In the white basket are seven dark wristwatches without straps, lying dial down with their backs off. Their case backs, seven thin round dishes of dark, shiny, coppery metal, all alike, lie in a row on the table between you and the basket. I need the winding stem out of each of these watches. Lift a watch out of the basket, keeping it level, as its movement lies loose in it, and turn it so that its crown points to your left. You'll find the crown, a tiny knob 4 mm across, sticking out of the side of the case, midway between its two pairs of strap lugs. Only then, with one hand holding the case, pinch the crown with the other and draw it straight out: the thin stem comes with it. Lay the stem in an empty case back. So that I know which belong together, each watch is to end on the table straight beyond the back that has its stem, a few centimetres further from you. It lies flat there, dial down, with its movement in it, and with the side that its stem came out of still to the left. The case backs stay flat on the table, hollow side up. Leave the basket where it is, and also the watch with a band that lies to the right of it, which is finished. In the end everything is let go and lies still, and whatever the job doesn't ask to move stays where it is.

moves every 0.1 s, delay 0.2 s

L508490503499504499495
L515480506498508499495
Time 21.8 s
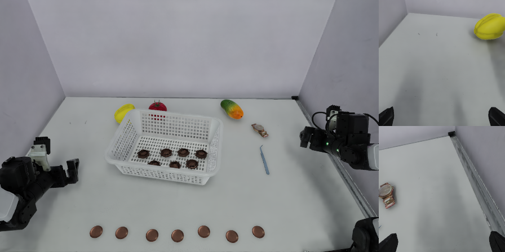C541 R610636395510556583597514479096 L409643373498538592599490506095

L528461512496515498491
L541443519497522497491
L554441520493528497491
L562453514488532498491
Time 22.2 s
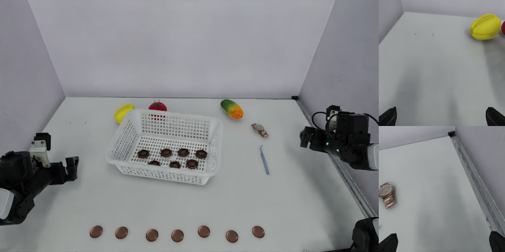C541 R610636395510556583597514479096 L411637374503540592599489502087

L571474509483534500491
L576485505482534502491
L581496503484534504491
L582504503485533505491
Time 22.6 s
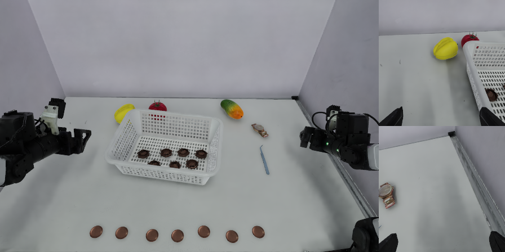C541 R610636395510556583597514479096 L428618382527543586596488475074

L581509504487532507491
L580509505490531507491
L579508506492530507491
L578508505494530507491
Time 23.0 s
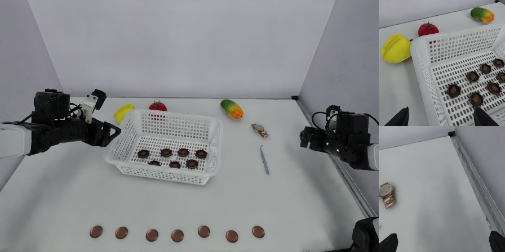C541 R610636395510556583597514479096 L452619385549556567585487449062

L577510505495530508494
L576510504495530508500
L575511503496529508500
L574512502496529508500
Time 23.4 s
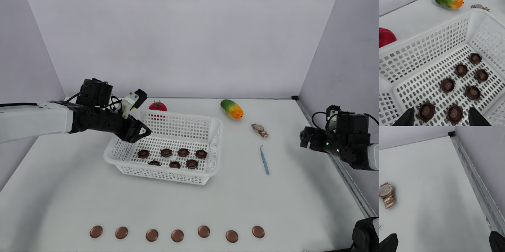C541 R610636395510556583597514479096 L476623390560564548569489428052

L563511498496526507500
L554510496496523506500
L531506491496516504500
L515501490496511502500
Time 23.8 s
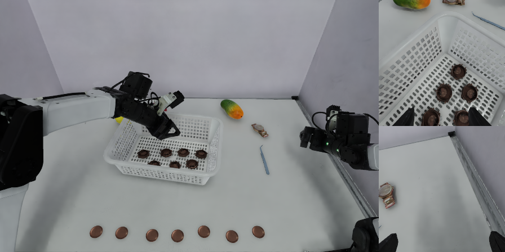C541 R610636395510556583597514479096 L498627394564570531550493414052

L505497489497507500500
L504493493498505499500
L505492495499505498500
L506492496500504497500
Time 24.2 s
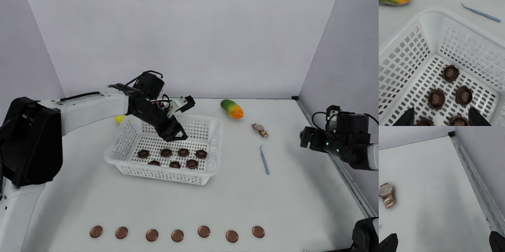C541 R610636395510556583597514479096 L503630393563574524544492410052

L505493497500504497500
L503498498500503498500
L502498499
hold
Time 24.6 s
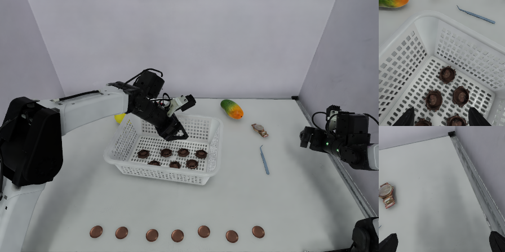C541 R610636395510556583597514479096 L503628392565573522541491409052

hold
hold
L500502501
hold
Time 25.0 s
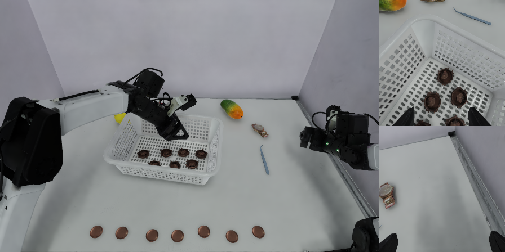C541 R610636395510556583597514479096 L504627391566572521539491408052

hold
hold
hold
hold
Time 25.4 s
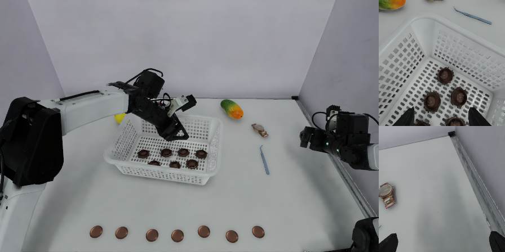C541 R610636395510556583597514479096 L504628391566573520539490408052

L508509502500502501500
L517519503500505502500
L529534503500509504500
L538547499499513506500
L536548495498513506500
L529544494499512506500
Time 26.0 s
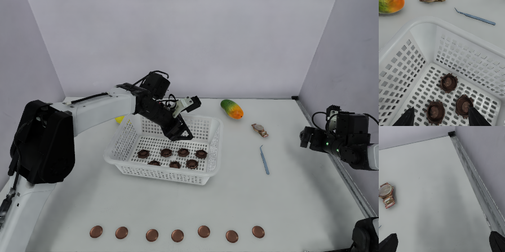C541 R610636395510556583597514479096 L509633394566573519535492407052

L515534493498508505500
L508524495499506503500
L503512496500503502500
L502505496
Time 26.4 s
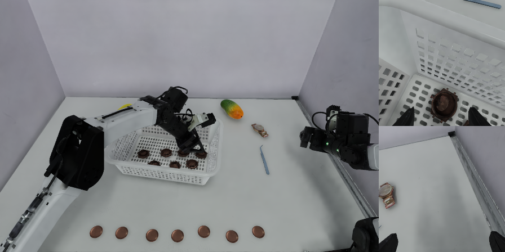C541 R610636395510556583597514479096 L519647394564576511525492404052

L502501496
L502500496
L502500496
L502500496
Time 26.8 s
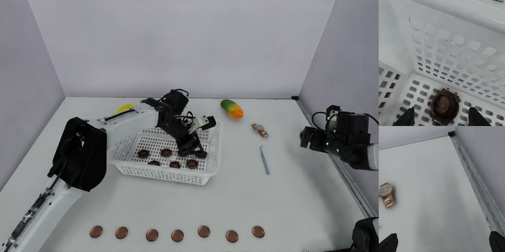C541 R610636395510556583597514479096 L519649394563577510524493403052

L501500497
hold
L498501499
L498500500
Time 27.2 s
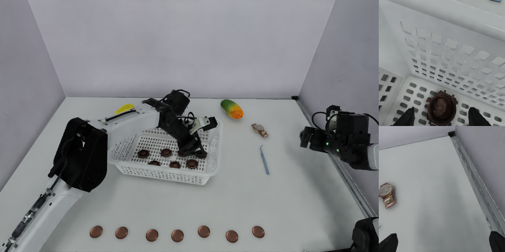C541 R610636395510556583597514479096 L520649393564577510523493403052

L498500500
L499497501
L499497501
L499496502
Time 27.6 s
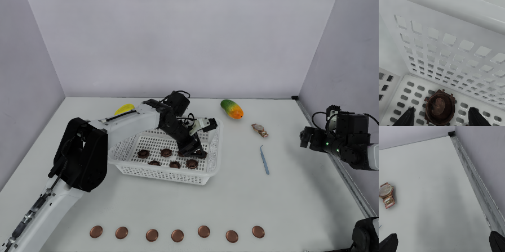C541 R610636395510556583597514479096 L519650393563577509523492403052

L500495502
L500495503
L500495503
L500498504
L501502505
L502505504
L503508505
L502509505
L501511504
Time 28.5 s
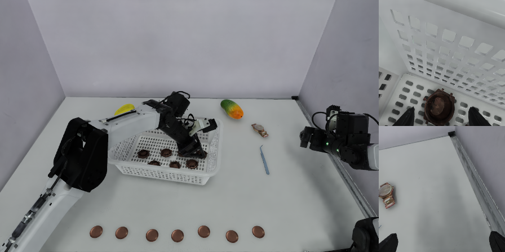C541 R610636395510556583597514479096 L519651392563577509523492403052

L501512503
L501512502
L500513502
L499513501
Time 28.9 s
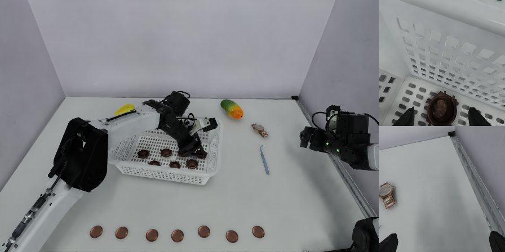C541 R610636395510556583597514479096 L520650393564576510523493403052

L499513501
L499513501
L499513501
L499513500
L499512500
L500507500
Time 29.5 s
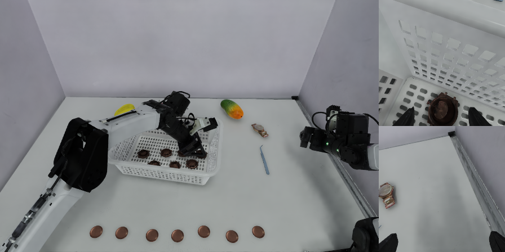C541 R610636395510556583597514479096 L520651394564576510523494403052

hold
L500497501
L500495501
L501495501
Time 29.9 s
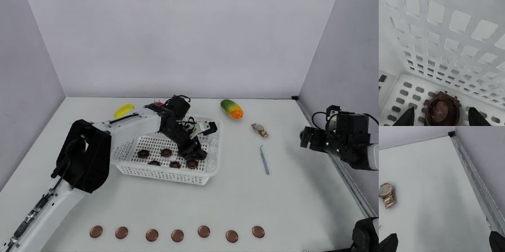C541 R610636395510556583597514479096 L520655393563577509523492403052

L501495501
L501496501
L500495502
L500496501
L500496501
L501496501
L501496501501500499495
L501496501501500499495
L501496501501500499491
L500496500500500499491
L500497500500500500491
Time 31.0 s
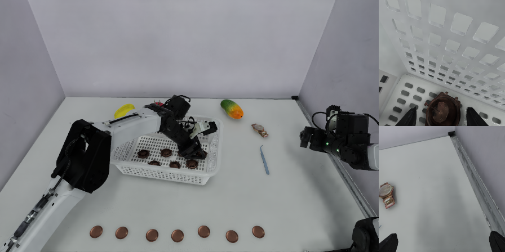C541 R610636395510556583597514479096 L520655393563577509523493403046

L500498499500500500491
L500498499500500500491
L499498499500500500491
L499498500500500500495
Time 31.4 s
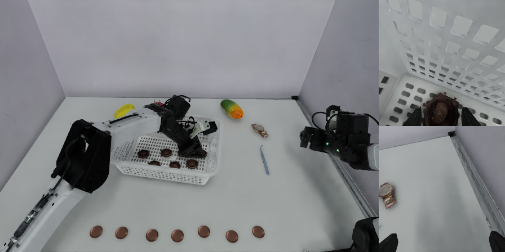C541 R610636395510556583597514479096 L520654394563577509523493403037

L499499499499500500491
L499500498499500500494
L499500498499500500495
L500500498
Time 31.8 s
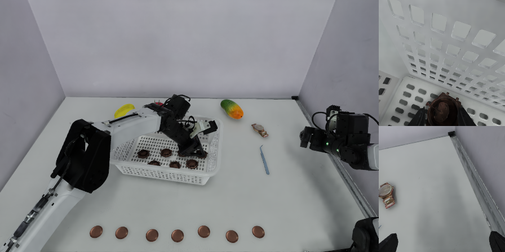C541 R610636395510556583597514479096 L520654394564577510523493403028

hold
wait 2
L501474500501499499500
L503449502503499497500
L499435495503496498500
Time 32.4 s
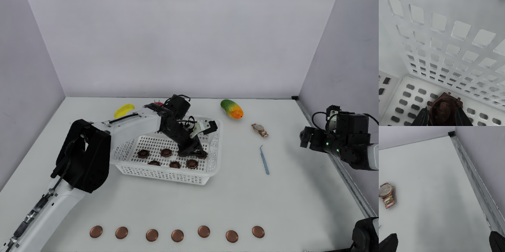C541 R610636395510556583597514479096 L520654394564577510523493403025

L495426490502493498500
L493426476501486499500
L494434466499481500500
L506452454498474500500
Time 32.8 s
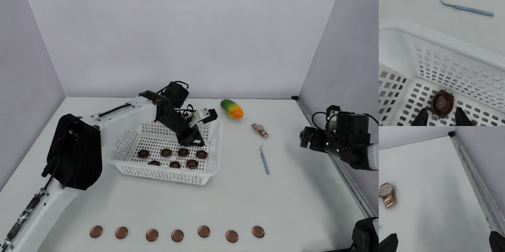C541 R610636395510556583597514479096 L519637392565575513526494404025

L519460453500468499500
L529475453500463498500
L535482457501459498500
L537494464501456498500
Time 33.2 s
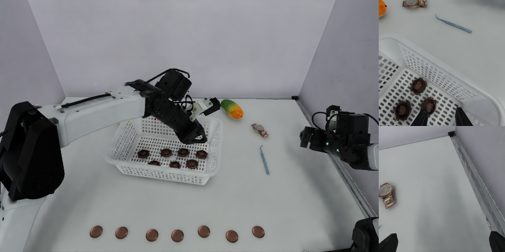C541 R610636395510556583597514479096 L520619374560577524545493411025

L537503468501453498500
L531514470501453499500
L528521473502452499500
L520543477501453502500
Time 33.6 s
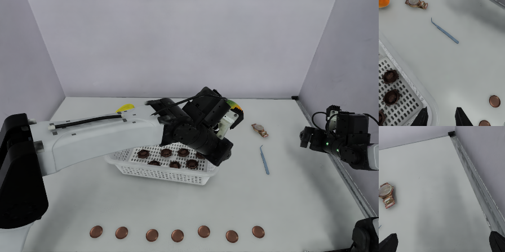C541 R610636395510556583597514479096 L534615356550576541570492429025

L512561480500453504500
L503576485500456506500
L497581489501459506500
L492575495502467506500
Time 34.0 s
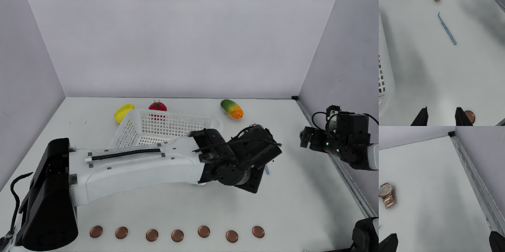C541 R610636395510556583597514479096 L545623345533576555591490459025

L490566499504474505500
L490550502505482504500
L493538504505487502500
L496530505505491502500
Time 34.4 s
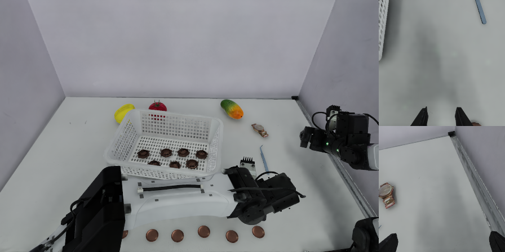C541 R610636395510556583597514479096 L545644341514579559599493486025

L497530505505494503500
L498529504505496504500
L498526504505497504500
L498521503505498504500
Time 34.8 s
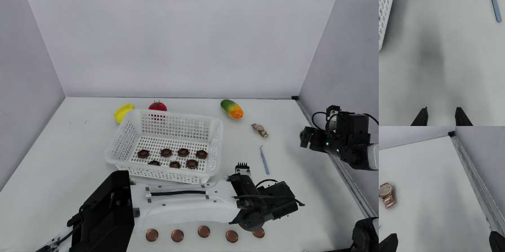C541 R610636395510556583597514479096 L545649341510579560599492494025

L497519503505498504500
L496520503505498505500
L495520503505498506500
L495519502504498505500
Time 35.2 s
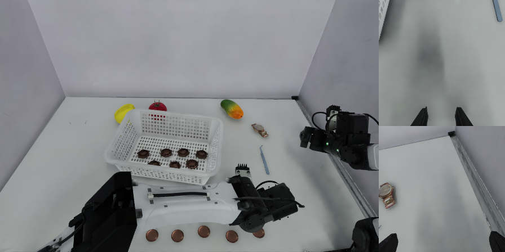C541 R610636395510556583597514479096 L545650342511579561599491494025

L497514502503499504500
L499503502
L501496502
L501494501
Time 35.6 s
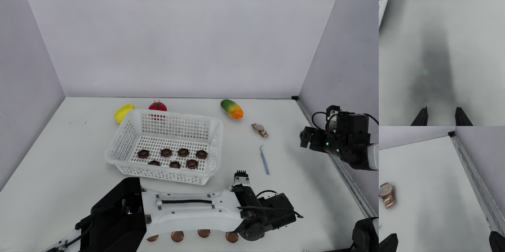C541 R610636395510556583597514479096 L544656342506577563600496495025

L502495500
L502496500
L502496500
L502496500
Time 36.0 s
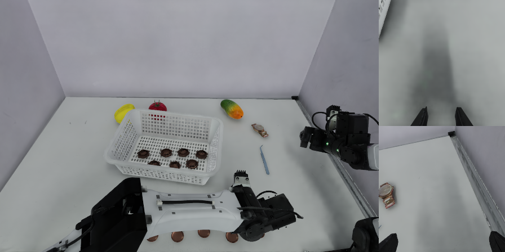C541 R610636395510556583597514479096 L544656342505576565600497496025

L502496500
L501496500
L502496500
L504471501500500496500
L507446502501501494500
L501429505501505496500
L492421507500510500500
L481418515500519503526
L477419522500526504526
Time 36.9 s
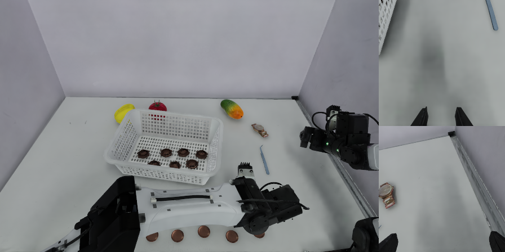C541 R610636395510556583597514479096 L546645343510575566600492494024

L468435539500534505517
L467450551501541503500
L468474557501547502500
L473488558501551500500
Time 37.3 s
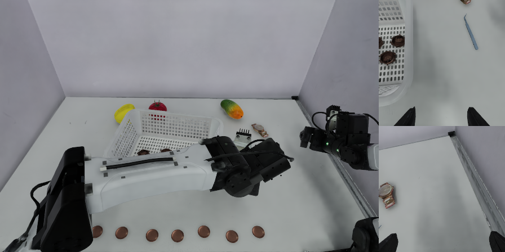C541 R610636395510556583597514479096 L538621349521575563596495473049

L482501558501554498500
L488509556500556496500
L492521551500557496500
L496535547499557496500
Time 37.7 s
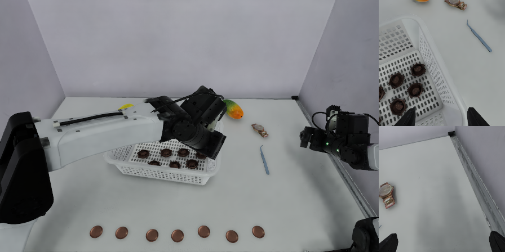C541 R610636395510556583597514479096 L523617371539577550581497441049

L506554537499552497500
L510567524497547499500
L513567507496538499500
L514559497495530498500
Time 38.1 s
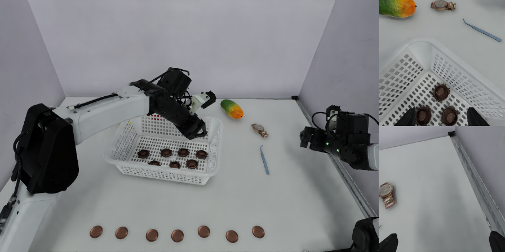C541 R610636395510556583597514479096 L517627392557576531551498414049

L511546488495521497500
L508533489496515496500
L507518490497510495500
L506512492497508495500
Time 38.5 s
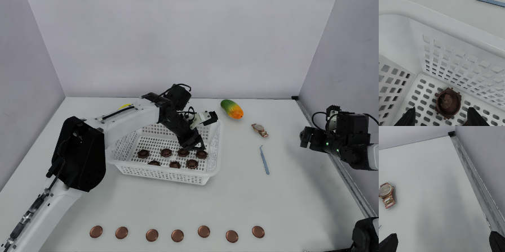C541 R610636395510556583597514479096 L519646395559579515530496405049

L505512493497506496500
L504512493496506496500
L504512493496505496500
L503512493496505496500
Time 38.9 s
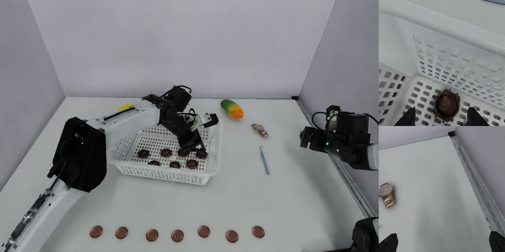C541 R610636395510556583597514479096 L519646394560578514526497404049

L504511493496504496500
L502509495497503497500
L501505497498502498500
hold
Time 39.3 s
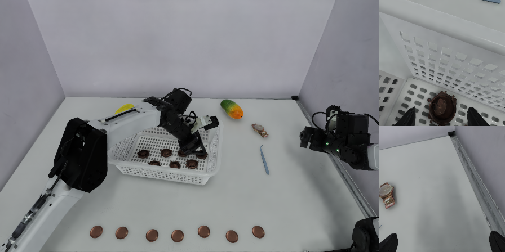C541 R610636395510556583597514479096 L520648393563577510523494403049

L499499501
L498499502
L498499501
L498499501
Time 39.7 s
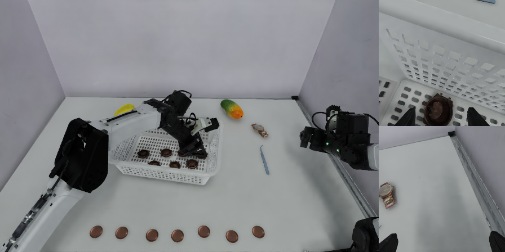C541 R610636395510556583597514479096 L521649392564576508521493402049

hold
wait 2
L498505501
L497511502
L497514503
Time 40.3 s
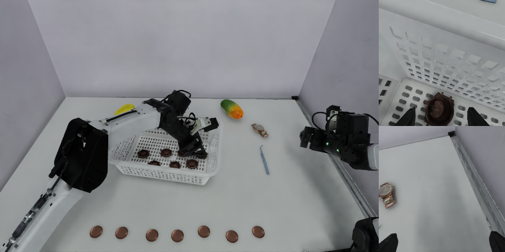C541 R610636395510556583597514479096 L520649392564576508521492403049

L498514504
L500512504
L501512503
L501509502
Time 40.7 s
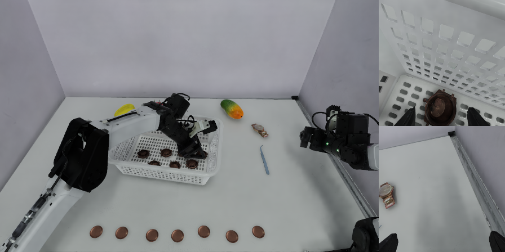C541 R610636395510556583597514479096 L519653392564577508522492403049

L501506502
L501504501
L500504501
L500504500
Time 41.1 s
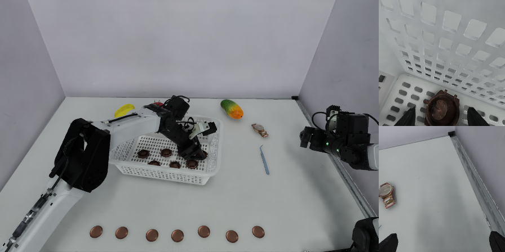C541 R610636395510556583597514479096 L520654393564576508521493403049

L500504500
L500504500
L500503501
L500502501
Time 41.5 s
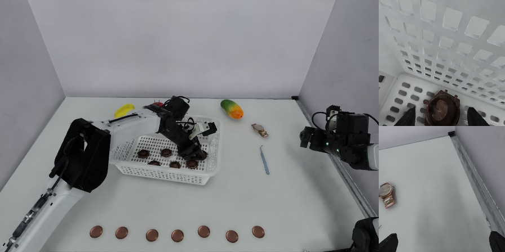C541 R610636395510556583597514479096 L520655393564576508521493403049

hold
hold
L501497501
L501498501
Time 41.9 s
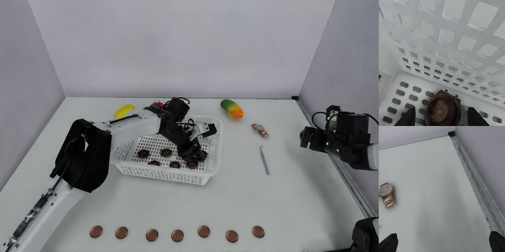C541 R610636395510556583597514479096 L519656393564577508521492403049

L501497501
L501497501
L501497501
L501498501
L501498501500500500495
L501498501500500500495
L500498501500500500491
L499500499499500501491
L499501498499500501491
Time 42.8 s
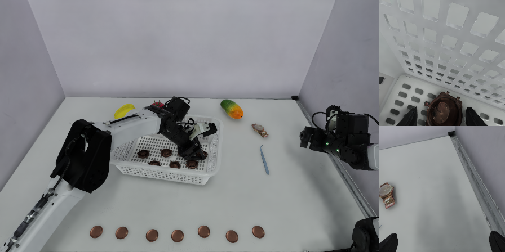C541 R610636395510556583597514479096 L520656393564576508521493403046

L499501498499500501491
L499501498499500501491
L499501499500500501495
L499501499500500501495
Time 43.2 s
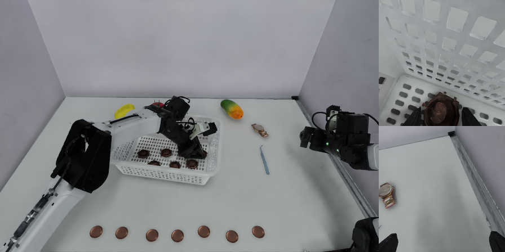C541 R610636395510556583597514479096 L520655393564576508521493403037

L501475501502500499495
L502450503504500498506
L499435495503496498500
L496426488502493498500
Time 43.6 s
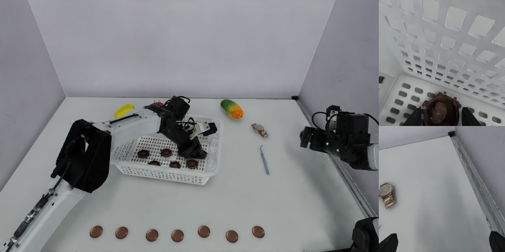C541 R610636395510556583597514479096 L520654393564577508521492403037

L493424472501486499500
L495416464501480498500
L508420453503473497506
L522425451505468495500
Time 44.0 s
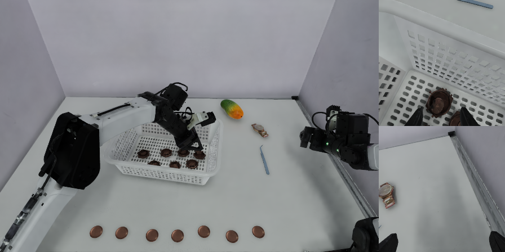C541 R610636395510556583597514479096 L516641389561578511528491405034

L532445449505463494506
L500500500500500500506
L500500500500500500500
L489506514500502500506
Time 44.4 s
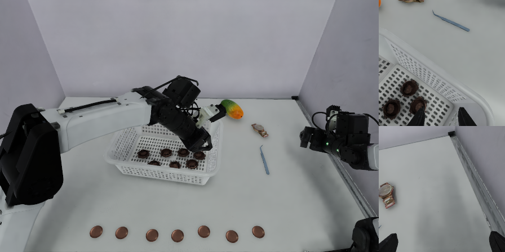C541 R610636395510556583597514479096 L524622370557578524547493412029

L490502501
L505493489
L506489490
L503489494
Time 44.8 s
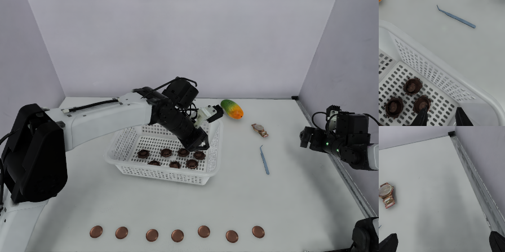C541 R610636395510556583597514479096 L521626375556580523547493412025

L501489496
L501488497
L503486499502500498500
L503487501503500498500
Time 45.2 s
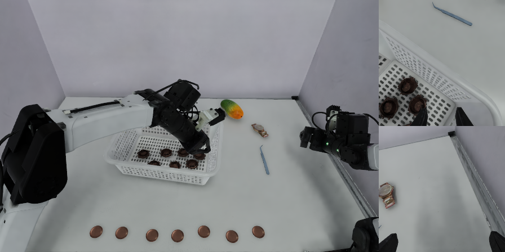C541 R610636395510556583597514479096 L521626373556580522547492412025

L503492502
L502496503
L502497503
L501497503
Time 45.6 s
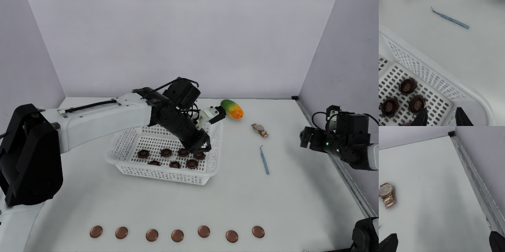C541 R610636395510556583597514479096 L521624372557579523546493412025

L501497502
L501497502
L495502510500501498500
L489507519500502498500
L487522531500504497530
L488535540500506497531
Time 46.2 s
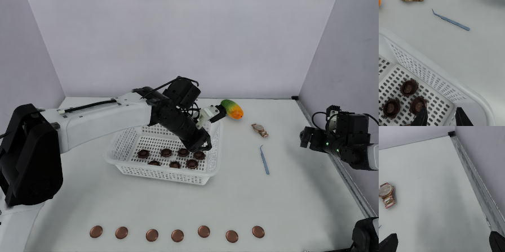C541 R610636395510556583597514479096 L522623372557579524546494412025

L495550543500506497520
L503565538499507499500
L507565526498507500500
L509555520499507499500
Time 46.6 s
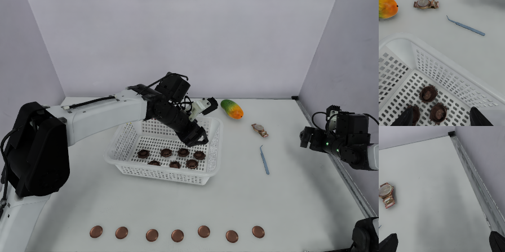C541 R610636395510556583597514479096 L518624383560575527546495411055

L507542513499506498500
L503534511500505498500
L500527507499504498500
L499524504498503499500
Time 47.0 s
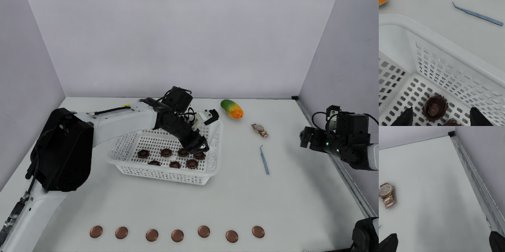C541 R610636395510556583597514479096 L521640390561575525542495410055

L498523502497503500500
L497524500496503501500
L496525500496503501500
L496525499495503501500
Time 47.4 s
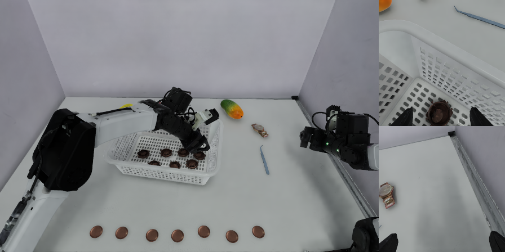C541 R610636395510556583597514479096 L521640392563574526542497409055

L496523499496502501500
L497515499497501501500
L499504498
L501497498
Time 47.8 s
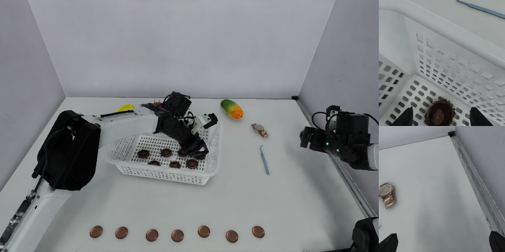C541 R610636395510556583597514479096 L520646392562575523540494409055

L501497498
L500497499
L500497499
L500497499
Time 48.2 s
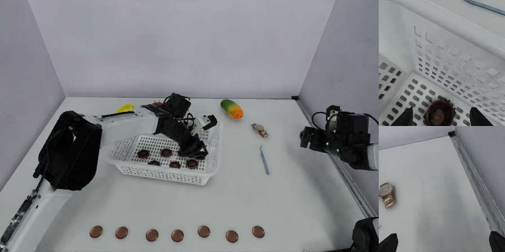C541 R610636395510556583597514479096 L520647392562575522540493408055

L500497499
L500498499
L500498499
L500498499
L500498499
L500498500
L499498500
L497506500
L496513500499500501500
L496518500
L497518502
L497521502
L497522502
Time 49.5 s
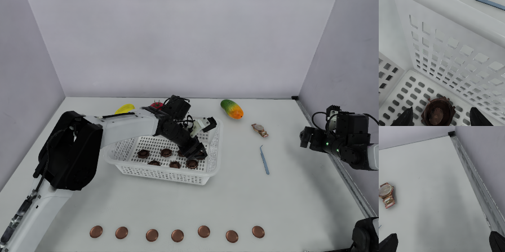C541 R610636395510556583597514479096 L520649391562575521540493408055

L498518503
L498516503
L497517502
L496517501
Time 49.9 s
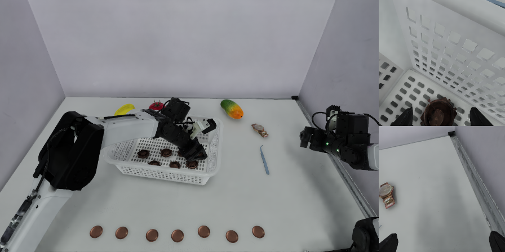C541 R610636395510556583597514479096 L520651391563575522540493408055

L496518500
L496518500
L497516499
L498511499
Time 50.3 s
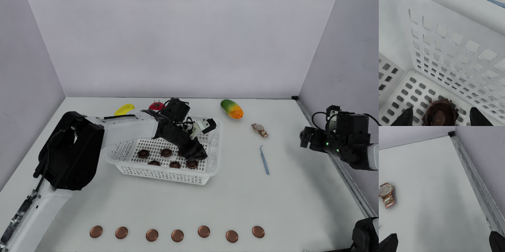C541 R610636395510556583597514479096 L520651392563575522540494408055

L500503499
L501498500
L501496500
L501496500
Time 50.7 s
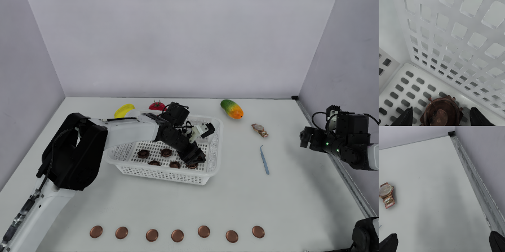C541 R610636395510556583597514479096 L519656392562576521540493409055

L501497500
L501497500
L501497500
L501497500
L501497501
L501497501
L501498501
L502499501
L502499501500500500495
L502499501500500500495
L502499501500500500491
L502499501500500500491
L501499501500500500491
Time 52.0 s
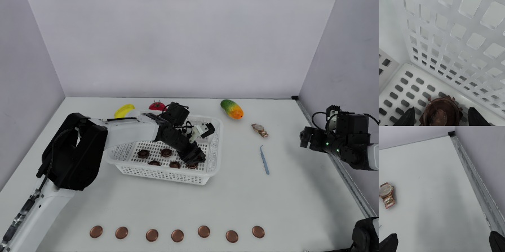C541 R610636395510556583597514479096 L519656392562576521540493408050

L501499501500500500491
L501500501500500500495
L501501500500500500495
L500502499500500500495
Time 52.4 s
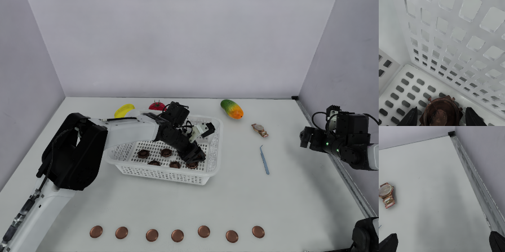C541 R610636395510556583597514479096 L519655392562576521540493408045

L500503499499500500506
L500503499
L500503499
hold
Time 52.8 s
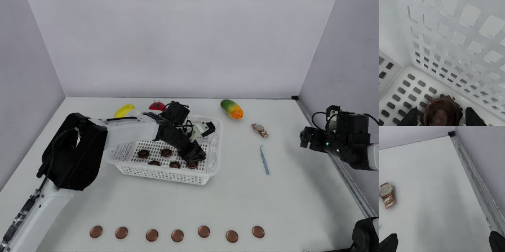C541 R610636395510556583597514479096 L519655392562575521540493408045

hold
hold
L502473502502500499500
L503446504504499497500
L499433494503494498500
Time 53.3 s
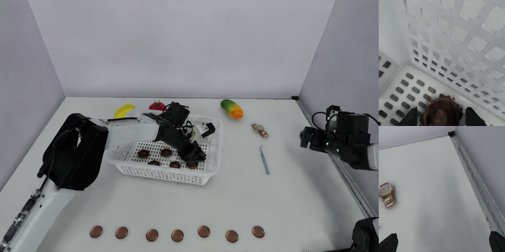C541 R610636395510556583597514479096 L519656392562576521539493408045

L494426483502489498500
L487421467502478498500
L483422456502469499500
L483433449503461499500
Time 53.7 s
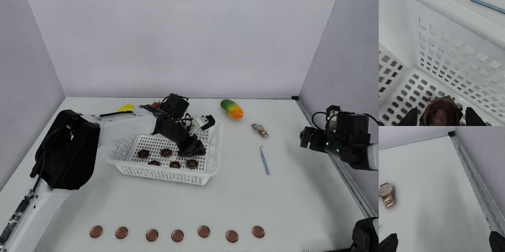C541 R610636395510556583597514479096 L518645390561576523544491411045

L483442452504455498500
L478457456504451498500
L473467460504448498500
L470475463504447498500
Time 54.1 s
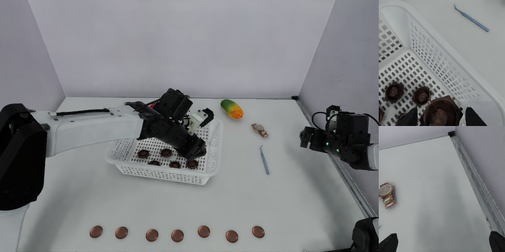C541 R610636395510556583597514479096 L516627371552577538567491426045

L466481464503447499500
L465493467503449501500
L464504470503451502500
L463512474503453503500
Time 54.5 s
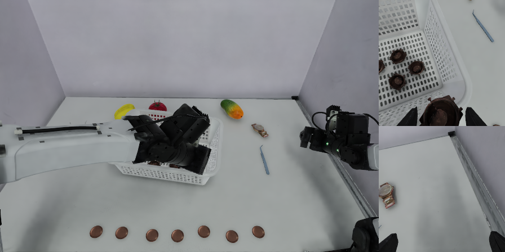C541 R610636395510556583597514479096 L515621357534576555590489459045

L464516476504455504500
L467525481504456505500
L468530483505458506500
L468538486505458506500
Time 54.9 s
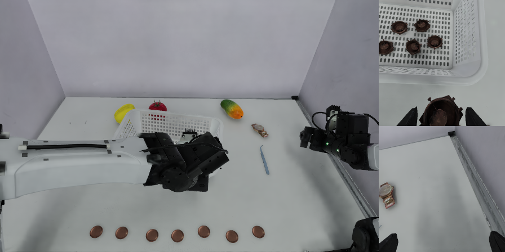C541 R610636395510556583597514479096 L510626347511579560599490496045

L467543489506458507500
L471543494507464506500
L474542498508470506500
L478531500508479506500
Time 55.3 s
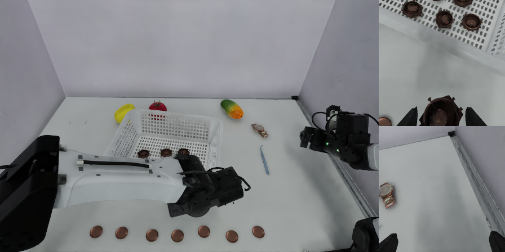C541 R610636395510556583597514479096 L505641342485581556594494533045

L484520503509486505500
L488511505509492504500
L490506505508496504500
L492501506508498505500
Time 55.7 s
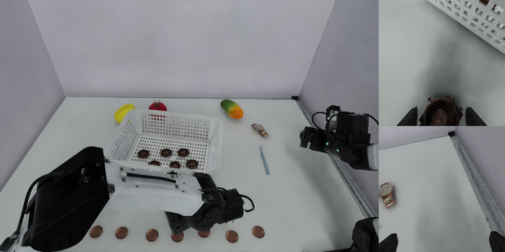C541 R610636395510556583597514479096 L501655340472581552585496552045

L491498506507499505500
L490498505507500506500
L491498504506501506500
L490498504506501506500
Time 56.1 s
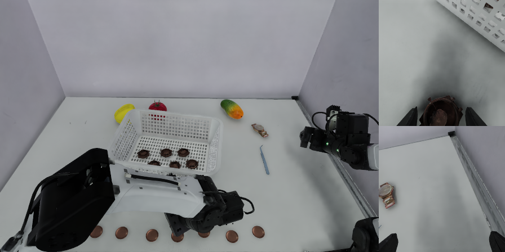C541 R610636395510556583597514479096 L501657341471580552583494555045

L490498504506501507500
L490498504505501506500
L491498502504501506500
L492497501503501505500
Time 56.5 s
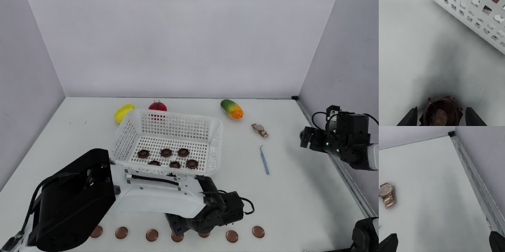C541 R610636395510556583597514479096 L501657341471579554583493555045

L494497500502500504500
L495498500
L496499499
L498500500
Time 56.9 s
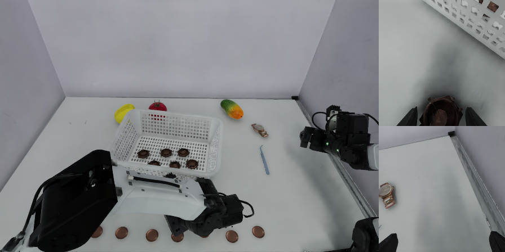C541 R610636395510556583597514479096 L500656342468576557584494554045

hold
hold
hold
hold
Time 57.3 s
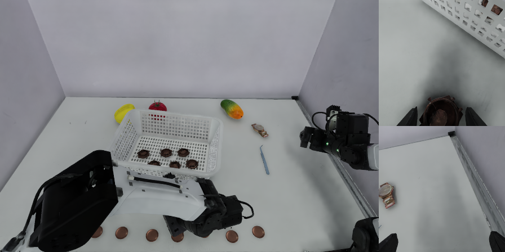C541 R610636395510556583597514479096 L499656342467576557584496554045

L501498500
L501497500
L501497500499500499514
L501497500500500499513
L502497500500500499510
L502497500
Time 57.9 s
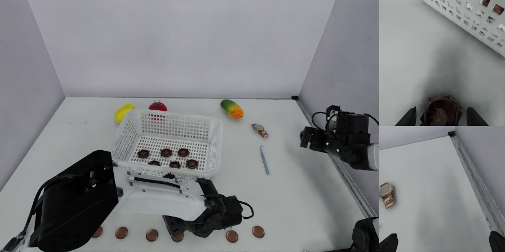C541 R610636395510556583597514479096 L499656342466575556584497554053

L502497501
L502497501
R487500491500496500500 L506478502501501496500
R474500483499491499500 L510458503502501493500
R455501470498485499500 L502444503505514496500
R444503460497481498500 L495432502507526497500
R440508453495480498500 L487438501511538500495
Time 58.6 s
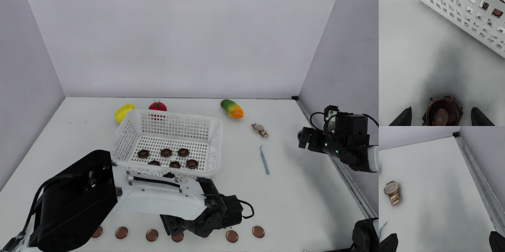C541 R605635393505555584598515484096 L499654342467575557584497554057

R442512451494481497500 L491451503513544500495
R444514450493482496495 L499467507515547499491
R446516451493483495495 L505475509516548498491
R448515452493484494491 L509475511517549495491
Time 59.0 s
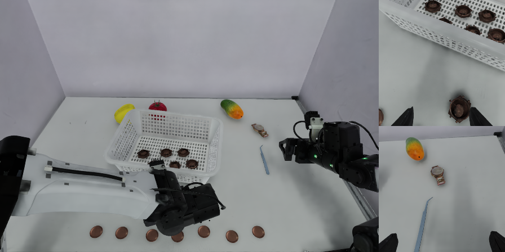C541 R584633380484553583598514510095 L490638339485572568597496525053

R451515453494485494491 L512471511518551492491
R452513455495485494491 L513467511517554489491
R450508459497486495491 L514464508518558487491
R448505462498485495491 L517464504518560486491
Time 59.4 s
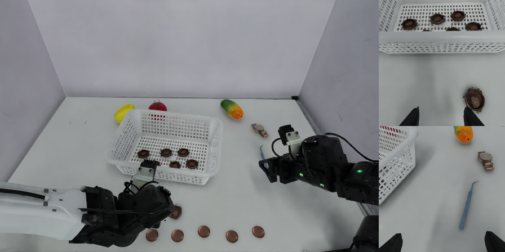C541 R563635363465558574593512534085 L483636338514565574598499482040

R443498465500485497491 L519464499518560485491
R441494467501484499491 L521466494517560485491
R438493468501484500491 L520468489516559485491
R433492471502483501491 L518469486514557484491
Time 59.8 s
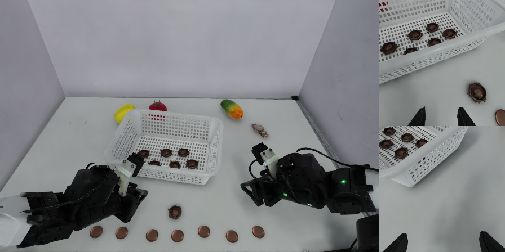C541 R546639348454563562584507554073 L477633340549558565582495443027

R429492472502481502491 L515469482514556484492
R425494477502479502491 L513472480512552484495
R422497480502476502491 L512471480511548484500
R421505489502474502492 L514469483511537486500
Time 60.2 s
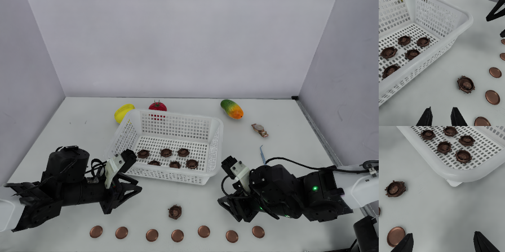C541 R528641338445566552572505569061 L474632341575552541552492415016

R422511495503472502495 L513473484510527488500
R436519499502475502500 L512478485508518490500
R450522503502480503500 L509481490507513491500
R467519503502486504500 L507482494506510492500
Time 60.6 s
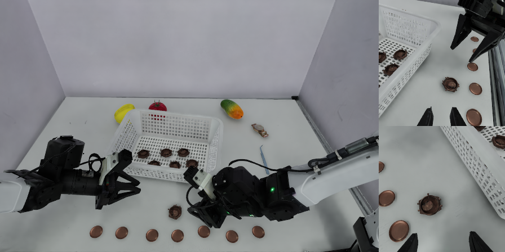C541 R507647334437568538555504584053 L475629338587545521527492404015

R476516501502490505500 L507483496506509493500
R482505500502493506500 L506484498505507493500
R485496501502495506500 L505486500504505494500
R488491502502497505500 L503489500503503496500
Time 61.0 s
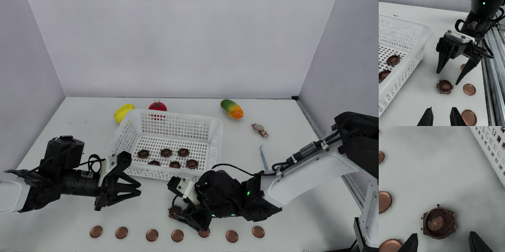C541 R500657335434569530545503589053 L476627336589542516521493402015

R491491502502497504500 L502493500502502497500
R492493501501498503500 L501497500
R493493501501498503500
R493494501
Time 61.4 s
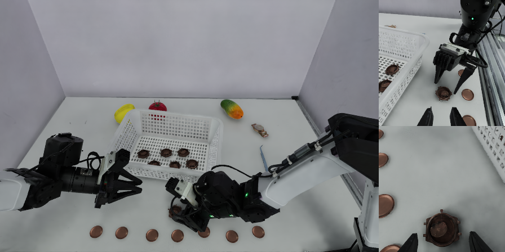C541 R498657335432567529542503591053 L476624335592537514516495401015

R495496501 L499502501
R497498501 L499503500
L499503500
L499503500
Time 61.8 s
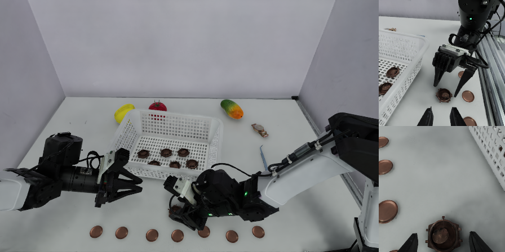C541 R497655335430565529541504591053 L477624336592536513516496401015

L499502500
L499502500
L499502500
L500502500
R499506501 L500502500
R498511502500499499500 L500502500
R498514502 L500502500
R498513502
R497508501
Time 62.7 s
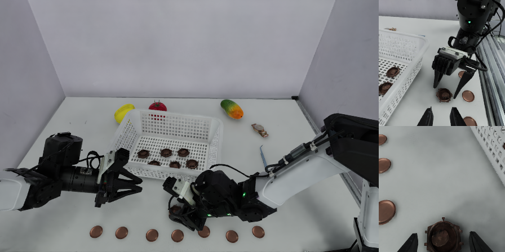C541 R496657336430566528541504591053 L477624336592536514516496401015

R497505500
R498501500
hold
hold
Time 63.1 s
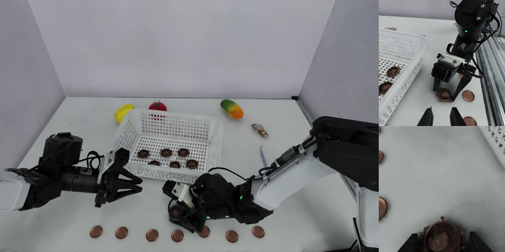C541 R496661336431566528540503591053 L477624336592537514516496401015

hold
R500501500500499501495
R500501500500499500495
R501501500500499500491
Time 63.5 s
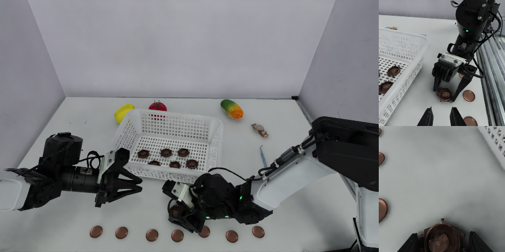C541 R496661336430565528540504592052 L476624336592537514517496402015

R502502499500500499491
R502502499500500500491
R502502499500500500491
R502502499500500500491
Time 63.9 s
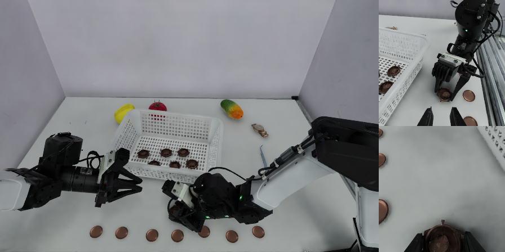C541 R495660336429565528539504592042 L476624336592537514517496402015

R502502499499500499491
R503503499499500499495
R503502499499500499495
R498479500500500502495
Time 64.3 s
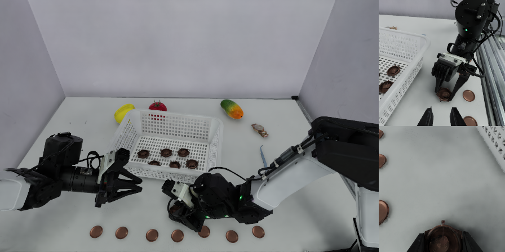C541 R495660336429565528539504592039 L476624336592537514517496402015

R494456500501500504506
R506443494501496503500 L505500500500500498500
R516432489501491502500 L510500501500500496500
R525425490501484502500 L517500503501499493500
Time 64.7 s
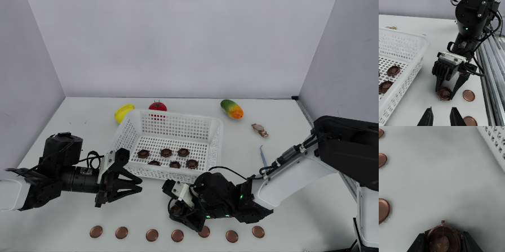C541 R496660336430565528539504592039 L476624336592537514517496402015

R535433492501478499500 L522499503503499490500
R542452500501473495500 L527497504505499487500
R543464503501469492500 L531492507506498484500
R536480501500469492500 L535487510508498482500
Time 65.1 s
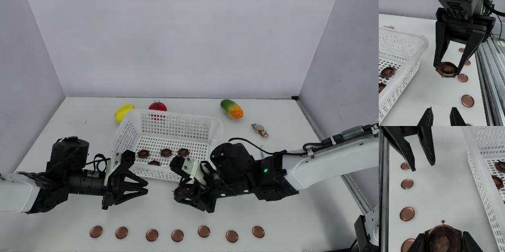C541 R501634336422559520528504596039 L481627336593534513517491402015

R527486498499471494500 L537482511509497480500
R520489493498475496500 L538478512510496479500
R516491492498479498500 L538474512511496478500
R509490491498484500500 L536468512511496479500
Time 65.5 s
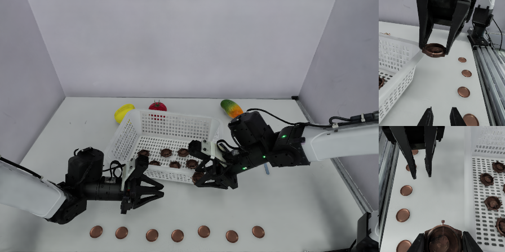C541 R513629342424565504507502600039 L491631337596524513516488402015

R504491491498489500500 L534461514512496481500
R501492491498493500500 L528461514511497484500
R498491493498495501500 L523466512510498487500
R498491495498496501500 L515476509508499491500
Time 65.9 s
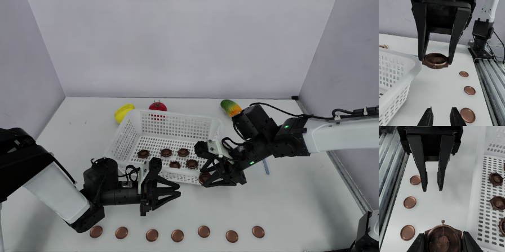C541 R517629342425566494495503600039 L501631338598511514516489402015

R497491495498497501500 L508483505506499494500
R498492496 L505485503505499495500
R499496497 L504485503505499495500
R501499498 L504485503505499495500
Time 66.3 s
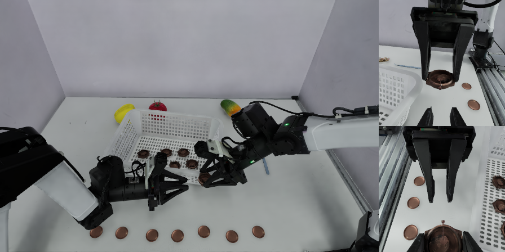C541 R517627341425565491492503600039 L505627340599506515515491402015

L504485502505499496500
L503487502504499496500
R499498501 L502491502503499497500
R499498501 L500493501
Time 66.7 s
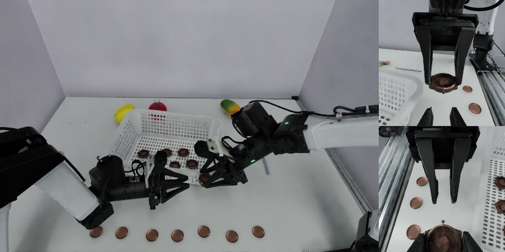C541 R517627340425566490491505599039 L505626340599503515515493401015

R499498501 L500497501
hold
hold
hold
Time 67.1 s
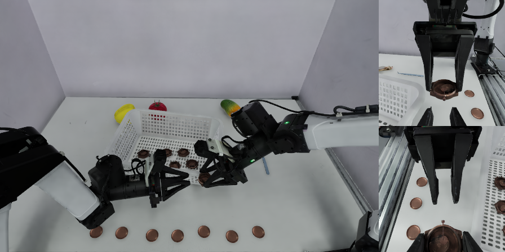C541 R517627340425566490491505599039 L506623340599500516516495401015

hold
L504503500500501501500
L509504499500502500500
L513504500
L515506501500503500500
L512505501
L509503502
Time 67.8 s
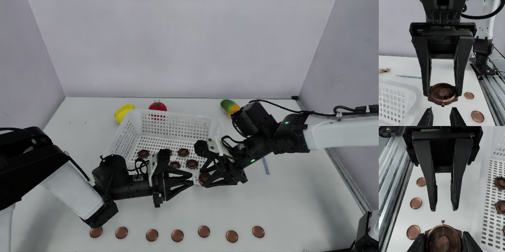C541 R517627340425566490491505599039 L508624340599500514514496401015

L504503501
L502503500
L501504501
L500504501
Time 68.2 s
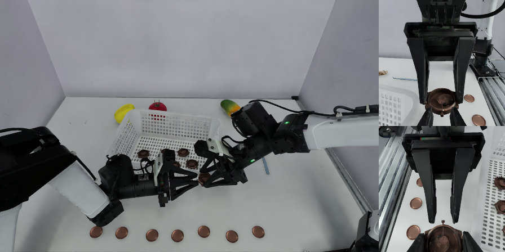C541 R517627340425566490491505599039 L511624341599499513513496401015

L500504501
L500504500
L500504501
L500503501
L500502500
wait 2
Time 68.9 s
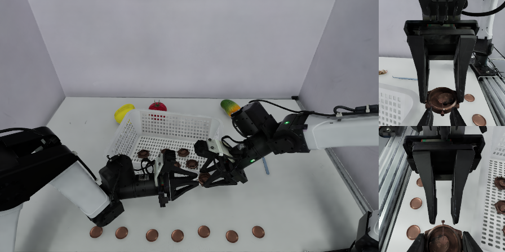C541 R517627340425566490491505599039 L511624341599499513513496401015

L500501500500500501495
L500501500500500501495
L500501500500500500492
L500500500500500500494
hold
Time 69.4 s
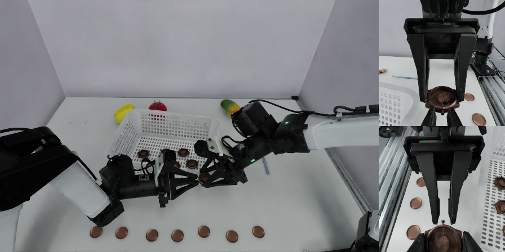C541 R517627340425566490491505599039 L511625341599500513513495401007

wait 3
L499499501
L498499501
L495499501
L492499500500499500500
L488499498500498501500
L485500497
L480500496499497501500
L477500496498497502500
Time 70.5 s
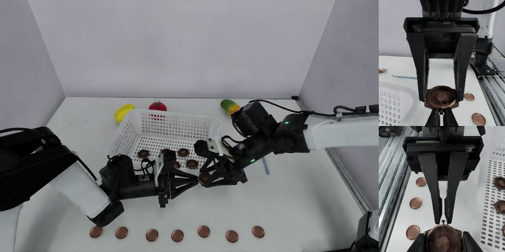C541 R517627340425566490491505599039 L511625341599500513513495401003

L482498497
L489493498
L493493498
L494497497
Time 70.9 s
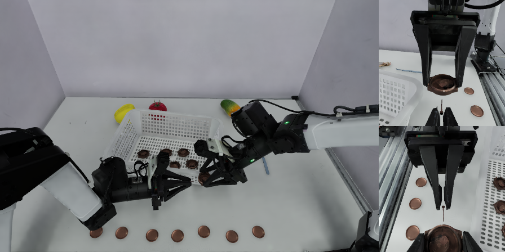C541 R517627340425565490491504599039 L507626340599502516516493402003

L493498498
L493498498
L494498498
L497498498
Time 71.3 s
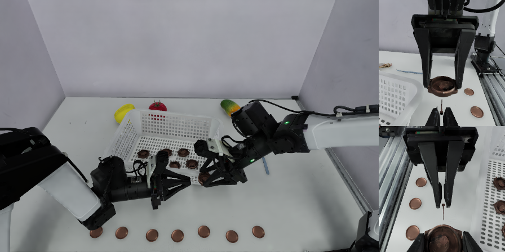C541 R517627340425565490491504599039 L506625340599502516516494402003

L499500498
hold
L500501498
hold
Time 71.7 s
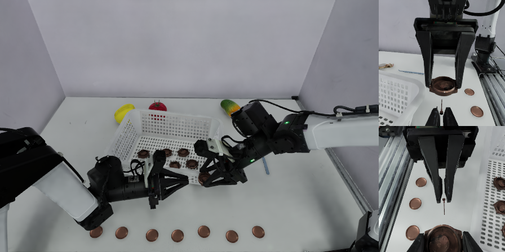C541 R517627340425565490491504599039 L505624340598502517517494402003

hold
hold
hold
hold
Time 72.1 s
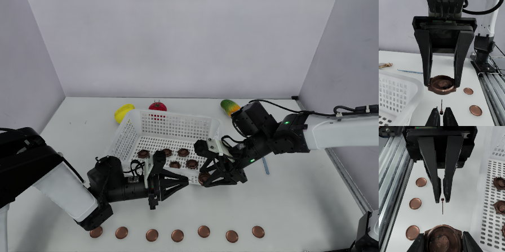C541 R517627340425565490491504599039 L505625340599502517517494402003

L481501497500499502500
L463501494500498504500
L444503490499495508500
L439502488500494511500
R487502496 L439507483498494514500
R473503492 L439515482496493516500
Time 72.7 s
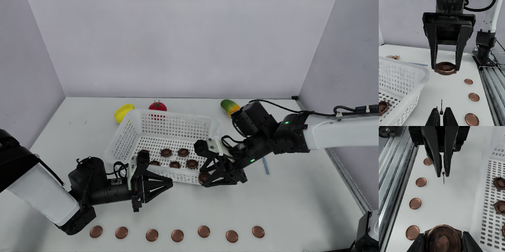C541 R517627340425565490491504599039 L492625338597507522522493403003

R452506487500502500500 L442523481492493518500
R436512485 L445530481489493519500
R429520486500505499500 L449534480487494518500
R428523490500507499500 L450537477485494517500
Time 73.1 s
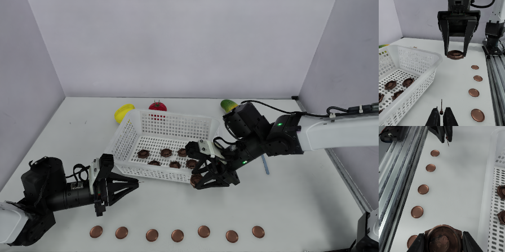C541 R509626337425565489489504599039 L473621335593516534534500406003

R427523495500508500500 L451541474483494516500
R426523497500507501500 L452539472482494515500
R427526499501506501500 L453536470482494513500
R429530500501505501500 L454532469482494512500
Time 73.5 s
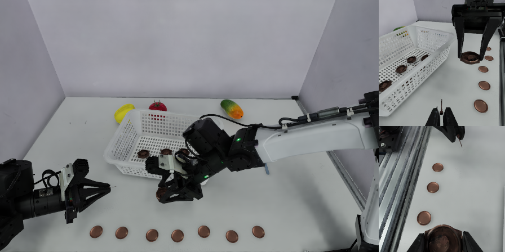C541 R487632331425566490490505599039 L456625333584530545546504411003

R431535501501504500500 L457524470484495510500
R432538503 L460516471487497508500
R439540505500502499500 L468512472490499506500
R448544504500501497500 L475509473491501503500
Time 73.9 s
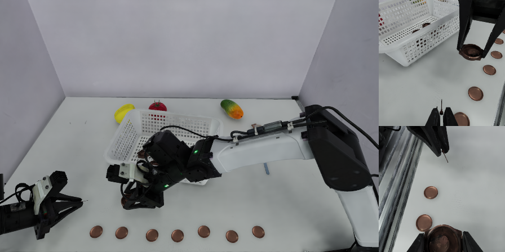C541 R464639331424564492492503600039 L438633328570547553560502420003

R463545504499500495500 L491504478494504500500
R473545503499499494500 L501498485497506498500
R485543502499498494500 L508494491499507497500
R491540502499498494500 L507492496499505496500
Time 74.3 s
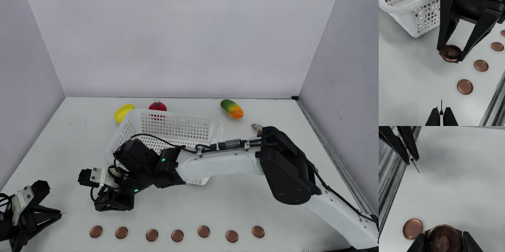C541 R447646334421561492492502600039 L428637324563556554566499425003

R497538501499497494500 L506492498499504496500
R499534502499497495500 L505492500499503495500
R502528500499497496500 L505493500499502495500
R504524498499498496500 L504495500499501496500
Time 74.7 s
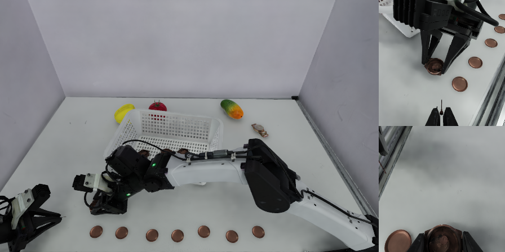C541 R441654335423563492491503600039 L429637321565557551562500421003

R504519499499498497500 L503497500
R503518499499498497500 L502498500
R503518499500498497500
R503518500500499497500
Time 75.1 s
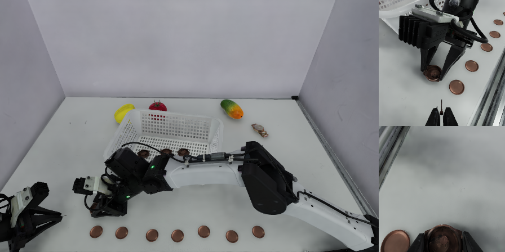C541 R441656335423563490490503599039 L430636321567555549561497421003

R504517500500499497500
R503512500
R502505501
hold
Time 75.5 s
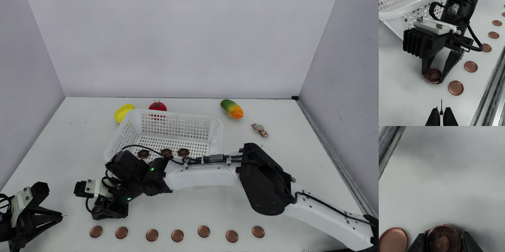C541 R442660335425565490489504599039 L430636321568555549560497420003

hold
hold
hold
R500501500499500499514
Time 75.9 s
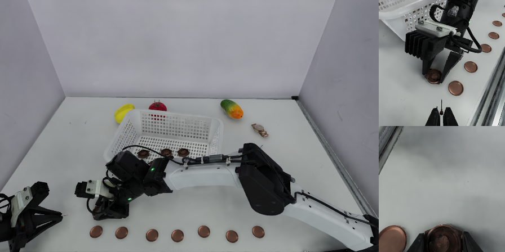C541 R442660335425565489489504599039 L430635321568555549561497421003

R500502500499500499513
R500501500500500500510
hold
hold
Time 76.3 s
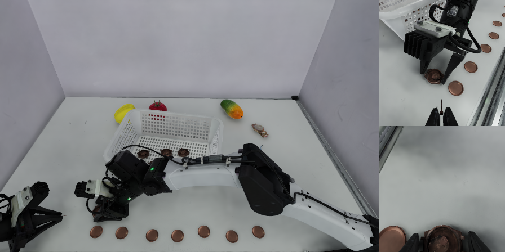C541 R442660335425565489489504599051 L430635321568555549561497421003

hold
R498474498501501502500
R495447497502502505500
R503432496503505502500
R511415498504509500500
R520399507506511499500
R528395514506513498500
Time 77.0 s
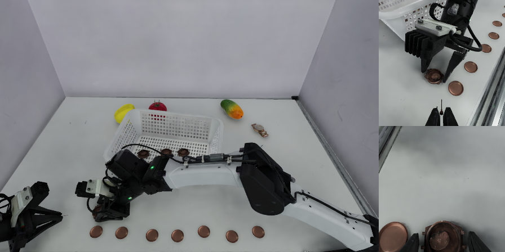C541 R444658335427567490490504599051 L430635321568555549561497421003

R539413525505513494500 L506506501500505501500
R548434536503514490500 L513511502500510501500
R554452546502514488500 L522521503499517502500
R559461555501514487500 L527529503497520502500
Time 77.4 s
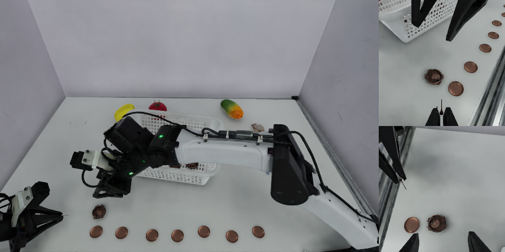C541 R449631338427568499497499600051 L431636321569555548558498419003

R562466557501513488500 L527534503497520503500
R561467554501511489500 L524536502498518504500
R561481549500509488500 L516533503500513505500
R560493546500508487500 L511530503501510505500
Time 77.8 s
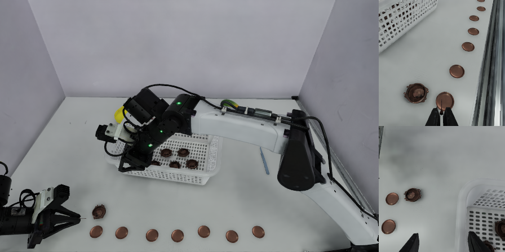C541 R464626355438578506511501599051 L440641322579555528537495407003

R558513539498508484500 L505526502502505504500
R556529533497507482500 L502525499501503504500
R549544521496506482500 L499519497500501503500
R542555513497505482500 L498514495
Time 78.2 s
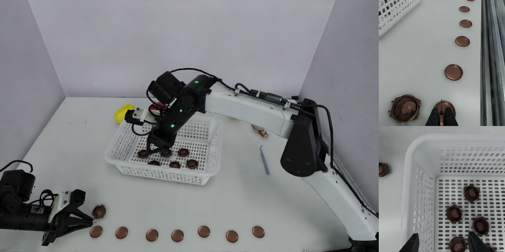C541 R480629372449585510521502598051 L444648324581556519526496403003

R531554506498503485500 L498511494
R518544504501502490500 L498509493498499503500
R507534505503501495500 L498510492498499502500
R503531506503501497500 L498510492497499502500
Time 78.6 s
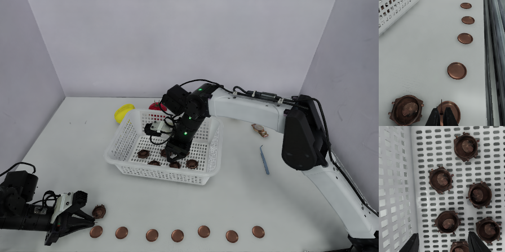C541 R493645375465593505527504596051 L444650325580556519525498403003

R501522505503500498500 L499508493498500502500
R500514505503500499500 L499505496
R501509504503500499500 L499503498
R502506503503500498500 L500502498
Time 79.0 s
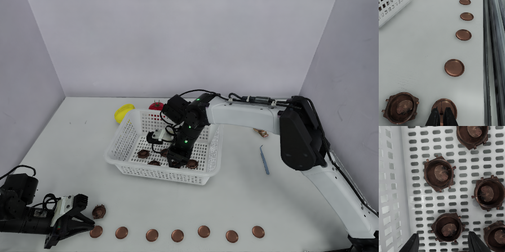C541 R494652376467594506527504596051 L444652323580558519525497403003

R503506502502501498500
R503504502502501498500
R503504502
R502502501
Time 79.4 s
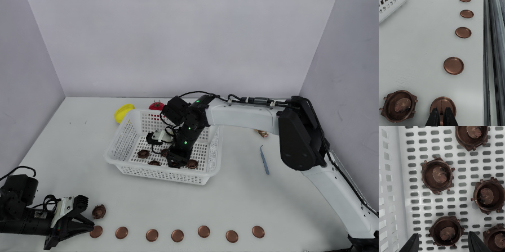C541 R494653376466594507526503596051 L444652323579558519525497403003

hold
hold
hold
hold
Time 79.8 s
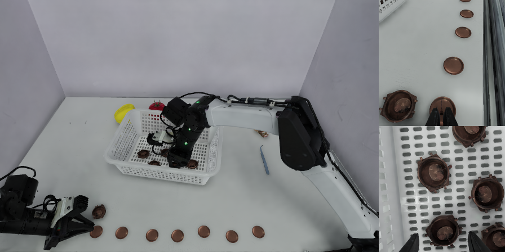C541 R494654377468594508527501596051 L444652323579558519525496403003

hold
R500505500 L499503499
R500511500 L499507499
R500514500499499500500 L499510499
R500516500 L499510500
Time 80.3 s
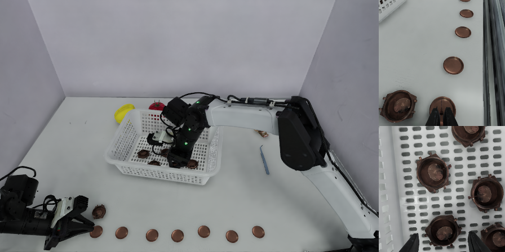C541 R494654377468594508527501596051 L444653322579558518525496403003

R499513501 L499507502
R499512500 L498504504
R498508500 L499502504
R498505500 L499500504
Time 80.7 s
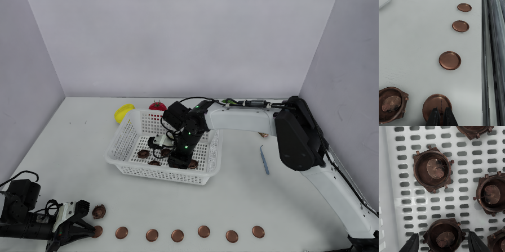C541 R495658377468595508527501596051 L444656321579559517524495403003

R499504500 L499499503
R499503500 L499499502
R500504499
R500503499
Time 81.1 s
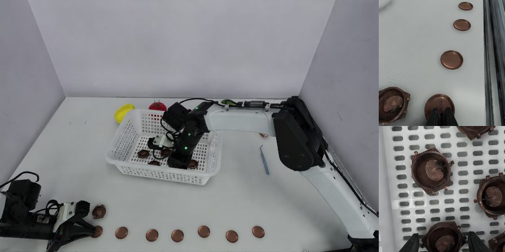C541 R494659377468594508527501596051 L444657322579559517524496403003

R500503499
R500502499
hold
hold
hold
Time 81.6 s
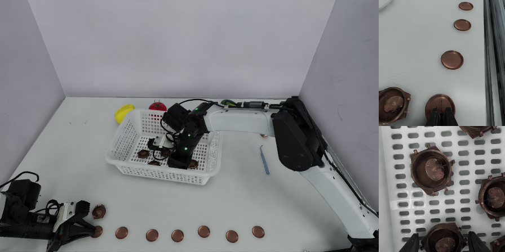C541 R494660377468594508526501596051 L444657322579559518524497403003

hold
hold
hold
hold
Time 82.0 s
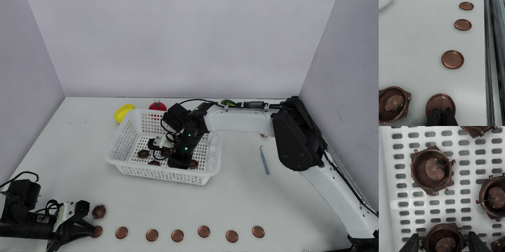C541 R494660377468594508526501597051 L444657322579559518524497403003

R500500500500500500495 L500499500500499500508
R500500500501500500495 L500499500500500500508
R500500500501500500491 L500499500500500500507
R500499500500500500491
R501499500500500499491
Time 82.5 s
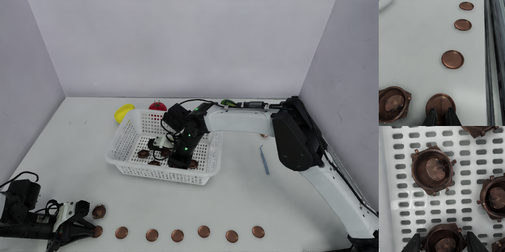C541 R494660377468594507526501597048 L444657322579559518524497403008

R501499500500500499495
R501499500500500499495
R498476502502500501495 L499489505502500500500
R495452504503500503506 L498478511504500500500
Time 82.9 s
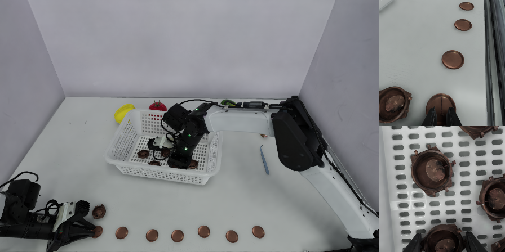C541 R494660377467594508526501597045 L444656322579558518524497403008

R502434500503497503500 L501469511504500500500
R508420498504494504500 L504464510503500499500
R527423487502488502500 L515465505500501496500
R540423479501484501500 L524466503497501494500
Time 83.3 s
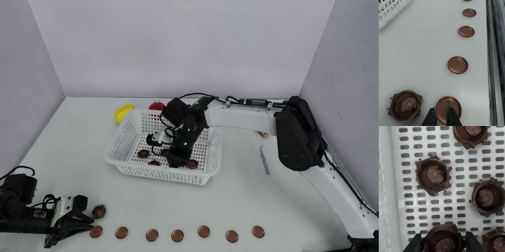C541 R494654377467594508525501597045 L443651325579558522525503403008

R549425474502479502500 L534469504496502492506
R554434467502476501500 L537470507496501490506
R556449460501472501500 L538473513497500489500
R556459456501470501500 L539474518498500489500
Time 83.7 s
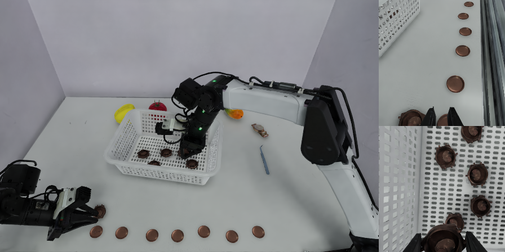C541 R505636373467594504512500599045 L450642324581555520522502403012

R556471452500468501500 L540472522500500488500
R555478450501468502500 L541471525502500488500
R552491448501466502500 L542469527504499488500
R549503448501465502500 L542467528505499488500
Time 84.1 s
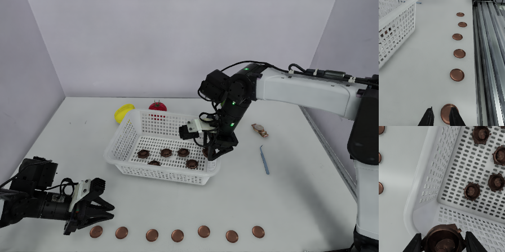C541 R524627361469595495485500599045 L460638326586549515520495402014

R539522454500465502500 L542468528506498489500
R529537461500466503500 L541469529506498490500
R515550473500470504500 L541470529506497490500
R504556482501473506500 L541470528507497490500
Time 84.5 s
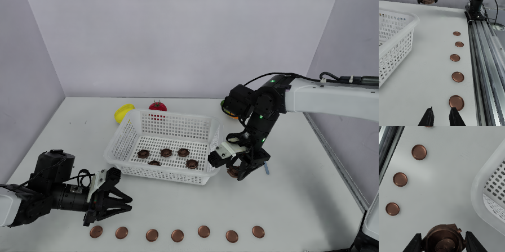C541 R541632347475596484455503589045 L472632329591541511516492402014

R494548492502479508500 L538472526507497490500
R489545498502485507500 L535473524507497490500
R487534501502490506500 L530474524507496491500
R487526501502493506500 L528474522507496491500
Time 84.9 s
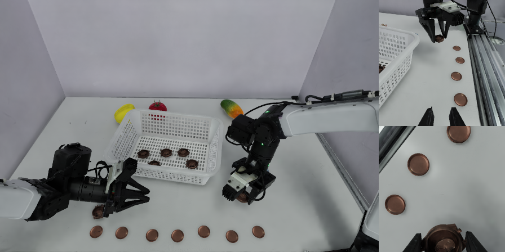C541 R548649341481595477436505576045 L482628332593534510514490401014

R488518501501495505500 L521477519507496493500
R490515499500496504500 L515481516507496495500
R492509497499497503500 L509484514506497496500
R495504495498498502500 L508486513506497497500
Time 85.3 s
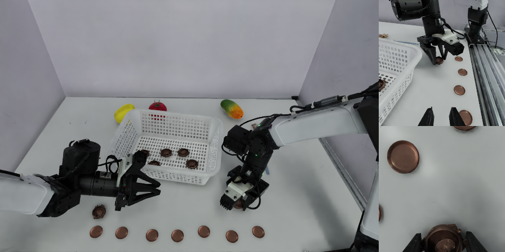C541 R546659343479595478431502573045 L488625335595529511514491401014

R496500494498498502500 L508487512506497497500
R497499493498499501500 L508488511506497497500
R498499493497499501500 L507490509505498498500
R498499492497499501500 L504493506503499498500
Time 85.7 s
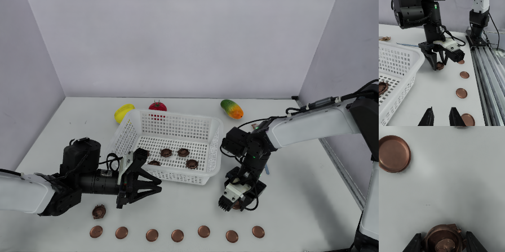C541 R545661344478595479430500572045 L489624336595528512515492401014

R498499493 L502496504
R499500494
R500500496
R501500497
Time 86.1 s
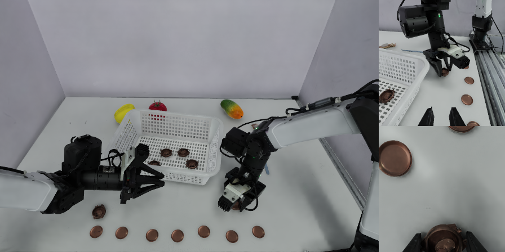C541 R544660343477595477430500571045 L490621338596525514516495401014

R502501499
R502501499
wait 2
R501500500500500499514
R501500500500500499509
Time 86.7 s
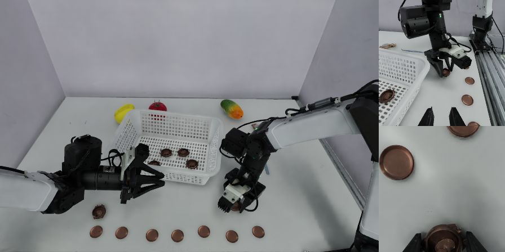C541 R544660342477594476430500571045 L490621338596525515516495401014

R501500500500500499506
hold
hold
hold
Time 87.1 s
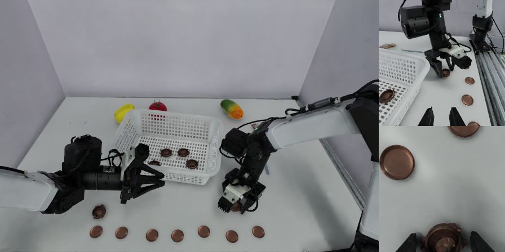C541 R544660342477594476430501571056 L490621338596525515516495401014

R496479504502501502500
R491457508504501504500
R493446506502516505500
R495438504501530507500
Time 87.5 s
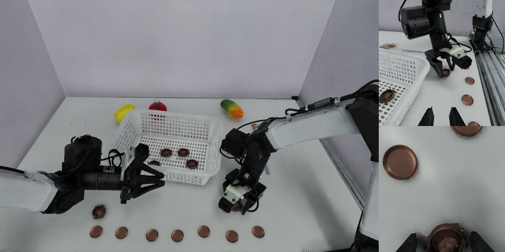C541 R545660342478594475430503571056 L490621338596525515516495401014

R499450500498546508500
R501468499494556508500
R500486499492562509500
R493492506494565511500
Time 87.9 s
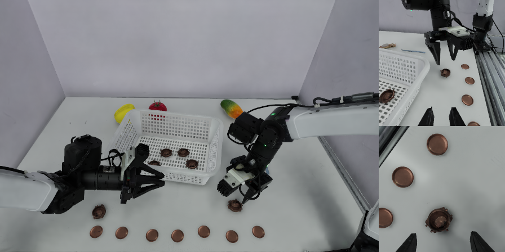C541 R544645341468593484449498586056 L490621338596525515516495401014

R487492513499566513500
R485490519503568514500
R485490523506569515500
R487490526508570515500
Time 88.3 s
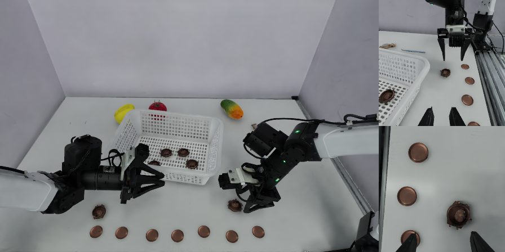C541 R544646335461592496502505600056 L490621338596525515516495401014

R487490529510571515500
R486491530511572515500
R489492529513572514500
R495497528513571512500
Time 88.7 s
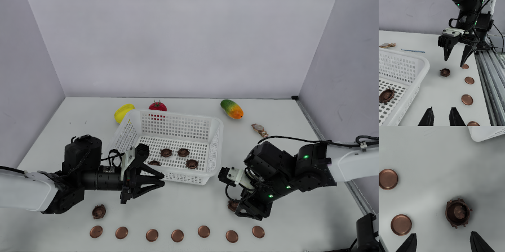C541 R540648335463590522555503583056 L490622338596525514516495401014

R497496528515570512500
R497492527517568512500
R501494523517563510500
R506497520517557507500
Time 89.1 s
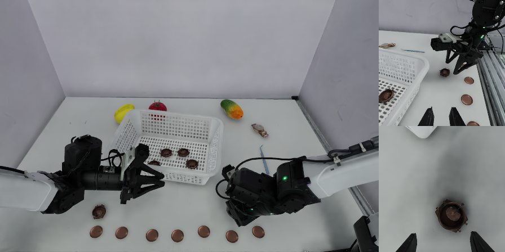C541 R538653337480588543589498546056 L490622338596525514516495401014

R509496518516548506500
R509494516515541504500
R507490514514528504500
R504486512512517504500
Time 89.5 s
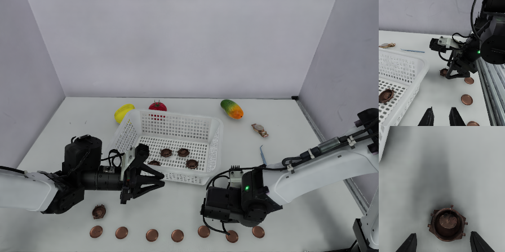C541 R537658342508584554599497490056 L490622338596525514516495401014

R503485511511509503500
R500485511510505502500
R497485511510503502500
R496486511509502502500
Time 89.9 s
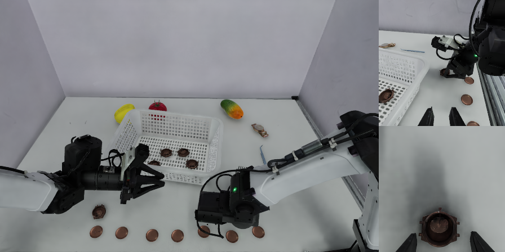C541 R539658343516582555596499473055 L490622338596525514516495401014

R495487511508501502500
R497490509506500501500
R499493506505500501500
R500496504
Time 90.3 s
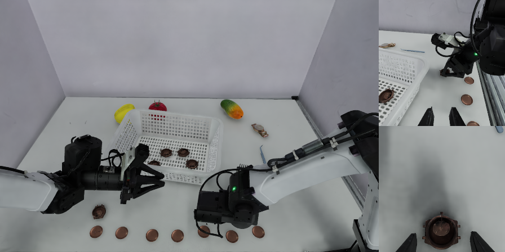C541 R538656344517579558596501471055 L490622338596525514516495401014

R500497502
hold
hold
hold
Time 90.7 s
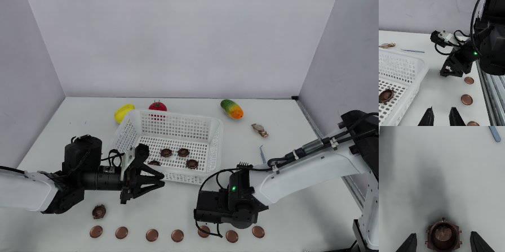C541 R538655346517577562596503471055 L490622338596525514516495401014

R500505500
R501510500499501501500
R501514500
R503518500499502500500
R504519500
R506520500498502498500
R507519499498501497500
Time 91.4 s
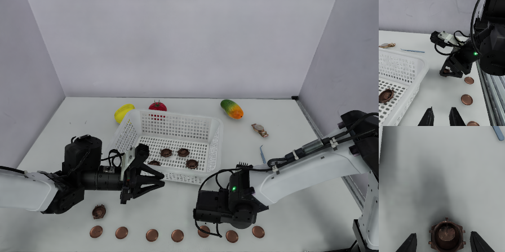C541 R537655346515577562595505471055 L490622338596525514516495401014

R507516499498501497500
R507515499498501497500
R507514499498501497500
R507514499498501497500
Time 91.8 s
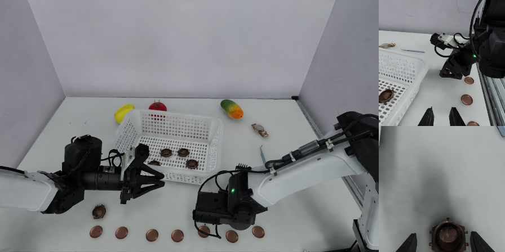C541 R537656346515577562595506470055 L490622338596525514516495401014

R507514499498501497500
R507513499498501497500
R504508499
R501504499
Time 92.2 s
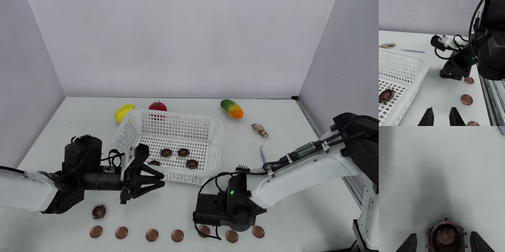C541 R537658346516577562595504470055 L490622338596525514516495401014

hold
hold
hold
hold
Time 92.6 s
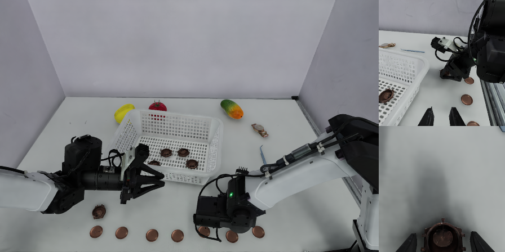C541 R538660346517577562595503470055 L490622338596525514516495401014

hold
hold
hold
R500499500500500500495
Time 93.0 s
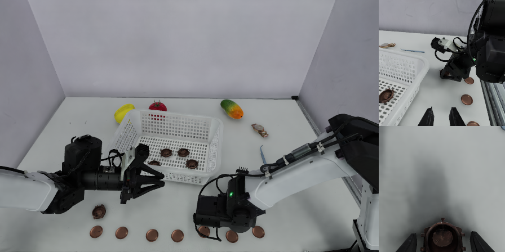C541 R538660346517577561595503470055 L490622338596525514516495401014

R500499500500500500495
R500499500500500500491
R500499500500500500491
R500499500500500500491
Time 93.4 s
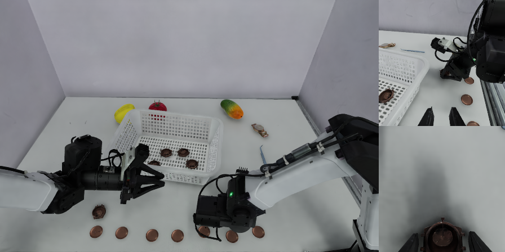C541 R538660346517577561595503470051 L490622338596525514516495401014

R500499500500500500491
R500499500500500500491
R499499500500500501491
R499499500500500501491
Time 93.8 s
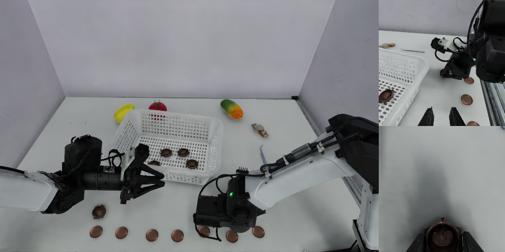C541 R538660346517577561595503470040 L490622338596525514516495401014

R499499500500500501495
R500500500500500500495
R494480501501499503495 L501501500
R489460502501499506506 L503501501501499499500
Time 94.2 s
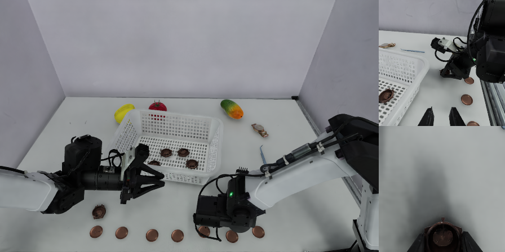C541 R538660346517577561595503470039 L490622338596525514516495401014

R488446501501489505500 L505502501501499498500
R487436500502479503500 L506501501501499497500
R487443499502469501500 L507500501501499496500
R487456498502463497500 L507499502502499495500
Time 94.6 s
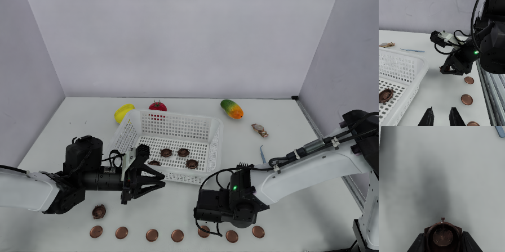C541 R536652346512578562596507473039 L491622338596525514516494401014

R487470498503460494500 L508500502502498494500
R481476498503458495500 L509500501502498494500
R475476498503457498500 L509500501502498494500
R473475498504456500500 L509499502503497493500
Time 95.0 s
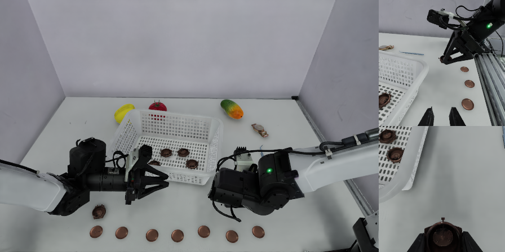C541 R535640344496578563600507498039 L493623339597522513515494401014

R470473498504454501500 L509499503503497493500
R468473496504453502500 L510499502503497493500
R465471497505452503500 L510498502503497492500
R462469496505451504500 L510497503503496492500
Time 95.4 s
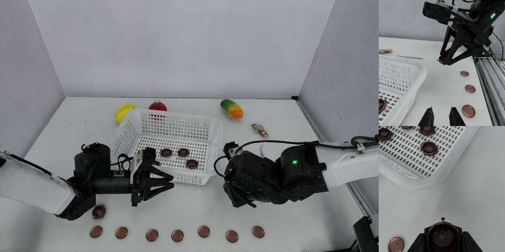C541 R532634343473579556592504539039 L496625339598517513514493401014

R463475494505450504500 L509496504503496492500
R464479492504449503500 L509494504503496492500
R463477492504448505500 L509492504503496492500
R461474493503448507500 L511492505503496492500
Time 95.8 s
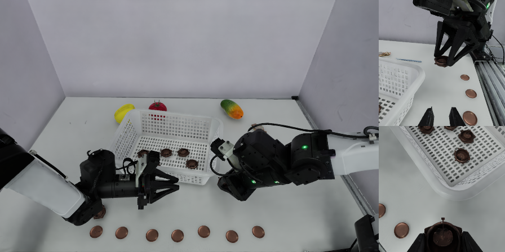C541 R528632342456581540569502572039 L499627339598512513514493401014

R462476494503450507500 L512490506504496492500
R466481492503452507500 L513488507504496492500
R472486490503457506500 L513485508505497493500
R476488490502462506500 L512484508504497493500
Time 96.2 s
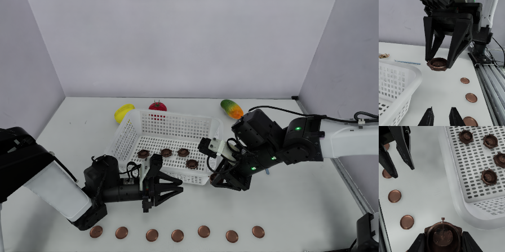C541 R524629342445581521540503592039 L501628339599509514515492401014

R479487492502468506500 L511486507504498495500
R480486494502473507500 L510489507503498496500
R484486494502480507500 L509491506503498496500
R487487494501486507500 L508493506503498497500
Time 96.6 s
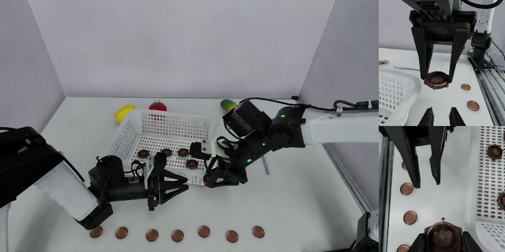C541 R520630342442581500506504600039 L505626339599504513514493401014

R489487495501490507500 L506494505502498497500
R488486497501493507500 L504493505502497497500
R488486499501494506500 L503492505502497497500
R488486499501495506500 L503492504502497497500
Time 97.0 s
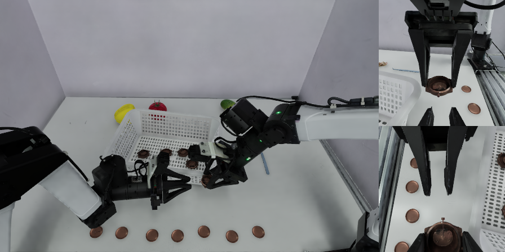C541 R520630341441581494496504600039 L506626340599504513513493401014

R489488499501496506500 L503492504502497497500
R493492499500497504500 L503492504503497497500
R495496500500498503500 L502493504502498498500
R496496501 L501495503
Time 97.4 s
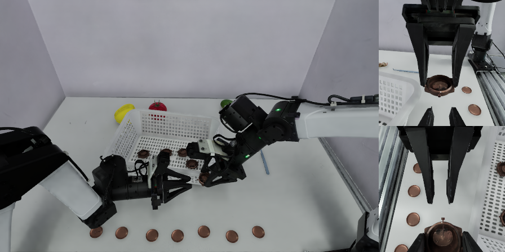C541 R518627341439579492492504600039 L507626340599503513513494401014

R497498502 L500498502
R498498502
R499499502
R499499502
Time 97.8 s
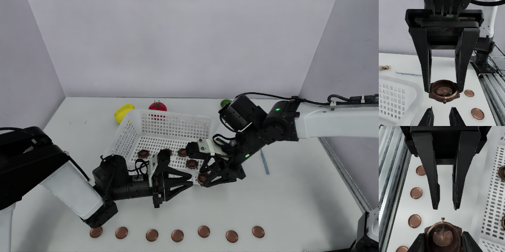C541 R517626340438577490490504599039 L507625341599501515515495401014

hold
hold
hold
hold
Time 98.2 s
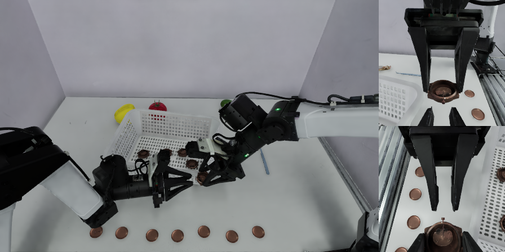C541 R517626340437577491490503599039 L507625341599501515515495401014

hold
L502499500
L505499500501501500500
L507499501
L509500500
L508503499500502500500
L506507499
L504507500
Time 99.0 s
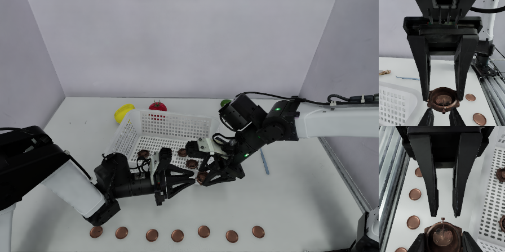C541 R517626341437577491490503599039 L509623341599499514514497401014

L502505500
L502502499
L501502499
L501502499
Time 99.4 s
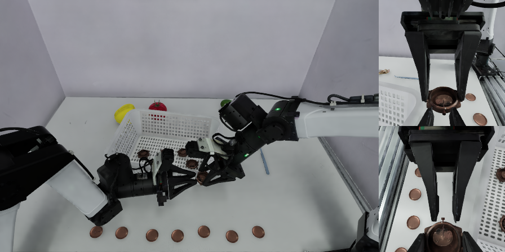C541 R517626341437577491490503599039 L510624341599500514514496401014

L501502499
L501502499
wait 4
L500500500500500500495
L500501500500500500495
L500500500500500500492
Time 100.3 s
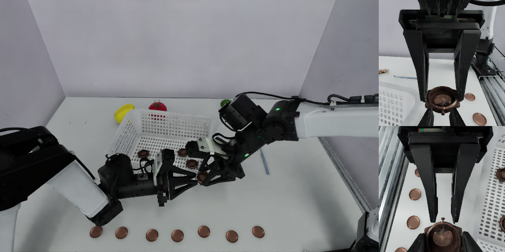C541 R517626341437577491490503599039 L510624341599500513513496401013

L500500500500500500494
hold
hold
hold
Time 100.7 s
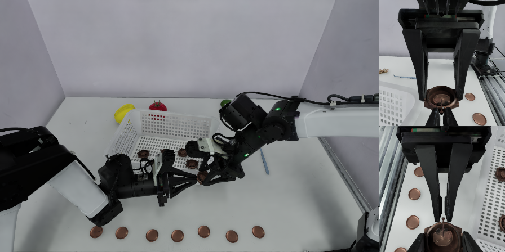C541 R517626341437577491490503599039 L510624341599500513513496401002

hold
L499500501
L498500501
L495500501500499501499
L492500500
L488500499499497501499
L484500497498497502499
L480500496498497502499
L477500496498497502499
L482499497499498501499
L487498497
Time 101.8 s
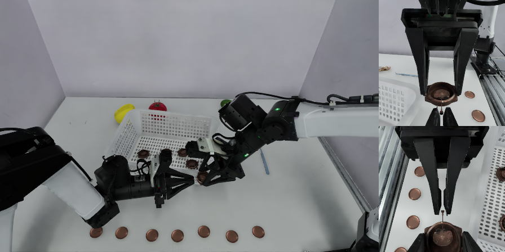C541 R517626341437577491490504599039 L508625341599501516516495401002

L492497497
L493496497
L493496497
L493496497
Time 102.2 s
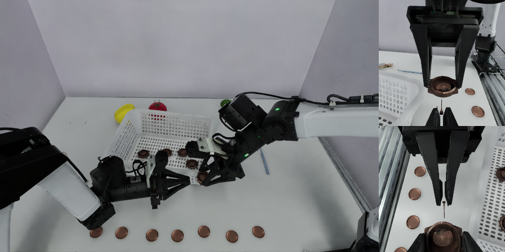C541 R517626341437577491490504599039 L506625341599502517517494402002

L494496498
L496496499
L498499499
L499501498
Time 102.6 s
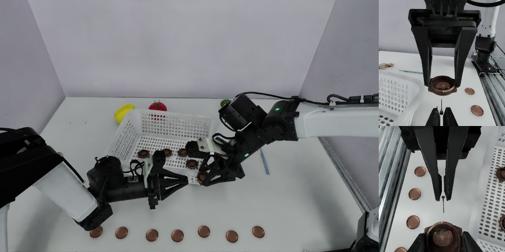C541 R517626341437577491490504599039 L504624340598502517518494402002

hold
hold
hold
hold
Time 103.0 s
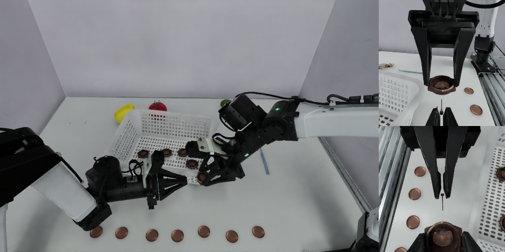C541 R517626341437577491490504599039 L504624340599502517517494402002

L480501496499498503506
L460503491499497506500
R487502495500501500500 L440506486498494512500
R473504489 L434508483498493516500
R453511484500503500500 L437516479495492519500
R437519479500503500500 L440526476492492522500
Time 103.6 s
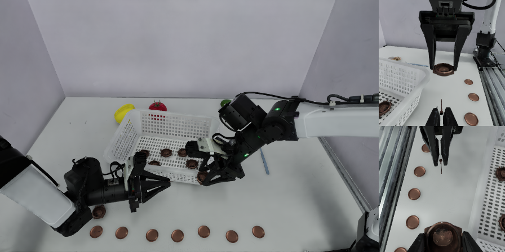C541 R516626341437577492491503600039 L491623337597507523523495403002

R430527481499505500500 L444537476488492523500
R428529486500506501500 L445543475484493524500
R428530491500507502500 L446547473481493523500
R428530494501506503500 L447550470479493522500
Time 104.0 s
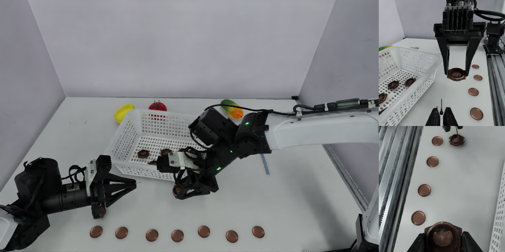C541 R501631334439578491490504599039 L474619333593516534534502406002

R429534497501505503500 L447551465477493521500
R431537500500503503500 L448552462476493519500
R442539505500501502500 L453545461477494516500
R453539508 L459536462479496513500
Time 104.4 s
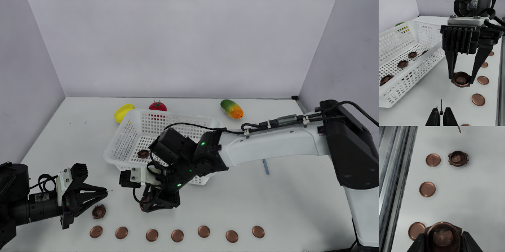C541 R477643331438578493493503600039 L455625330581535548549506413002

R470534508501499501500 L478520468484501507500
R480529508501498501500 L494509475489505503500
R489523507500497501500 L506503481493508500500
R491519507500497502500 L508499487495507498500
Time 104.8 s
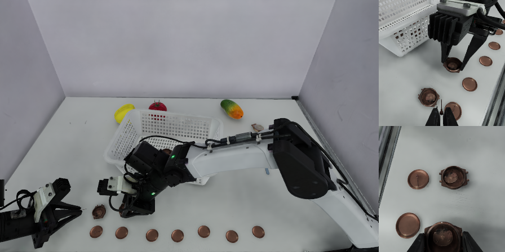C541 R463654333438578493493504600039 L440635324568553551559501420002

R494513504500497502500 L507495492497505498500
R495508502500497502500 L507494493497505497500
R496504501500497502500 L506495495497504497500
R495502499500497503500 L504498496497502498500
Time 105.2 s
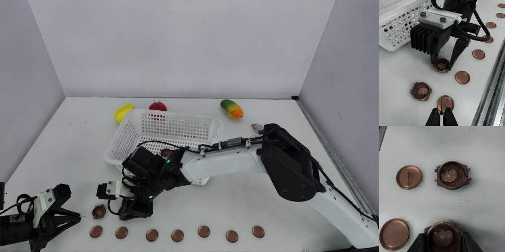C541 R462660335439579493493503600039 L441636321569555547556499417002

R496504499499497502500 L502501497497501499500
R497504499499498502500
R498505499
R499504499
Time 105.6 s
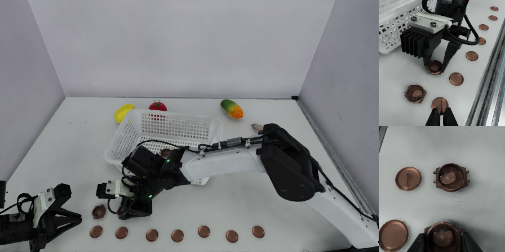C541 R461659335438578492491503600039 L442636320572555543554496416002

R499502499
R500502500
R501503500
R502503500
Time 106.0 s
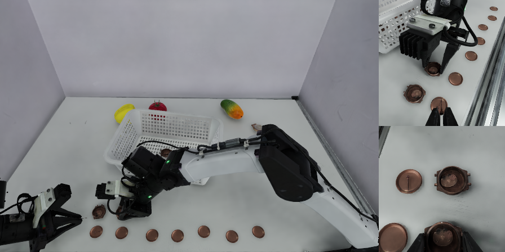C541 R460660335437577491490503599039 L442636320572555543554496416002

R501501500
hold
hold
R501501500500500499514
R501501500500500499513
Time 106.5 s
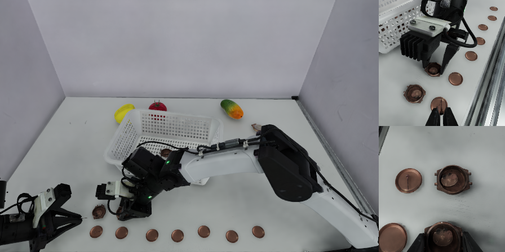C541 R460660335437577491490503599039 L442636320572555543554496416002

R501501500500500499510
hold
hold
hold
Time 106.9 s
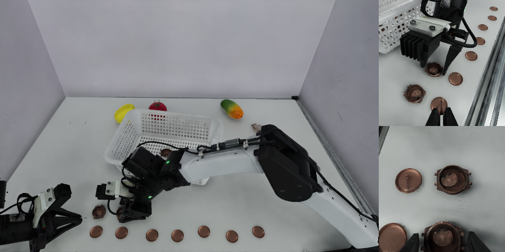C541 R460660335437577491490503599051 L442635320572555543554496416002

R498475500501501502500
R494448499502501505500
R501433498502507504500
R508420496502513503500
R520410507502524502500
R527409513502532502500
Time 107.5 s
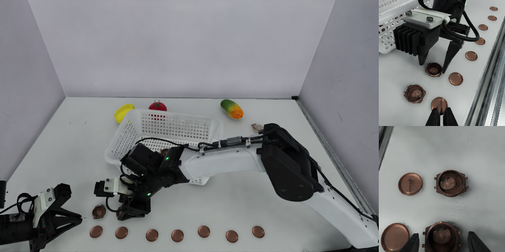C541 R460655335437577492492503600051 L442635320572555543554496416002

R537425527501539501500 L506504501500504500500
R546445539500544499500 L513508501500507500500
R551468552498547497500 L523514503500513501500
R554481562498548497500 L528518504501516502500
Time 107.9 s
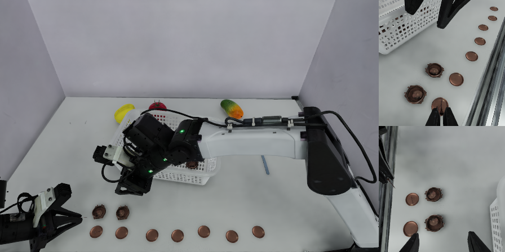C541 R463628339433574511517501599051 L443636320572555542552496415002

R555494570497549497500 L530525505501517503500
R557503574498549498500 L530529507501517503500
R555510571499547499500 L526527507503514503500
R553516566499545499500 L522524507504512503500
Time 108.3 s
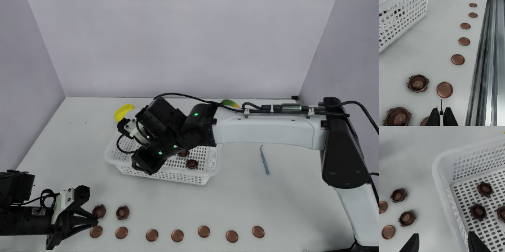C541 R474624356445576534555503584051 L452640320579556525534494406003

R550522562500543500500 L516517508507509502500
R547529560500542500500 L513513509508507501500
R544546554500539498500 L508512508507505501500
R542558548500537497500 L505512506506503501500
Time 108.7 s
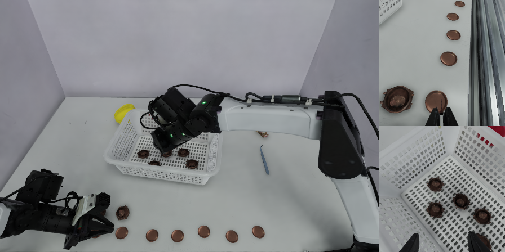C541 R485627377461577551583505555051 L459648320581558511521490403003

R533555536501529498500 L503507505506502501500
R525548527503523500500 L501503503506501501500
R517537517504516501500 L500502501504501501500
R511529512505511501500 L499503499503501502500
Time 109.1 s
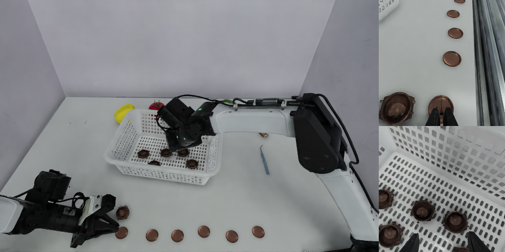C541 R495644392481580557596503528051 L461651322581557511518493402003

R507518508505508501500 L499504497
R506509506505506500500 L499503497
R507504505504506500500 L498503497
R508502504504505499500 L498503497
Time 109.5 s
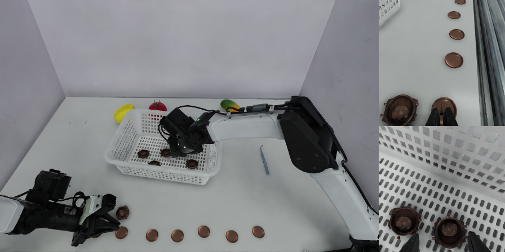C541 R497653394484579559598504521051 L461651323581557511517495402003

R509503503503505498500 L498502497
R509504503503505498500 L499502497
R508503502503504498500 L499502496
R506502501502503498500 L499502497
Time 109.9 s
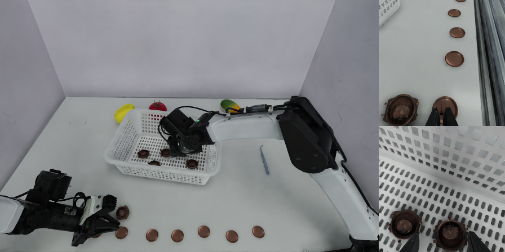C541 R497653395484578560598505519051 L461652323581558512517497401003

R503500501 L500501497
R501498501
hold
hold
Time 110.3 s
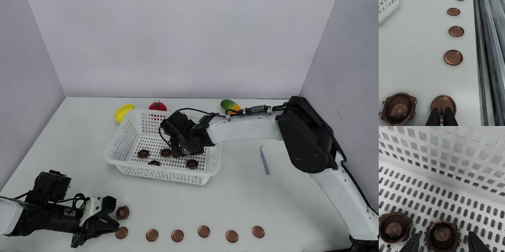C541 R499654396488577562599503516051 L461652322581558512517497401003

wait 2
R498504500 L500505499
R498510500 L500509499
R498514500 L500511499
R498517500 L500511501
R499517500 L501508503
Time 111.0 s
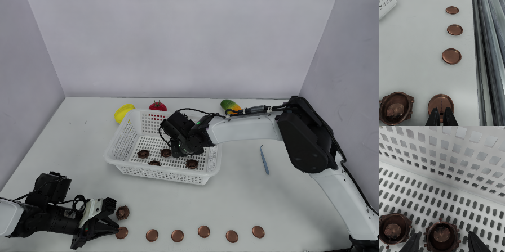C541 R499654396488577562599503516051 L460653321580559511517496401003

R500515499 L501506505
R500511499 L501503505
R500508499 L501501505
R500506499 L501500504
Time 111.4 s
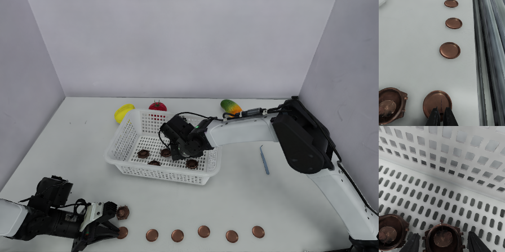C541 R498658396488577562599503516051 L460656321580559510517495402003

R500506499 L501500504
R500506499 L501500503
R500504499 L500500503
R500502499 L500500502
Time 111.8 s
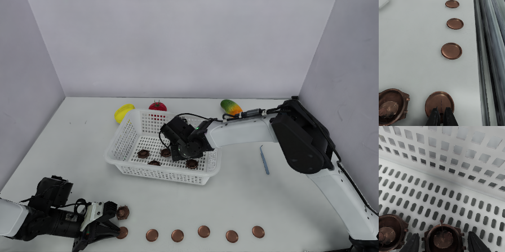C541 R498658396488577563599503516051 L460656321580558511517496401003

hold
hold
hold
hold
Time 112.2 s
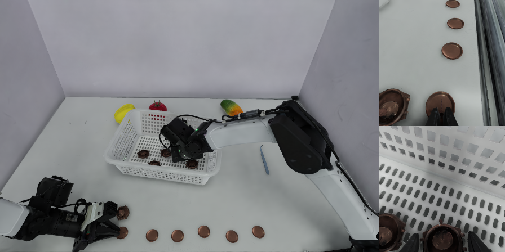C541 R499660396488577562599502516051 L460656321580558511517496401003

hold
R499499500500499501495 L500500501500500500514
R500499500500499501495 L501500501500500500508
R499499500500499501491 L501500500500500500505
R500499498499499500491 L500499501
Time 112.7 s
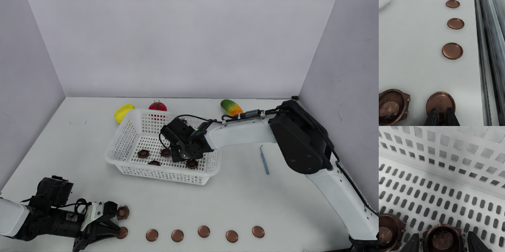C541 R498660396488577563599503516049 L460657321580558511517496401009

R500499498499499499491
R501499498499499499491
R501499498499499499495
R501499498499499499495
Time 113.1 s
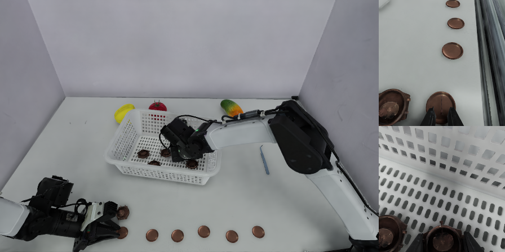C541 R498660396487577563599503516041 L460657321580558511517496401011

R497473500500499502495 L502484506503500499500
R493448502502498504506 L503470511505500498500
R498432491501491503500 L510456513505500495500
R499416483503485503500 L515450512503500493500
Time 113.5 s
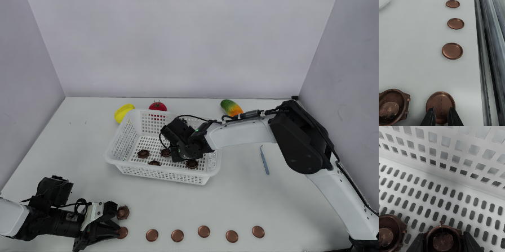C541 R498660396488577562599503516040 L461655322581558512517497401011

R502412471504474504500 L525460506497500489500
R506422462504466503500 L534470504493501485500
R508444454504460501500 L540475506493501482500
R503457452504456501500 L542473513496500479500
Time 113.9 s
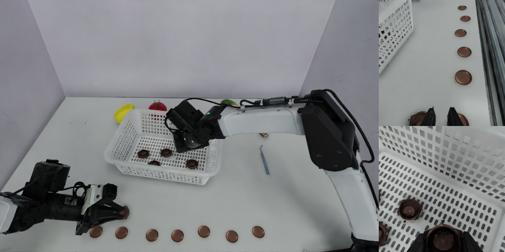C541 R501641390478578558595504531039 L465642327584551517517504402011

R500464452504454503500 L543465520501499477500
R498463452505453505500 L544460524505499476500
R498466452505453506500 L546456525507499475500
R498469450505453506500 L548453527509499474500
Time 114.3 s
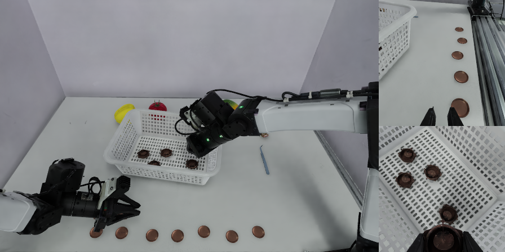C541 R508631373460581543575502566039 L476639329591540514517494402011

R500476450504453506500 L550451528509498474500
R503484447503453505500 L550451528509497474500
R505490450502457503500 L546454525508496477500
R505492453501461503500 L541457521507495480500
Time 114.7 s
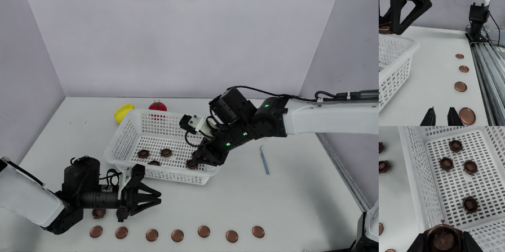C541 R512625357443579523540503591039 L490633334597522512515492401011

R503492462501468503500 L532464516506495486500
R503493468500474503500 L527471513504495490500
R501493479500483503500 L521481511503497493500
R499492487500489504500 L518490509502498495500
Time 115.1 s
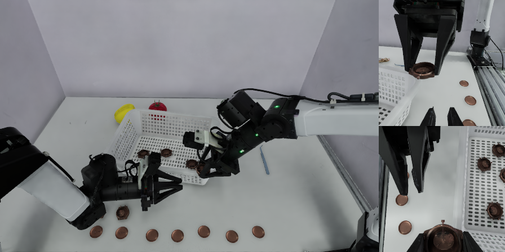C541 R516625345439579501507503600039 L502624338599506513514494401011

R498492492500494504500 L511496508501498497500
R498491495500496504500 L507495506502498497500
R497490496500497504500 L504492505502498497500
R497489497500498504500 L504491505503498497500
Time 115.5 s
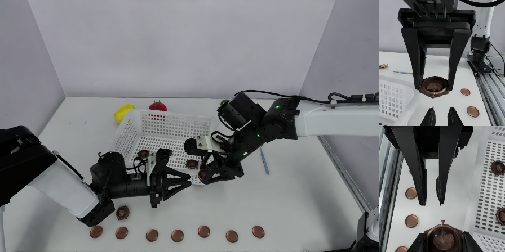C541 R517626342440580495497504600039 L506623339599504513513493401011

R497490497500499504500 L503492505503498497500
R497493499 L503492504503498497500
R498496500 L503493504502498498500
R498499501 L502496502
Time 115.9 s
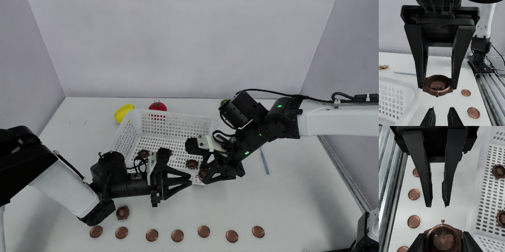C541 R517624341438578494495504600039 L507623340599503513513494401011

R498500501 L501497501
R498500502
R498500502
R498500502
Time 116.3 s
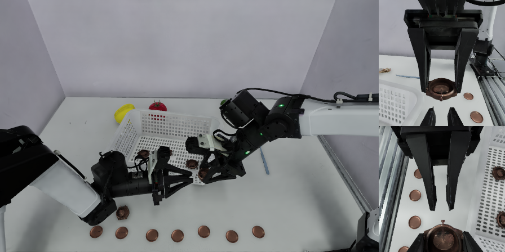C541 R517623341437578493494504600039 L507621340599501515515495401011

R499501501
hold
hold
hold
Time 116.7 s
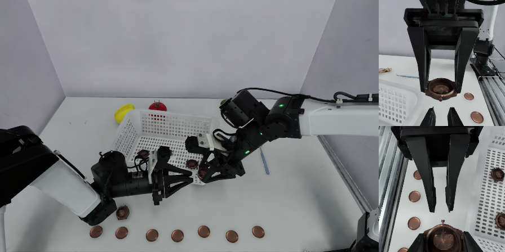C541 R516623341436577494494503600039 L507621341599501515515495401011

hold
L502499501
L505498502501501499500
L508498503
L509499503
L508503502
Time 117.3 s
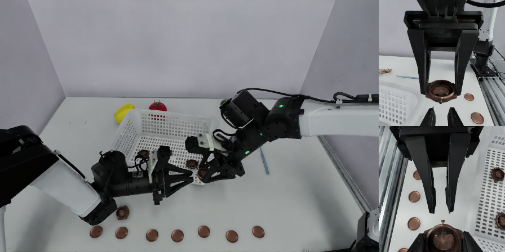C541 R516623341436577494494503600039 L508620341599500515515496401010

L506507502499501501500
L504508502
L503508502
L502508501
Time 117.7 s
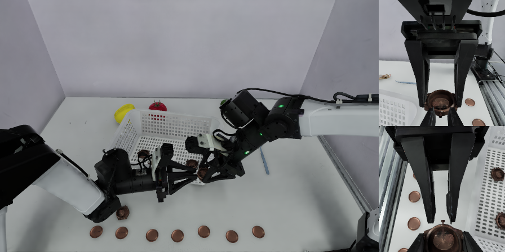C541 R516623341436577494494503600039 L510619341599498514514497401010

L501507501
L501507501
L501507501
L501507501
L501505500
L500503500
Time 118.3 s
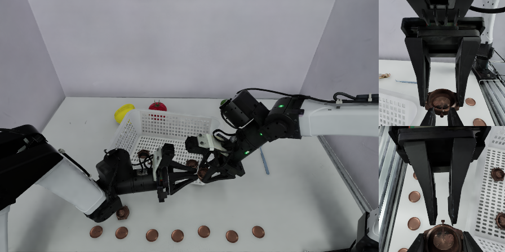C541 R516623341436577494494503600039 L510620341599499514514497401010

hold
hold
hold
L500501500500500500495
L500501500500500500495
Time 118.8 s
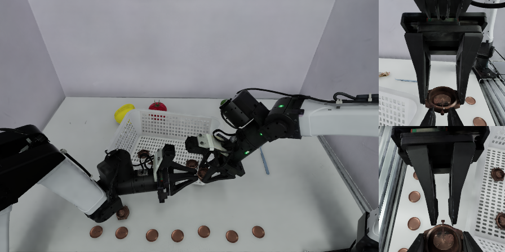C541 R516623341436577494494503600039 L511621342599500514514496401010

L500501500500500500495
hold
hold
hold
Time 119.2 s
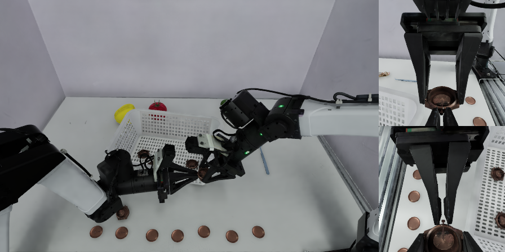C541 R516623341437577494495503600039 L511621342599500514514496401003

L499500501
L498500501
L495500501500499500499
L492500501499498501499
L488500500
L484500498499497501499
L480500497498496502499
L476501497498496502499
L481499498499497501499
L487496499
L492494499
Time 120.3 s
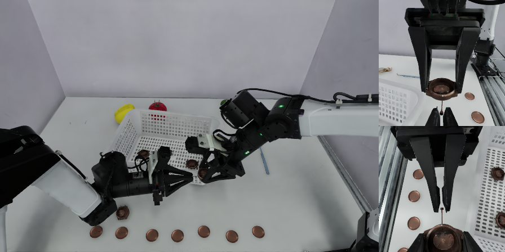C541 R516623341437577494495503600039 L507622341599502516516495401003

L493494498
L493493498
L493493498
L494493499
L496494500
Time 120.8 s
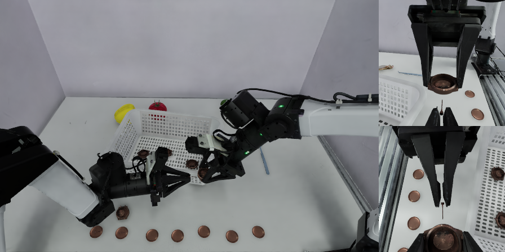C541 R516623341437577494495503600039 L506622341599502517517494402003

L498498500
hold
hold
hold
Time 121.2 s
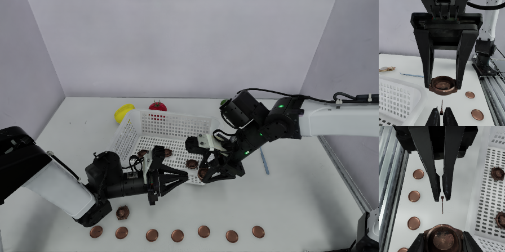C541 R516623341437577494495503600039 L505621341598501518518495402003

hold
L480505499500500502506
L461511497499499504500
R489507494 L443521497499499508500
R478514488500501500500 L439525496500501510500
R462525479 L441532495500503513500
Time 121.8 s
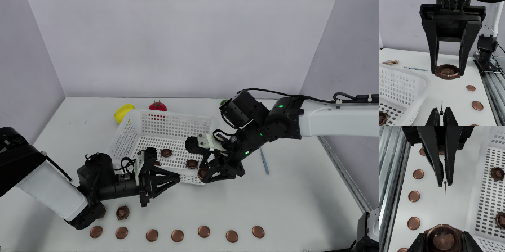C541 R516623341437577494495503600039 L497624341598505521521493403003

R450533473501503500500 L442542493498504515500
R444538475501505500500 L443547491496505517500
R441538480502506502500 L443550489494506517500
R440538493503506504500 L452545486493507515500
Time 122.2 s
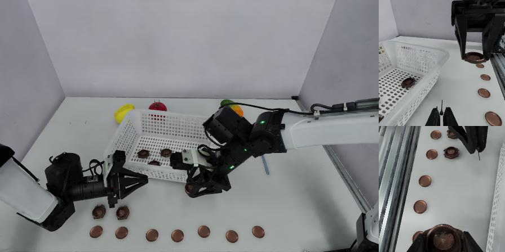C541 R508630335438578492493505600039 L478629344595513527528497404003

R437534503504504506500 L460541483493508512500
R442528512504502508500 L480529482493509507500
R450525516504500508500 L493516485495509503500
R463517515504498507500 L503507488496509500500
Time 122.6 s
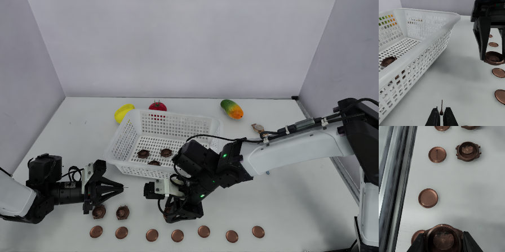C541 R492650328442581491494507600039 L459642345591530529531499405003

R471512514503497506500 L505502491497507498500
R479505513503497506500 L505499494497506498500
R484502511503496506500 L505499495497505497500
R488498509502497506500 L504499496497504498500
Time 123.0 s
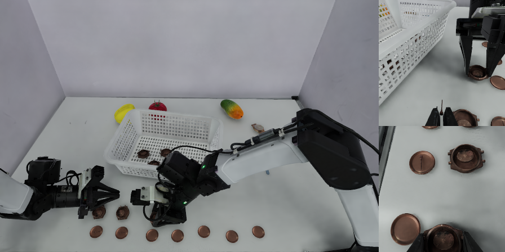C541 R484660330441580492494506600039 L457645343591534526528499404003

R491498506502497504500 L503500496497503498500
R493498504501498503500 L502502497497502499500
R494498503 L501503498
R494498503 L500502499
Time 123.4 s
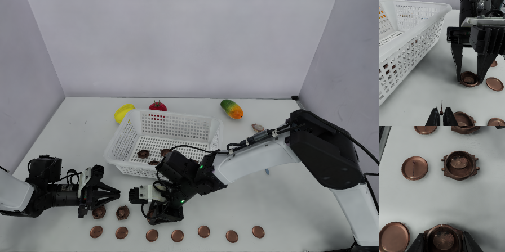C541 R481661332439578492492504600039 L458644342592532522525497403003

R495498502
R495498502
R497498501
R498498501
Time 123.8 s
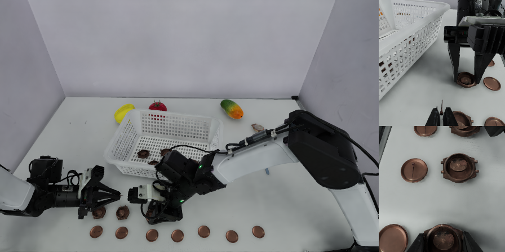C541 R481661332438578491491504600039 L458645342592532521524495403003

R499498501
R499498501
R499498500
R499498500
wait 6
R499499500500500500514
R499499500500500500513
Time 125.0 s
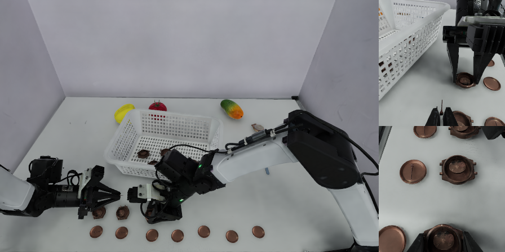C541 R480661333437578491491504599039 L458645342592532521524495403003

R500499499500500500510
R501501499
R502502499
R502502499
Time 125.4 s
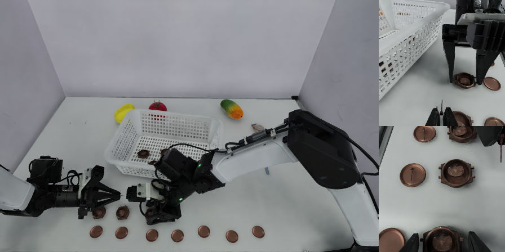C541 R480660333437577491490503599051 L458645342592532521524495403003

R498478499501501501500
R493453499502502504500
R497432497502510503500
R502414496503518501500
R513409504502531497500 L506501495500499502500
R523415515500542493500 L511502490499499504500
R537442535496553486500 L519503481498499507500
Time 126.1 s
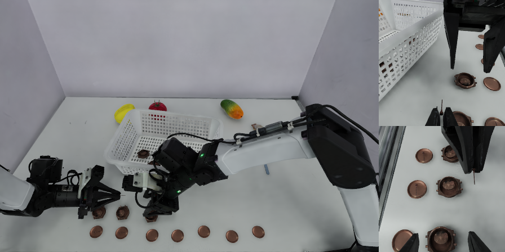C541 R478645333434575497498502600051 L458645342592532521524495403003

R548467550493561480500 L523506476496498509500
R556487561489565478500 L526509473495497512500
R561499567487566478500 L526512473494495513500
R565520573484567479500 L526514473494494514500
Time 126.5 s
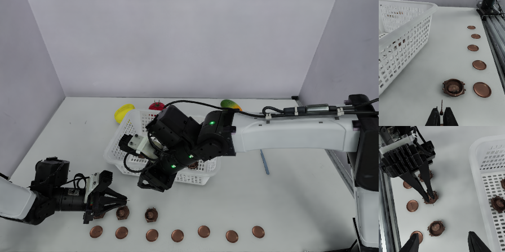C541 R479621340441578521539505592051 L465643335591536518520498402003

R569533573482567480500 L523517474492492514500
R567546563481564482500 L518520478492491514500
R563551554482560484500 L513522482492490514500
R557560542484553486500 L507525487492490512500
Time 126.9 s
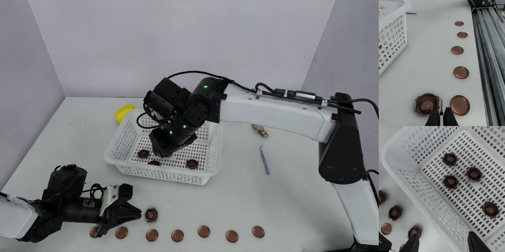C541 R486619360464587534580510559051 L475643327589544516517500401003

R551566533486548488500 L503526490493491511500
R542563521490536489500 L499526495495492508500
R532557513493527491500 L497527497495493507500
R523547505496517493500 L495522499497494505500
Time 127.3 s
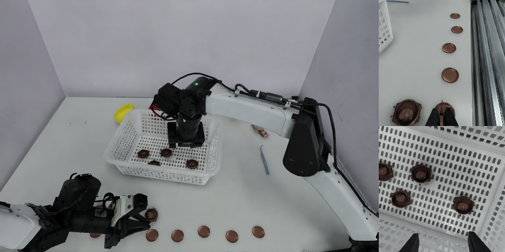C541 R499637380492595529600508503051 L482646320584553516520498402003

R516541501498511494500 L496513501499496503500
R511530500500507495500 L497507502500497501500
R509519500500504496500 L498506501500497501500
R510513500501503495500 L498507501499497502500
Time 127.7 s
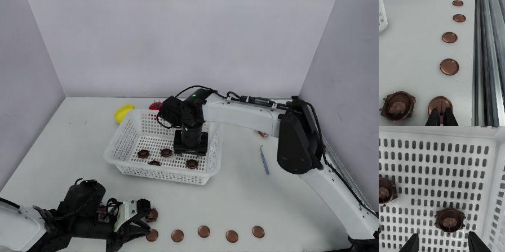C541 R504649384499597524599504486051 L482651320581557517523496403003

R511511499500503495500 L497508500499497502500
R512510498500502494500 L497507500
R513510498499502494500 L498505499
R513509498500502494500
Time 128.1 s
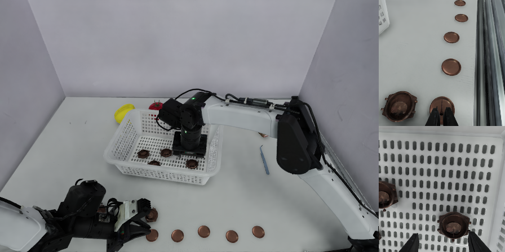C541 R503651384498597525599506485051 L482651320580557518525496403003

R510506499500502495500
R508504499501501496500
R505500501501501497500
R504500500
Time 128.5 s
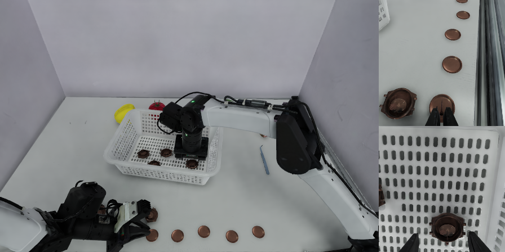C541 R505653383501597524599503484051 L481652320579558519526496403003

R503499500
hold
hold
hold
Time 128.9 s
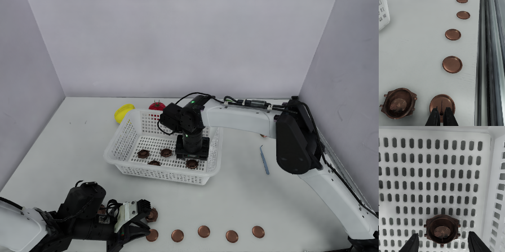C541 R507654384504597525598500483051 L481652320579558519526496404003

hold
R498499500
R497504500 L500504500
R497510500 L501508500
R496513500 L501510500
R496516500 L502509501
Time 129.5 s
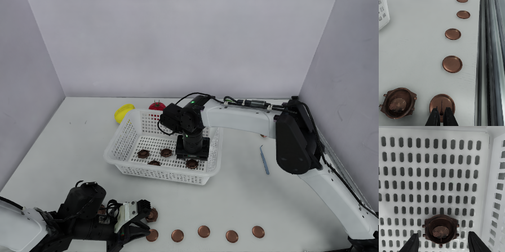C541 R507654384505597525598500483051 L481653320579558519526496404003

R496515500 L503503502502501498500
R497514500 L503500503503501497500
R496510500 L503498502502501498500
R496506500 L502498501
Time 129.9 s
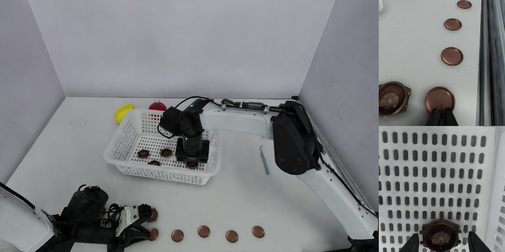C541 R507657384505597524598499483051 L481657320579559518526495404003

R496505500 L501498501
R497504500 L501498501
R497505499 L501498501
R497505499 L501498501
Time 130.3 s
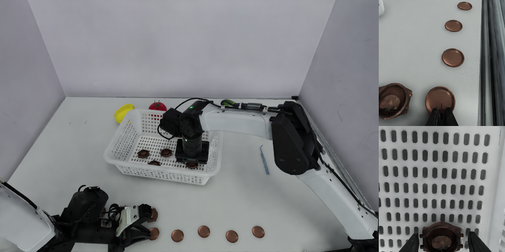C541 R507658384505597525598499483051 L481657320579558519526496404003

R498504499 L501498501
R497501499 L501498500
R498500499 L502498500
R498500499 L502498500
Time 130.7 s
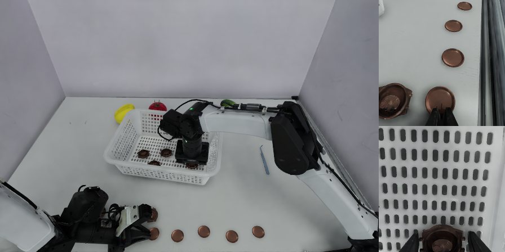C541 R506659384504597525598500482051 L481657320579558519526496404003

L501498500
L501498501
L501499501
hold
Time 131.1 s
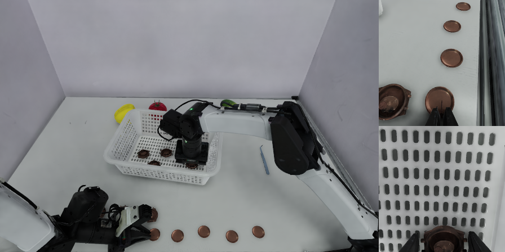C541 R506660384504597525598501482051 L481657320579558518525496403003

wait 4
L504498503
L506497505
L506497505
L503500504
L500503500
L499504499
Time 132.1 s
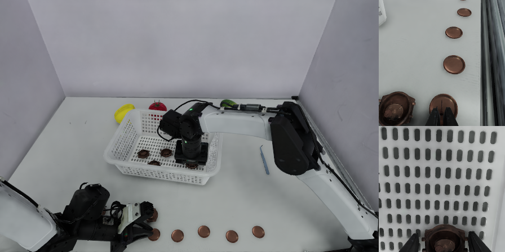C541 R506660384504597525598501483051 L483655321580557519525497403003

L499503500
L499504500
L499503500
L499503499
L499502499
hold
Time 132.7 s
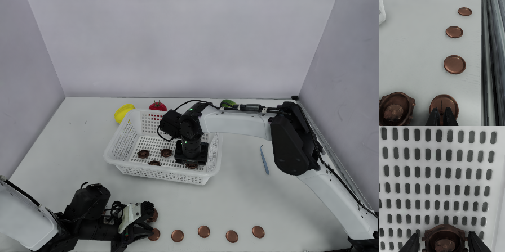C541 R506660384504597525598501483051 L483656321580557518525496403003

hold
hold
R501500500499500500495 L500500501500499500514
R500499500500500500495 L500500501500499500508
R500499500500500500495 L500500501500499500505
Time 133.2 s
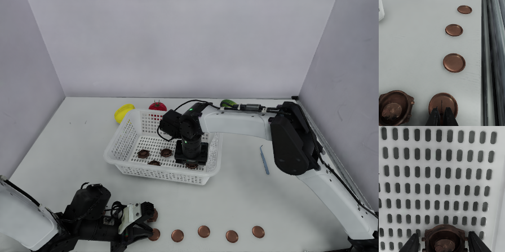C541 R506660384504597525598501483051 L483656321580558518525496403004

R500499500500500500491
R500499500500500500495
R500499500500500500491
R500499500500500500491
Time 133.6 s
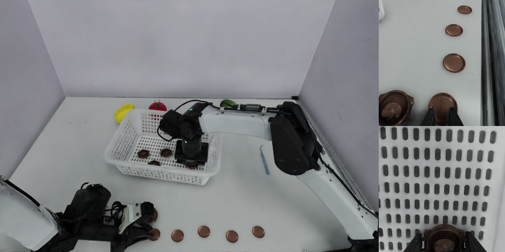C541 R506660384504597525598500483043 L483656321580558518525495403010

R499499500500500501495
R499499500500500501491
R499499500500500501495
R499499500500500501495
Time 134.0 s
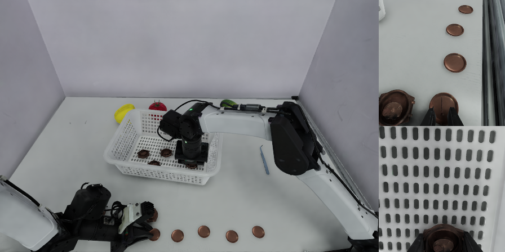C541 R506660384504597525598500483039 L483656321579558518526496403010

R496476502501500503495 L504488504503500498500
R493452503503500505506 L508477508504500496500
R495432497503501505500 L508471508505500496500
R499419489503502505500 L506468506504500497500
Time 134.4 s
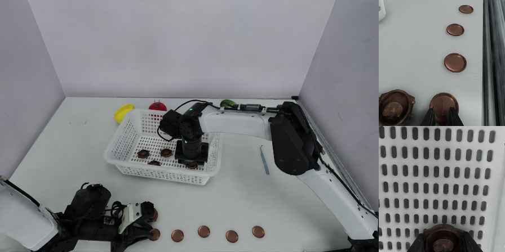C541 R506659383504597525598500483039 L483656321579558519526496403010

R509417473501503503500 L501472502503500499500
R516415461500504502500 L499477500503501501500
R528422451500507501500 L499477503507501501500
R539432447500510500500 L500476506512501500500
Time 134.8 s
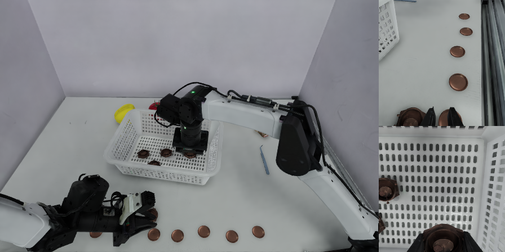C541 R505643381502597526598503481039 L485645324582552522526501403010

R551452445500513500500 L501477508518502500500
R557469448500515499500 L502477510522503499500
R557487453501517500500 L503480513524504499500
R552498458503518503500 L505480516526505499500
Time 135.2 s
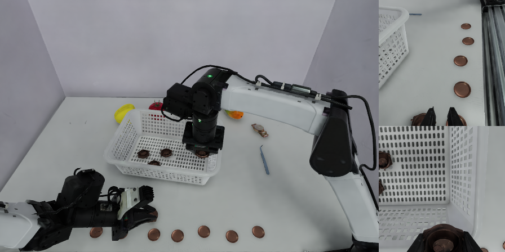C541 R515626364505597523597501475039 L486639325583549527525510404010

R544518465504519504500 L507476518528506497500
R536532471505520505500 L507474520529506497500
R522549483505519505500 L508472521530506496500
R512563491505518504500 L508468521531507495500
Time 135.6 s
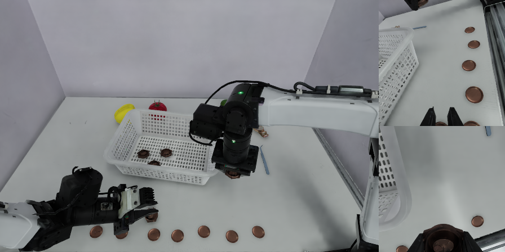C541 R534629349513597519592495461039 L487636327585543531520529406010

R501560499506514505500 L507468521531507494500
R493553503506511507500 L507468518530509494500
R488542506506507506500 L507470515528509495500
R488535508505504505500 L507471512526510495500
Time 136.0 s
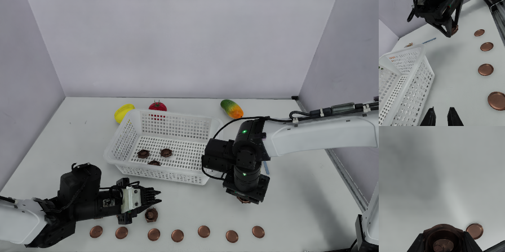C541 R542647344518597517585494447039 L489632332587533536516550415010

R490526508504502504500 L506473510523509495500
R493521507504501502500 L505476509521508496500
R497513505503501501500 L503481506515506497500
R499508504 L502485503511505497500
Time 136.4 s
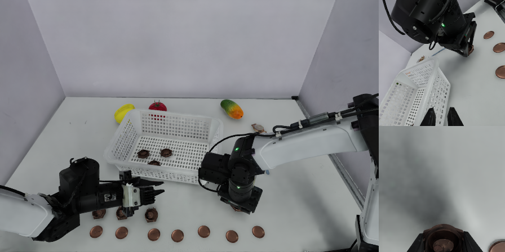C541 R539658345515597518582498443039 L490628336590524536512565425010

R502504503 L501489502507504498500
R504503502 L500491502505503498500
R505503502 L500493502504502498500
R505503502 L499493502504501499500
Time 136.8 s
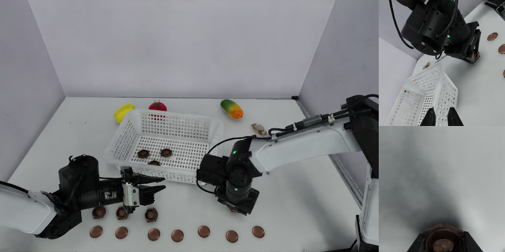C541 R538660345513597519582500443039 L491625337592520534510571430010

R504502502 L499495502503501499500
R503501502 L500496501
R502501502 L500497501
hold
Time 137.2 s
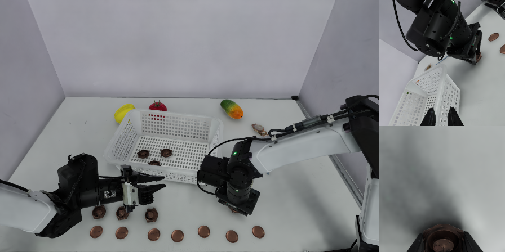C541 R539660345514597520582500443039 L491624337592518534510573432010

hold
hold
hold
hold
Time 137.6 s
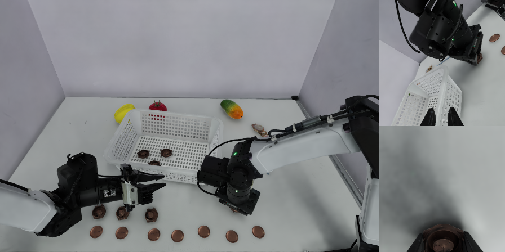C541 R539660346514597521582500443039 L491624337593517533510573433010

R500500500500500500515
R500500500500500500515
R500500500500500500512
hold
hold
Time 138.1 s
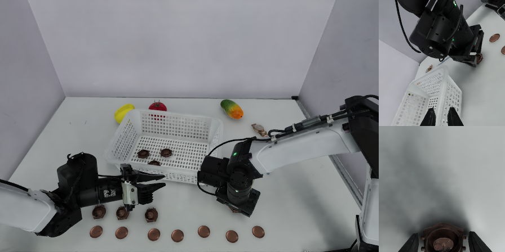C541 R539660346514597521582500443052 L491624337593517533510573433010

hold
R495480502501500503500
R490460504502499505500
R493447502504486504500
R497437501506473503500
R502448499508458500500
R504464498509447497500
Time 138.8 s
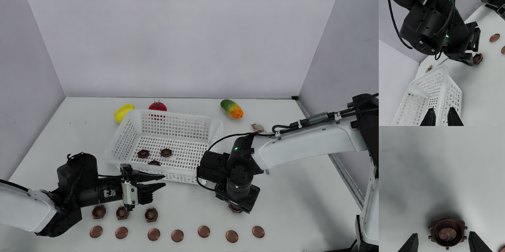C541 R538654346511597523584503446052 L491624337593517533510573433010

R505483499510441495500
R500492500511438496500
R491492503512436500500
R484490506512435504500
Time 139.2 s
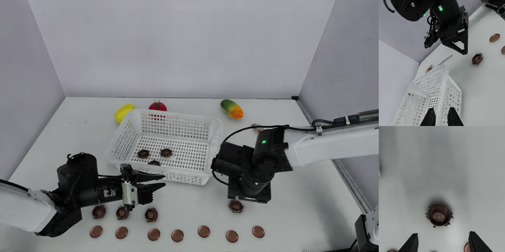C541 R541645343502595531599502488052 L491624337593517533510573433010

R481491506512435507500
R480492505510435509500
R478493503509434511500
R476493501508433512500
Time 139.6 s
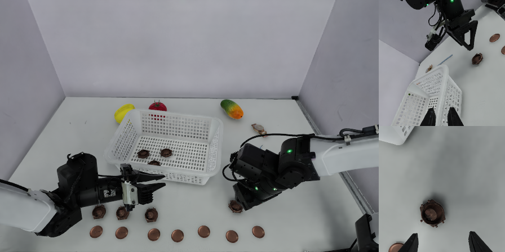C541 R544647342485593534590499544052 L491624337593517533510573433010

R475496498506433513500
R476499496505432514500
R476499494504433515500
R477501493503433516500
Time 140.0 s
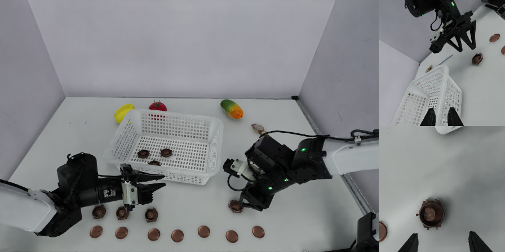C541 R545650342466592521554500584052 L491624337593517533510573433010

R479502490501437516500
R479498491501441518500
R478492494501450518500
R482490494500458517500
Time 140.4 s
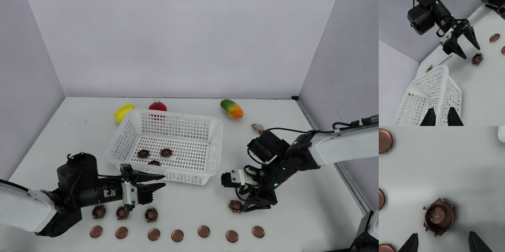C541 R547656341457590497503505600052 L491624337593517533510573433010

R485488493499471514500
R487486494499481512500
R488484495499489511500
R488484497498493510500
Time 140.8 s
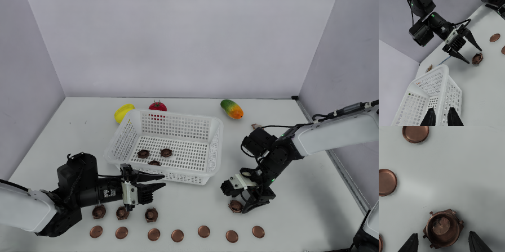C541 R546658341455587481468505595052 L491624337593517533510573433010

R488484499498495509500
R488484499498496509500
R489486500498497508500
R492489499498498506500
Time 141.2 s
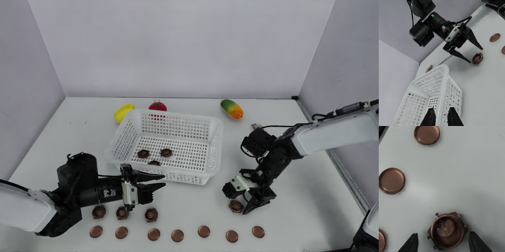C541 R546658340455587479463504593052 L491624337593517533510573433010

R495493498498499504500
R497496499
R499498499
hold
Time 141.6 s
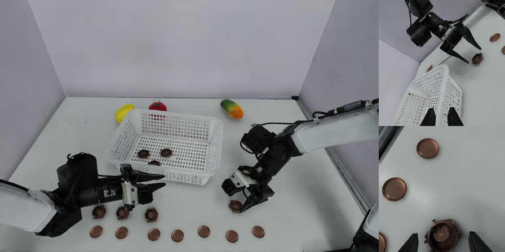C541 R543655340450583476460503592052 L491624337593517533510573433010

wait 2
R501505502
R501510503
R501514503
R501518502
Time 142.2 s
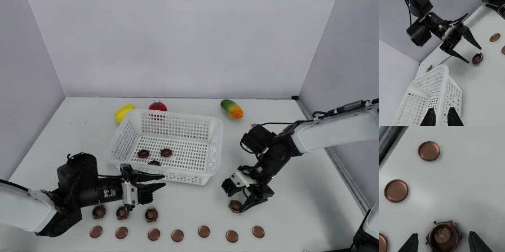C541 R543655340449582475460503592052 L491624337593517533510573433010

R502520500
R503520499
R504517497
R504514497
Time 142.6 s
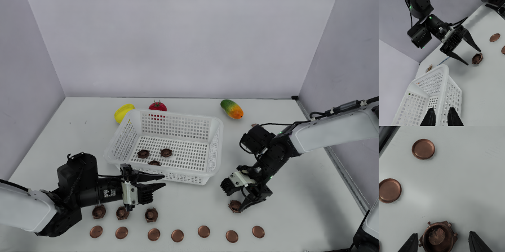C541 R542656342448582476461502592052 L491624337593517533510573433010

R504513496
R505512496
R505512495
R505513495
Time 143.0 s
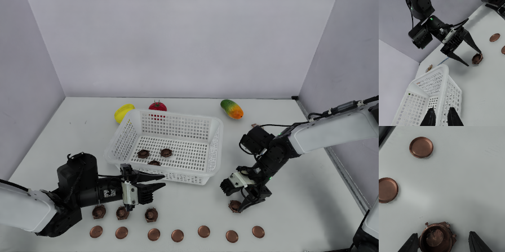C541 R542657342448582477461501592052 L491624337593518533510573433010

R505511496
R502507498
R501502500
hold
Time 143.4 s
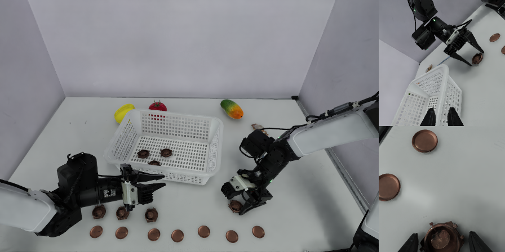C541 R543660341449583475460503592052 L491624337593518533510573433010

hold
hold
R500500500500501500495
R500500500500501500495
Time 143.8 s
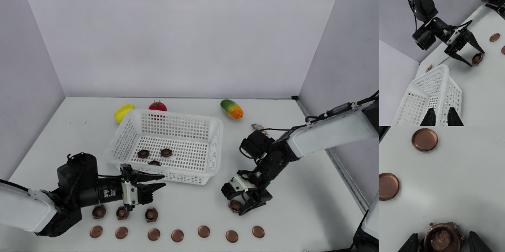C541 R543660341449582475460503592052 L491624337593518533510573433010

R500500500500501500495
R500499501500501500491
R500499501500501500495
R500499501500500500491
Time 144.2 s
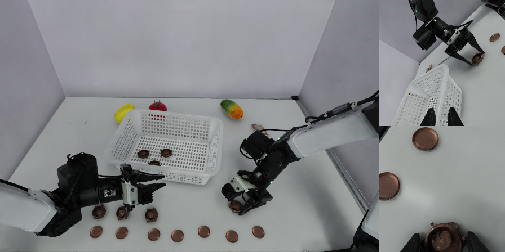C541 R544661341449582475460503592047 L491624337593518533510573433010

R500499501500500500495
R500499501500500500495
R496478504502501501495 L504501500500501499500
R491458508504502503506 L507502500501503497500
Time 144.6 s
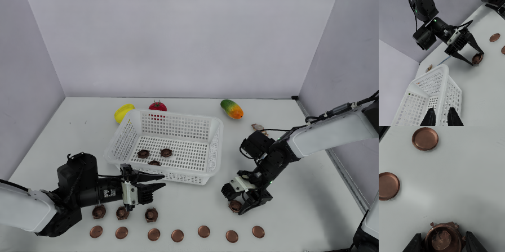C541 R544661341449582475460503592045 L491624337593518533510573433010

R485441504504509504500 L512503501501505496500
R479430500503517504500 L517500501502506494500
R477437492500524502500 L522494500503509491500
R476447487497528500500 L526491498504511488500
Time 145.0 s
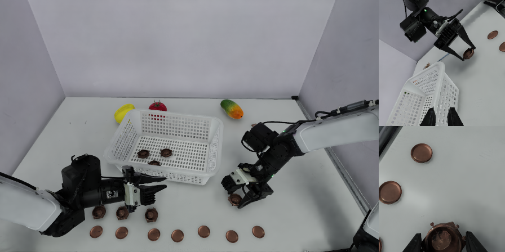C541 R541651342445581480464499593045 L492628338593519533509572431010

R475457490495532498500 L526491497504512488500
R474461495495536498500 L527490494504512488500
R469465503496540498500 L524487492504511489500
R465467510497543498500 L523485491504510489500
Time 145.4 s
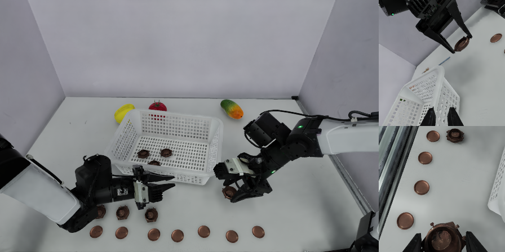C541 R535637337441580490481499598045 L496630341595515529510571431010

R465472518498542499500 L520486491503509491500
R465478523499540499500 L518488492503508493500
R473490524499534499500 L515490492503507495500
R479495522500529499500 L514492492502506496500
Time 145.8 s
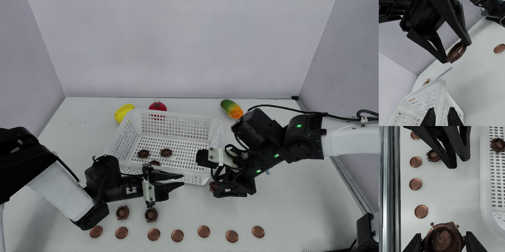C541 R522628335443582508518503598045 L503629342597506523511572432010

R487495516502520500500 L513495492502506497500
R490492512503513501500 L513496492501506497500
R492490508504507502500 L510497492501505497500
R492489506504504502500 L507497491501505498500
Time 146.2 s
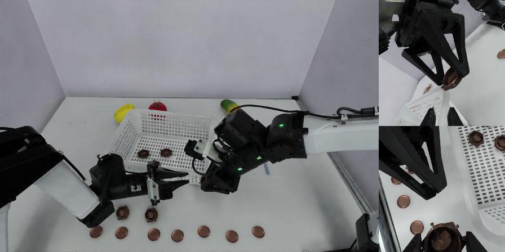C541 R517629340449584518541505591045 L506628342598504520511573433010

R491489505504503502500 L505497491501504498500
R491489504504502502500 L505496491501504498500
R492490504503502502500 L505496491501504498500
R496495503 L505496492501504498500
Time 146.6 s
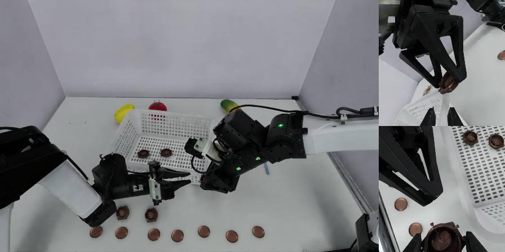C541 R517628341450584521544504589045 L507628342598503520511573433010

R498499502 L504497493500504498500
L503498495
L501500498
hold
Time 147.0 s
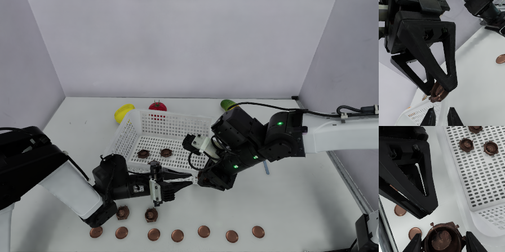C541 R515626342449583524546503589045 L507627341599502517510574433010

hold
hold
hold
L502500501
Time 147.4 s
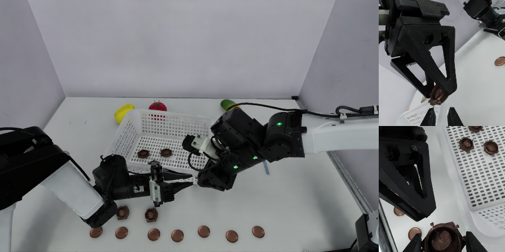C541 R515626342449583524546503589045 L508627340599501515510573433010

L504499501501501500500
L507499502
L508500501
L507502500500501500500
L505504500
L503505501
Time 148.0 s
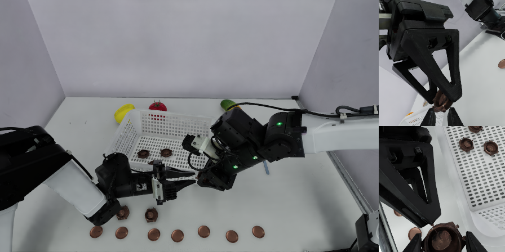C541 R515626342449583524546503589045 L510625341599499514510574434010

L501503501
hold
hold
L500500500500500500495
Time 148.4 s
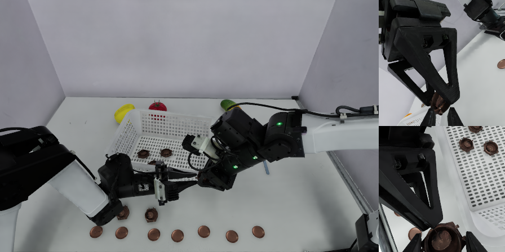C541 R515626342449583524546503589045 L511626341599500514509574433010

L500500500500500500495
L500500500500500500495
hold
hold
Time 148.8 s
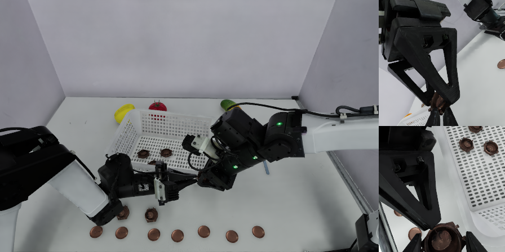C541 R515626342449583524546503589045 L511626341599500514509574433003

hold
L499500501
L498501501
L495500501500499501499
L492501500
L488501500499498501499
L484501498498497502499
L480501496498497502499
L477501496497496503499
R503501503 L481502499498496502499
R504502503 L486503500498497502499
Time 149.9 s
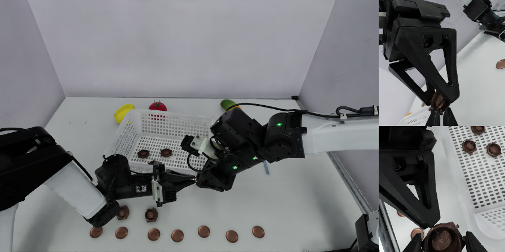C541 R514626341448582523545504589045 L509626339599500514510574433002

R504502503 L491501501
R504502502 L492500501
R503502501 L492500501
R503502501 L492500501
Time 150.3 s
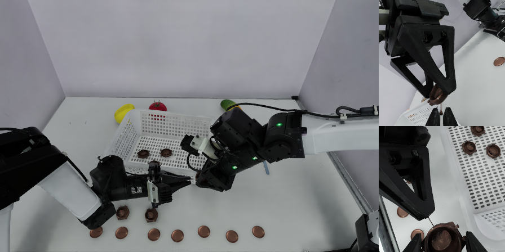C541 R513626341448582523545503589046 L507626339599501516510573433002

R503502501 L493499501
R503502500 L495498500
R503501500 L498499500
R502501499 L499502500
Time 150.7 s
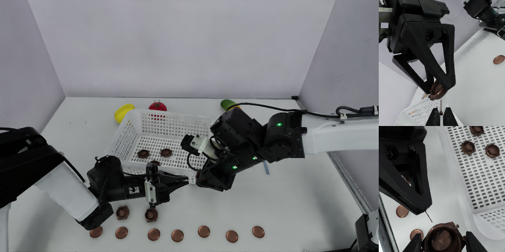C541 R514626341448582524545503589046 L505626339599501517511573433002

L500503500
L500503500
hold
hold
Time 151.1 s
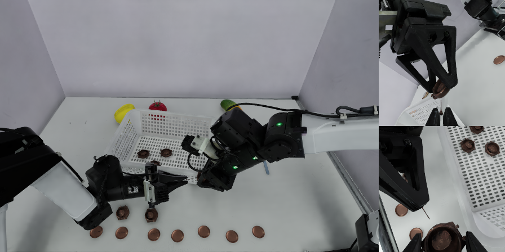C541 R514626341449583524546503589046 L504626339599501517511573432002

hold
L484504493493496503506
L467506486486492505500
R491505491 L458510476473486509500
R483509482 L459509473464482510500
R472527478 L467516472458482512500
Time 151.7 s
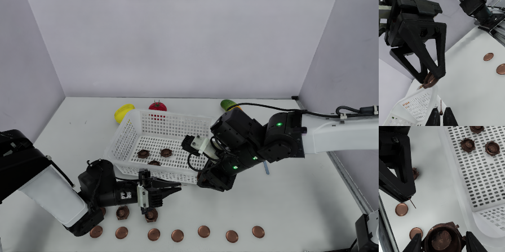C541 R514626341449583524546503589046 L498628335598508520510567427003

R461544476 L471527472454483514500
R457556483 L474539470451486517500
R459561489501503503500 L472547469450488520500
R466554494501503504500 L472547468451491520500
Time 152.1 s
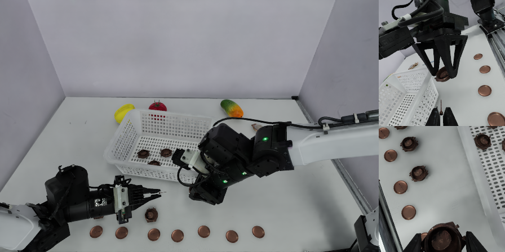C541 R508634335451584522544502590046 L488623327593520531520544412003

R471548495501502505500 L473545467454493520500
R479537499501501505500 L482534475466496515500
R484531500501501504500 L491520485478498509500
R490525499501500503500 L499507493488500504500
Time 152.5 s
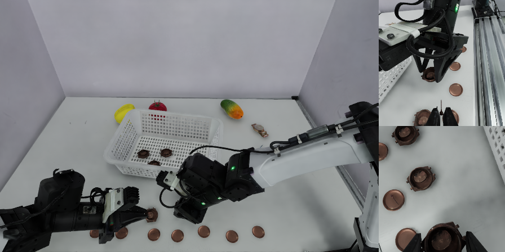C541 R499651333452584523546502589046 L480632319585546525524509403003

R494523499 L504498497494501501500
R497517498 L507494499497501499500
R500514497 L508491501
R501512497 L507492501
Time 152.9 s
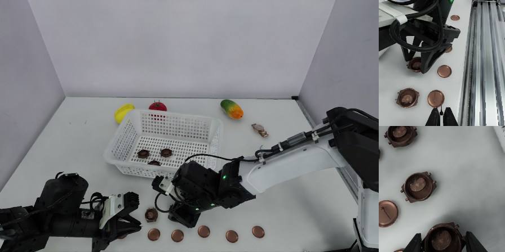C541 R495657334449583524546502589046 L478637316581556521526497404003

R502511497 L505495500
R503512496 L503498499
R504512496 L502499498
R503511497 L501500498
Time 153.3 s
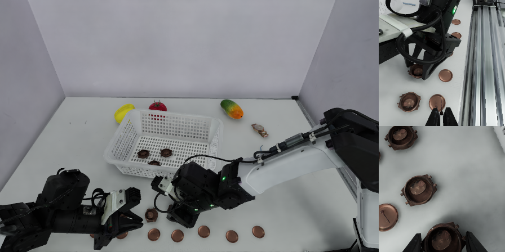C541 R495657334448582524546503589046 L479635317581555521527496404003

R502507497
R499502498
R499499498
R499499498
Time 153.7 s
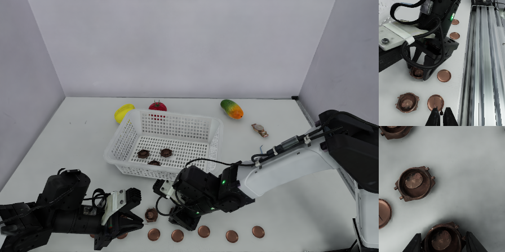C541 R496660334450583524546502589046 L479635317581555519526495404003

hold
hold
hold
hold
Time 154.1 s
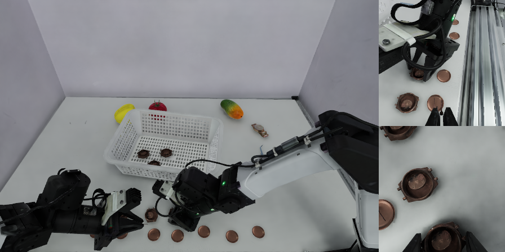C541 R495660334449583524546502589046 L479635317582555519526495404003

R500500500500500500514
R500499500500500500513
R500499500500500500510
hold
hold
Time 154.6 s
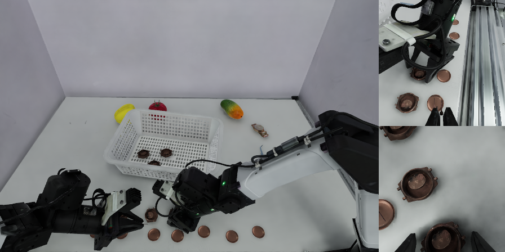C541 R495660334449583524546502589057 L479635317582555519526495404003

hold
R495475501501500502500
R491451502501500505500
R490428503502503505500
R487407505502506506500
R487407512502510503500
R494422518501513498500
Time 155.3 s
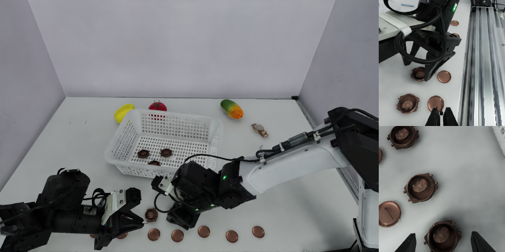C541 R494652334448582525547502588057 L479635317582554520526496404003

R502445535499517494500 L508506501
R507461550498520492500 L516511502500500501500
R508484566497521492500 L527520505499500502500
R510501578496522492500 L533525510500498503500
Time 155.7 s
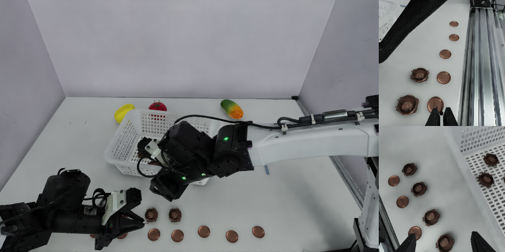C541 R485624339445577533555505583057 L481635316582553519524496403003

R510517579496521492500 L536522516501496502500
R506522575496519494500 L539512520504495499500
R503529569497517496500 L537502524506494496500
R502536566498516497500 L532503522506494496500
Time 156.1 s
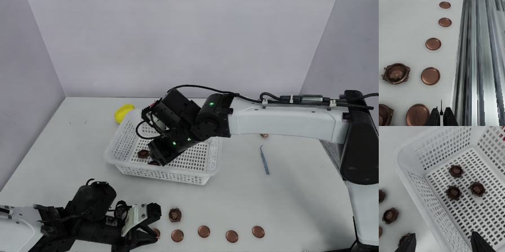C541 R484622363456579542572504569057 L488647314578561511521492403003

R502544560498514498500 L522505518505494497500
R501549556499513498500 L516507516504495497500
R501548544499511499500 L511502514503495497500
R498542535501508501500 L509497513503496497500
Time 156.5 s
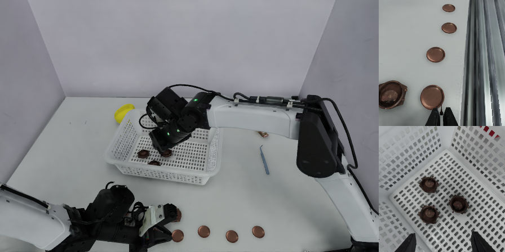C541 R483636382465582545582503557057 L496652316579560514522494403003

R498530525502506502500 L507493512503496497500
R497521519502504503500 L506493511503497498500
R497510515502503503500 L505495510502497499500
R499505512502502502500 L505496509502497499500
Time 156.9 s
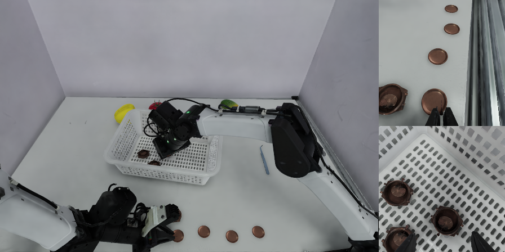C541 R484652391471584546586502551057 L497653317580559515523494403003

R501503509 L504497508502497500500
R502502508 L501500505
R503502508 L500502503
R504503507 L499503500
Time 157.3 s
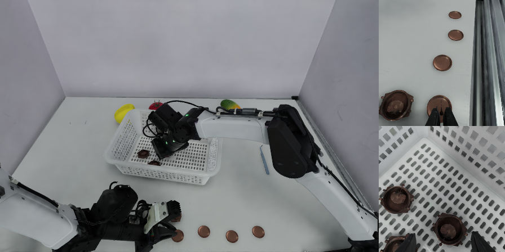C541 R482653392470583547586503550057 L499651319580557518525496403003

R504503506
R504503505
R503503504
R501502502
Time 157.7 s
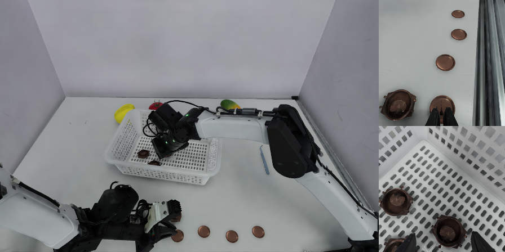C541 R483653393470582548587503550057 L499652320579558519526497403003

hold
hold
hold
R499498499
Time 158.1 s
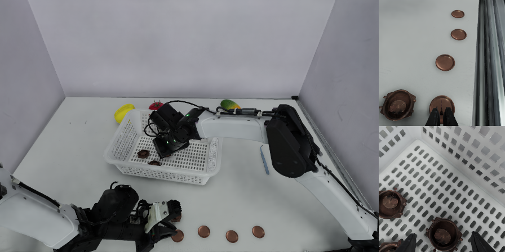C541 R483654394471583548587502549057 L499652320579558519526497403003

R499497499
R499497499
R499498500
R500498500
R500498500
R500503501 L499504499
R500508502 L500508500
R499512502500501500500 L500511500
R499516502 L500512500
R501518501 L500507500
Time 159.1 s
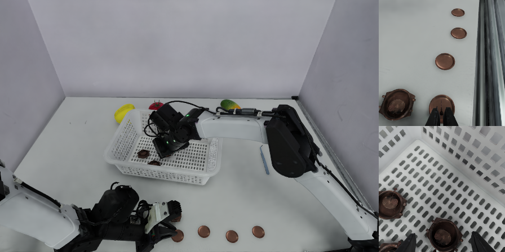C541 R483654394470582548587503549057 L499653320579558519526496403003

R501517501 L501504500
R501510501
R502508501
R503508500 L498501499
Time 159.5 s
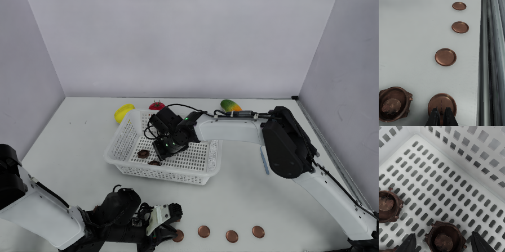C541 R483657394471582548587502549057 L499656320579559519526496403003

R503509499 L498501499
R503508499 L497502498
R503507500 L497502499
R503507500 L498501499
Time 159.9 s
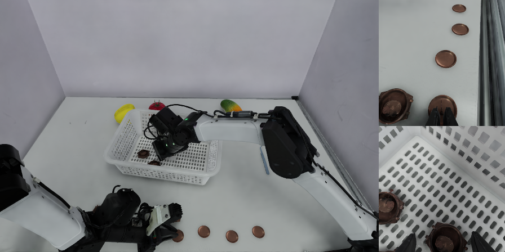C541 R482657394470582549587503549057 L499655320580558519526497403003

R502505500
R501504500
R501502500
hold
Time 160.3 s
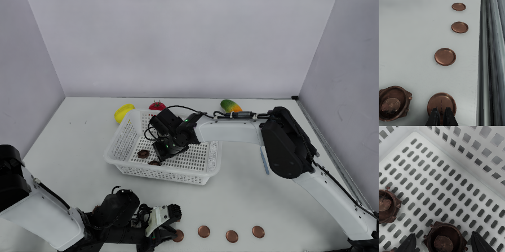C541 R483659394471582548587502549057 L499656320579558519526497403003

hold
hold
hold
R500499501500500501495 L500500499499500500514
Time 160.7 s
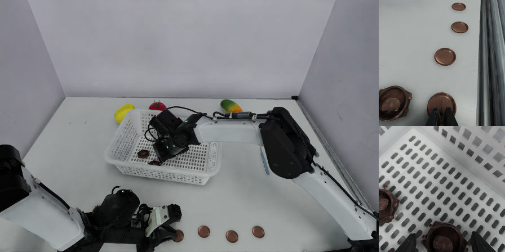C541 R483659394471583548587502549057 L499656320579558519526497403003

R500499501500500501495 L500500499499500500508
R500499500500500501495 L500500500499500500505
R499497500500500501491
R499498499500500500495
R500498499500500500491
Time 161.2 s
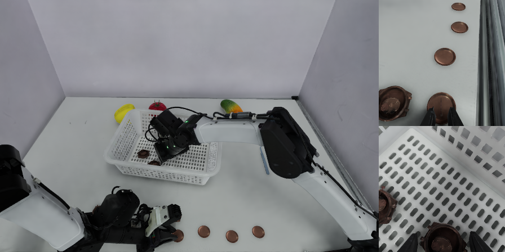C541 R483660394471583549587502548052 L499656320579558519526497403011

R500498499500500500491
R500498499500500500491
R500498499500500500491
R500498499500500500495
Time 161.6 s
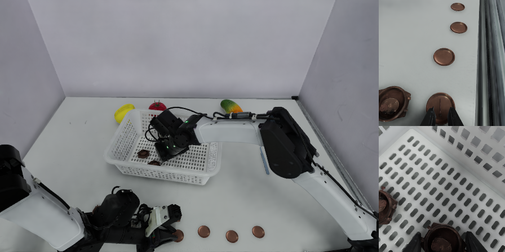C541 R483660394471582549588502548046 L499656320580558519525496403011

R500498499500500500495
R497471500501500502495 L505488503502500498500
R495444502503500504506 L509475506503500496500
R506431491502503503500 L509469506503500495500
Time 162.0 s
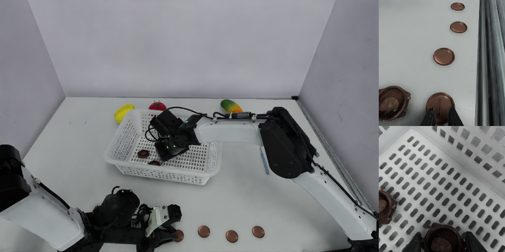C541 R483660394471582549588502548045 L499656319580558518525496403011

R516419482502506503500 L509464508504500495500
R530417469502511504500 L506467507504500496500
R538425457501514503500 L503471506505501498500
R543443447500517502500 L498474507507501498500
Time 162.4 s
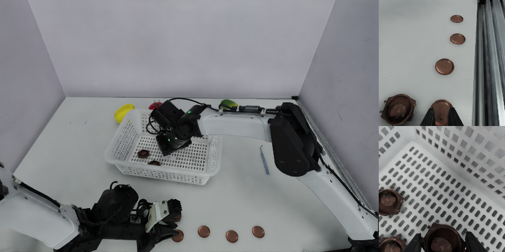C541 R487648393473583549589503545045 L500649320581555520525497403011

R545457444500519501500 L494475509510501498500
R549469443500521500500 L493474513514502497500
R553472445500523500500 L491474515517503497500
R555474446501524501500 L491475516519504497500
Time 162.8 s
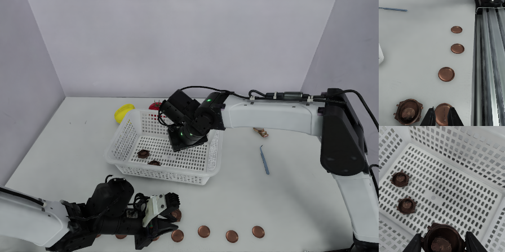C541 R498631378479582553595504532045 L499642321583552522525501403011

R557476447501526501500 L490477516520504497500
R560487447501527500500 L490477516521505496500
R562497447500529499500 L491476517522506495500
R562519453500531498500 L493472518523507494500
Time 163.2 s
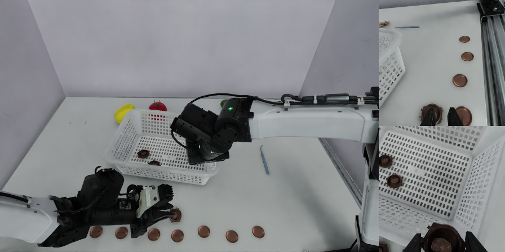C541 R511625363488583555599505514045 L497636325584546527524513404011

R560534460501532497500 L495469518524508493500
R551551474502532497500 L496469517524508493500
R542561485502530497500 L496470516524509492500
R527558495503524498500 L497472514522508493500
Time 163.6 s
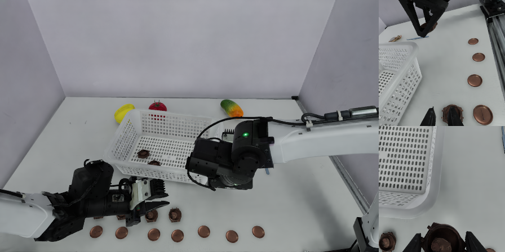C541 R529632347505584554599503485045 L493632331587539530520529406011

R515558500503518499500 L497475512521508494500
R506546502504511500500 L498479509518507495500
R502535503504507501500 L499480509516507495500
R501525503503504501500 L500484508513505496500
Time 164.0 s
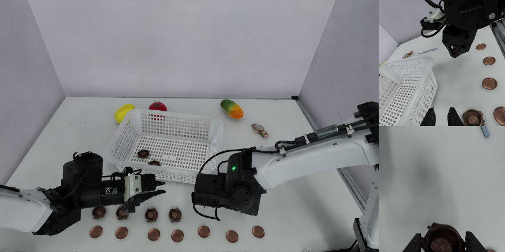C541 R538650344520584551593500463045 L491626335591529530516543411011

R501521503503502500500 L501487506510503497500
R503514503502501498500 L503489505508502498500
R504509503502500497500 L503490505506501498500
R505505502502500496500 L502491505506501498500
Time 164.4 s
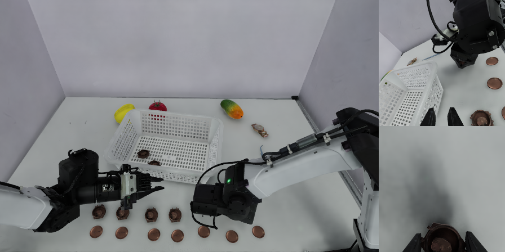C541 R537657345519584551591504459045 L490625336593525528513549414011

R506503502502500495500 L502491506505500498500
R508503501502500495500 L502491506505500498500
R508503502501500494500 L501493505503500499500
R507502502501500495500 L501496503
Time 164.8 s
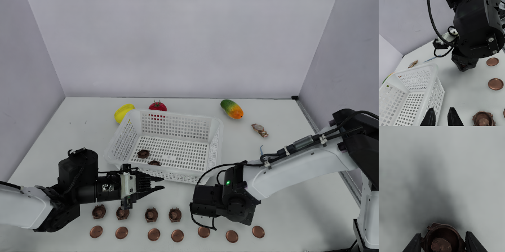C541 R537659345518584551591506458045 L490624336593523528512551415011

R505501501501500496500 L500499502
R504499500501499497500
R503498500
R502498500
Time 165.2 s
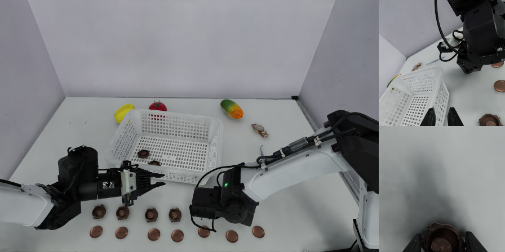C541 R538660345521583552591504458045 L491622337594521528513554417011

hold
hold
hold
hold
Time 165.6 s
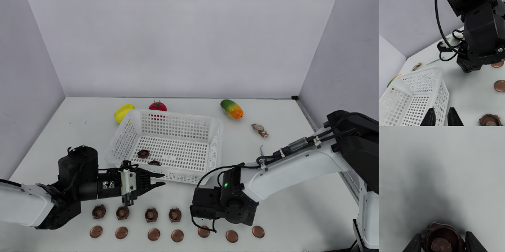C541 R539660346522582552591502458045 L491622337594521528513554417011

hold
R499499500500500501514
R499499500500500501509
R499499500500500501506
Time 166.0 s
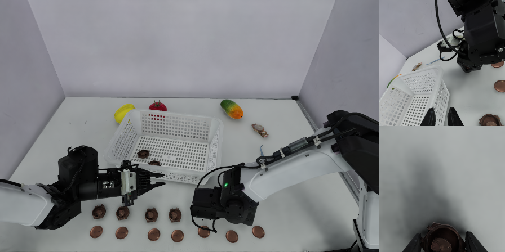C541 R539660345522582552591502458047 L491622337594521528513554417011

hold
hold
hold
R494479501500500503500
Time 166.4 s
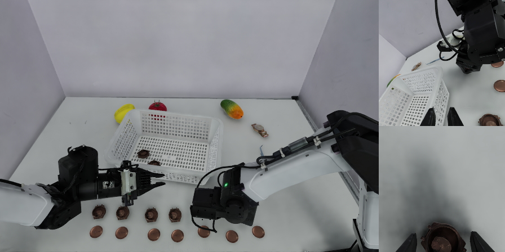C541 R539660345522582552591502458056 L491622337594522528513553416011

R489459502501499506500
R491451502502484505500
R495450501502469504500
R500466501503456499500
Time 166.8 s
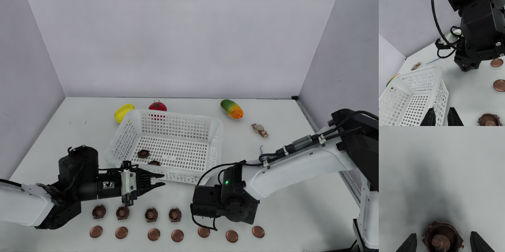C541 R538656346520582553591504459056 L491622337593522528513553416011

R499484500505448497500
R490496502506445497500
R483500502506443500500
R476498502504441503500
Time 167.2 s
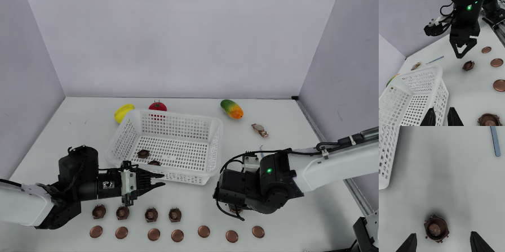C541 R541645344503582557599505488056 L491622337593522528513553416011

R472497501504439505500
R470497498504436506500
R469499495504434506500
R469503492503431507500
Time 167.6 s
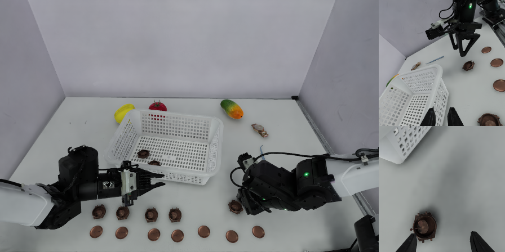C541 R545648344476581553591500542055 L491622337593522528513553416011

R470505489502429508500
R470505487502431509500
R471505485502433510500
R474504483502442511500
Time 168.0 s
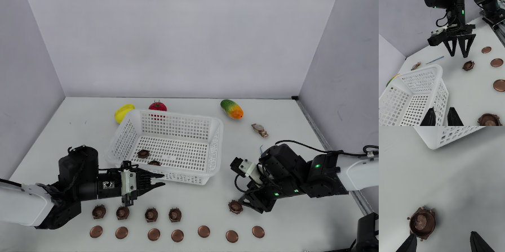C541 R546652345454583532558500582055 L491622337593522528513553416010

R474496487502451514500
R475488490502465514500
R478486491501476513500
R481486493500485511500
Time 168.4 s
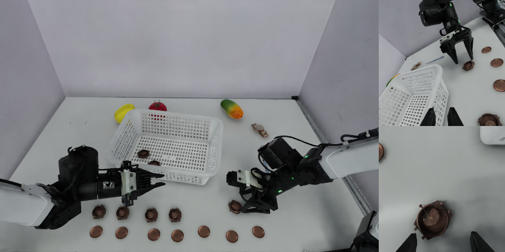C541 R546658342446584506515503599055 L491622337593522528513553416010

R483487495499490510500
R484488497499492509500
R485489498499494509500
R486490499499495508500
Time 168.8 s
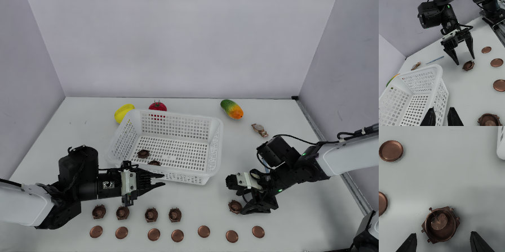C541 R545657341442582500503502600055 L491622337593522528513553416010

R489492499499497506500
R492493500499498505500
R494495501500499504500
R497498500
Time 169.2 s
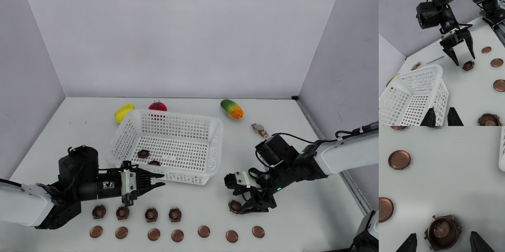C541 R543655340439579497499503600055 L491622337593522528513553416010

hold
hold
R502502499
R502503499
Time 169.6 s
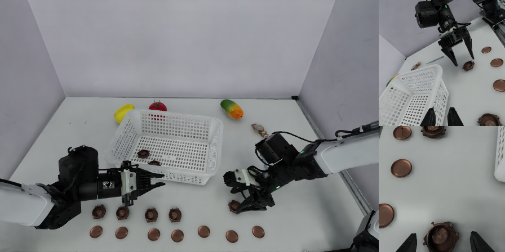C541 R541654340436577496497503600055 L491622337593522528513553416010

R503503499
R503503499
R502502499
R502502499
R502502499
R503508498
R503514498
R503518498
R503519498
R501513500
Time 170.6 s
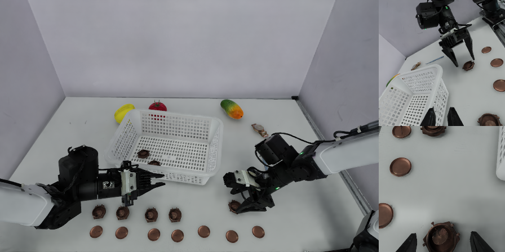C541 R541656340436577496497503600055 L491622337593522528513553416010

R500509501
R499505502
R500503501
R500502501
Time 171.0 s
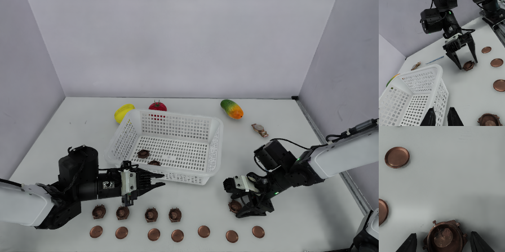C541 R542660339437577495497504600055 L491622337593522528513553416010

R501502500
R502502499
R502502499
R502502499
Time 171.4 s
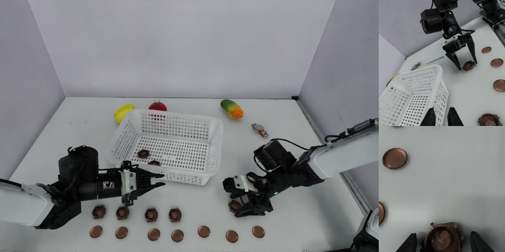C541 R542660340436577496497503600055 L491622337593522528513553416010

hold
hold
hold
R500501501500500499495
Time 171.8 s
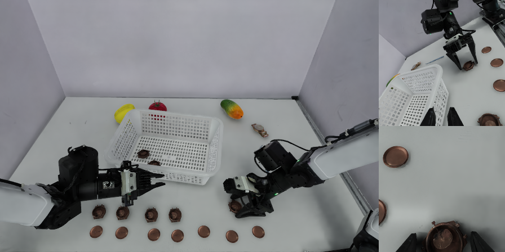C541 R542661340436577496497503600055 L491622337593522528513553416010

R500500501500500499495
R500500501500500499491
R500500501500500499491
R500500500500500499491
R500500500500500500491
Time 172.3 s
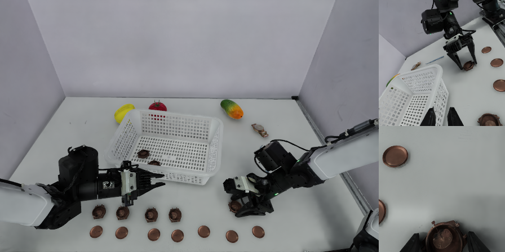C541 R542661340436577496497503600050 L491622337593522528513553416010

R500500501500500500495
R500500501500501500495
R496481504502501501495 L504501500501501498500
R491462508504501503506 L508502501501502496500
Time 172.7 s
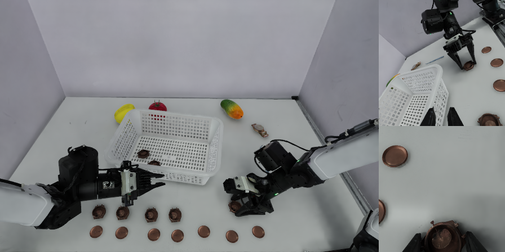C541 R542661340436577496498503600046 L491622337593522528513553416010

R484443504503506504500 L512502501501503494500
R476430499503510505500 L516499500502504492500
R471433489499516503500 L520494500503505489500
R470442483495522501500 L524491500504507487500
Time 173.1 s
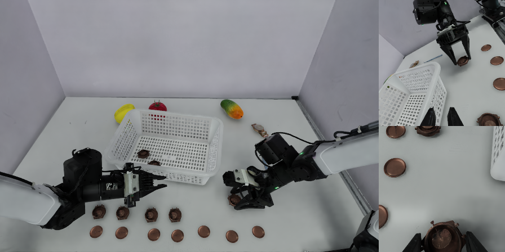C541 R541655342436577499499501600046 L491626338594522528513552416010

R468454488493527498500 L526490498504508486500
R467459495493531497500 L526488498504508486500
R468466507495531498500 L525485497505507487500
R470475515497529498500 L524483496504506488500
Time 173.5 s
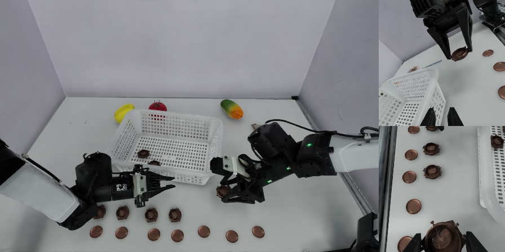C541 R528634336435575509514501599046 L497629340596515523513551415010

R478488519497524498500 L521484496504505490500
R482494519499520499500 L518486496503504493500
R489494513500513500500 L515489496502504495500
R492492507501508502500 L514492496501503496500
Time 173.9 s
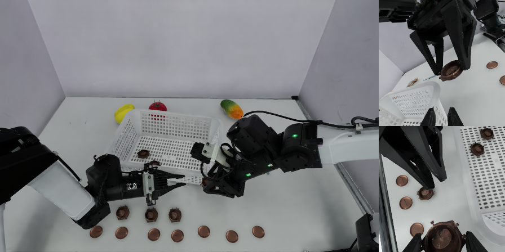C541 R518628339441578521537503593046 L504628341598505519513552416010

R494489503501504503500 L510495496501503497500
R494488502501502503500 L507498495
R493488501501501504500 L504498495
R493488501502501504500 L504497495
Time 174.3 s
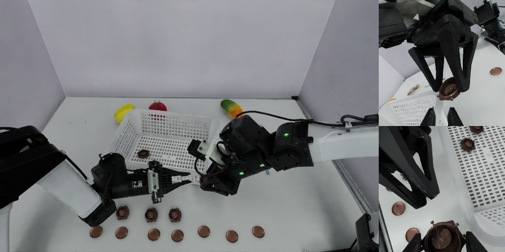C541 R517629341445580525544503590046 L507626341599502517513554417010

R494490501502501503500 L504497495
R495492501502500503500 L504497495
R496493501501500503500 L503498496
R497495501 L502498497
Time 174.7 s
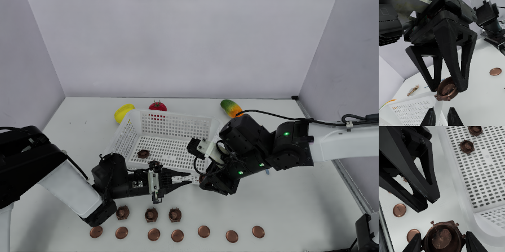C541 R516628341444579525545503589046 L507626341599502516513554417010

R498496501
R498496501
R498496501
R499497501
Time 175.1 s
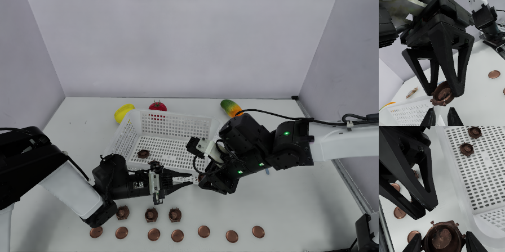C541 R515628341444578526545503589046 L508625340599501515513554417010

R500498500
hold
hold
hold
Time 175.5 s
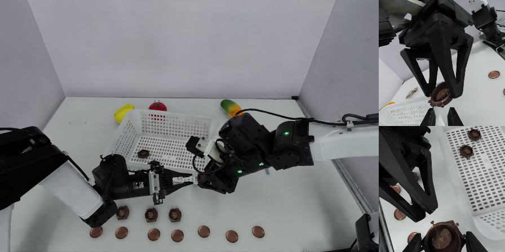C541 R515627341443578526545503589046 L508625340599501515513554417010

L502501501
L504501501
L506501502500501500500
L507502503
L505503503
L504504501
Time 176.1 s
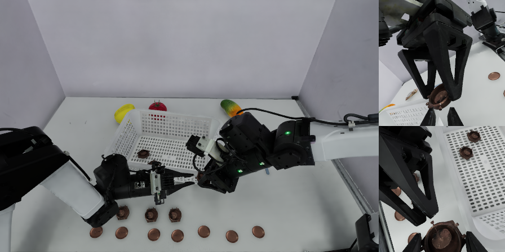C541 R515626341442577526545503589046 L509625340599500515512554417010

L503503501
L502503502
L501503502
L500504502
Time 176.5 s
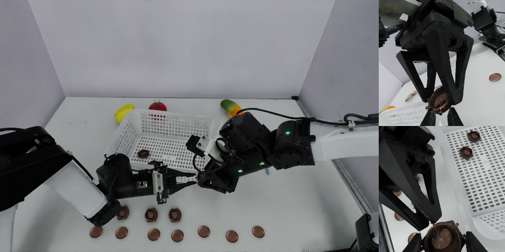C541 R515626341442577526545503589046 L510625340599500514512554417010

L500504502
L500504502
L500504502
L500504501
L500504501
L500502501
hold
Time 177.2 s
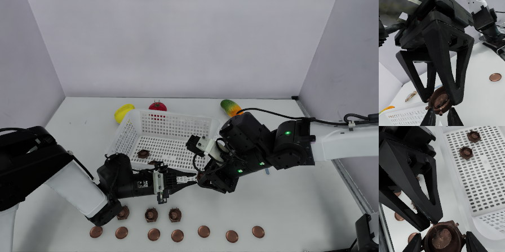C541 R515626341442577526545503589046 L510625340599500514512554417010

hold
hold
hold
hold
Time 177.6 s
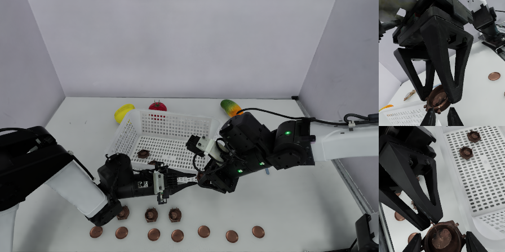C541 R515626341442577526545503589046 L510626340599501514511554416010

L500499500501500499495
L500499500501500499495
L500499500501500499495
hold
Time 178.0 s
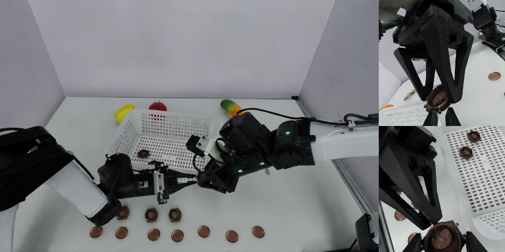C541 R515626341442577526545503589046 L510626340599501514512554416005

hold
hold
L498500500
L497500500
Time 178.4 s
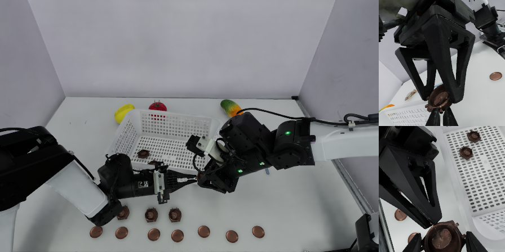C541 R515626341442577526545503589046 L510626341599501515512554417002

L495499500500500500499
L492499499499499501499
L488500498
L484500496499498501499
L480499495498498502499
L477499496498497502499
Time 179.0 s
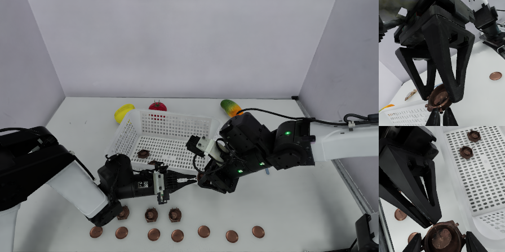C541 R515626341442577526545503589046 L510626340599500515512554417002

L482497497499497501499
L488496497
L492496498
L493495499
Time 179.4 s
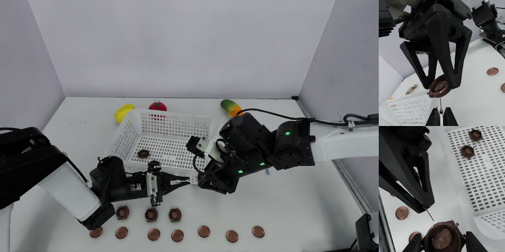C541 R515627341442577525545504589046 L506627340599502517513553416002

L493494499
L494495499
L497496500
hold
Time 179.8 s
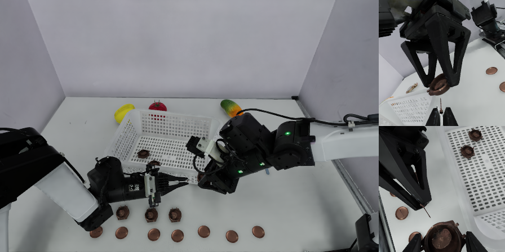C541 R515627341442577526545504589046 L505626339598502518514553416002

L500502500
L500503500
L500503500
L500503499
L500502499
L500502499
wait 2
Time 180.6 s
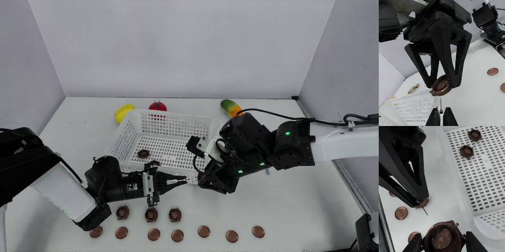C541 R515627341442577526545503589046 L504625339598502518514553416002

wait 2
R499506491 L500500500500501500506
R498513481
R498532477 L492511489489497503500
R497548477 L485522477479493506500
R496556489 L488538463466490509500
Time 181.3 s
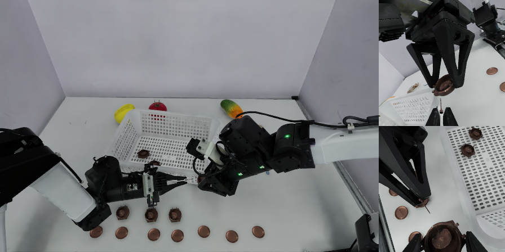C541 R515629339443578526545503590046 L504626339598503518514552416002

R493559499501503502500 L497544458458488510500
R491552504501502503500 L506547460456489510500
R490542505501501505500 L505549465455488510500
R489529505501500506500 L502533483468489507500
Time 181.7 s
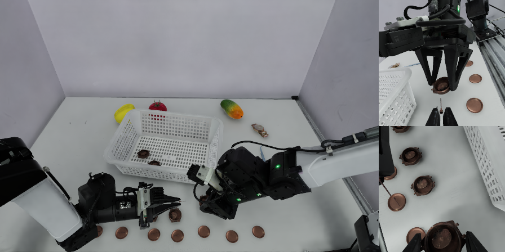C541 R517644334445580525544502590046 L500633329597515521515531406002

R489522506501500506500 L500520494481491504500
R491518504501500504500 L499511502490493502500
R494517504500500503500 L499507502495496501500
R498513502 L500506501497497501500
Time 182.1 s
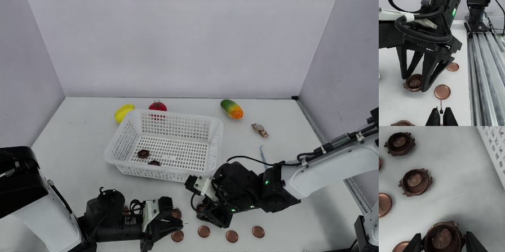C541 R515656335444579526545502589046 L502643320593530520521499402002

R500510501 L500505500
R501508499 L500505500
R501508499 L500505499
R502509499 L500503498
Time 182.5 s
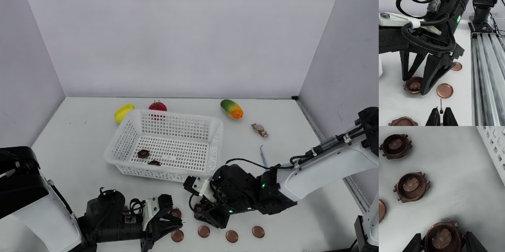C541 R513658336442577527545503589046 L502644321592531522525496403002

R503509498
R503506499 L501498499
R501502499 L501497500
L501497501
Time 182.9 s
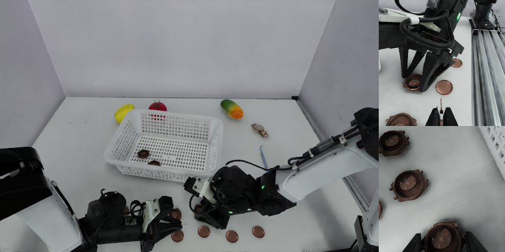C541 R514660336443577527546503589046 L502645321592533522525495403002

L501497501
L501497501
L501497501
L501497501
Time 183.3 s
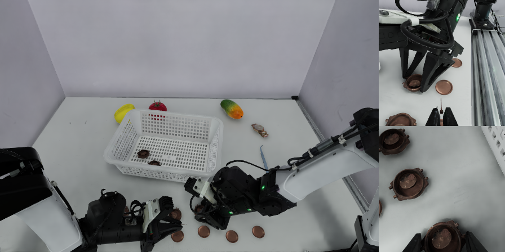C541 R514660336443577527545503589046 L502645321592533522525495403002

L501497501
R500500500501500500514 L501497500
R500500500501500500513 L501497501
R500500500501500500510 L501497501
L501497501
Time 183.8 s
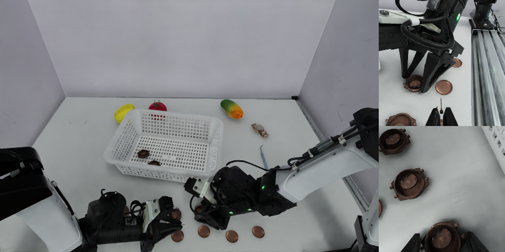C541 R514660336442577526545503589053 L502645321592533522525495403002

L501497501
L501498501
R495479500501500502500 L501497500
R490456501502500504500 L501498500
R486437498502501504500 L501498500
R479421495502502505500 L501498500
R474424495502503503500
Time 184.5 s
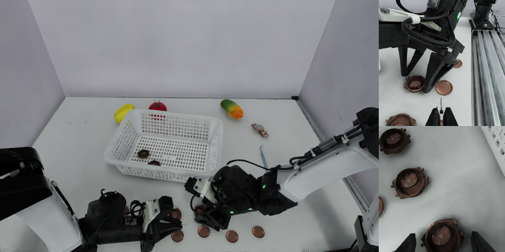C541 R514657336442577526545503589057 L502645321592532522525495403002

R476438496500505498500
R477451508499507495500
R475455519498509494500
R473468534498509494500 L507501501500500503500
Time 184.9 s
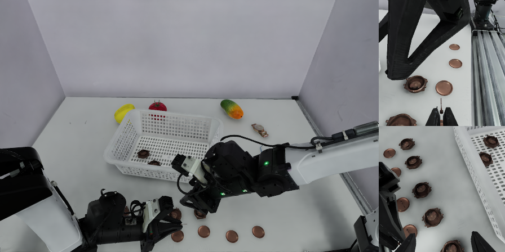C541 R503634336436571529545504589057 L502645321592532522525495403002

R473479546497509494500 L513502502499500506500
R476491557497509495500 L522506503497500512500
R477497560497508497500 L526511504496500518500
R476502557497506498500 L525520504494499522500
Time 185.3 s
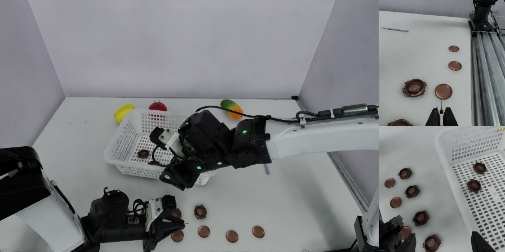C541 R490622346439572533551504586057 L505644321592533521524495403002

R474505554497504499500 L521529504493498525500
R471510552498503500500 L511538502493497524500
R471515552498503500500 L504543500494497522500
R472523549498503499500 L495543498495497518500
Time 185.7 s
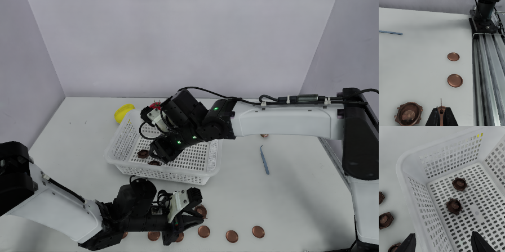C541 R482624365443573538559504581057 L515641323589540519522497403002

R472528547499503500500 L492537498495498514500
R475537539500503500500 L492524499497498510500
R477543531501503499500 L495516500498498507500
R481541519501503500500 L496514500499498506500
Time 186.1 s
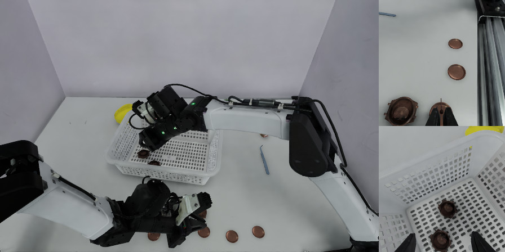C541 R471634384444572541563505577057 L518648323583553518524496403002

R484534513502503501500 L497513500499499505500
R490521508503503502500 L497512500499499505500
R490508509504503504500 L498509499499500504500
R490496508505503506500 L499505499
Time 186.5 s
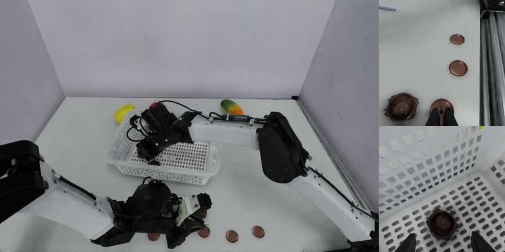C541 R467653390448576540565504576057 L517650323581555519525496403002

R492492506504502505500
R494493504503502503500
R497496502
R498497501
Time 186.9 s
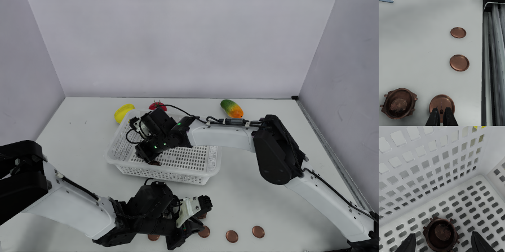C541 R465654391446573543565504576057 L517652323579558519526496403002

R498497501
R498497501
R497497500
R497497499
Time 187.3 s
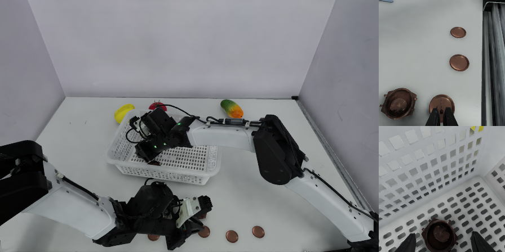C541 R465654392447572544566503575057 L517652323579558519526496403002

R497496499
R497494499
R497494499
R498495500
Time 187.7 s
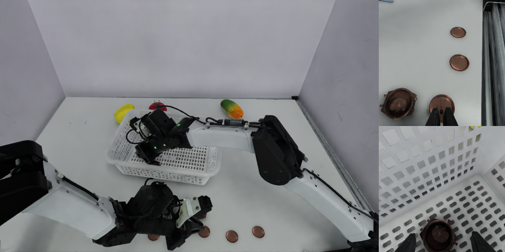C541 R465655392447573544566503575057 L517652323579558519526496403002

R499497500
R500498500
hold
hold
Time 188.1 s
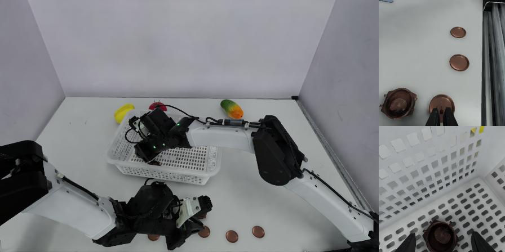C541 R465654392447572545566503575057 L517652323579558518526496403002

R499504500 L500503500
R498508499 L500507500
R497513499 L500510500
R497517499 L500510500
R499520499 L500506500
R500518499 L500503500
R501512499
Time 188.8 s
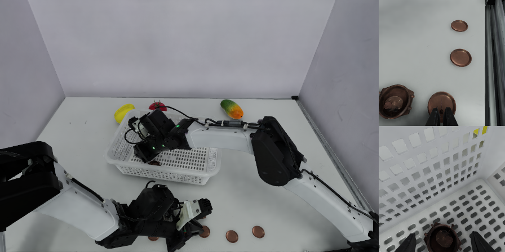C541 R464655392446571545566503575057 L516656323579559518526495403002

R501508499
R502509499
R503510499 L498501499
R503510498 L497502499
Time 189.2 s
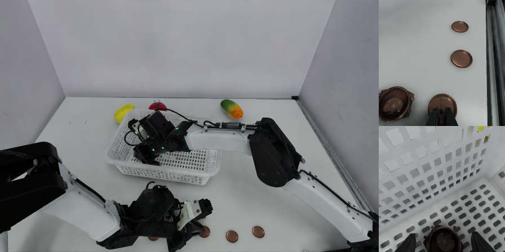C541 R463657392445571545566504575057 L517656323579558518526496403002

R503510498 L497503498
R503510498 L496504498
R503510498 L496504498
R503510498 L498503499
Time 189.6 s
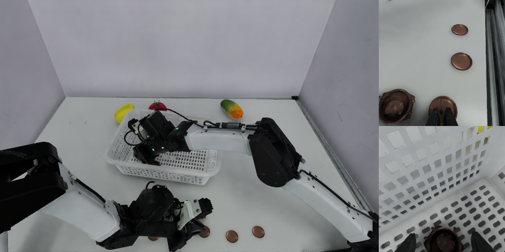C541 R463656392445570545566504575057 L517655323580557519526496403002

R503508499
R502505499
hold
hold
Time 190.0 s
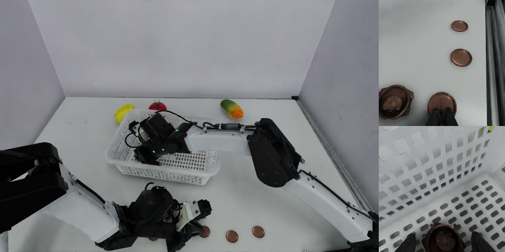C541 R464659392446572545566503575057 L517656323579558519526496403002

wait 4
R500499500500499501495 L500500500500500500514
R500499500500499501495 L500500500500500500508
R500498500500499500491 L500500500500500500505
R501498500499499500491
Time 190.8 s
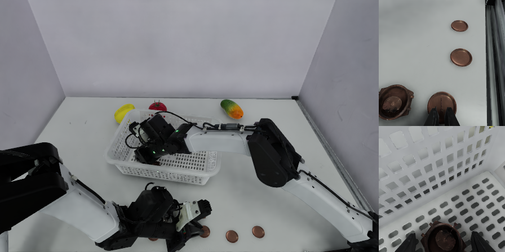C541 R464660392446571545566503575056 L517656323579558519526496403009

R501498500499499499491
R501498499499499499491
R501498500499500499491
R501498500499500499495
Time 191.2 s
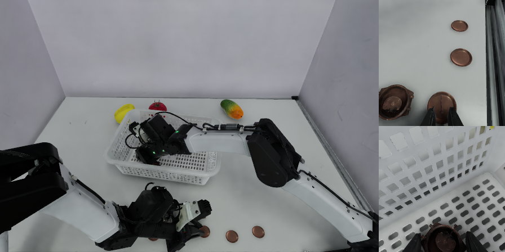C541 R464660392446571545566503575046 L517656323579558519526496403010

R501498500499500499495
R498471502501499502495
R495445504503499505506
R504433499503495504500 L504484502501500497500
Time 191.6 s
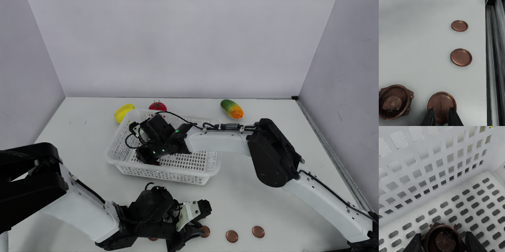C541 R464660391447572544566503575045 L517656323579558519526496403010

R512423495503490504500 L509469505503500495500
R527420486503481504500 L508460505502500495500
R537421479504474505500 L508452506501500494500
R547434474504467505500 L506448508497500490500
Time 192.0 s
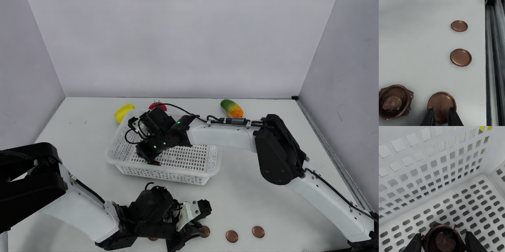C541 R465653389447574541564503577045 L516656323579558518525496403010

R548443471505463506500 L502450509492500487500
R546454464505459507500 L496463511484499485500
R545461458505456507500 L492470512478499483500
R546466453504454507500 L494472512475499480500
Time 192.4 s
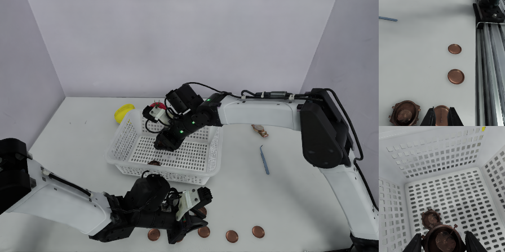C541 R484635381439575523540504592045 L518643324585551517524492403010

R550470450504454506500 L497469511475498477500
R551477448503455505500 L500468510475497475500
R552484446502456504500 L501469510474497475500
R551489446500458503500 L502468513475495475500
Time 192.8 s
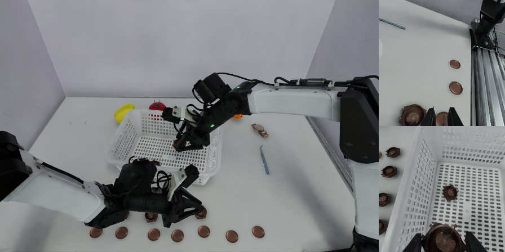C541 R501627371432574499503503600045 L515636331592538511524468408010

R551494446499459503500 L502464516476494475500
R550495448498462503500 L504462518477493476500
R550495449497464503500 L505463520477492477500
R544494453496468503500 L508468521479493480500
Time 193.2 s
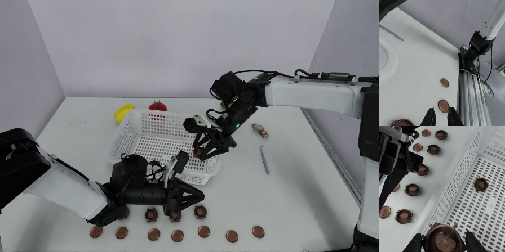C541 R516625360438575476466502594045 L515629336597520510520443420010

R540494457496472503500 L512470522481493482500
R533493463495478503500 L515473521486494486500
R528492467495482503500 L516476519490495489500
R520490475495488504500 L515481516494496492500
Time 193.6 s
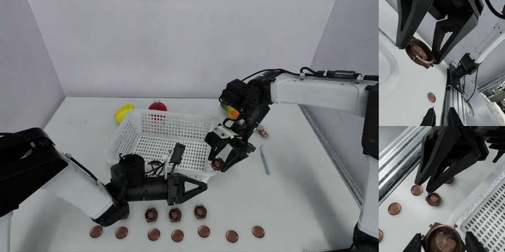C541 R529626351448575459441503581045 L517625340599508512514425435010

R513490482496493504500 L515485514497496494500
R508491486496496504500 L514488512499497496500
R505491489496498504500 L514489509500498496500
R505492490495499503500 L511490506501498497500
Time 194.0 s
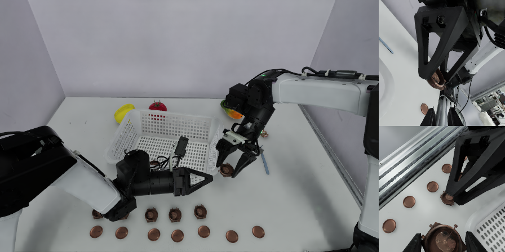C541 R534625347454575453431503573045 L520622344599503513510420440010

R504492490495500503500 L508492505500498497500
R504493492495500502500 L505492505500497498500
R502494494497500502500 L505491506500497498500
R500497497 L505491506500497498500
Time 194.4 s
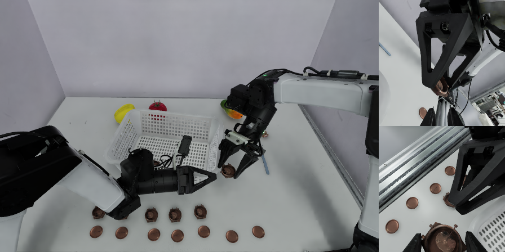C541 R535624345453573451430503572045 L522622344599502512509420440010

L505491505500497498500
L504493504500498498500
L502496503
L500498502
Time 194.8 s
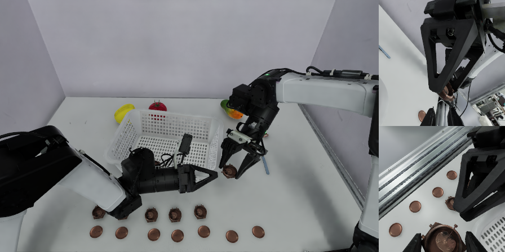C541 R535623344452571449430504572045 L523620345599501514509420440010

hold
hold
hold
hold
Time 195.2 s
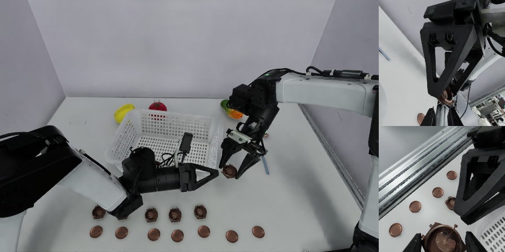C541 R535623344452571449430504572045 L523620346599500515509420441010

L502500500
L505499501
L508499502501501499500
L509501501
L508504500
L506504499
L504502499
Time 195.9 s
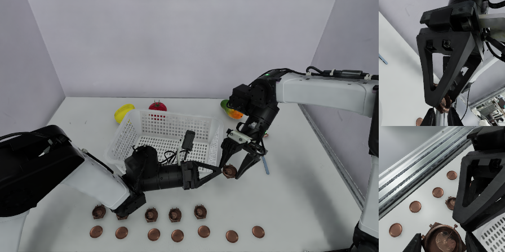C541 R535623344452571449430504572045 L525619346599499514508421440010

L503502499
L502503499
L502503500
L502503500
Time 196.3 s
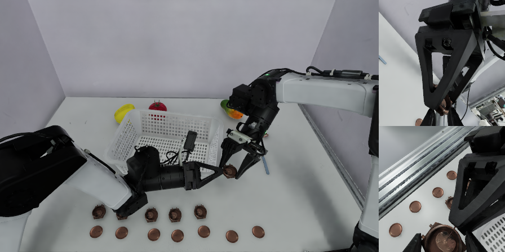C541 R535623344452571449430504572045 L526619346599498514507421439010

L502503500
L501503500
L500502500
L500502500
L500502500
L500502499
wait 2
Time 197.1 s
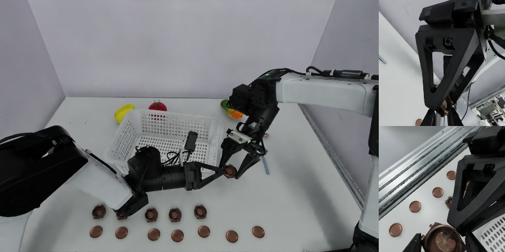C541 R535623344452571449430504572045 L527619346599499514507421440010

hold
L500501500500501500495
L500501500500501500495
L500500500500501500495
hold
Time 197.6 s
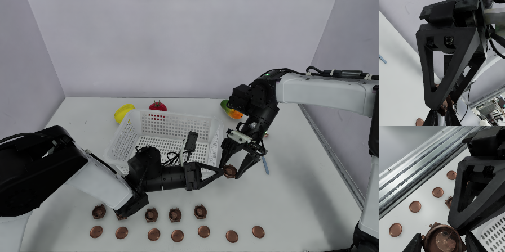C541 R535623344452572449430504572045 L527619346599499514508420440005

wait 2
L498500501
L497500501
L495500500500499500499
L492500499
L488500497499499501499
L484501496
L480501495499498502499
L477500495498498502499
L482496496
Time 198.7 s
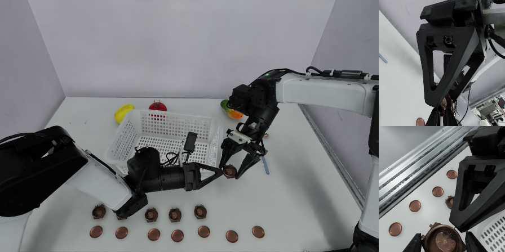C541 R535623344452572450430504572045 L526619346599499514508421440003

L487490498
L491488498
L492490498
L492490498
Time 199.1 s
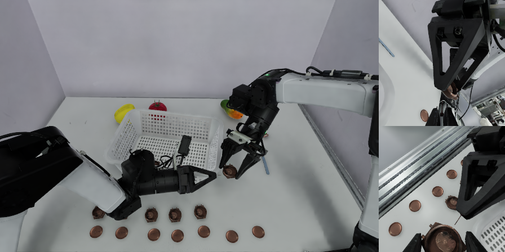C541 R535623344452572450430504572045 L522622346599502516511419442003

L492490498
L494490498
L497493498
L499498498
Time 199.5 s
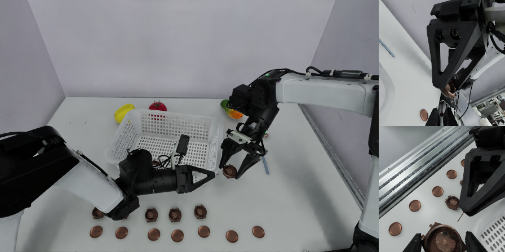C541 R535623344452572450430504572045 L521621345599502516511419442003

L500502499
L500502499
hold
hold
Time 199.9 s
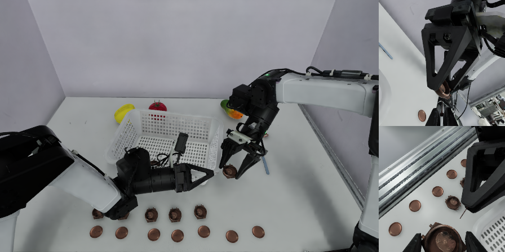C541 R535623344452572450430504572045 L520619345599501516510420441003

R502510495 L500512487511501505506
R504521489500501500500 L500522474523503510500
R507540481 L500534462535504516500
R507547478501503502500 L503536457543505519500
R502549479504502504500 L504537456548505522500
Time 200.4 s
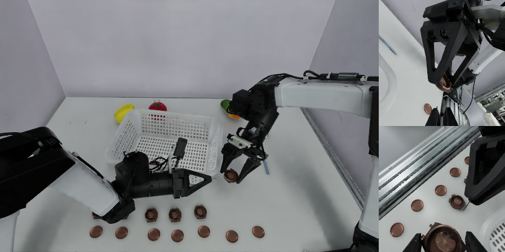C541 R537629342454572448431507572045 L519624341599506515514425435003

R496550482506502506500 L503540459550503524500
R487544492507501507500 L501540466548500524500
R483539499507500507500 L500540471545498523500
R480530506506500507500 L499527486532496517500
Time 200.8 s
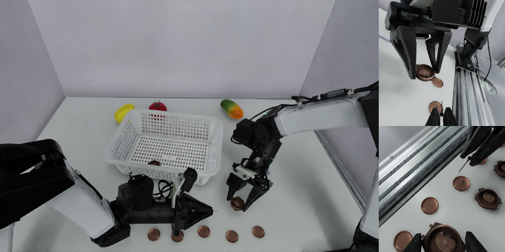C541 R542646333455572447432512573045 L520636324597520511518460410003

R484530505504499505500 L498516499521496510500
R490524502502499503500 L498508507512495506500
R492519501 L498506508507496504500
R494511499 L498505505505497503500
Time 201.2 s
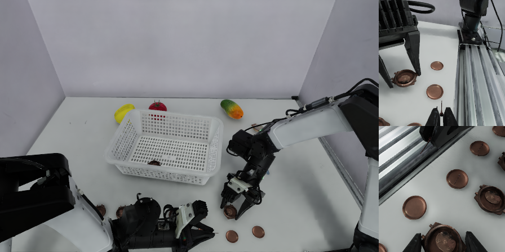C541 R538656334452572450432506573045 L521643316594530517520490403003

R496507497 L499505503503498503500
R498504496 L499505502502499502500
R499503495 L499504501
R500503494 L500503500
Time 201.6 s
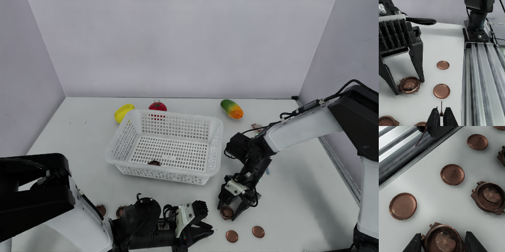C541 R537659335451572451432503573045 L521644317593531520523495403003

R500503494 L500503499
R500503495 L500502499
R499501497 L500502499
L500502499
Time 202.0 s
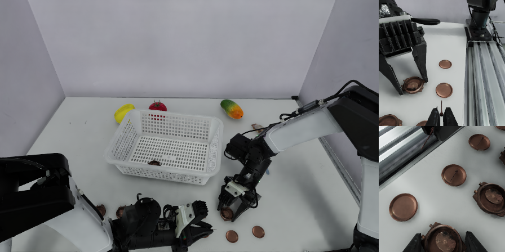C541 R537660334451572451431503573045 L521644318593531522524496403003

L500502499
L500502500
L500502499
L500502500
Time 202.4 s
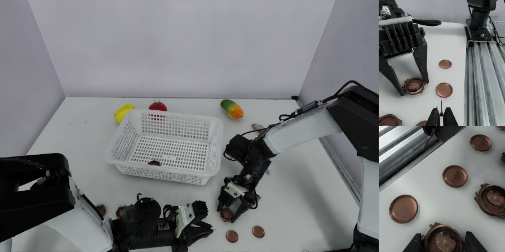C541 R536660334451572451431503573045 L521644318593531521524496403003

hold
hold
hold
hold
hold
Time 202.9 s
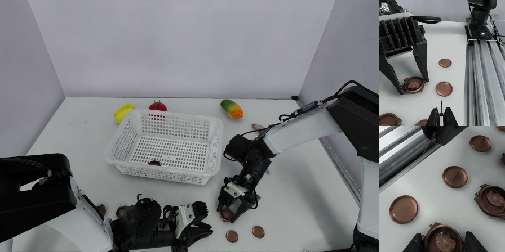C541 R536660334451572450431503573045 L521645318592532521524496403003

R500500500500500500514
R500500500500500500513
R500500500500500500510
hold
hold
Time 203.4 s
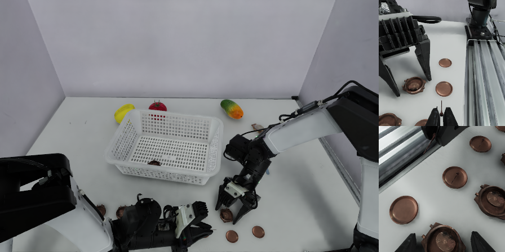C541 R536660334451572450431503573057 L521645318592532521524496403003

hold
R498481503502501501500
R495462506504501504500
R494441505505504504500
R493423504507507505500
R486415507507513504500 L507501500499500504500
R483417509505517501500 L514502502498500507500
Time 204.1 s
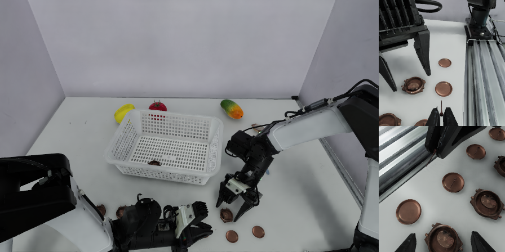C541 R536653334449571452432501574057 L521645317592532521524496403003

R474434520503523496495 L524503504497499512500
R468448531502527492495 L531501506497499516500
R463464544501530490495 L531505504497499518500
R460473553501532489500 L526509504497498520500
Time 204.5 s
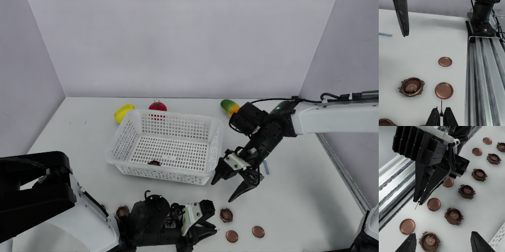C541 R528630335440571462443495582055 L525646318590538520523495403003

R458487561500533488500 L515518504497498519500
R457494563500533488500 L509526503498498517500
R457500563500533489500 L500527502499498513500
R458502562501532490500 L498519501500498510500
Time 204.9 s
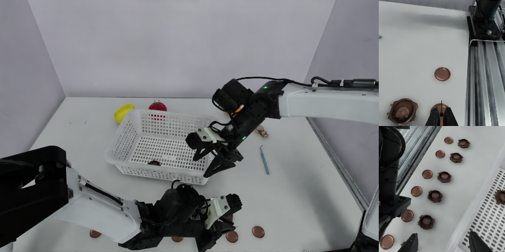C541 R514622348438575477465501594053 L536645320585549518524494403003

R458508560500532490500 L499506501502499505500
R458512558500532490500 L503496502503499502500
R458522551500531491500 L504494503503499500500
R459530545500531491500 L504493503503499500500
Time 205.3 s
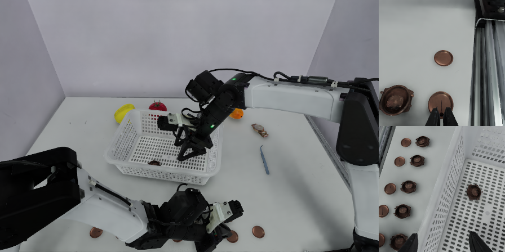C541 R498625363441580490492506599053 L534652319580558517525493403003

R464539534501529491500 L504493502503499500500
R467543529501526492500 L503495502
R478539523503521494500 L501496501
R484532521504517497500 L500497501
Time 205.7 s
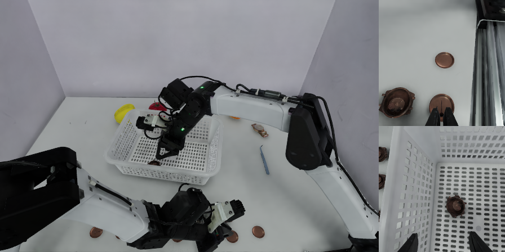C541 R483638372448585499516511598053 L535651320579558518526495404003

R492520520506513499500 L500497501
R491510522508510503500 L500497500
R492502520509507503500 L500497500
R494500517508505503500 L500497501
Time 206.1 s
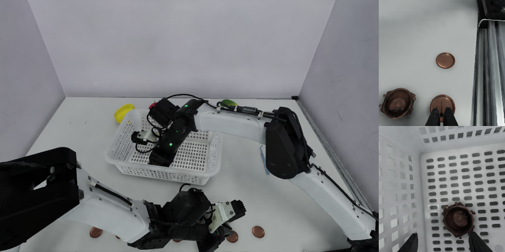C541 R479652373455589502529513595053 L535651320579558519526496404003

R494494516508504503500 L501497500
R495493515508504502500 L501497500
R496492515508503502500 L501497500
R496492515508503502500 L501497500
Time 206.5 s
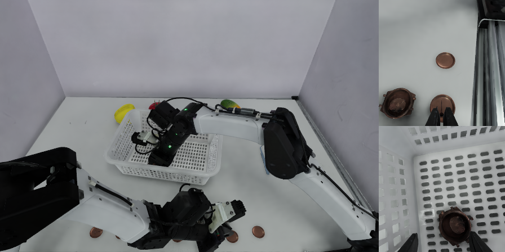C541 R478655374453588504532512594053 L535651320579558519526496404003

R496492513507503502500 L501497500
R497493510505502501500 L500497500
R499494506503501501500 L500497500
R499495503 L500497500
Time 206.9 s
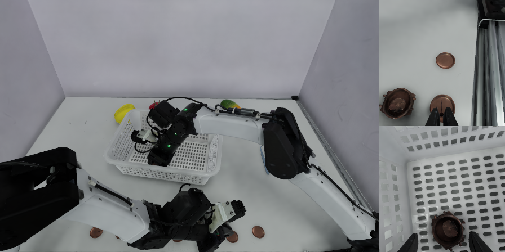C541 R477654377453588509533509594053 L535651320579558519526496404003

R499495501
R499495501
R499496500
R500496500
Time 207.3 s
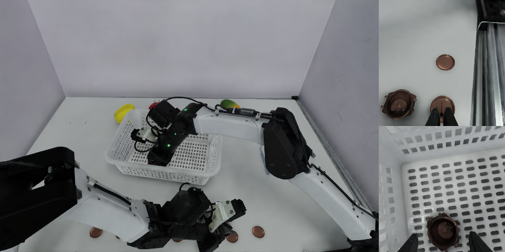C541 R477654378453587511534506594053 L536650320579558519526496404003

R500496500
R500496500
R500496500
R500496500
R500496500
R500497500
R500496500
R500497500
R499501500 L500505500
R499506500 L500510499
R499510500 L500513499
R499514500 L501516499
R500515499 L500518499
R500514499 L499522499
R501512499 L498521498
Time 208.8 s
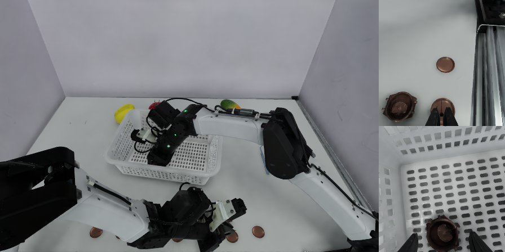C541 R476655378452587512534506594053 L536650320580556520526496404003

R501511499 L498519498
R501510498 L497517498
R501508498 L497517498
R501509498 L497517498
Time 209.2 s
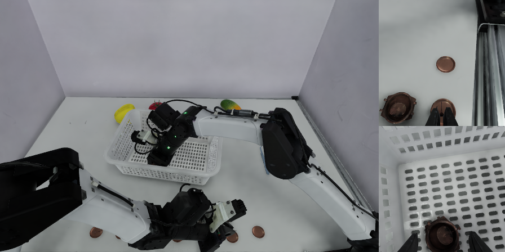C541 R476656378452587512534506594053 L536651320580556520526496404003

R501509498 L497518498
R501508498 L496517498
R501506499 L497512498
R501505499 L498505498
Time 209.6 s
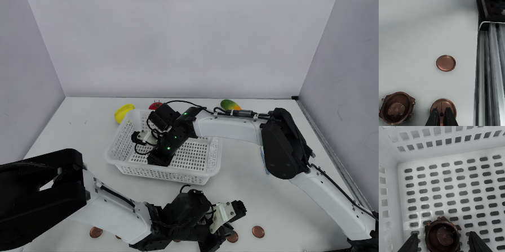C541 R476657378452587512534506594053 L536653320580557520526496404003

R501505499
R501504500
R501503500
R501503500
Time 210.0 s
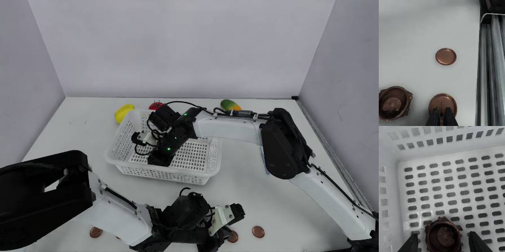C541 R476658378452587511534506594053 L536655320579558519526496404003

R501503500
R501503500
R500502500
R500502500
hold
hold
R500502500
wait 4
R500504501
R500506501
R500505501
R499502501
R499501502
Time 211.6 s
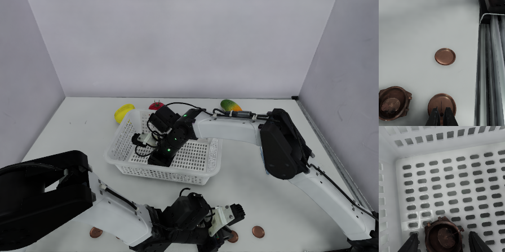C541 R477659378452587511534507594053 L536655320579558519526496404003

hold
hold
hold
hold
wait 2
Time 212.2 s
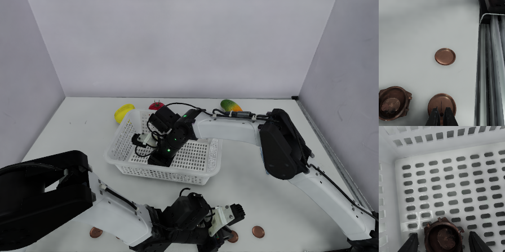C541 R477659378452587511534507594053 L536655320579558519526496404003

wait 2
R501501499
R502501499
R502501499500500499495 L500500500500501500514
R502501499500500499495 L500500500500500500508
R502501499500500499491 L500500500500500500505
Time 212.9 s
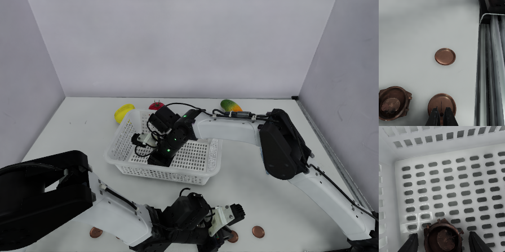C541 R476659378452587511534507594052 L536655320579558519526496404004

R503501499500500499491
R503501499500500499491
R503501499500500499491
R503501499500500499491
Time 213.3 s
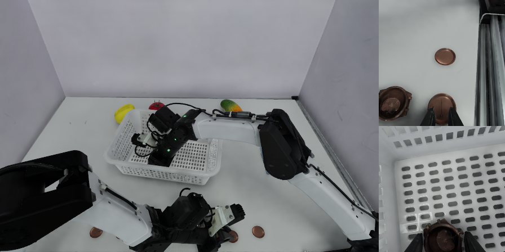C541 R476659378452587511534507594042 L536655320579558519526496404011

R502501499500500499491
R503501499500500499495
R503501499500500499495
R499476502501500502495 L504484502501500497500
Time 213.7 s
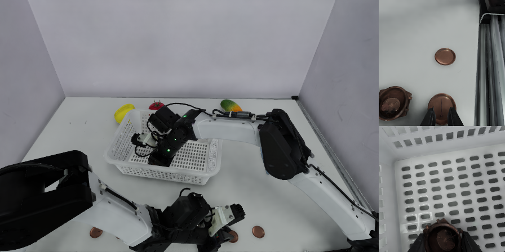C541 R476659378452587511534507594038 L536655320579558519526496404011

R496451503502500503506 L508469504502501495500
R504440500502498502500 L507462504502501495500
R511431497502496502500 L506456504502501495500
R528432492502492502500 L499458507502501495500
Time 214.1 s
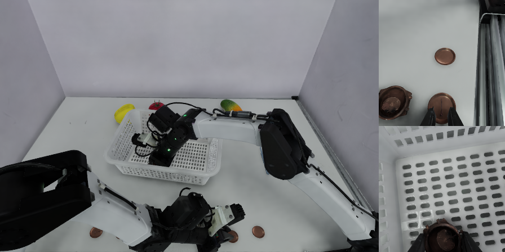C541 R477659378453587511534507594038 L536655320579558519526496404011

R539427487502488502500 L492464508501501495500
R551426484502484504500 L486467512501502494500
R554427484503481506500 L480470515502503494500
R557439478503478506500 L477473518502503493500
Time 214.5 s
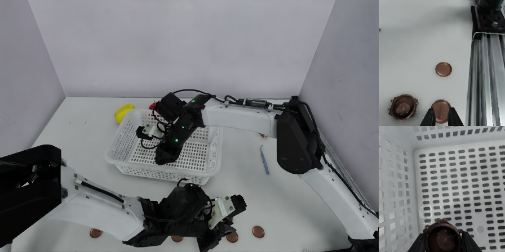C541 R486646375455589507528506596038 L535644320582554519525496403011

R558449474503476505500 L478473518503504492500
R559459469503475504500 L479472516504505491500
R559463467503474504500 L481469517505505489500
R560470465503473504500 L482467517505506488500
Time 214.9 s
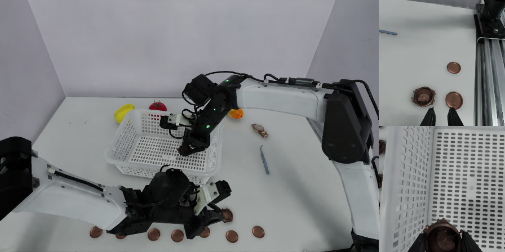C541 R506632370453589501512506599038 L527638325584551519525494403011

R561475464503472504500 L482467517505506488500
R561488463502470504500 L482468517505506488500
R559499461501469504500 L481470516505506488500
R551517462500468504500 L482471515505506488500
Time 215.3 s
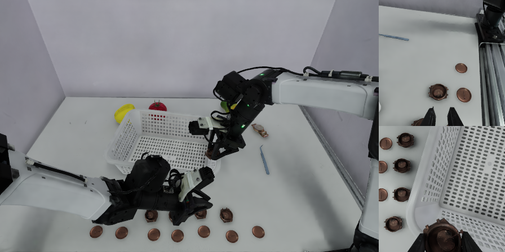C541 R527627362455589492490504599038 L520633331587545518524494403011

R543531463500468504500 L482472514505506489500
R531542468500471505500 L485474512505506489500
R522548475501474506500 L486475511505506490500
R509542486503479508500 L488477508505506491500
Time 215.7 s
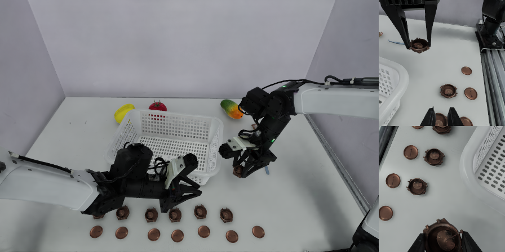C541 R546637352461589478464507593038 L513628337591538517522492403011

R500537495504484509500 L489478507505505492500
R494531500503489508500 L493480504505505493500
R493525502502493508500 L497484502505504495500
R492517503501496507500 L499487500505504496500
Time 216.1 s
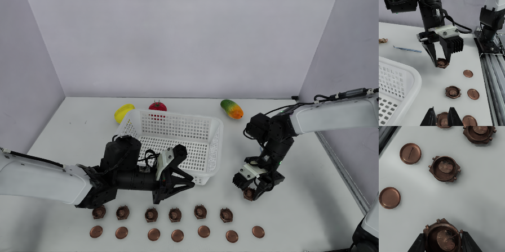C541 R554653346466589471447507584038 L509624340593533516519492402011

R492513503500498506500 L500489500504503496500
R492506502500499505500 L499489501504502497500
R493501500499499504500 L499490502504502497500
R494498500498499504500 L499491502504501497500
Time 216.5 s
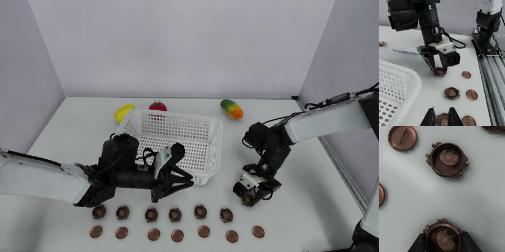C541 R554660346465589471443504582038 L508623340594531514517492402011

R496498499498499503500 L500493502503501498500
R496498499498499502500 L500496501
R496498499498500502500
R497498499
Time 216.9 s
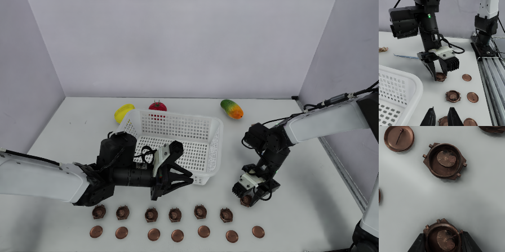C541 R553660347463588472442502582038 L508621340595528513516495401011

R498498499
R498498500
R499498500
R499498501
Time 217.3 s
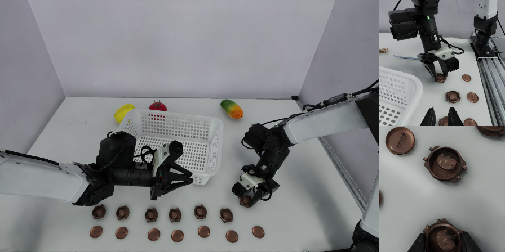C541 R553660346462588471442502582038 L508621340595528513515495401010

R499498501
R499498501
R499498501
R499498501
R499498501
R499498501
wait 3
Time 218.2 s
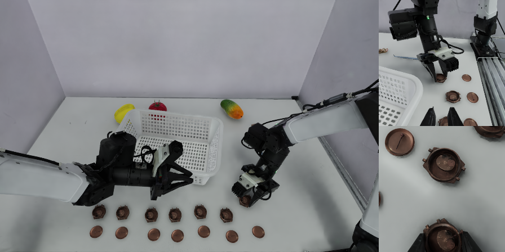C541 R552660346461587471442502582038 L508621340595528513515495401010

R500499501500500500516
R500499501500500500516
R500500500500500500512
hold
R501501499
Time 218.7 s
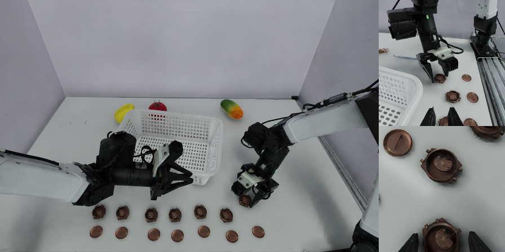C541 R552660347461587471442501582052 L508621340595528513515495401010

R501501499
R498482503501500501500
R495463507504501503500
R497459504501516505500
R501461499499532506500
R504476494495544507500
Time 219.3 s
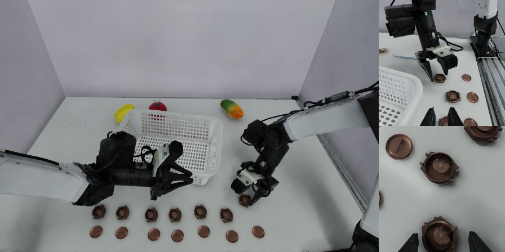C541 R551656348460587472443500582052 L508621340595528513515495401010

R503492494492551508500
R497502502494553509500
R493504509497555510500
R490507514501552510500
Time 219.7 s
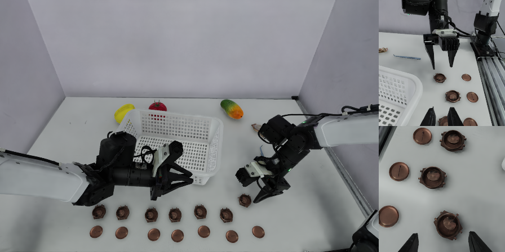C541 R553649343448584486477502597052 L508621340595528513515495401010

R490508517504551510500
R491508521505545509500
R493506523506540508500
R493497525508529507500
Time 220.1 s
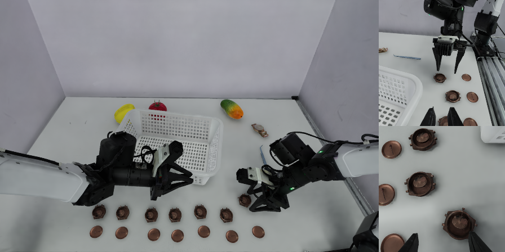C541 R551654340443582506520507598052 L508621340595528513515495401010

R494493522508520506500
R495491518508513505500
R497493514507508504500
R497494510507506503500
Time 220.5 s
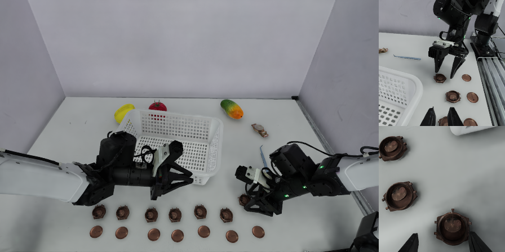C541 R549656343444581520543507590052 L508621340595528513515495401010

R498495509507504503500
R498495507506503502500
R498495507505502502500
R497496505503501502500
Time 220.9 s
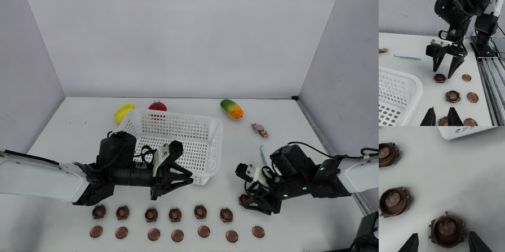C541 R549656344445580524547506588052 L508621340595528513515495401010

R498498502
hold
R500501498
R501502498
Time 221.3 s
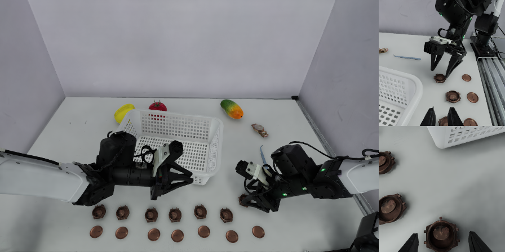C541 R548654346443577529549503587052 L508621340595528513515495401010

R501502498
R501501498
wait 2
R499506499499497500500
R498511499499495500500
R498516499499494500500
R498518500500494499500
R498513501501496500500
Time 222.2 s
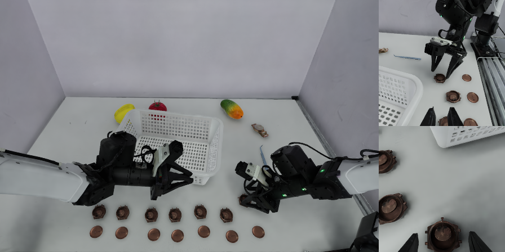C541 R548656346443577528547503588052 L508621340595528513515495401010

R497508503501497501500
R497504503501498502500
R498503503
R499502502
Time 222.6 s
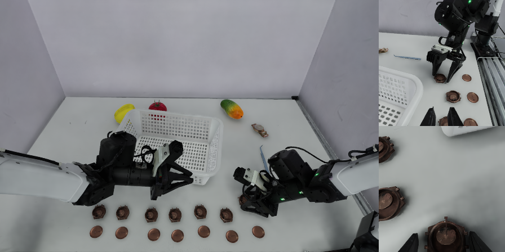C541 R548660345443578526545503589052 L508621340595528513515495401010

R500502502
R501503501
R501503501
R501503500
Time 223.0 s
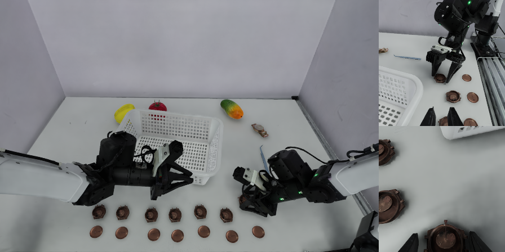C541 R547660345442577526544503590052 L508621340595528513515495401010

hold
hold
hold
hold
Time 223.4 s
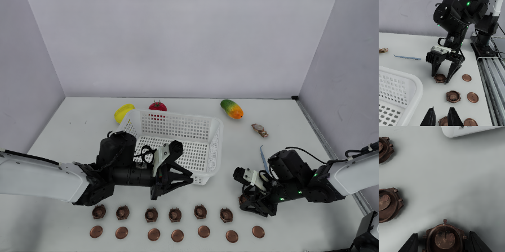C541 R548660346442577525544503590052 L508621340595528513515495401010

hold
R501500500500500500495
R501500500500500500495
R500500500500500500495
R500500500500500500491
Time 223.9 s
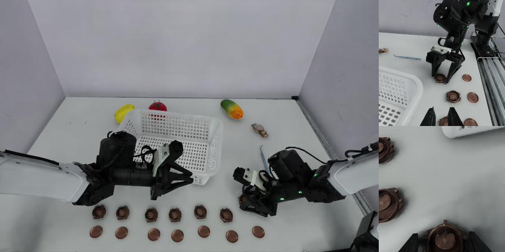C541 R548660346442577525543503590050 L508621340595528513515495401010

R499500500500500500495
R499500500500500500491
R499500500500500500491
R499499500500500500491
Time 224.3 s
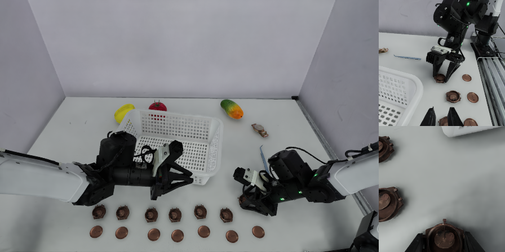C541 R548661346442577525543503590042 L508621340595528513515495401010

R500499500500500500491
R500499501500500500495
R500500501500500500495
R495482504502500502495 L505502500500500497500
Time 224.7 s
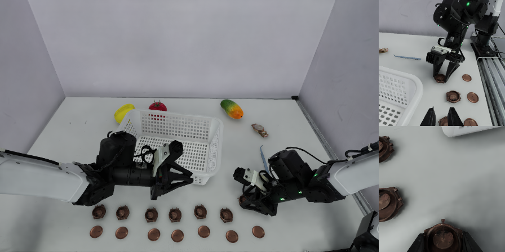C541 R548661346442577525543503590039 L508621340595528513515495401010

R491464508504500504506 L510504501501499495500
R487449505504493503500 L517507501501499491500
R482438504503486502500 L522513501501499489500
R479442496500474499500 L527514499501500487500
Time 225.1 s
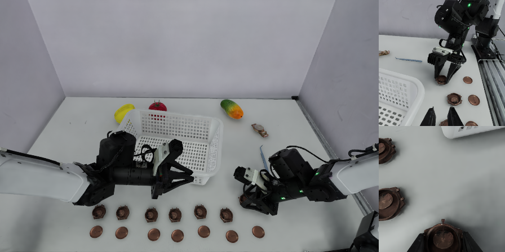C541 R547657346441577526543503590039 L509620341596526515516496401010

R480453487497466494500 L529510498502500485500
R483464482496464493500 L531504500503500484500
R485471478495465493500 L532498502504499482500
R492480477495471494500 L530493504504499485500
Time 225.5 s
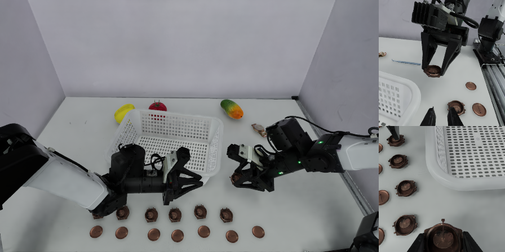C541 R539637349434573517523499597039 L515627342597518515516493402010

R495483480495476495500 L526491503504499488500
R500490484496484496500 L521491502503500491500
R501494487496490497500 L518493501503501493500
R503496490497494499500 L512501498501501496500
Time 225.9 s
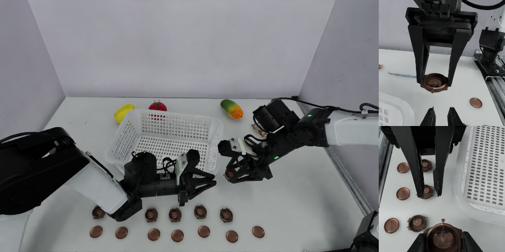C541 R535631346436577498497500600039 L524627344599506515516494401010

R502495492497496500500 L507507496
R500494495498497500500 L504508494
R499494496498498500500 L503508494
R499494497 L503508494
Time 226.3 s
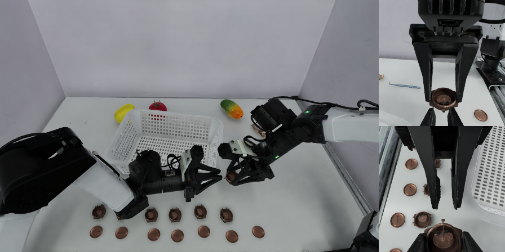C541 R536631344438578493491502600039 L526625345599501515515496401010

R499496499 L503508494
L503508494
L502508496
L500507499
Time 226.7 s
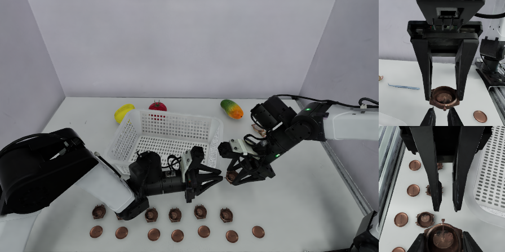C541 R536629344438578491490503599039 L527625344599500515515496401010

L499504501
L498502501
L498502501
L498502501
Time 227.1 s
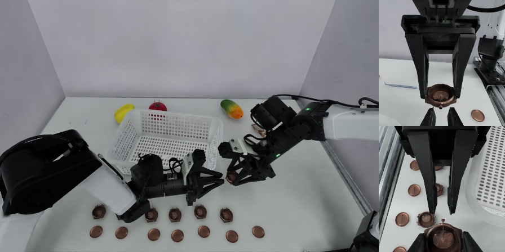C541 R536629343438578491490503599039 L528626343599500514514495401010

L498502501
L499502501
L499502500
hold
L499502500
L499502500
L499502500
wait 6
L502500500
L504500501
L507500502
L508500503501501499500
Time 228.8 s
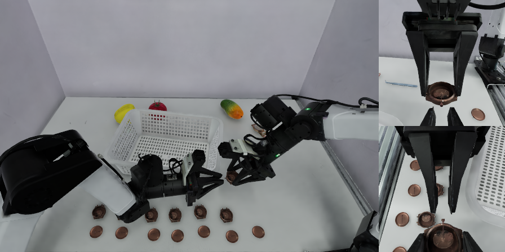C541 R536629343438578491490503599039 L528627343599501515515495401010

L509498504
L510495504502501498500
L508493503502501497500
L507492502502501497500
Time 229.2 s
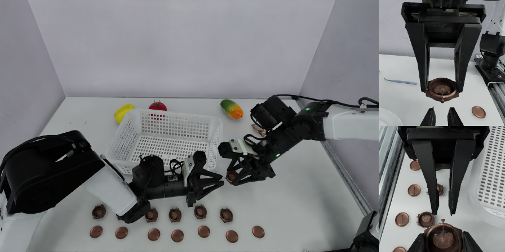C541 R536629343438578491490503599039 L528629344599502515515494401010

L506493501502501498500
L506491501502501497500
L506490501503501497500
L506492501502501498500
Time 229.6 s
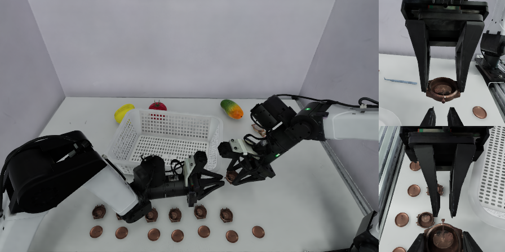C541 R536629344438578491490503599039 L529629344599502515515494401010

L504494500
L502496500
hold
hold
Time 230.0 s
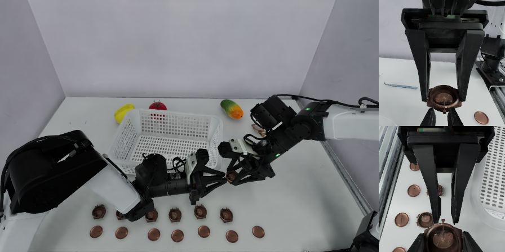C541 R536629344438578491490503599039 L530627345599500515515495401010

hold
L500499500501500500495
L500499500501500500495
L500499500501500500495
hold
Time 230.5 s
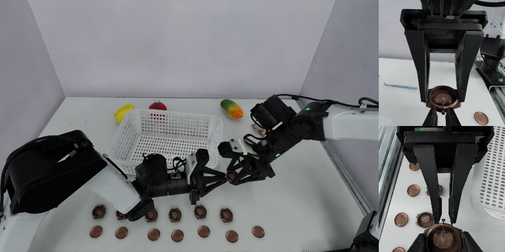C541 R536629344438578491490503599039 L530627345599500514514495401007

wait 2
L499499501
L498499502500499500499
L495500501
L492500500499498500499
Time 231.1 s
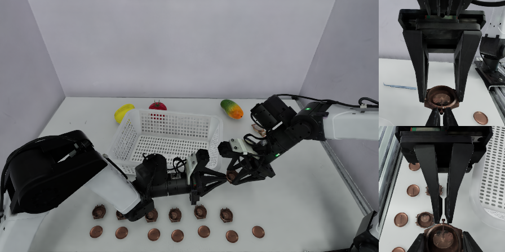C541 R536629344438578492490503599039 L530627344599500514514496401002

L488500499499498501499
L484500497498498501499
L480500496498498502499
L477499495497497502499
L482497497498498501499
L487494499
L491493501
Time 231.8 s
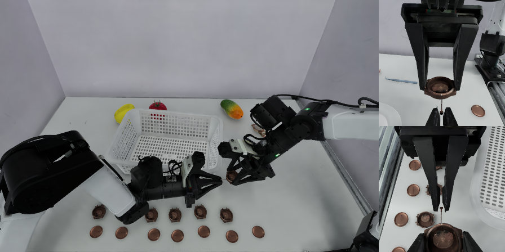C541 R536630344438578491490503599039 L527629343599503516516494401002

L492495501
L492494500
L493494500
L496495500
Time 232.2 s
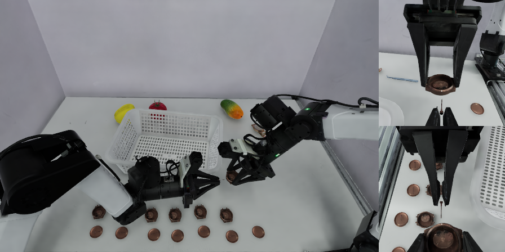C541 R536629344438578491490503599039 L525629343599503516517494402002

L499497500
hold
hold
hold
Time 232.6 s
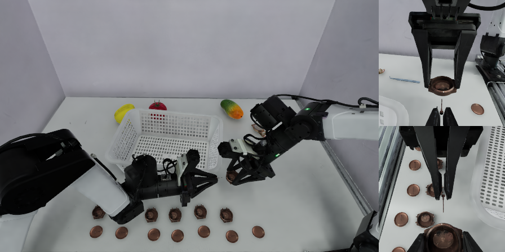C541 R536629344438578491490503599039 L524627343598502517517494402002

R507509497 L500501499500500500506
R513519494
R523536489 L503509488499499508500
R530549484 L507516476498497516500
R531552484 L510523466497496524500
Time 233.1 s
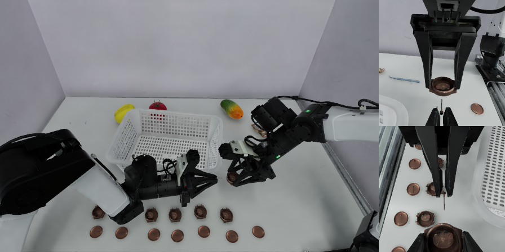C541 R538632343438578491491503599039 L524627343598503517517493402002

R528549486502497503500 L514527459496495529500
R520540491503497505500 L508529472497496525500
R515533493504497505500 L500532488497495520500
R508526495504496505500 L496529501498496514500
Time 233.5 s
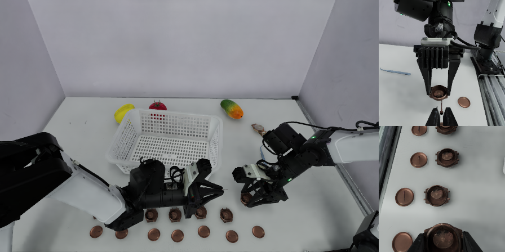C541 R548647338441580490492507599039 L527627334597515518519494402003

R506524495502497504500 L496521505499496509500
R504522496501497503500 L498514503500498506500
R504520495 L499510502501499505500
R503515494 L500508500501500503500
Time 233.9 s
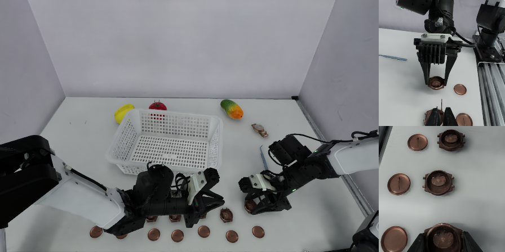C541 R552656337438578492491503600039 L528632331594529520523494403003

R503510494 L501505500
R503508493 L502502500
R504508492 L502502500
R505509491 L502502500
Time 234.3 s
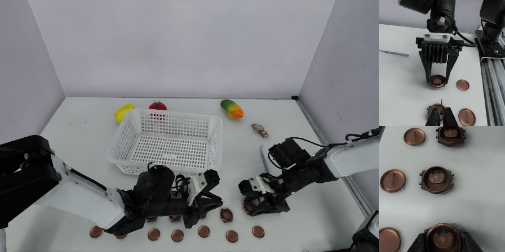C541 R552658338437577493490501599039 L527634331592531522524496403003

R505509491497499499500 L502501500
R505508492497499499500 L502500500
R503504495 L502497500
R501501498 L502497500
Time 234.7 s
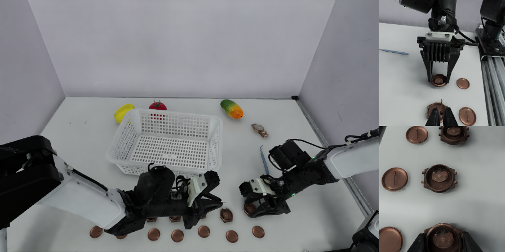C541 R552659337437577492489502599039 L527635331592532521524496403003

L502496500
L502497500
L502497500
L501497500
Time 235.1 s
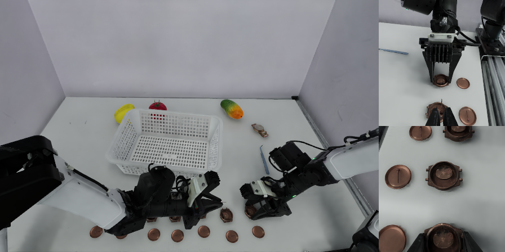C541 R553660336437577490489503599039 L527635331592532521524496403003

L501498500
L500498500
R500500500500500500514 L500498500
R500500500500500500513
R500500500500500500510
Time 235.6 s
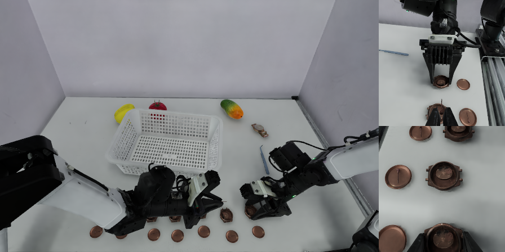C541 R553660336437577490489503599040 L528635331592532522524496403003

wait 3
R499481504502501501500
R498461508503502502500
R516448514503513501500 L510505496499500504500
R532442521501524501500 L520509492498500507500
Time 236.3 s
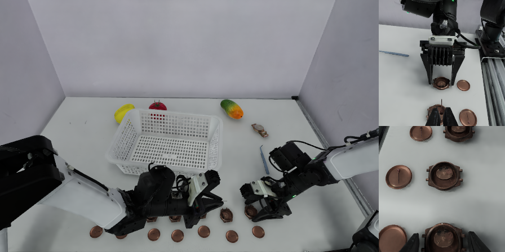C541 R553659336437577490489503599050 L528635331593531522524496403003

R553451521497535498500 L535517489496499512500
R562462519492541496500 L544528483495499517500
R558473516490539494500 L544538482494498521500
R552479514490535494500 L540545484493496524500
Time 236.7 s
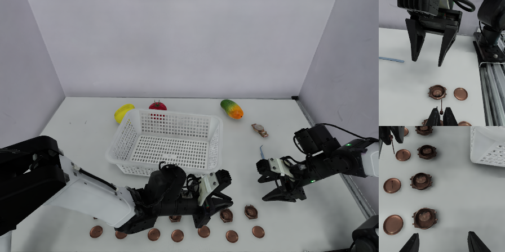C541 R558643343432573507506496600050 L533633330593531520523497403003

R534489507491523495500 L528546489494495523500
R520495502493514496500 L520545492494495520500
R509498499495507496500 L507542496496495517500
R505497500497504496500 L500539498497496513500
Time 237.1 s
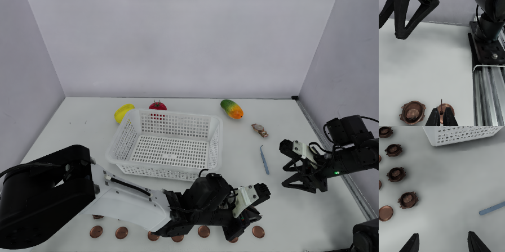C541 R573635348439575526541502591050 L553640324587546517521496402003

R505496502499504497500 L496528499498496510500
R504495503500503497500 L496518500499497507500
R503495503501503498500 L497509500499497505500
R502497502 L498504500500498503500
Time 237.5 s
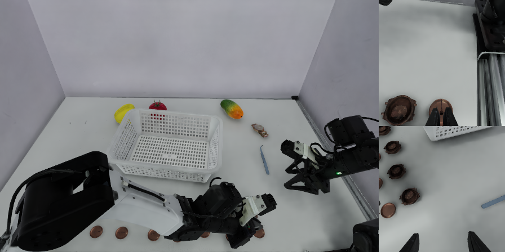C541 R574635347441576525544504590050 L554649323582555517523496403003

R501498501 L498505499500498503500
L498505499500498503500
L498505499499499503500
L498504499
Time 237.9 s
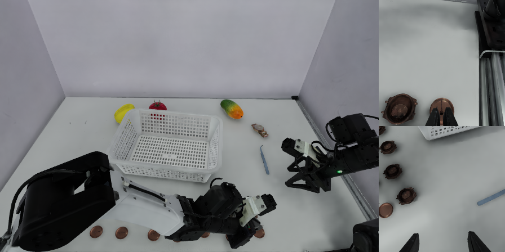C541 R575634348443577527547503588050 L554650323581555518524496403003

L499503500
L499502500
hold
hold
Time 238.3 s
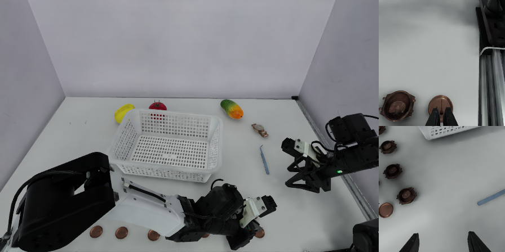C541 R575634348443577527547503588050 L554651323580557518525496403003

hold
L501504501
L501508502
L501511502
L501511502
L502505503
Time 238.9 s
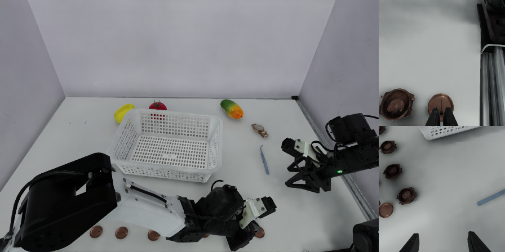C541 R575634348443577527547503588050 L554653323579559518525495403003

L503500503502499497500
L503497503502499496500
L503496503502499496500
L502496502501500497500
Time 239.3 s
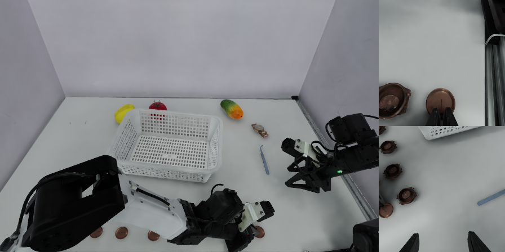C541 R575634348443577527547503588050 L553657323578560517525495403003

L502497501
L501497501
L501497501
L501497502
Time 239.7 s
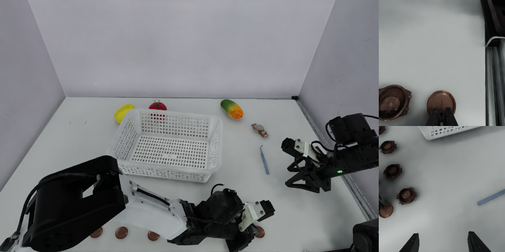C541 R575634348443577527547503588050 L554656323579559518525495403003

L500498501
L499500501
L499501501
L498502501
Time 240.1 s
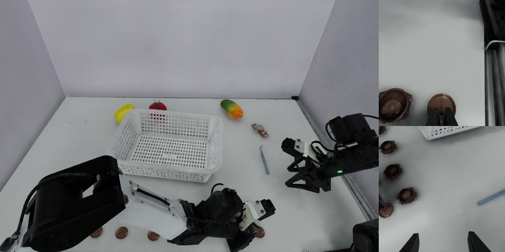C541 R575634348443577527547503588050 L554655323580557518525496403003

L498503500
L498503500
L498503499500500501514
L498503500500500501508
L498503499500500501505
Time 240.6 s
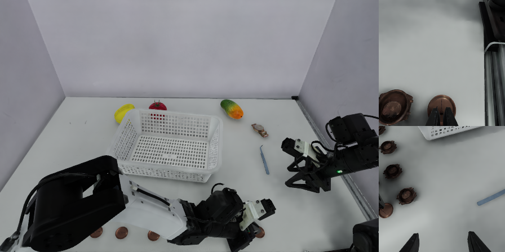C541 R575634348443577527547503588050 L555655323580557518525496403004

L498503499
L498503499
hold
hold
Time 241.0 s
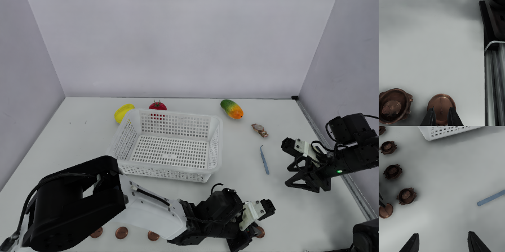C541 R575634348443577527546503589051 L554655323580557518525496403010

L503475502501500498500
L506450503502500495500
L489440508502500497500
L474430512501500498500
L457429518502500498521
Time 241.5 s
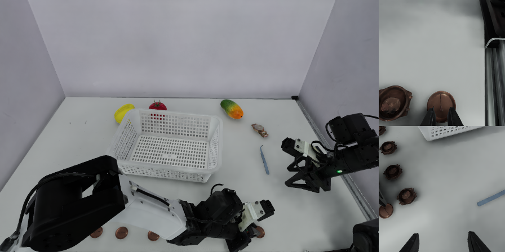C541 R575634348443577527546503589051 L554655323579558518525495403010

L444442524501500500521
L437459524500501502514
L436470521499503503500
L437473517499504503500
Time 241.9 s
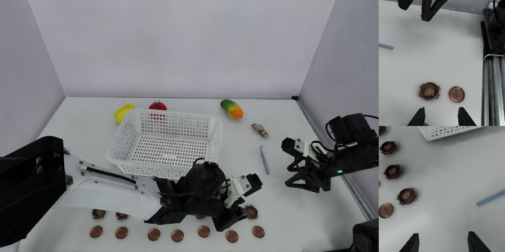C541 R575634348443577527546503589051 L542636330580555523529497404030

L439472516499505502500
L441472514499505502500
L442475513499506502500
L442478512499506503500
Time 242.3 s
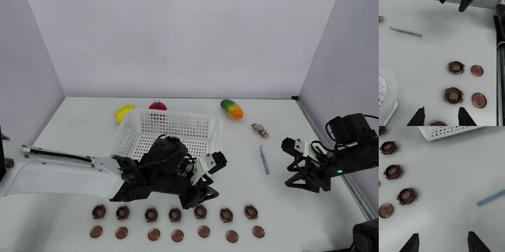C541 R575634348443577527546503589051 L522629340578558525532497405030

L442480512498506503500
L442481511497506503500
L443482510497507503500
L450485505497508503500
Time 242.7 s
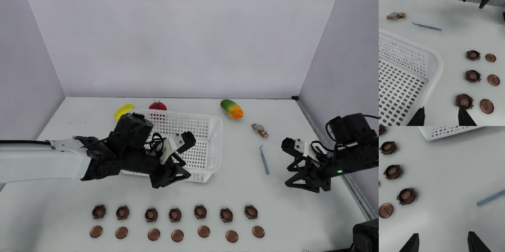C541 R575634348443577527546503589051 L506623348576559527534499406030

L459486501497508502500
L478483495498508500500
L493481491499508498500
L502480490500507497500
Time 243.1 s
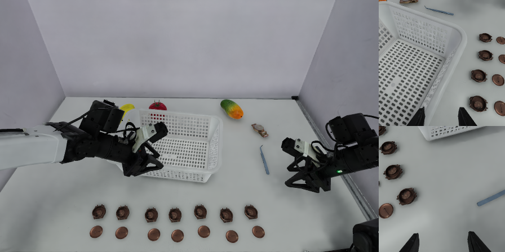C541 R575634348443577527546503589051 L488623355573564526535497406030

L504479492501506496500
L504479493501505496500
L504478494502505496500
L503480496502504496500
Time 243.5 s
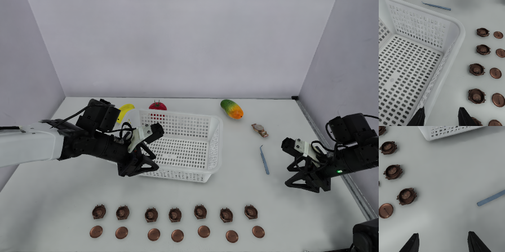C541 R575634348443577527546503589051 L485623354572566522532496405030

L502487497501503497500
L500497498
L499503499
L499504501
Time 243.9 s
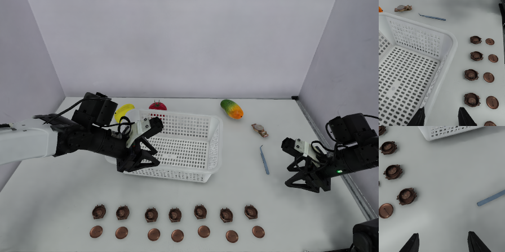C541 R575634348443577527546503589051 L486617353576562520528497404030

L499504502
L499503502
L499503502
L500503502
L500503501
L500503501
L500503501
L500503501
L500503501
hold
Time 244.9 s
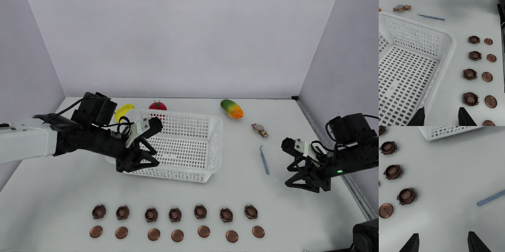C541 R575634348443577527546503589051 L486617353576562520528496404030

hold
hold
hold
hold
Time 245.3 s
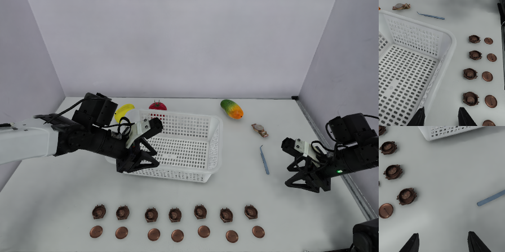C541 R575634348443577527546503589051 L486618353576562519528496404030

hold
hold
hold
hold
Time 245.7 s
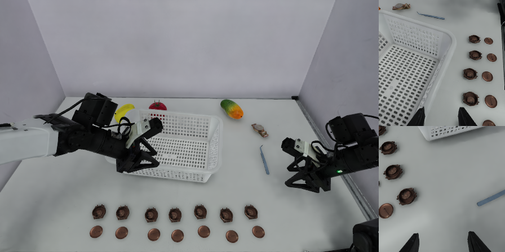C541 R575634348443577527546503589051 L486618353576562519528496404030

done
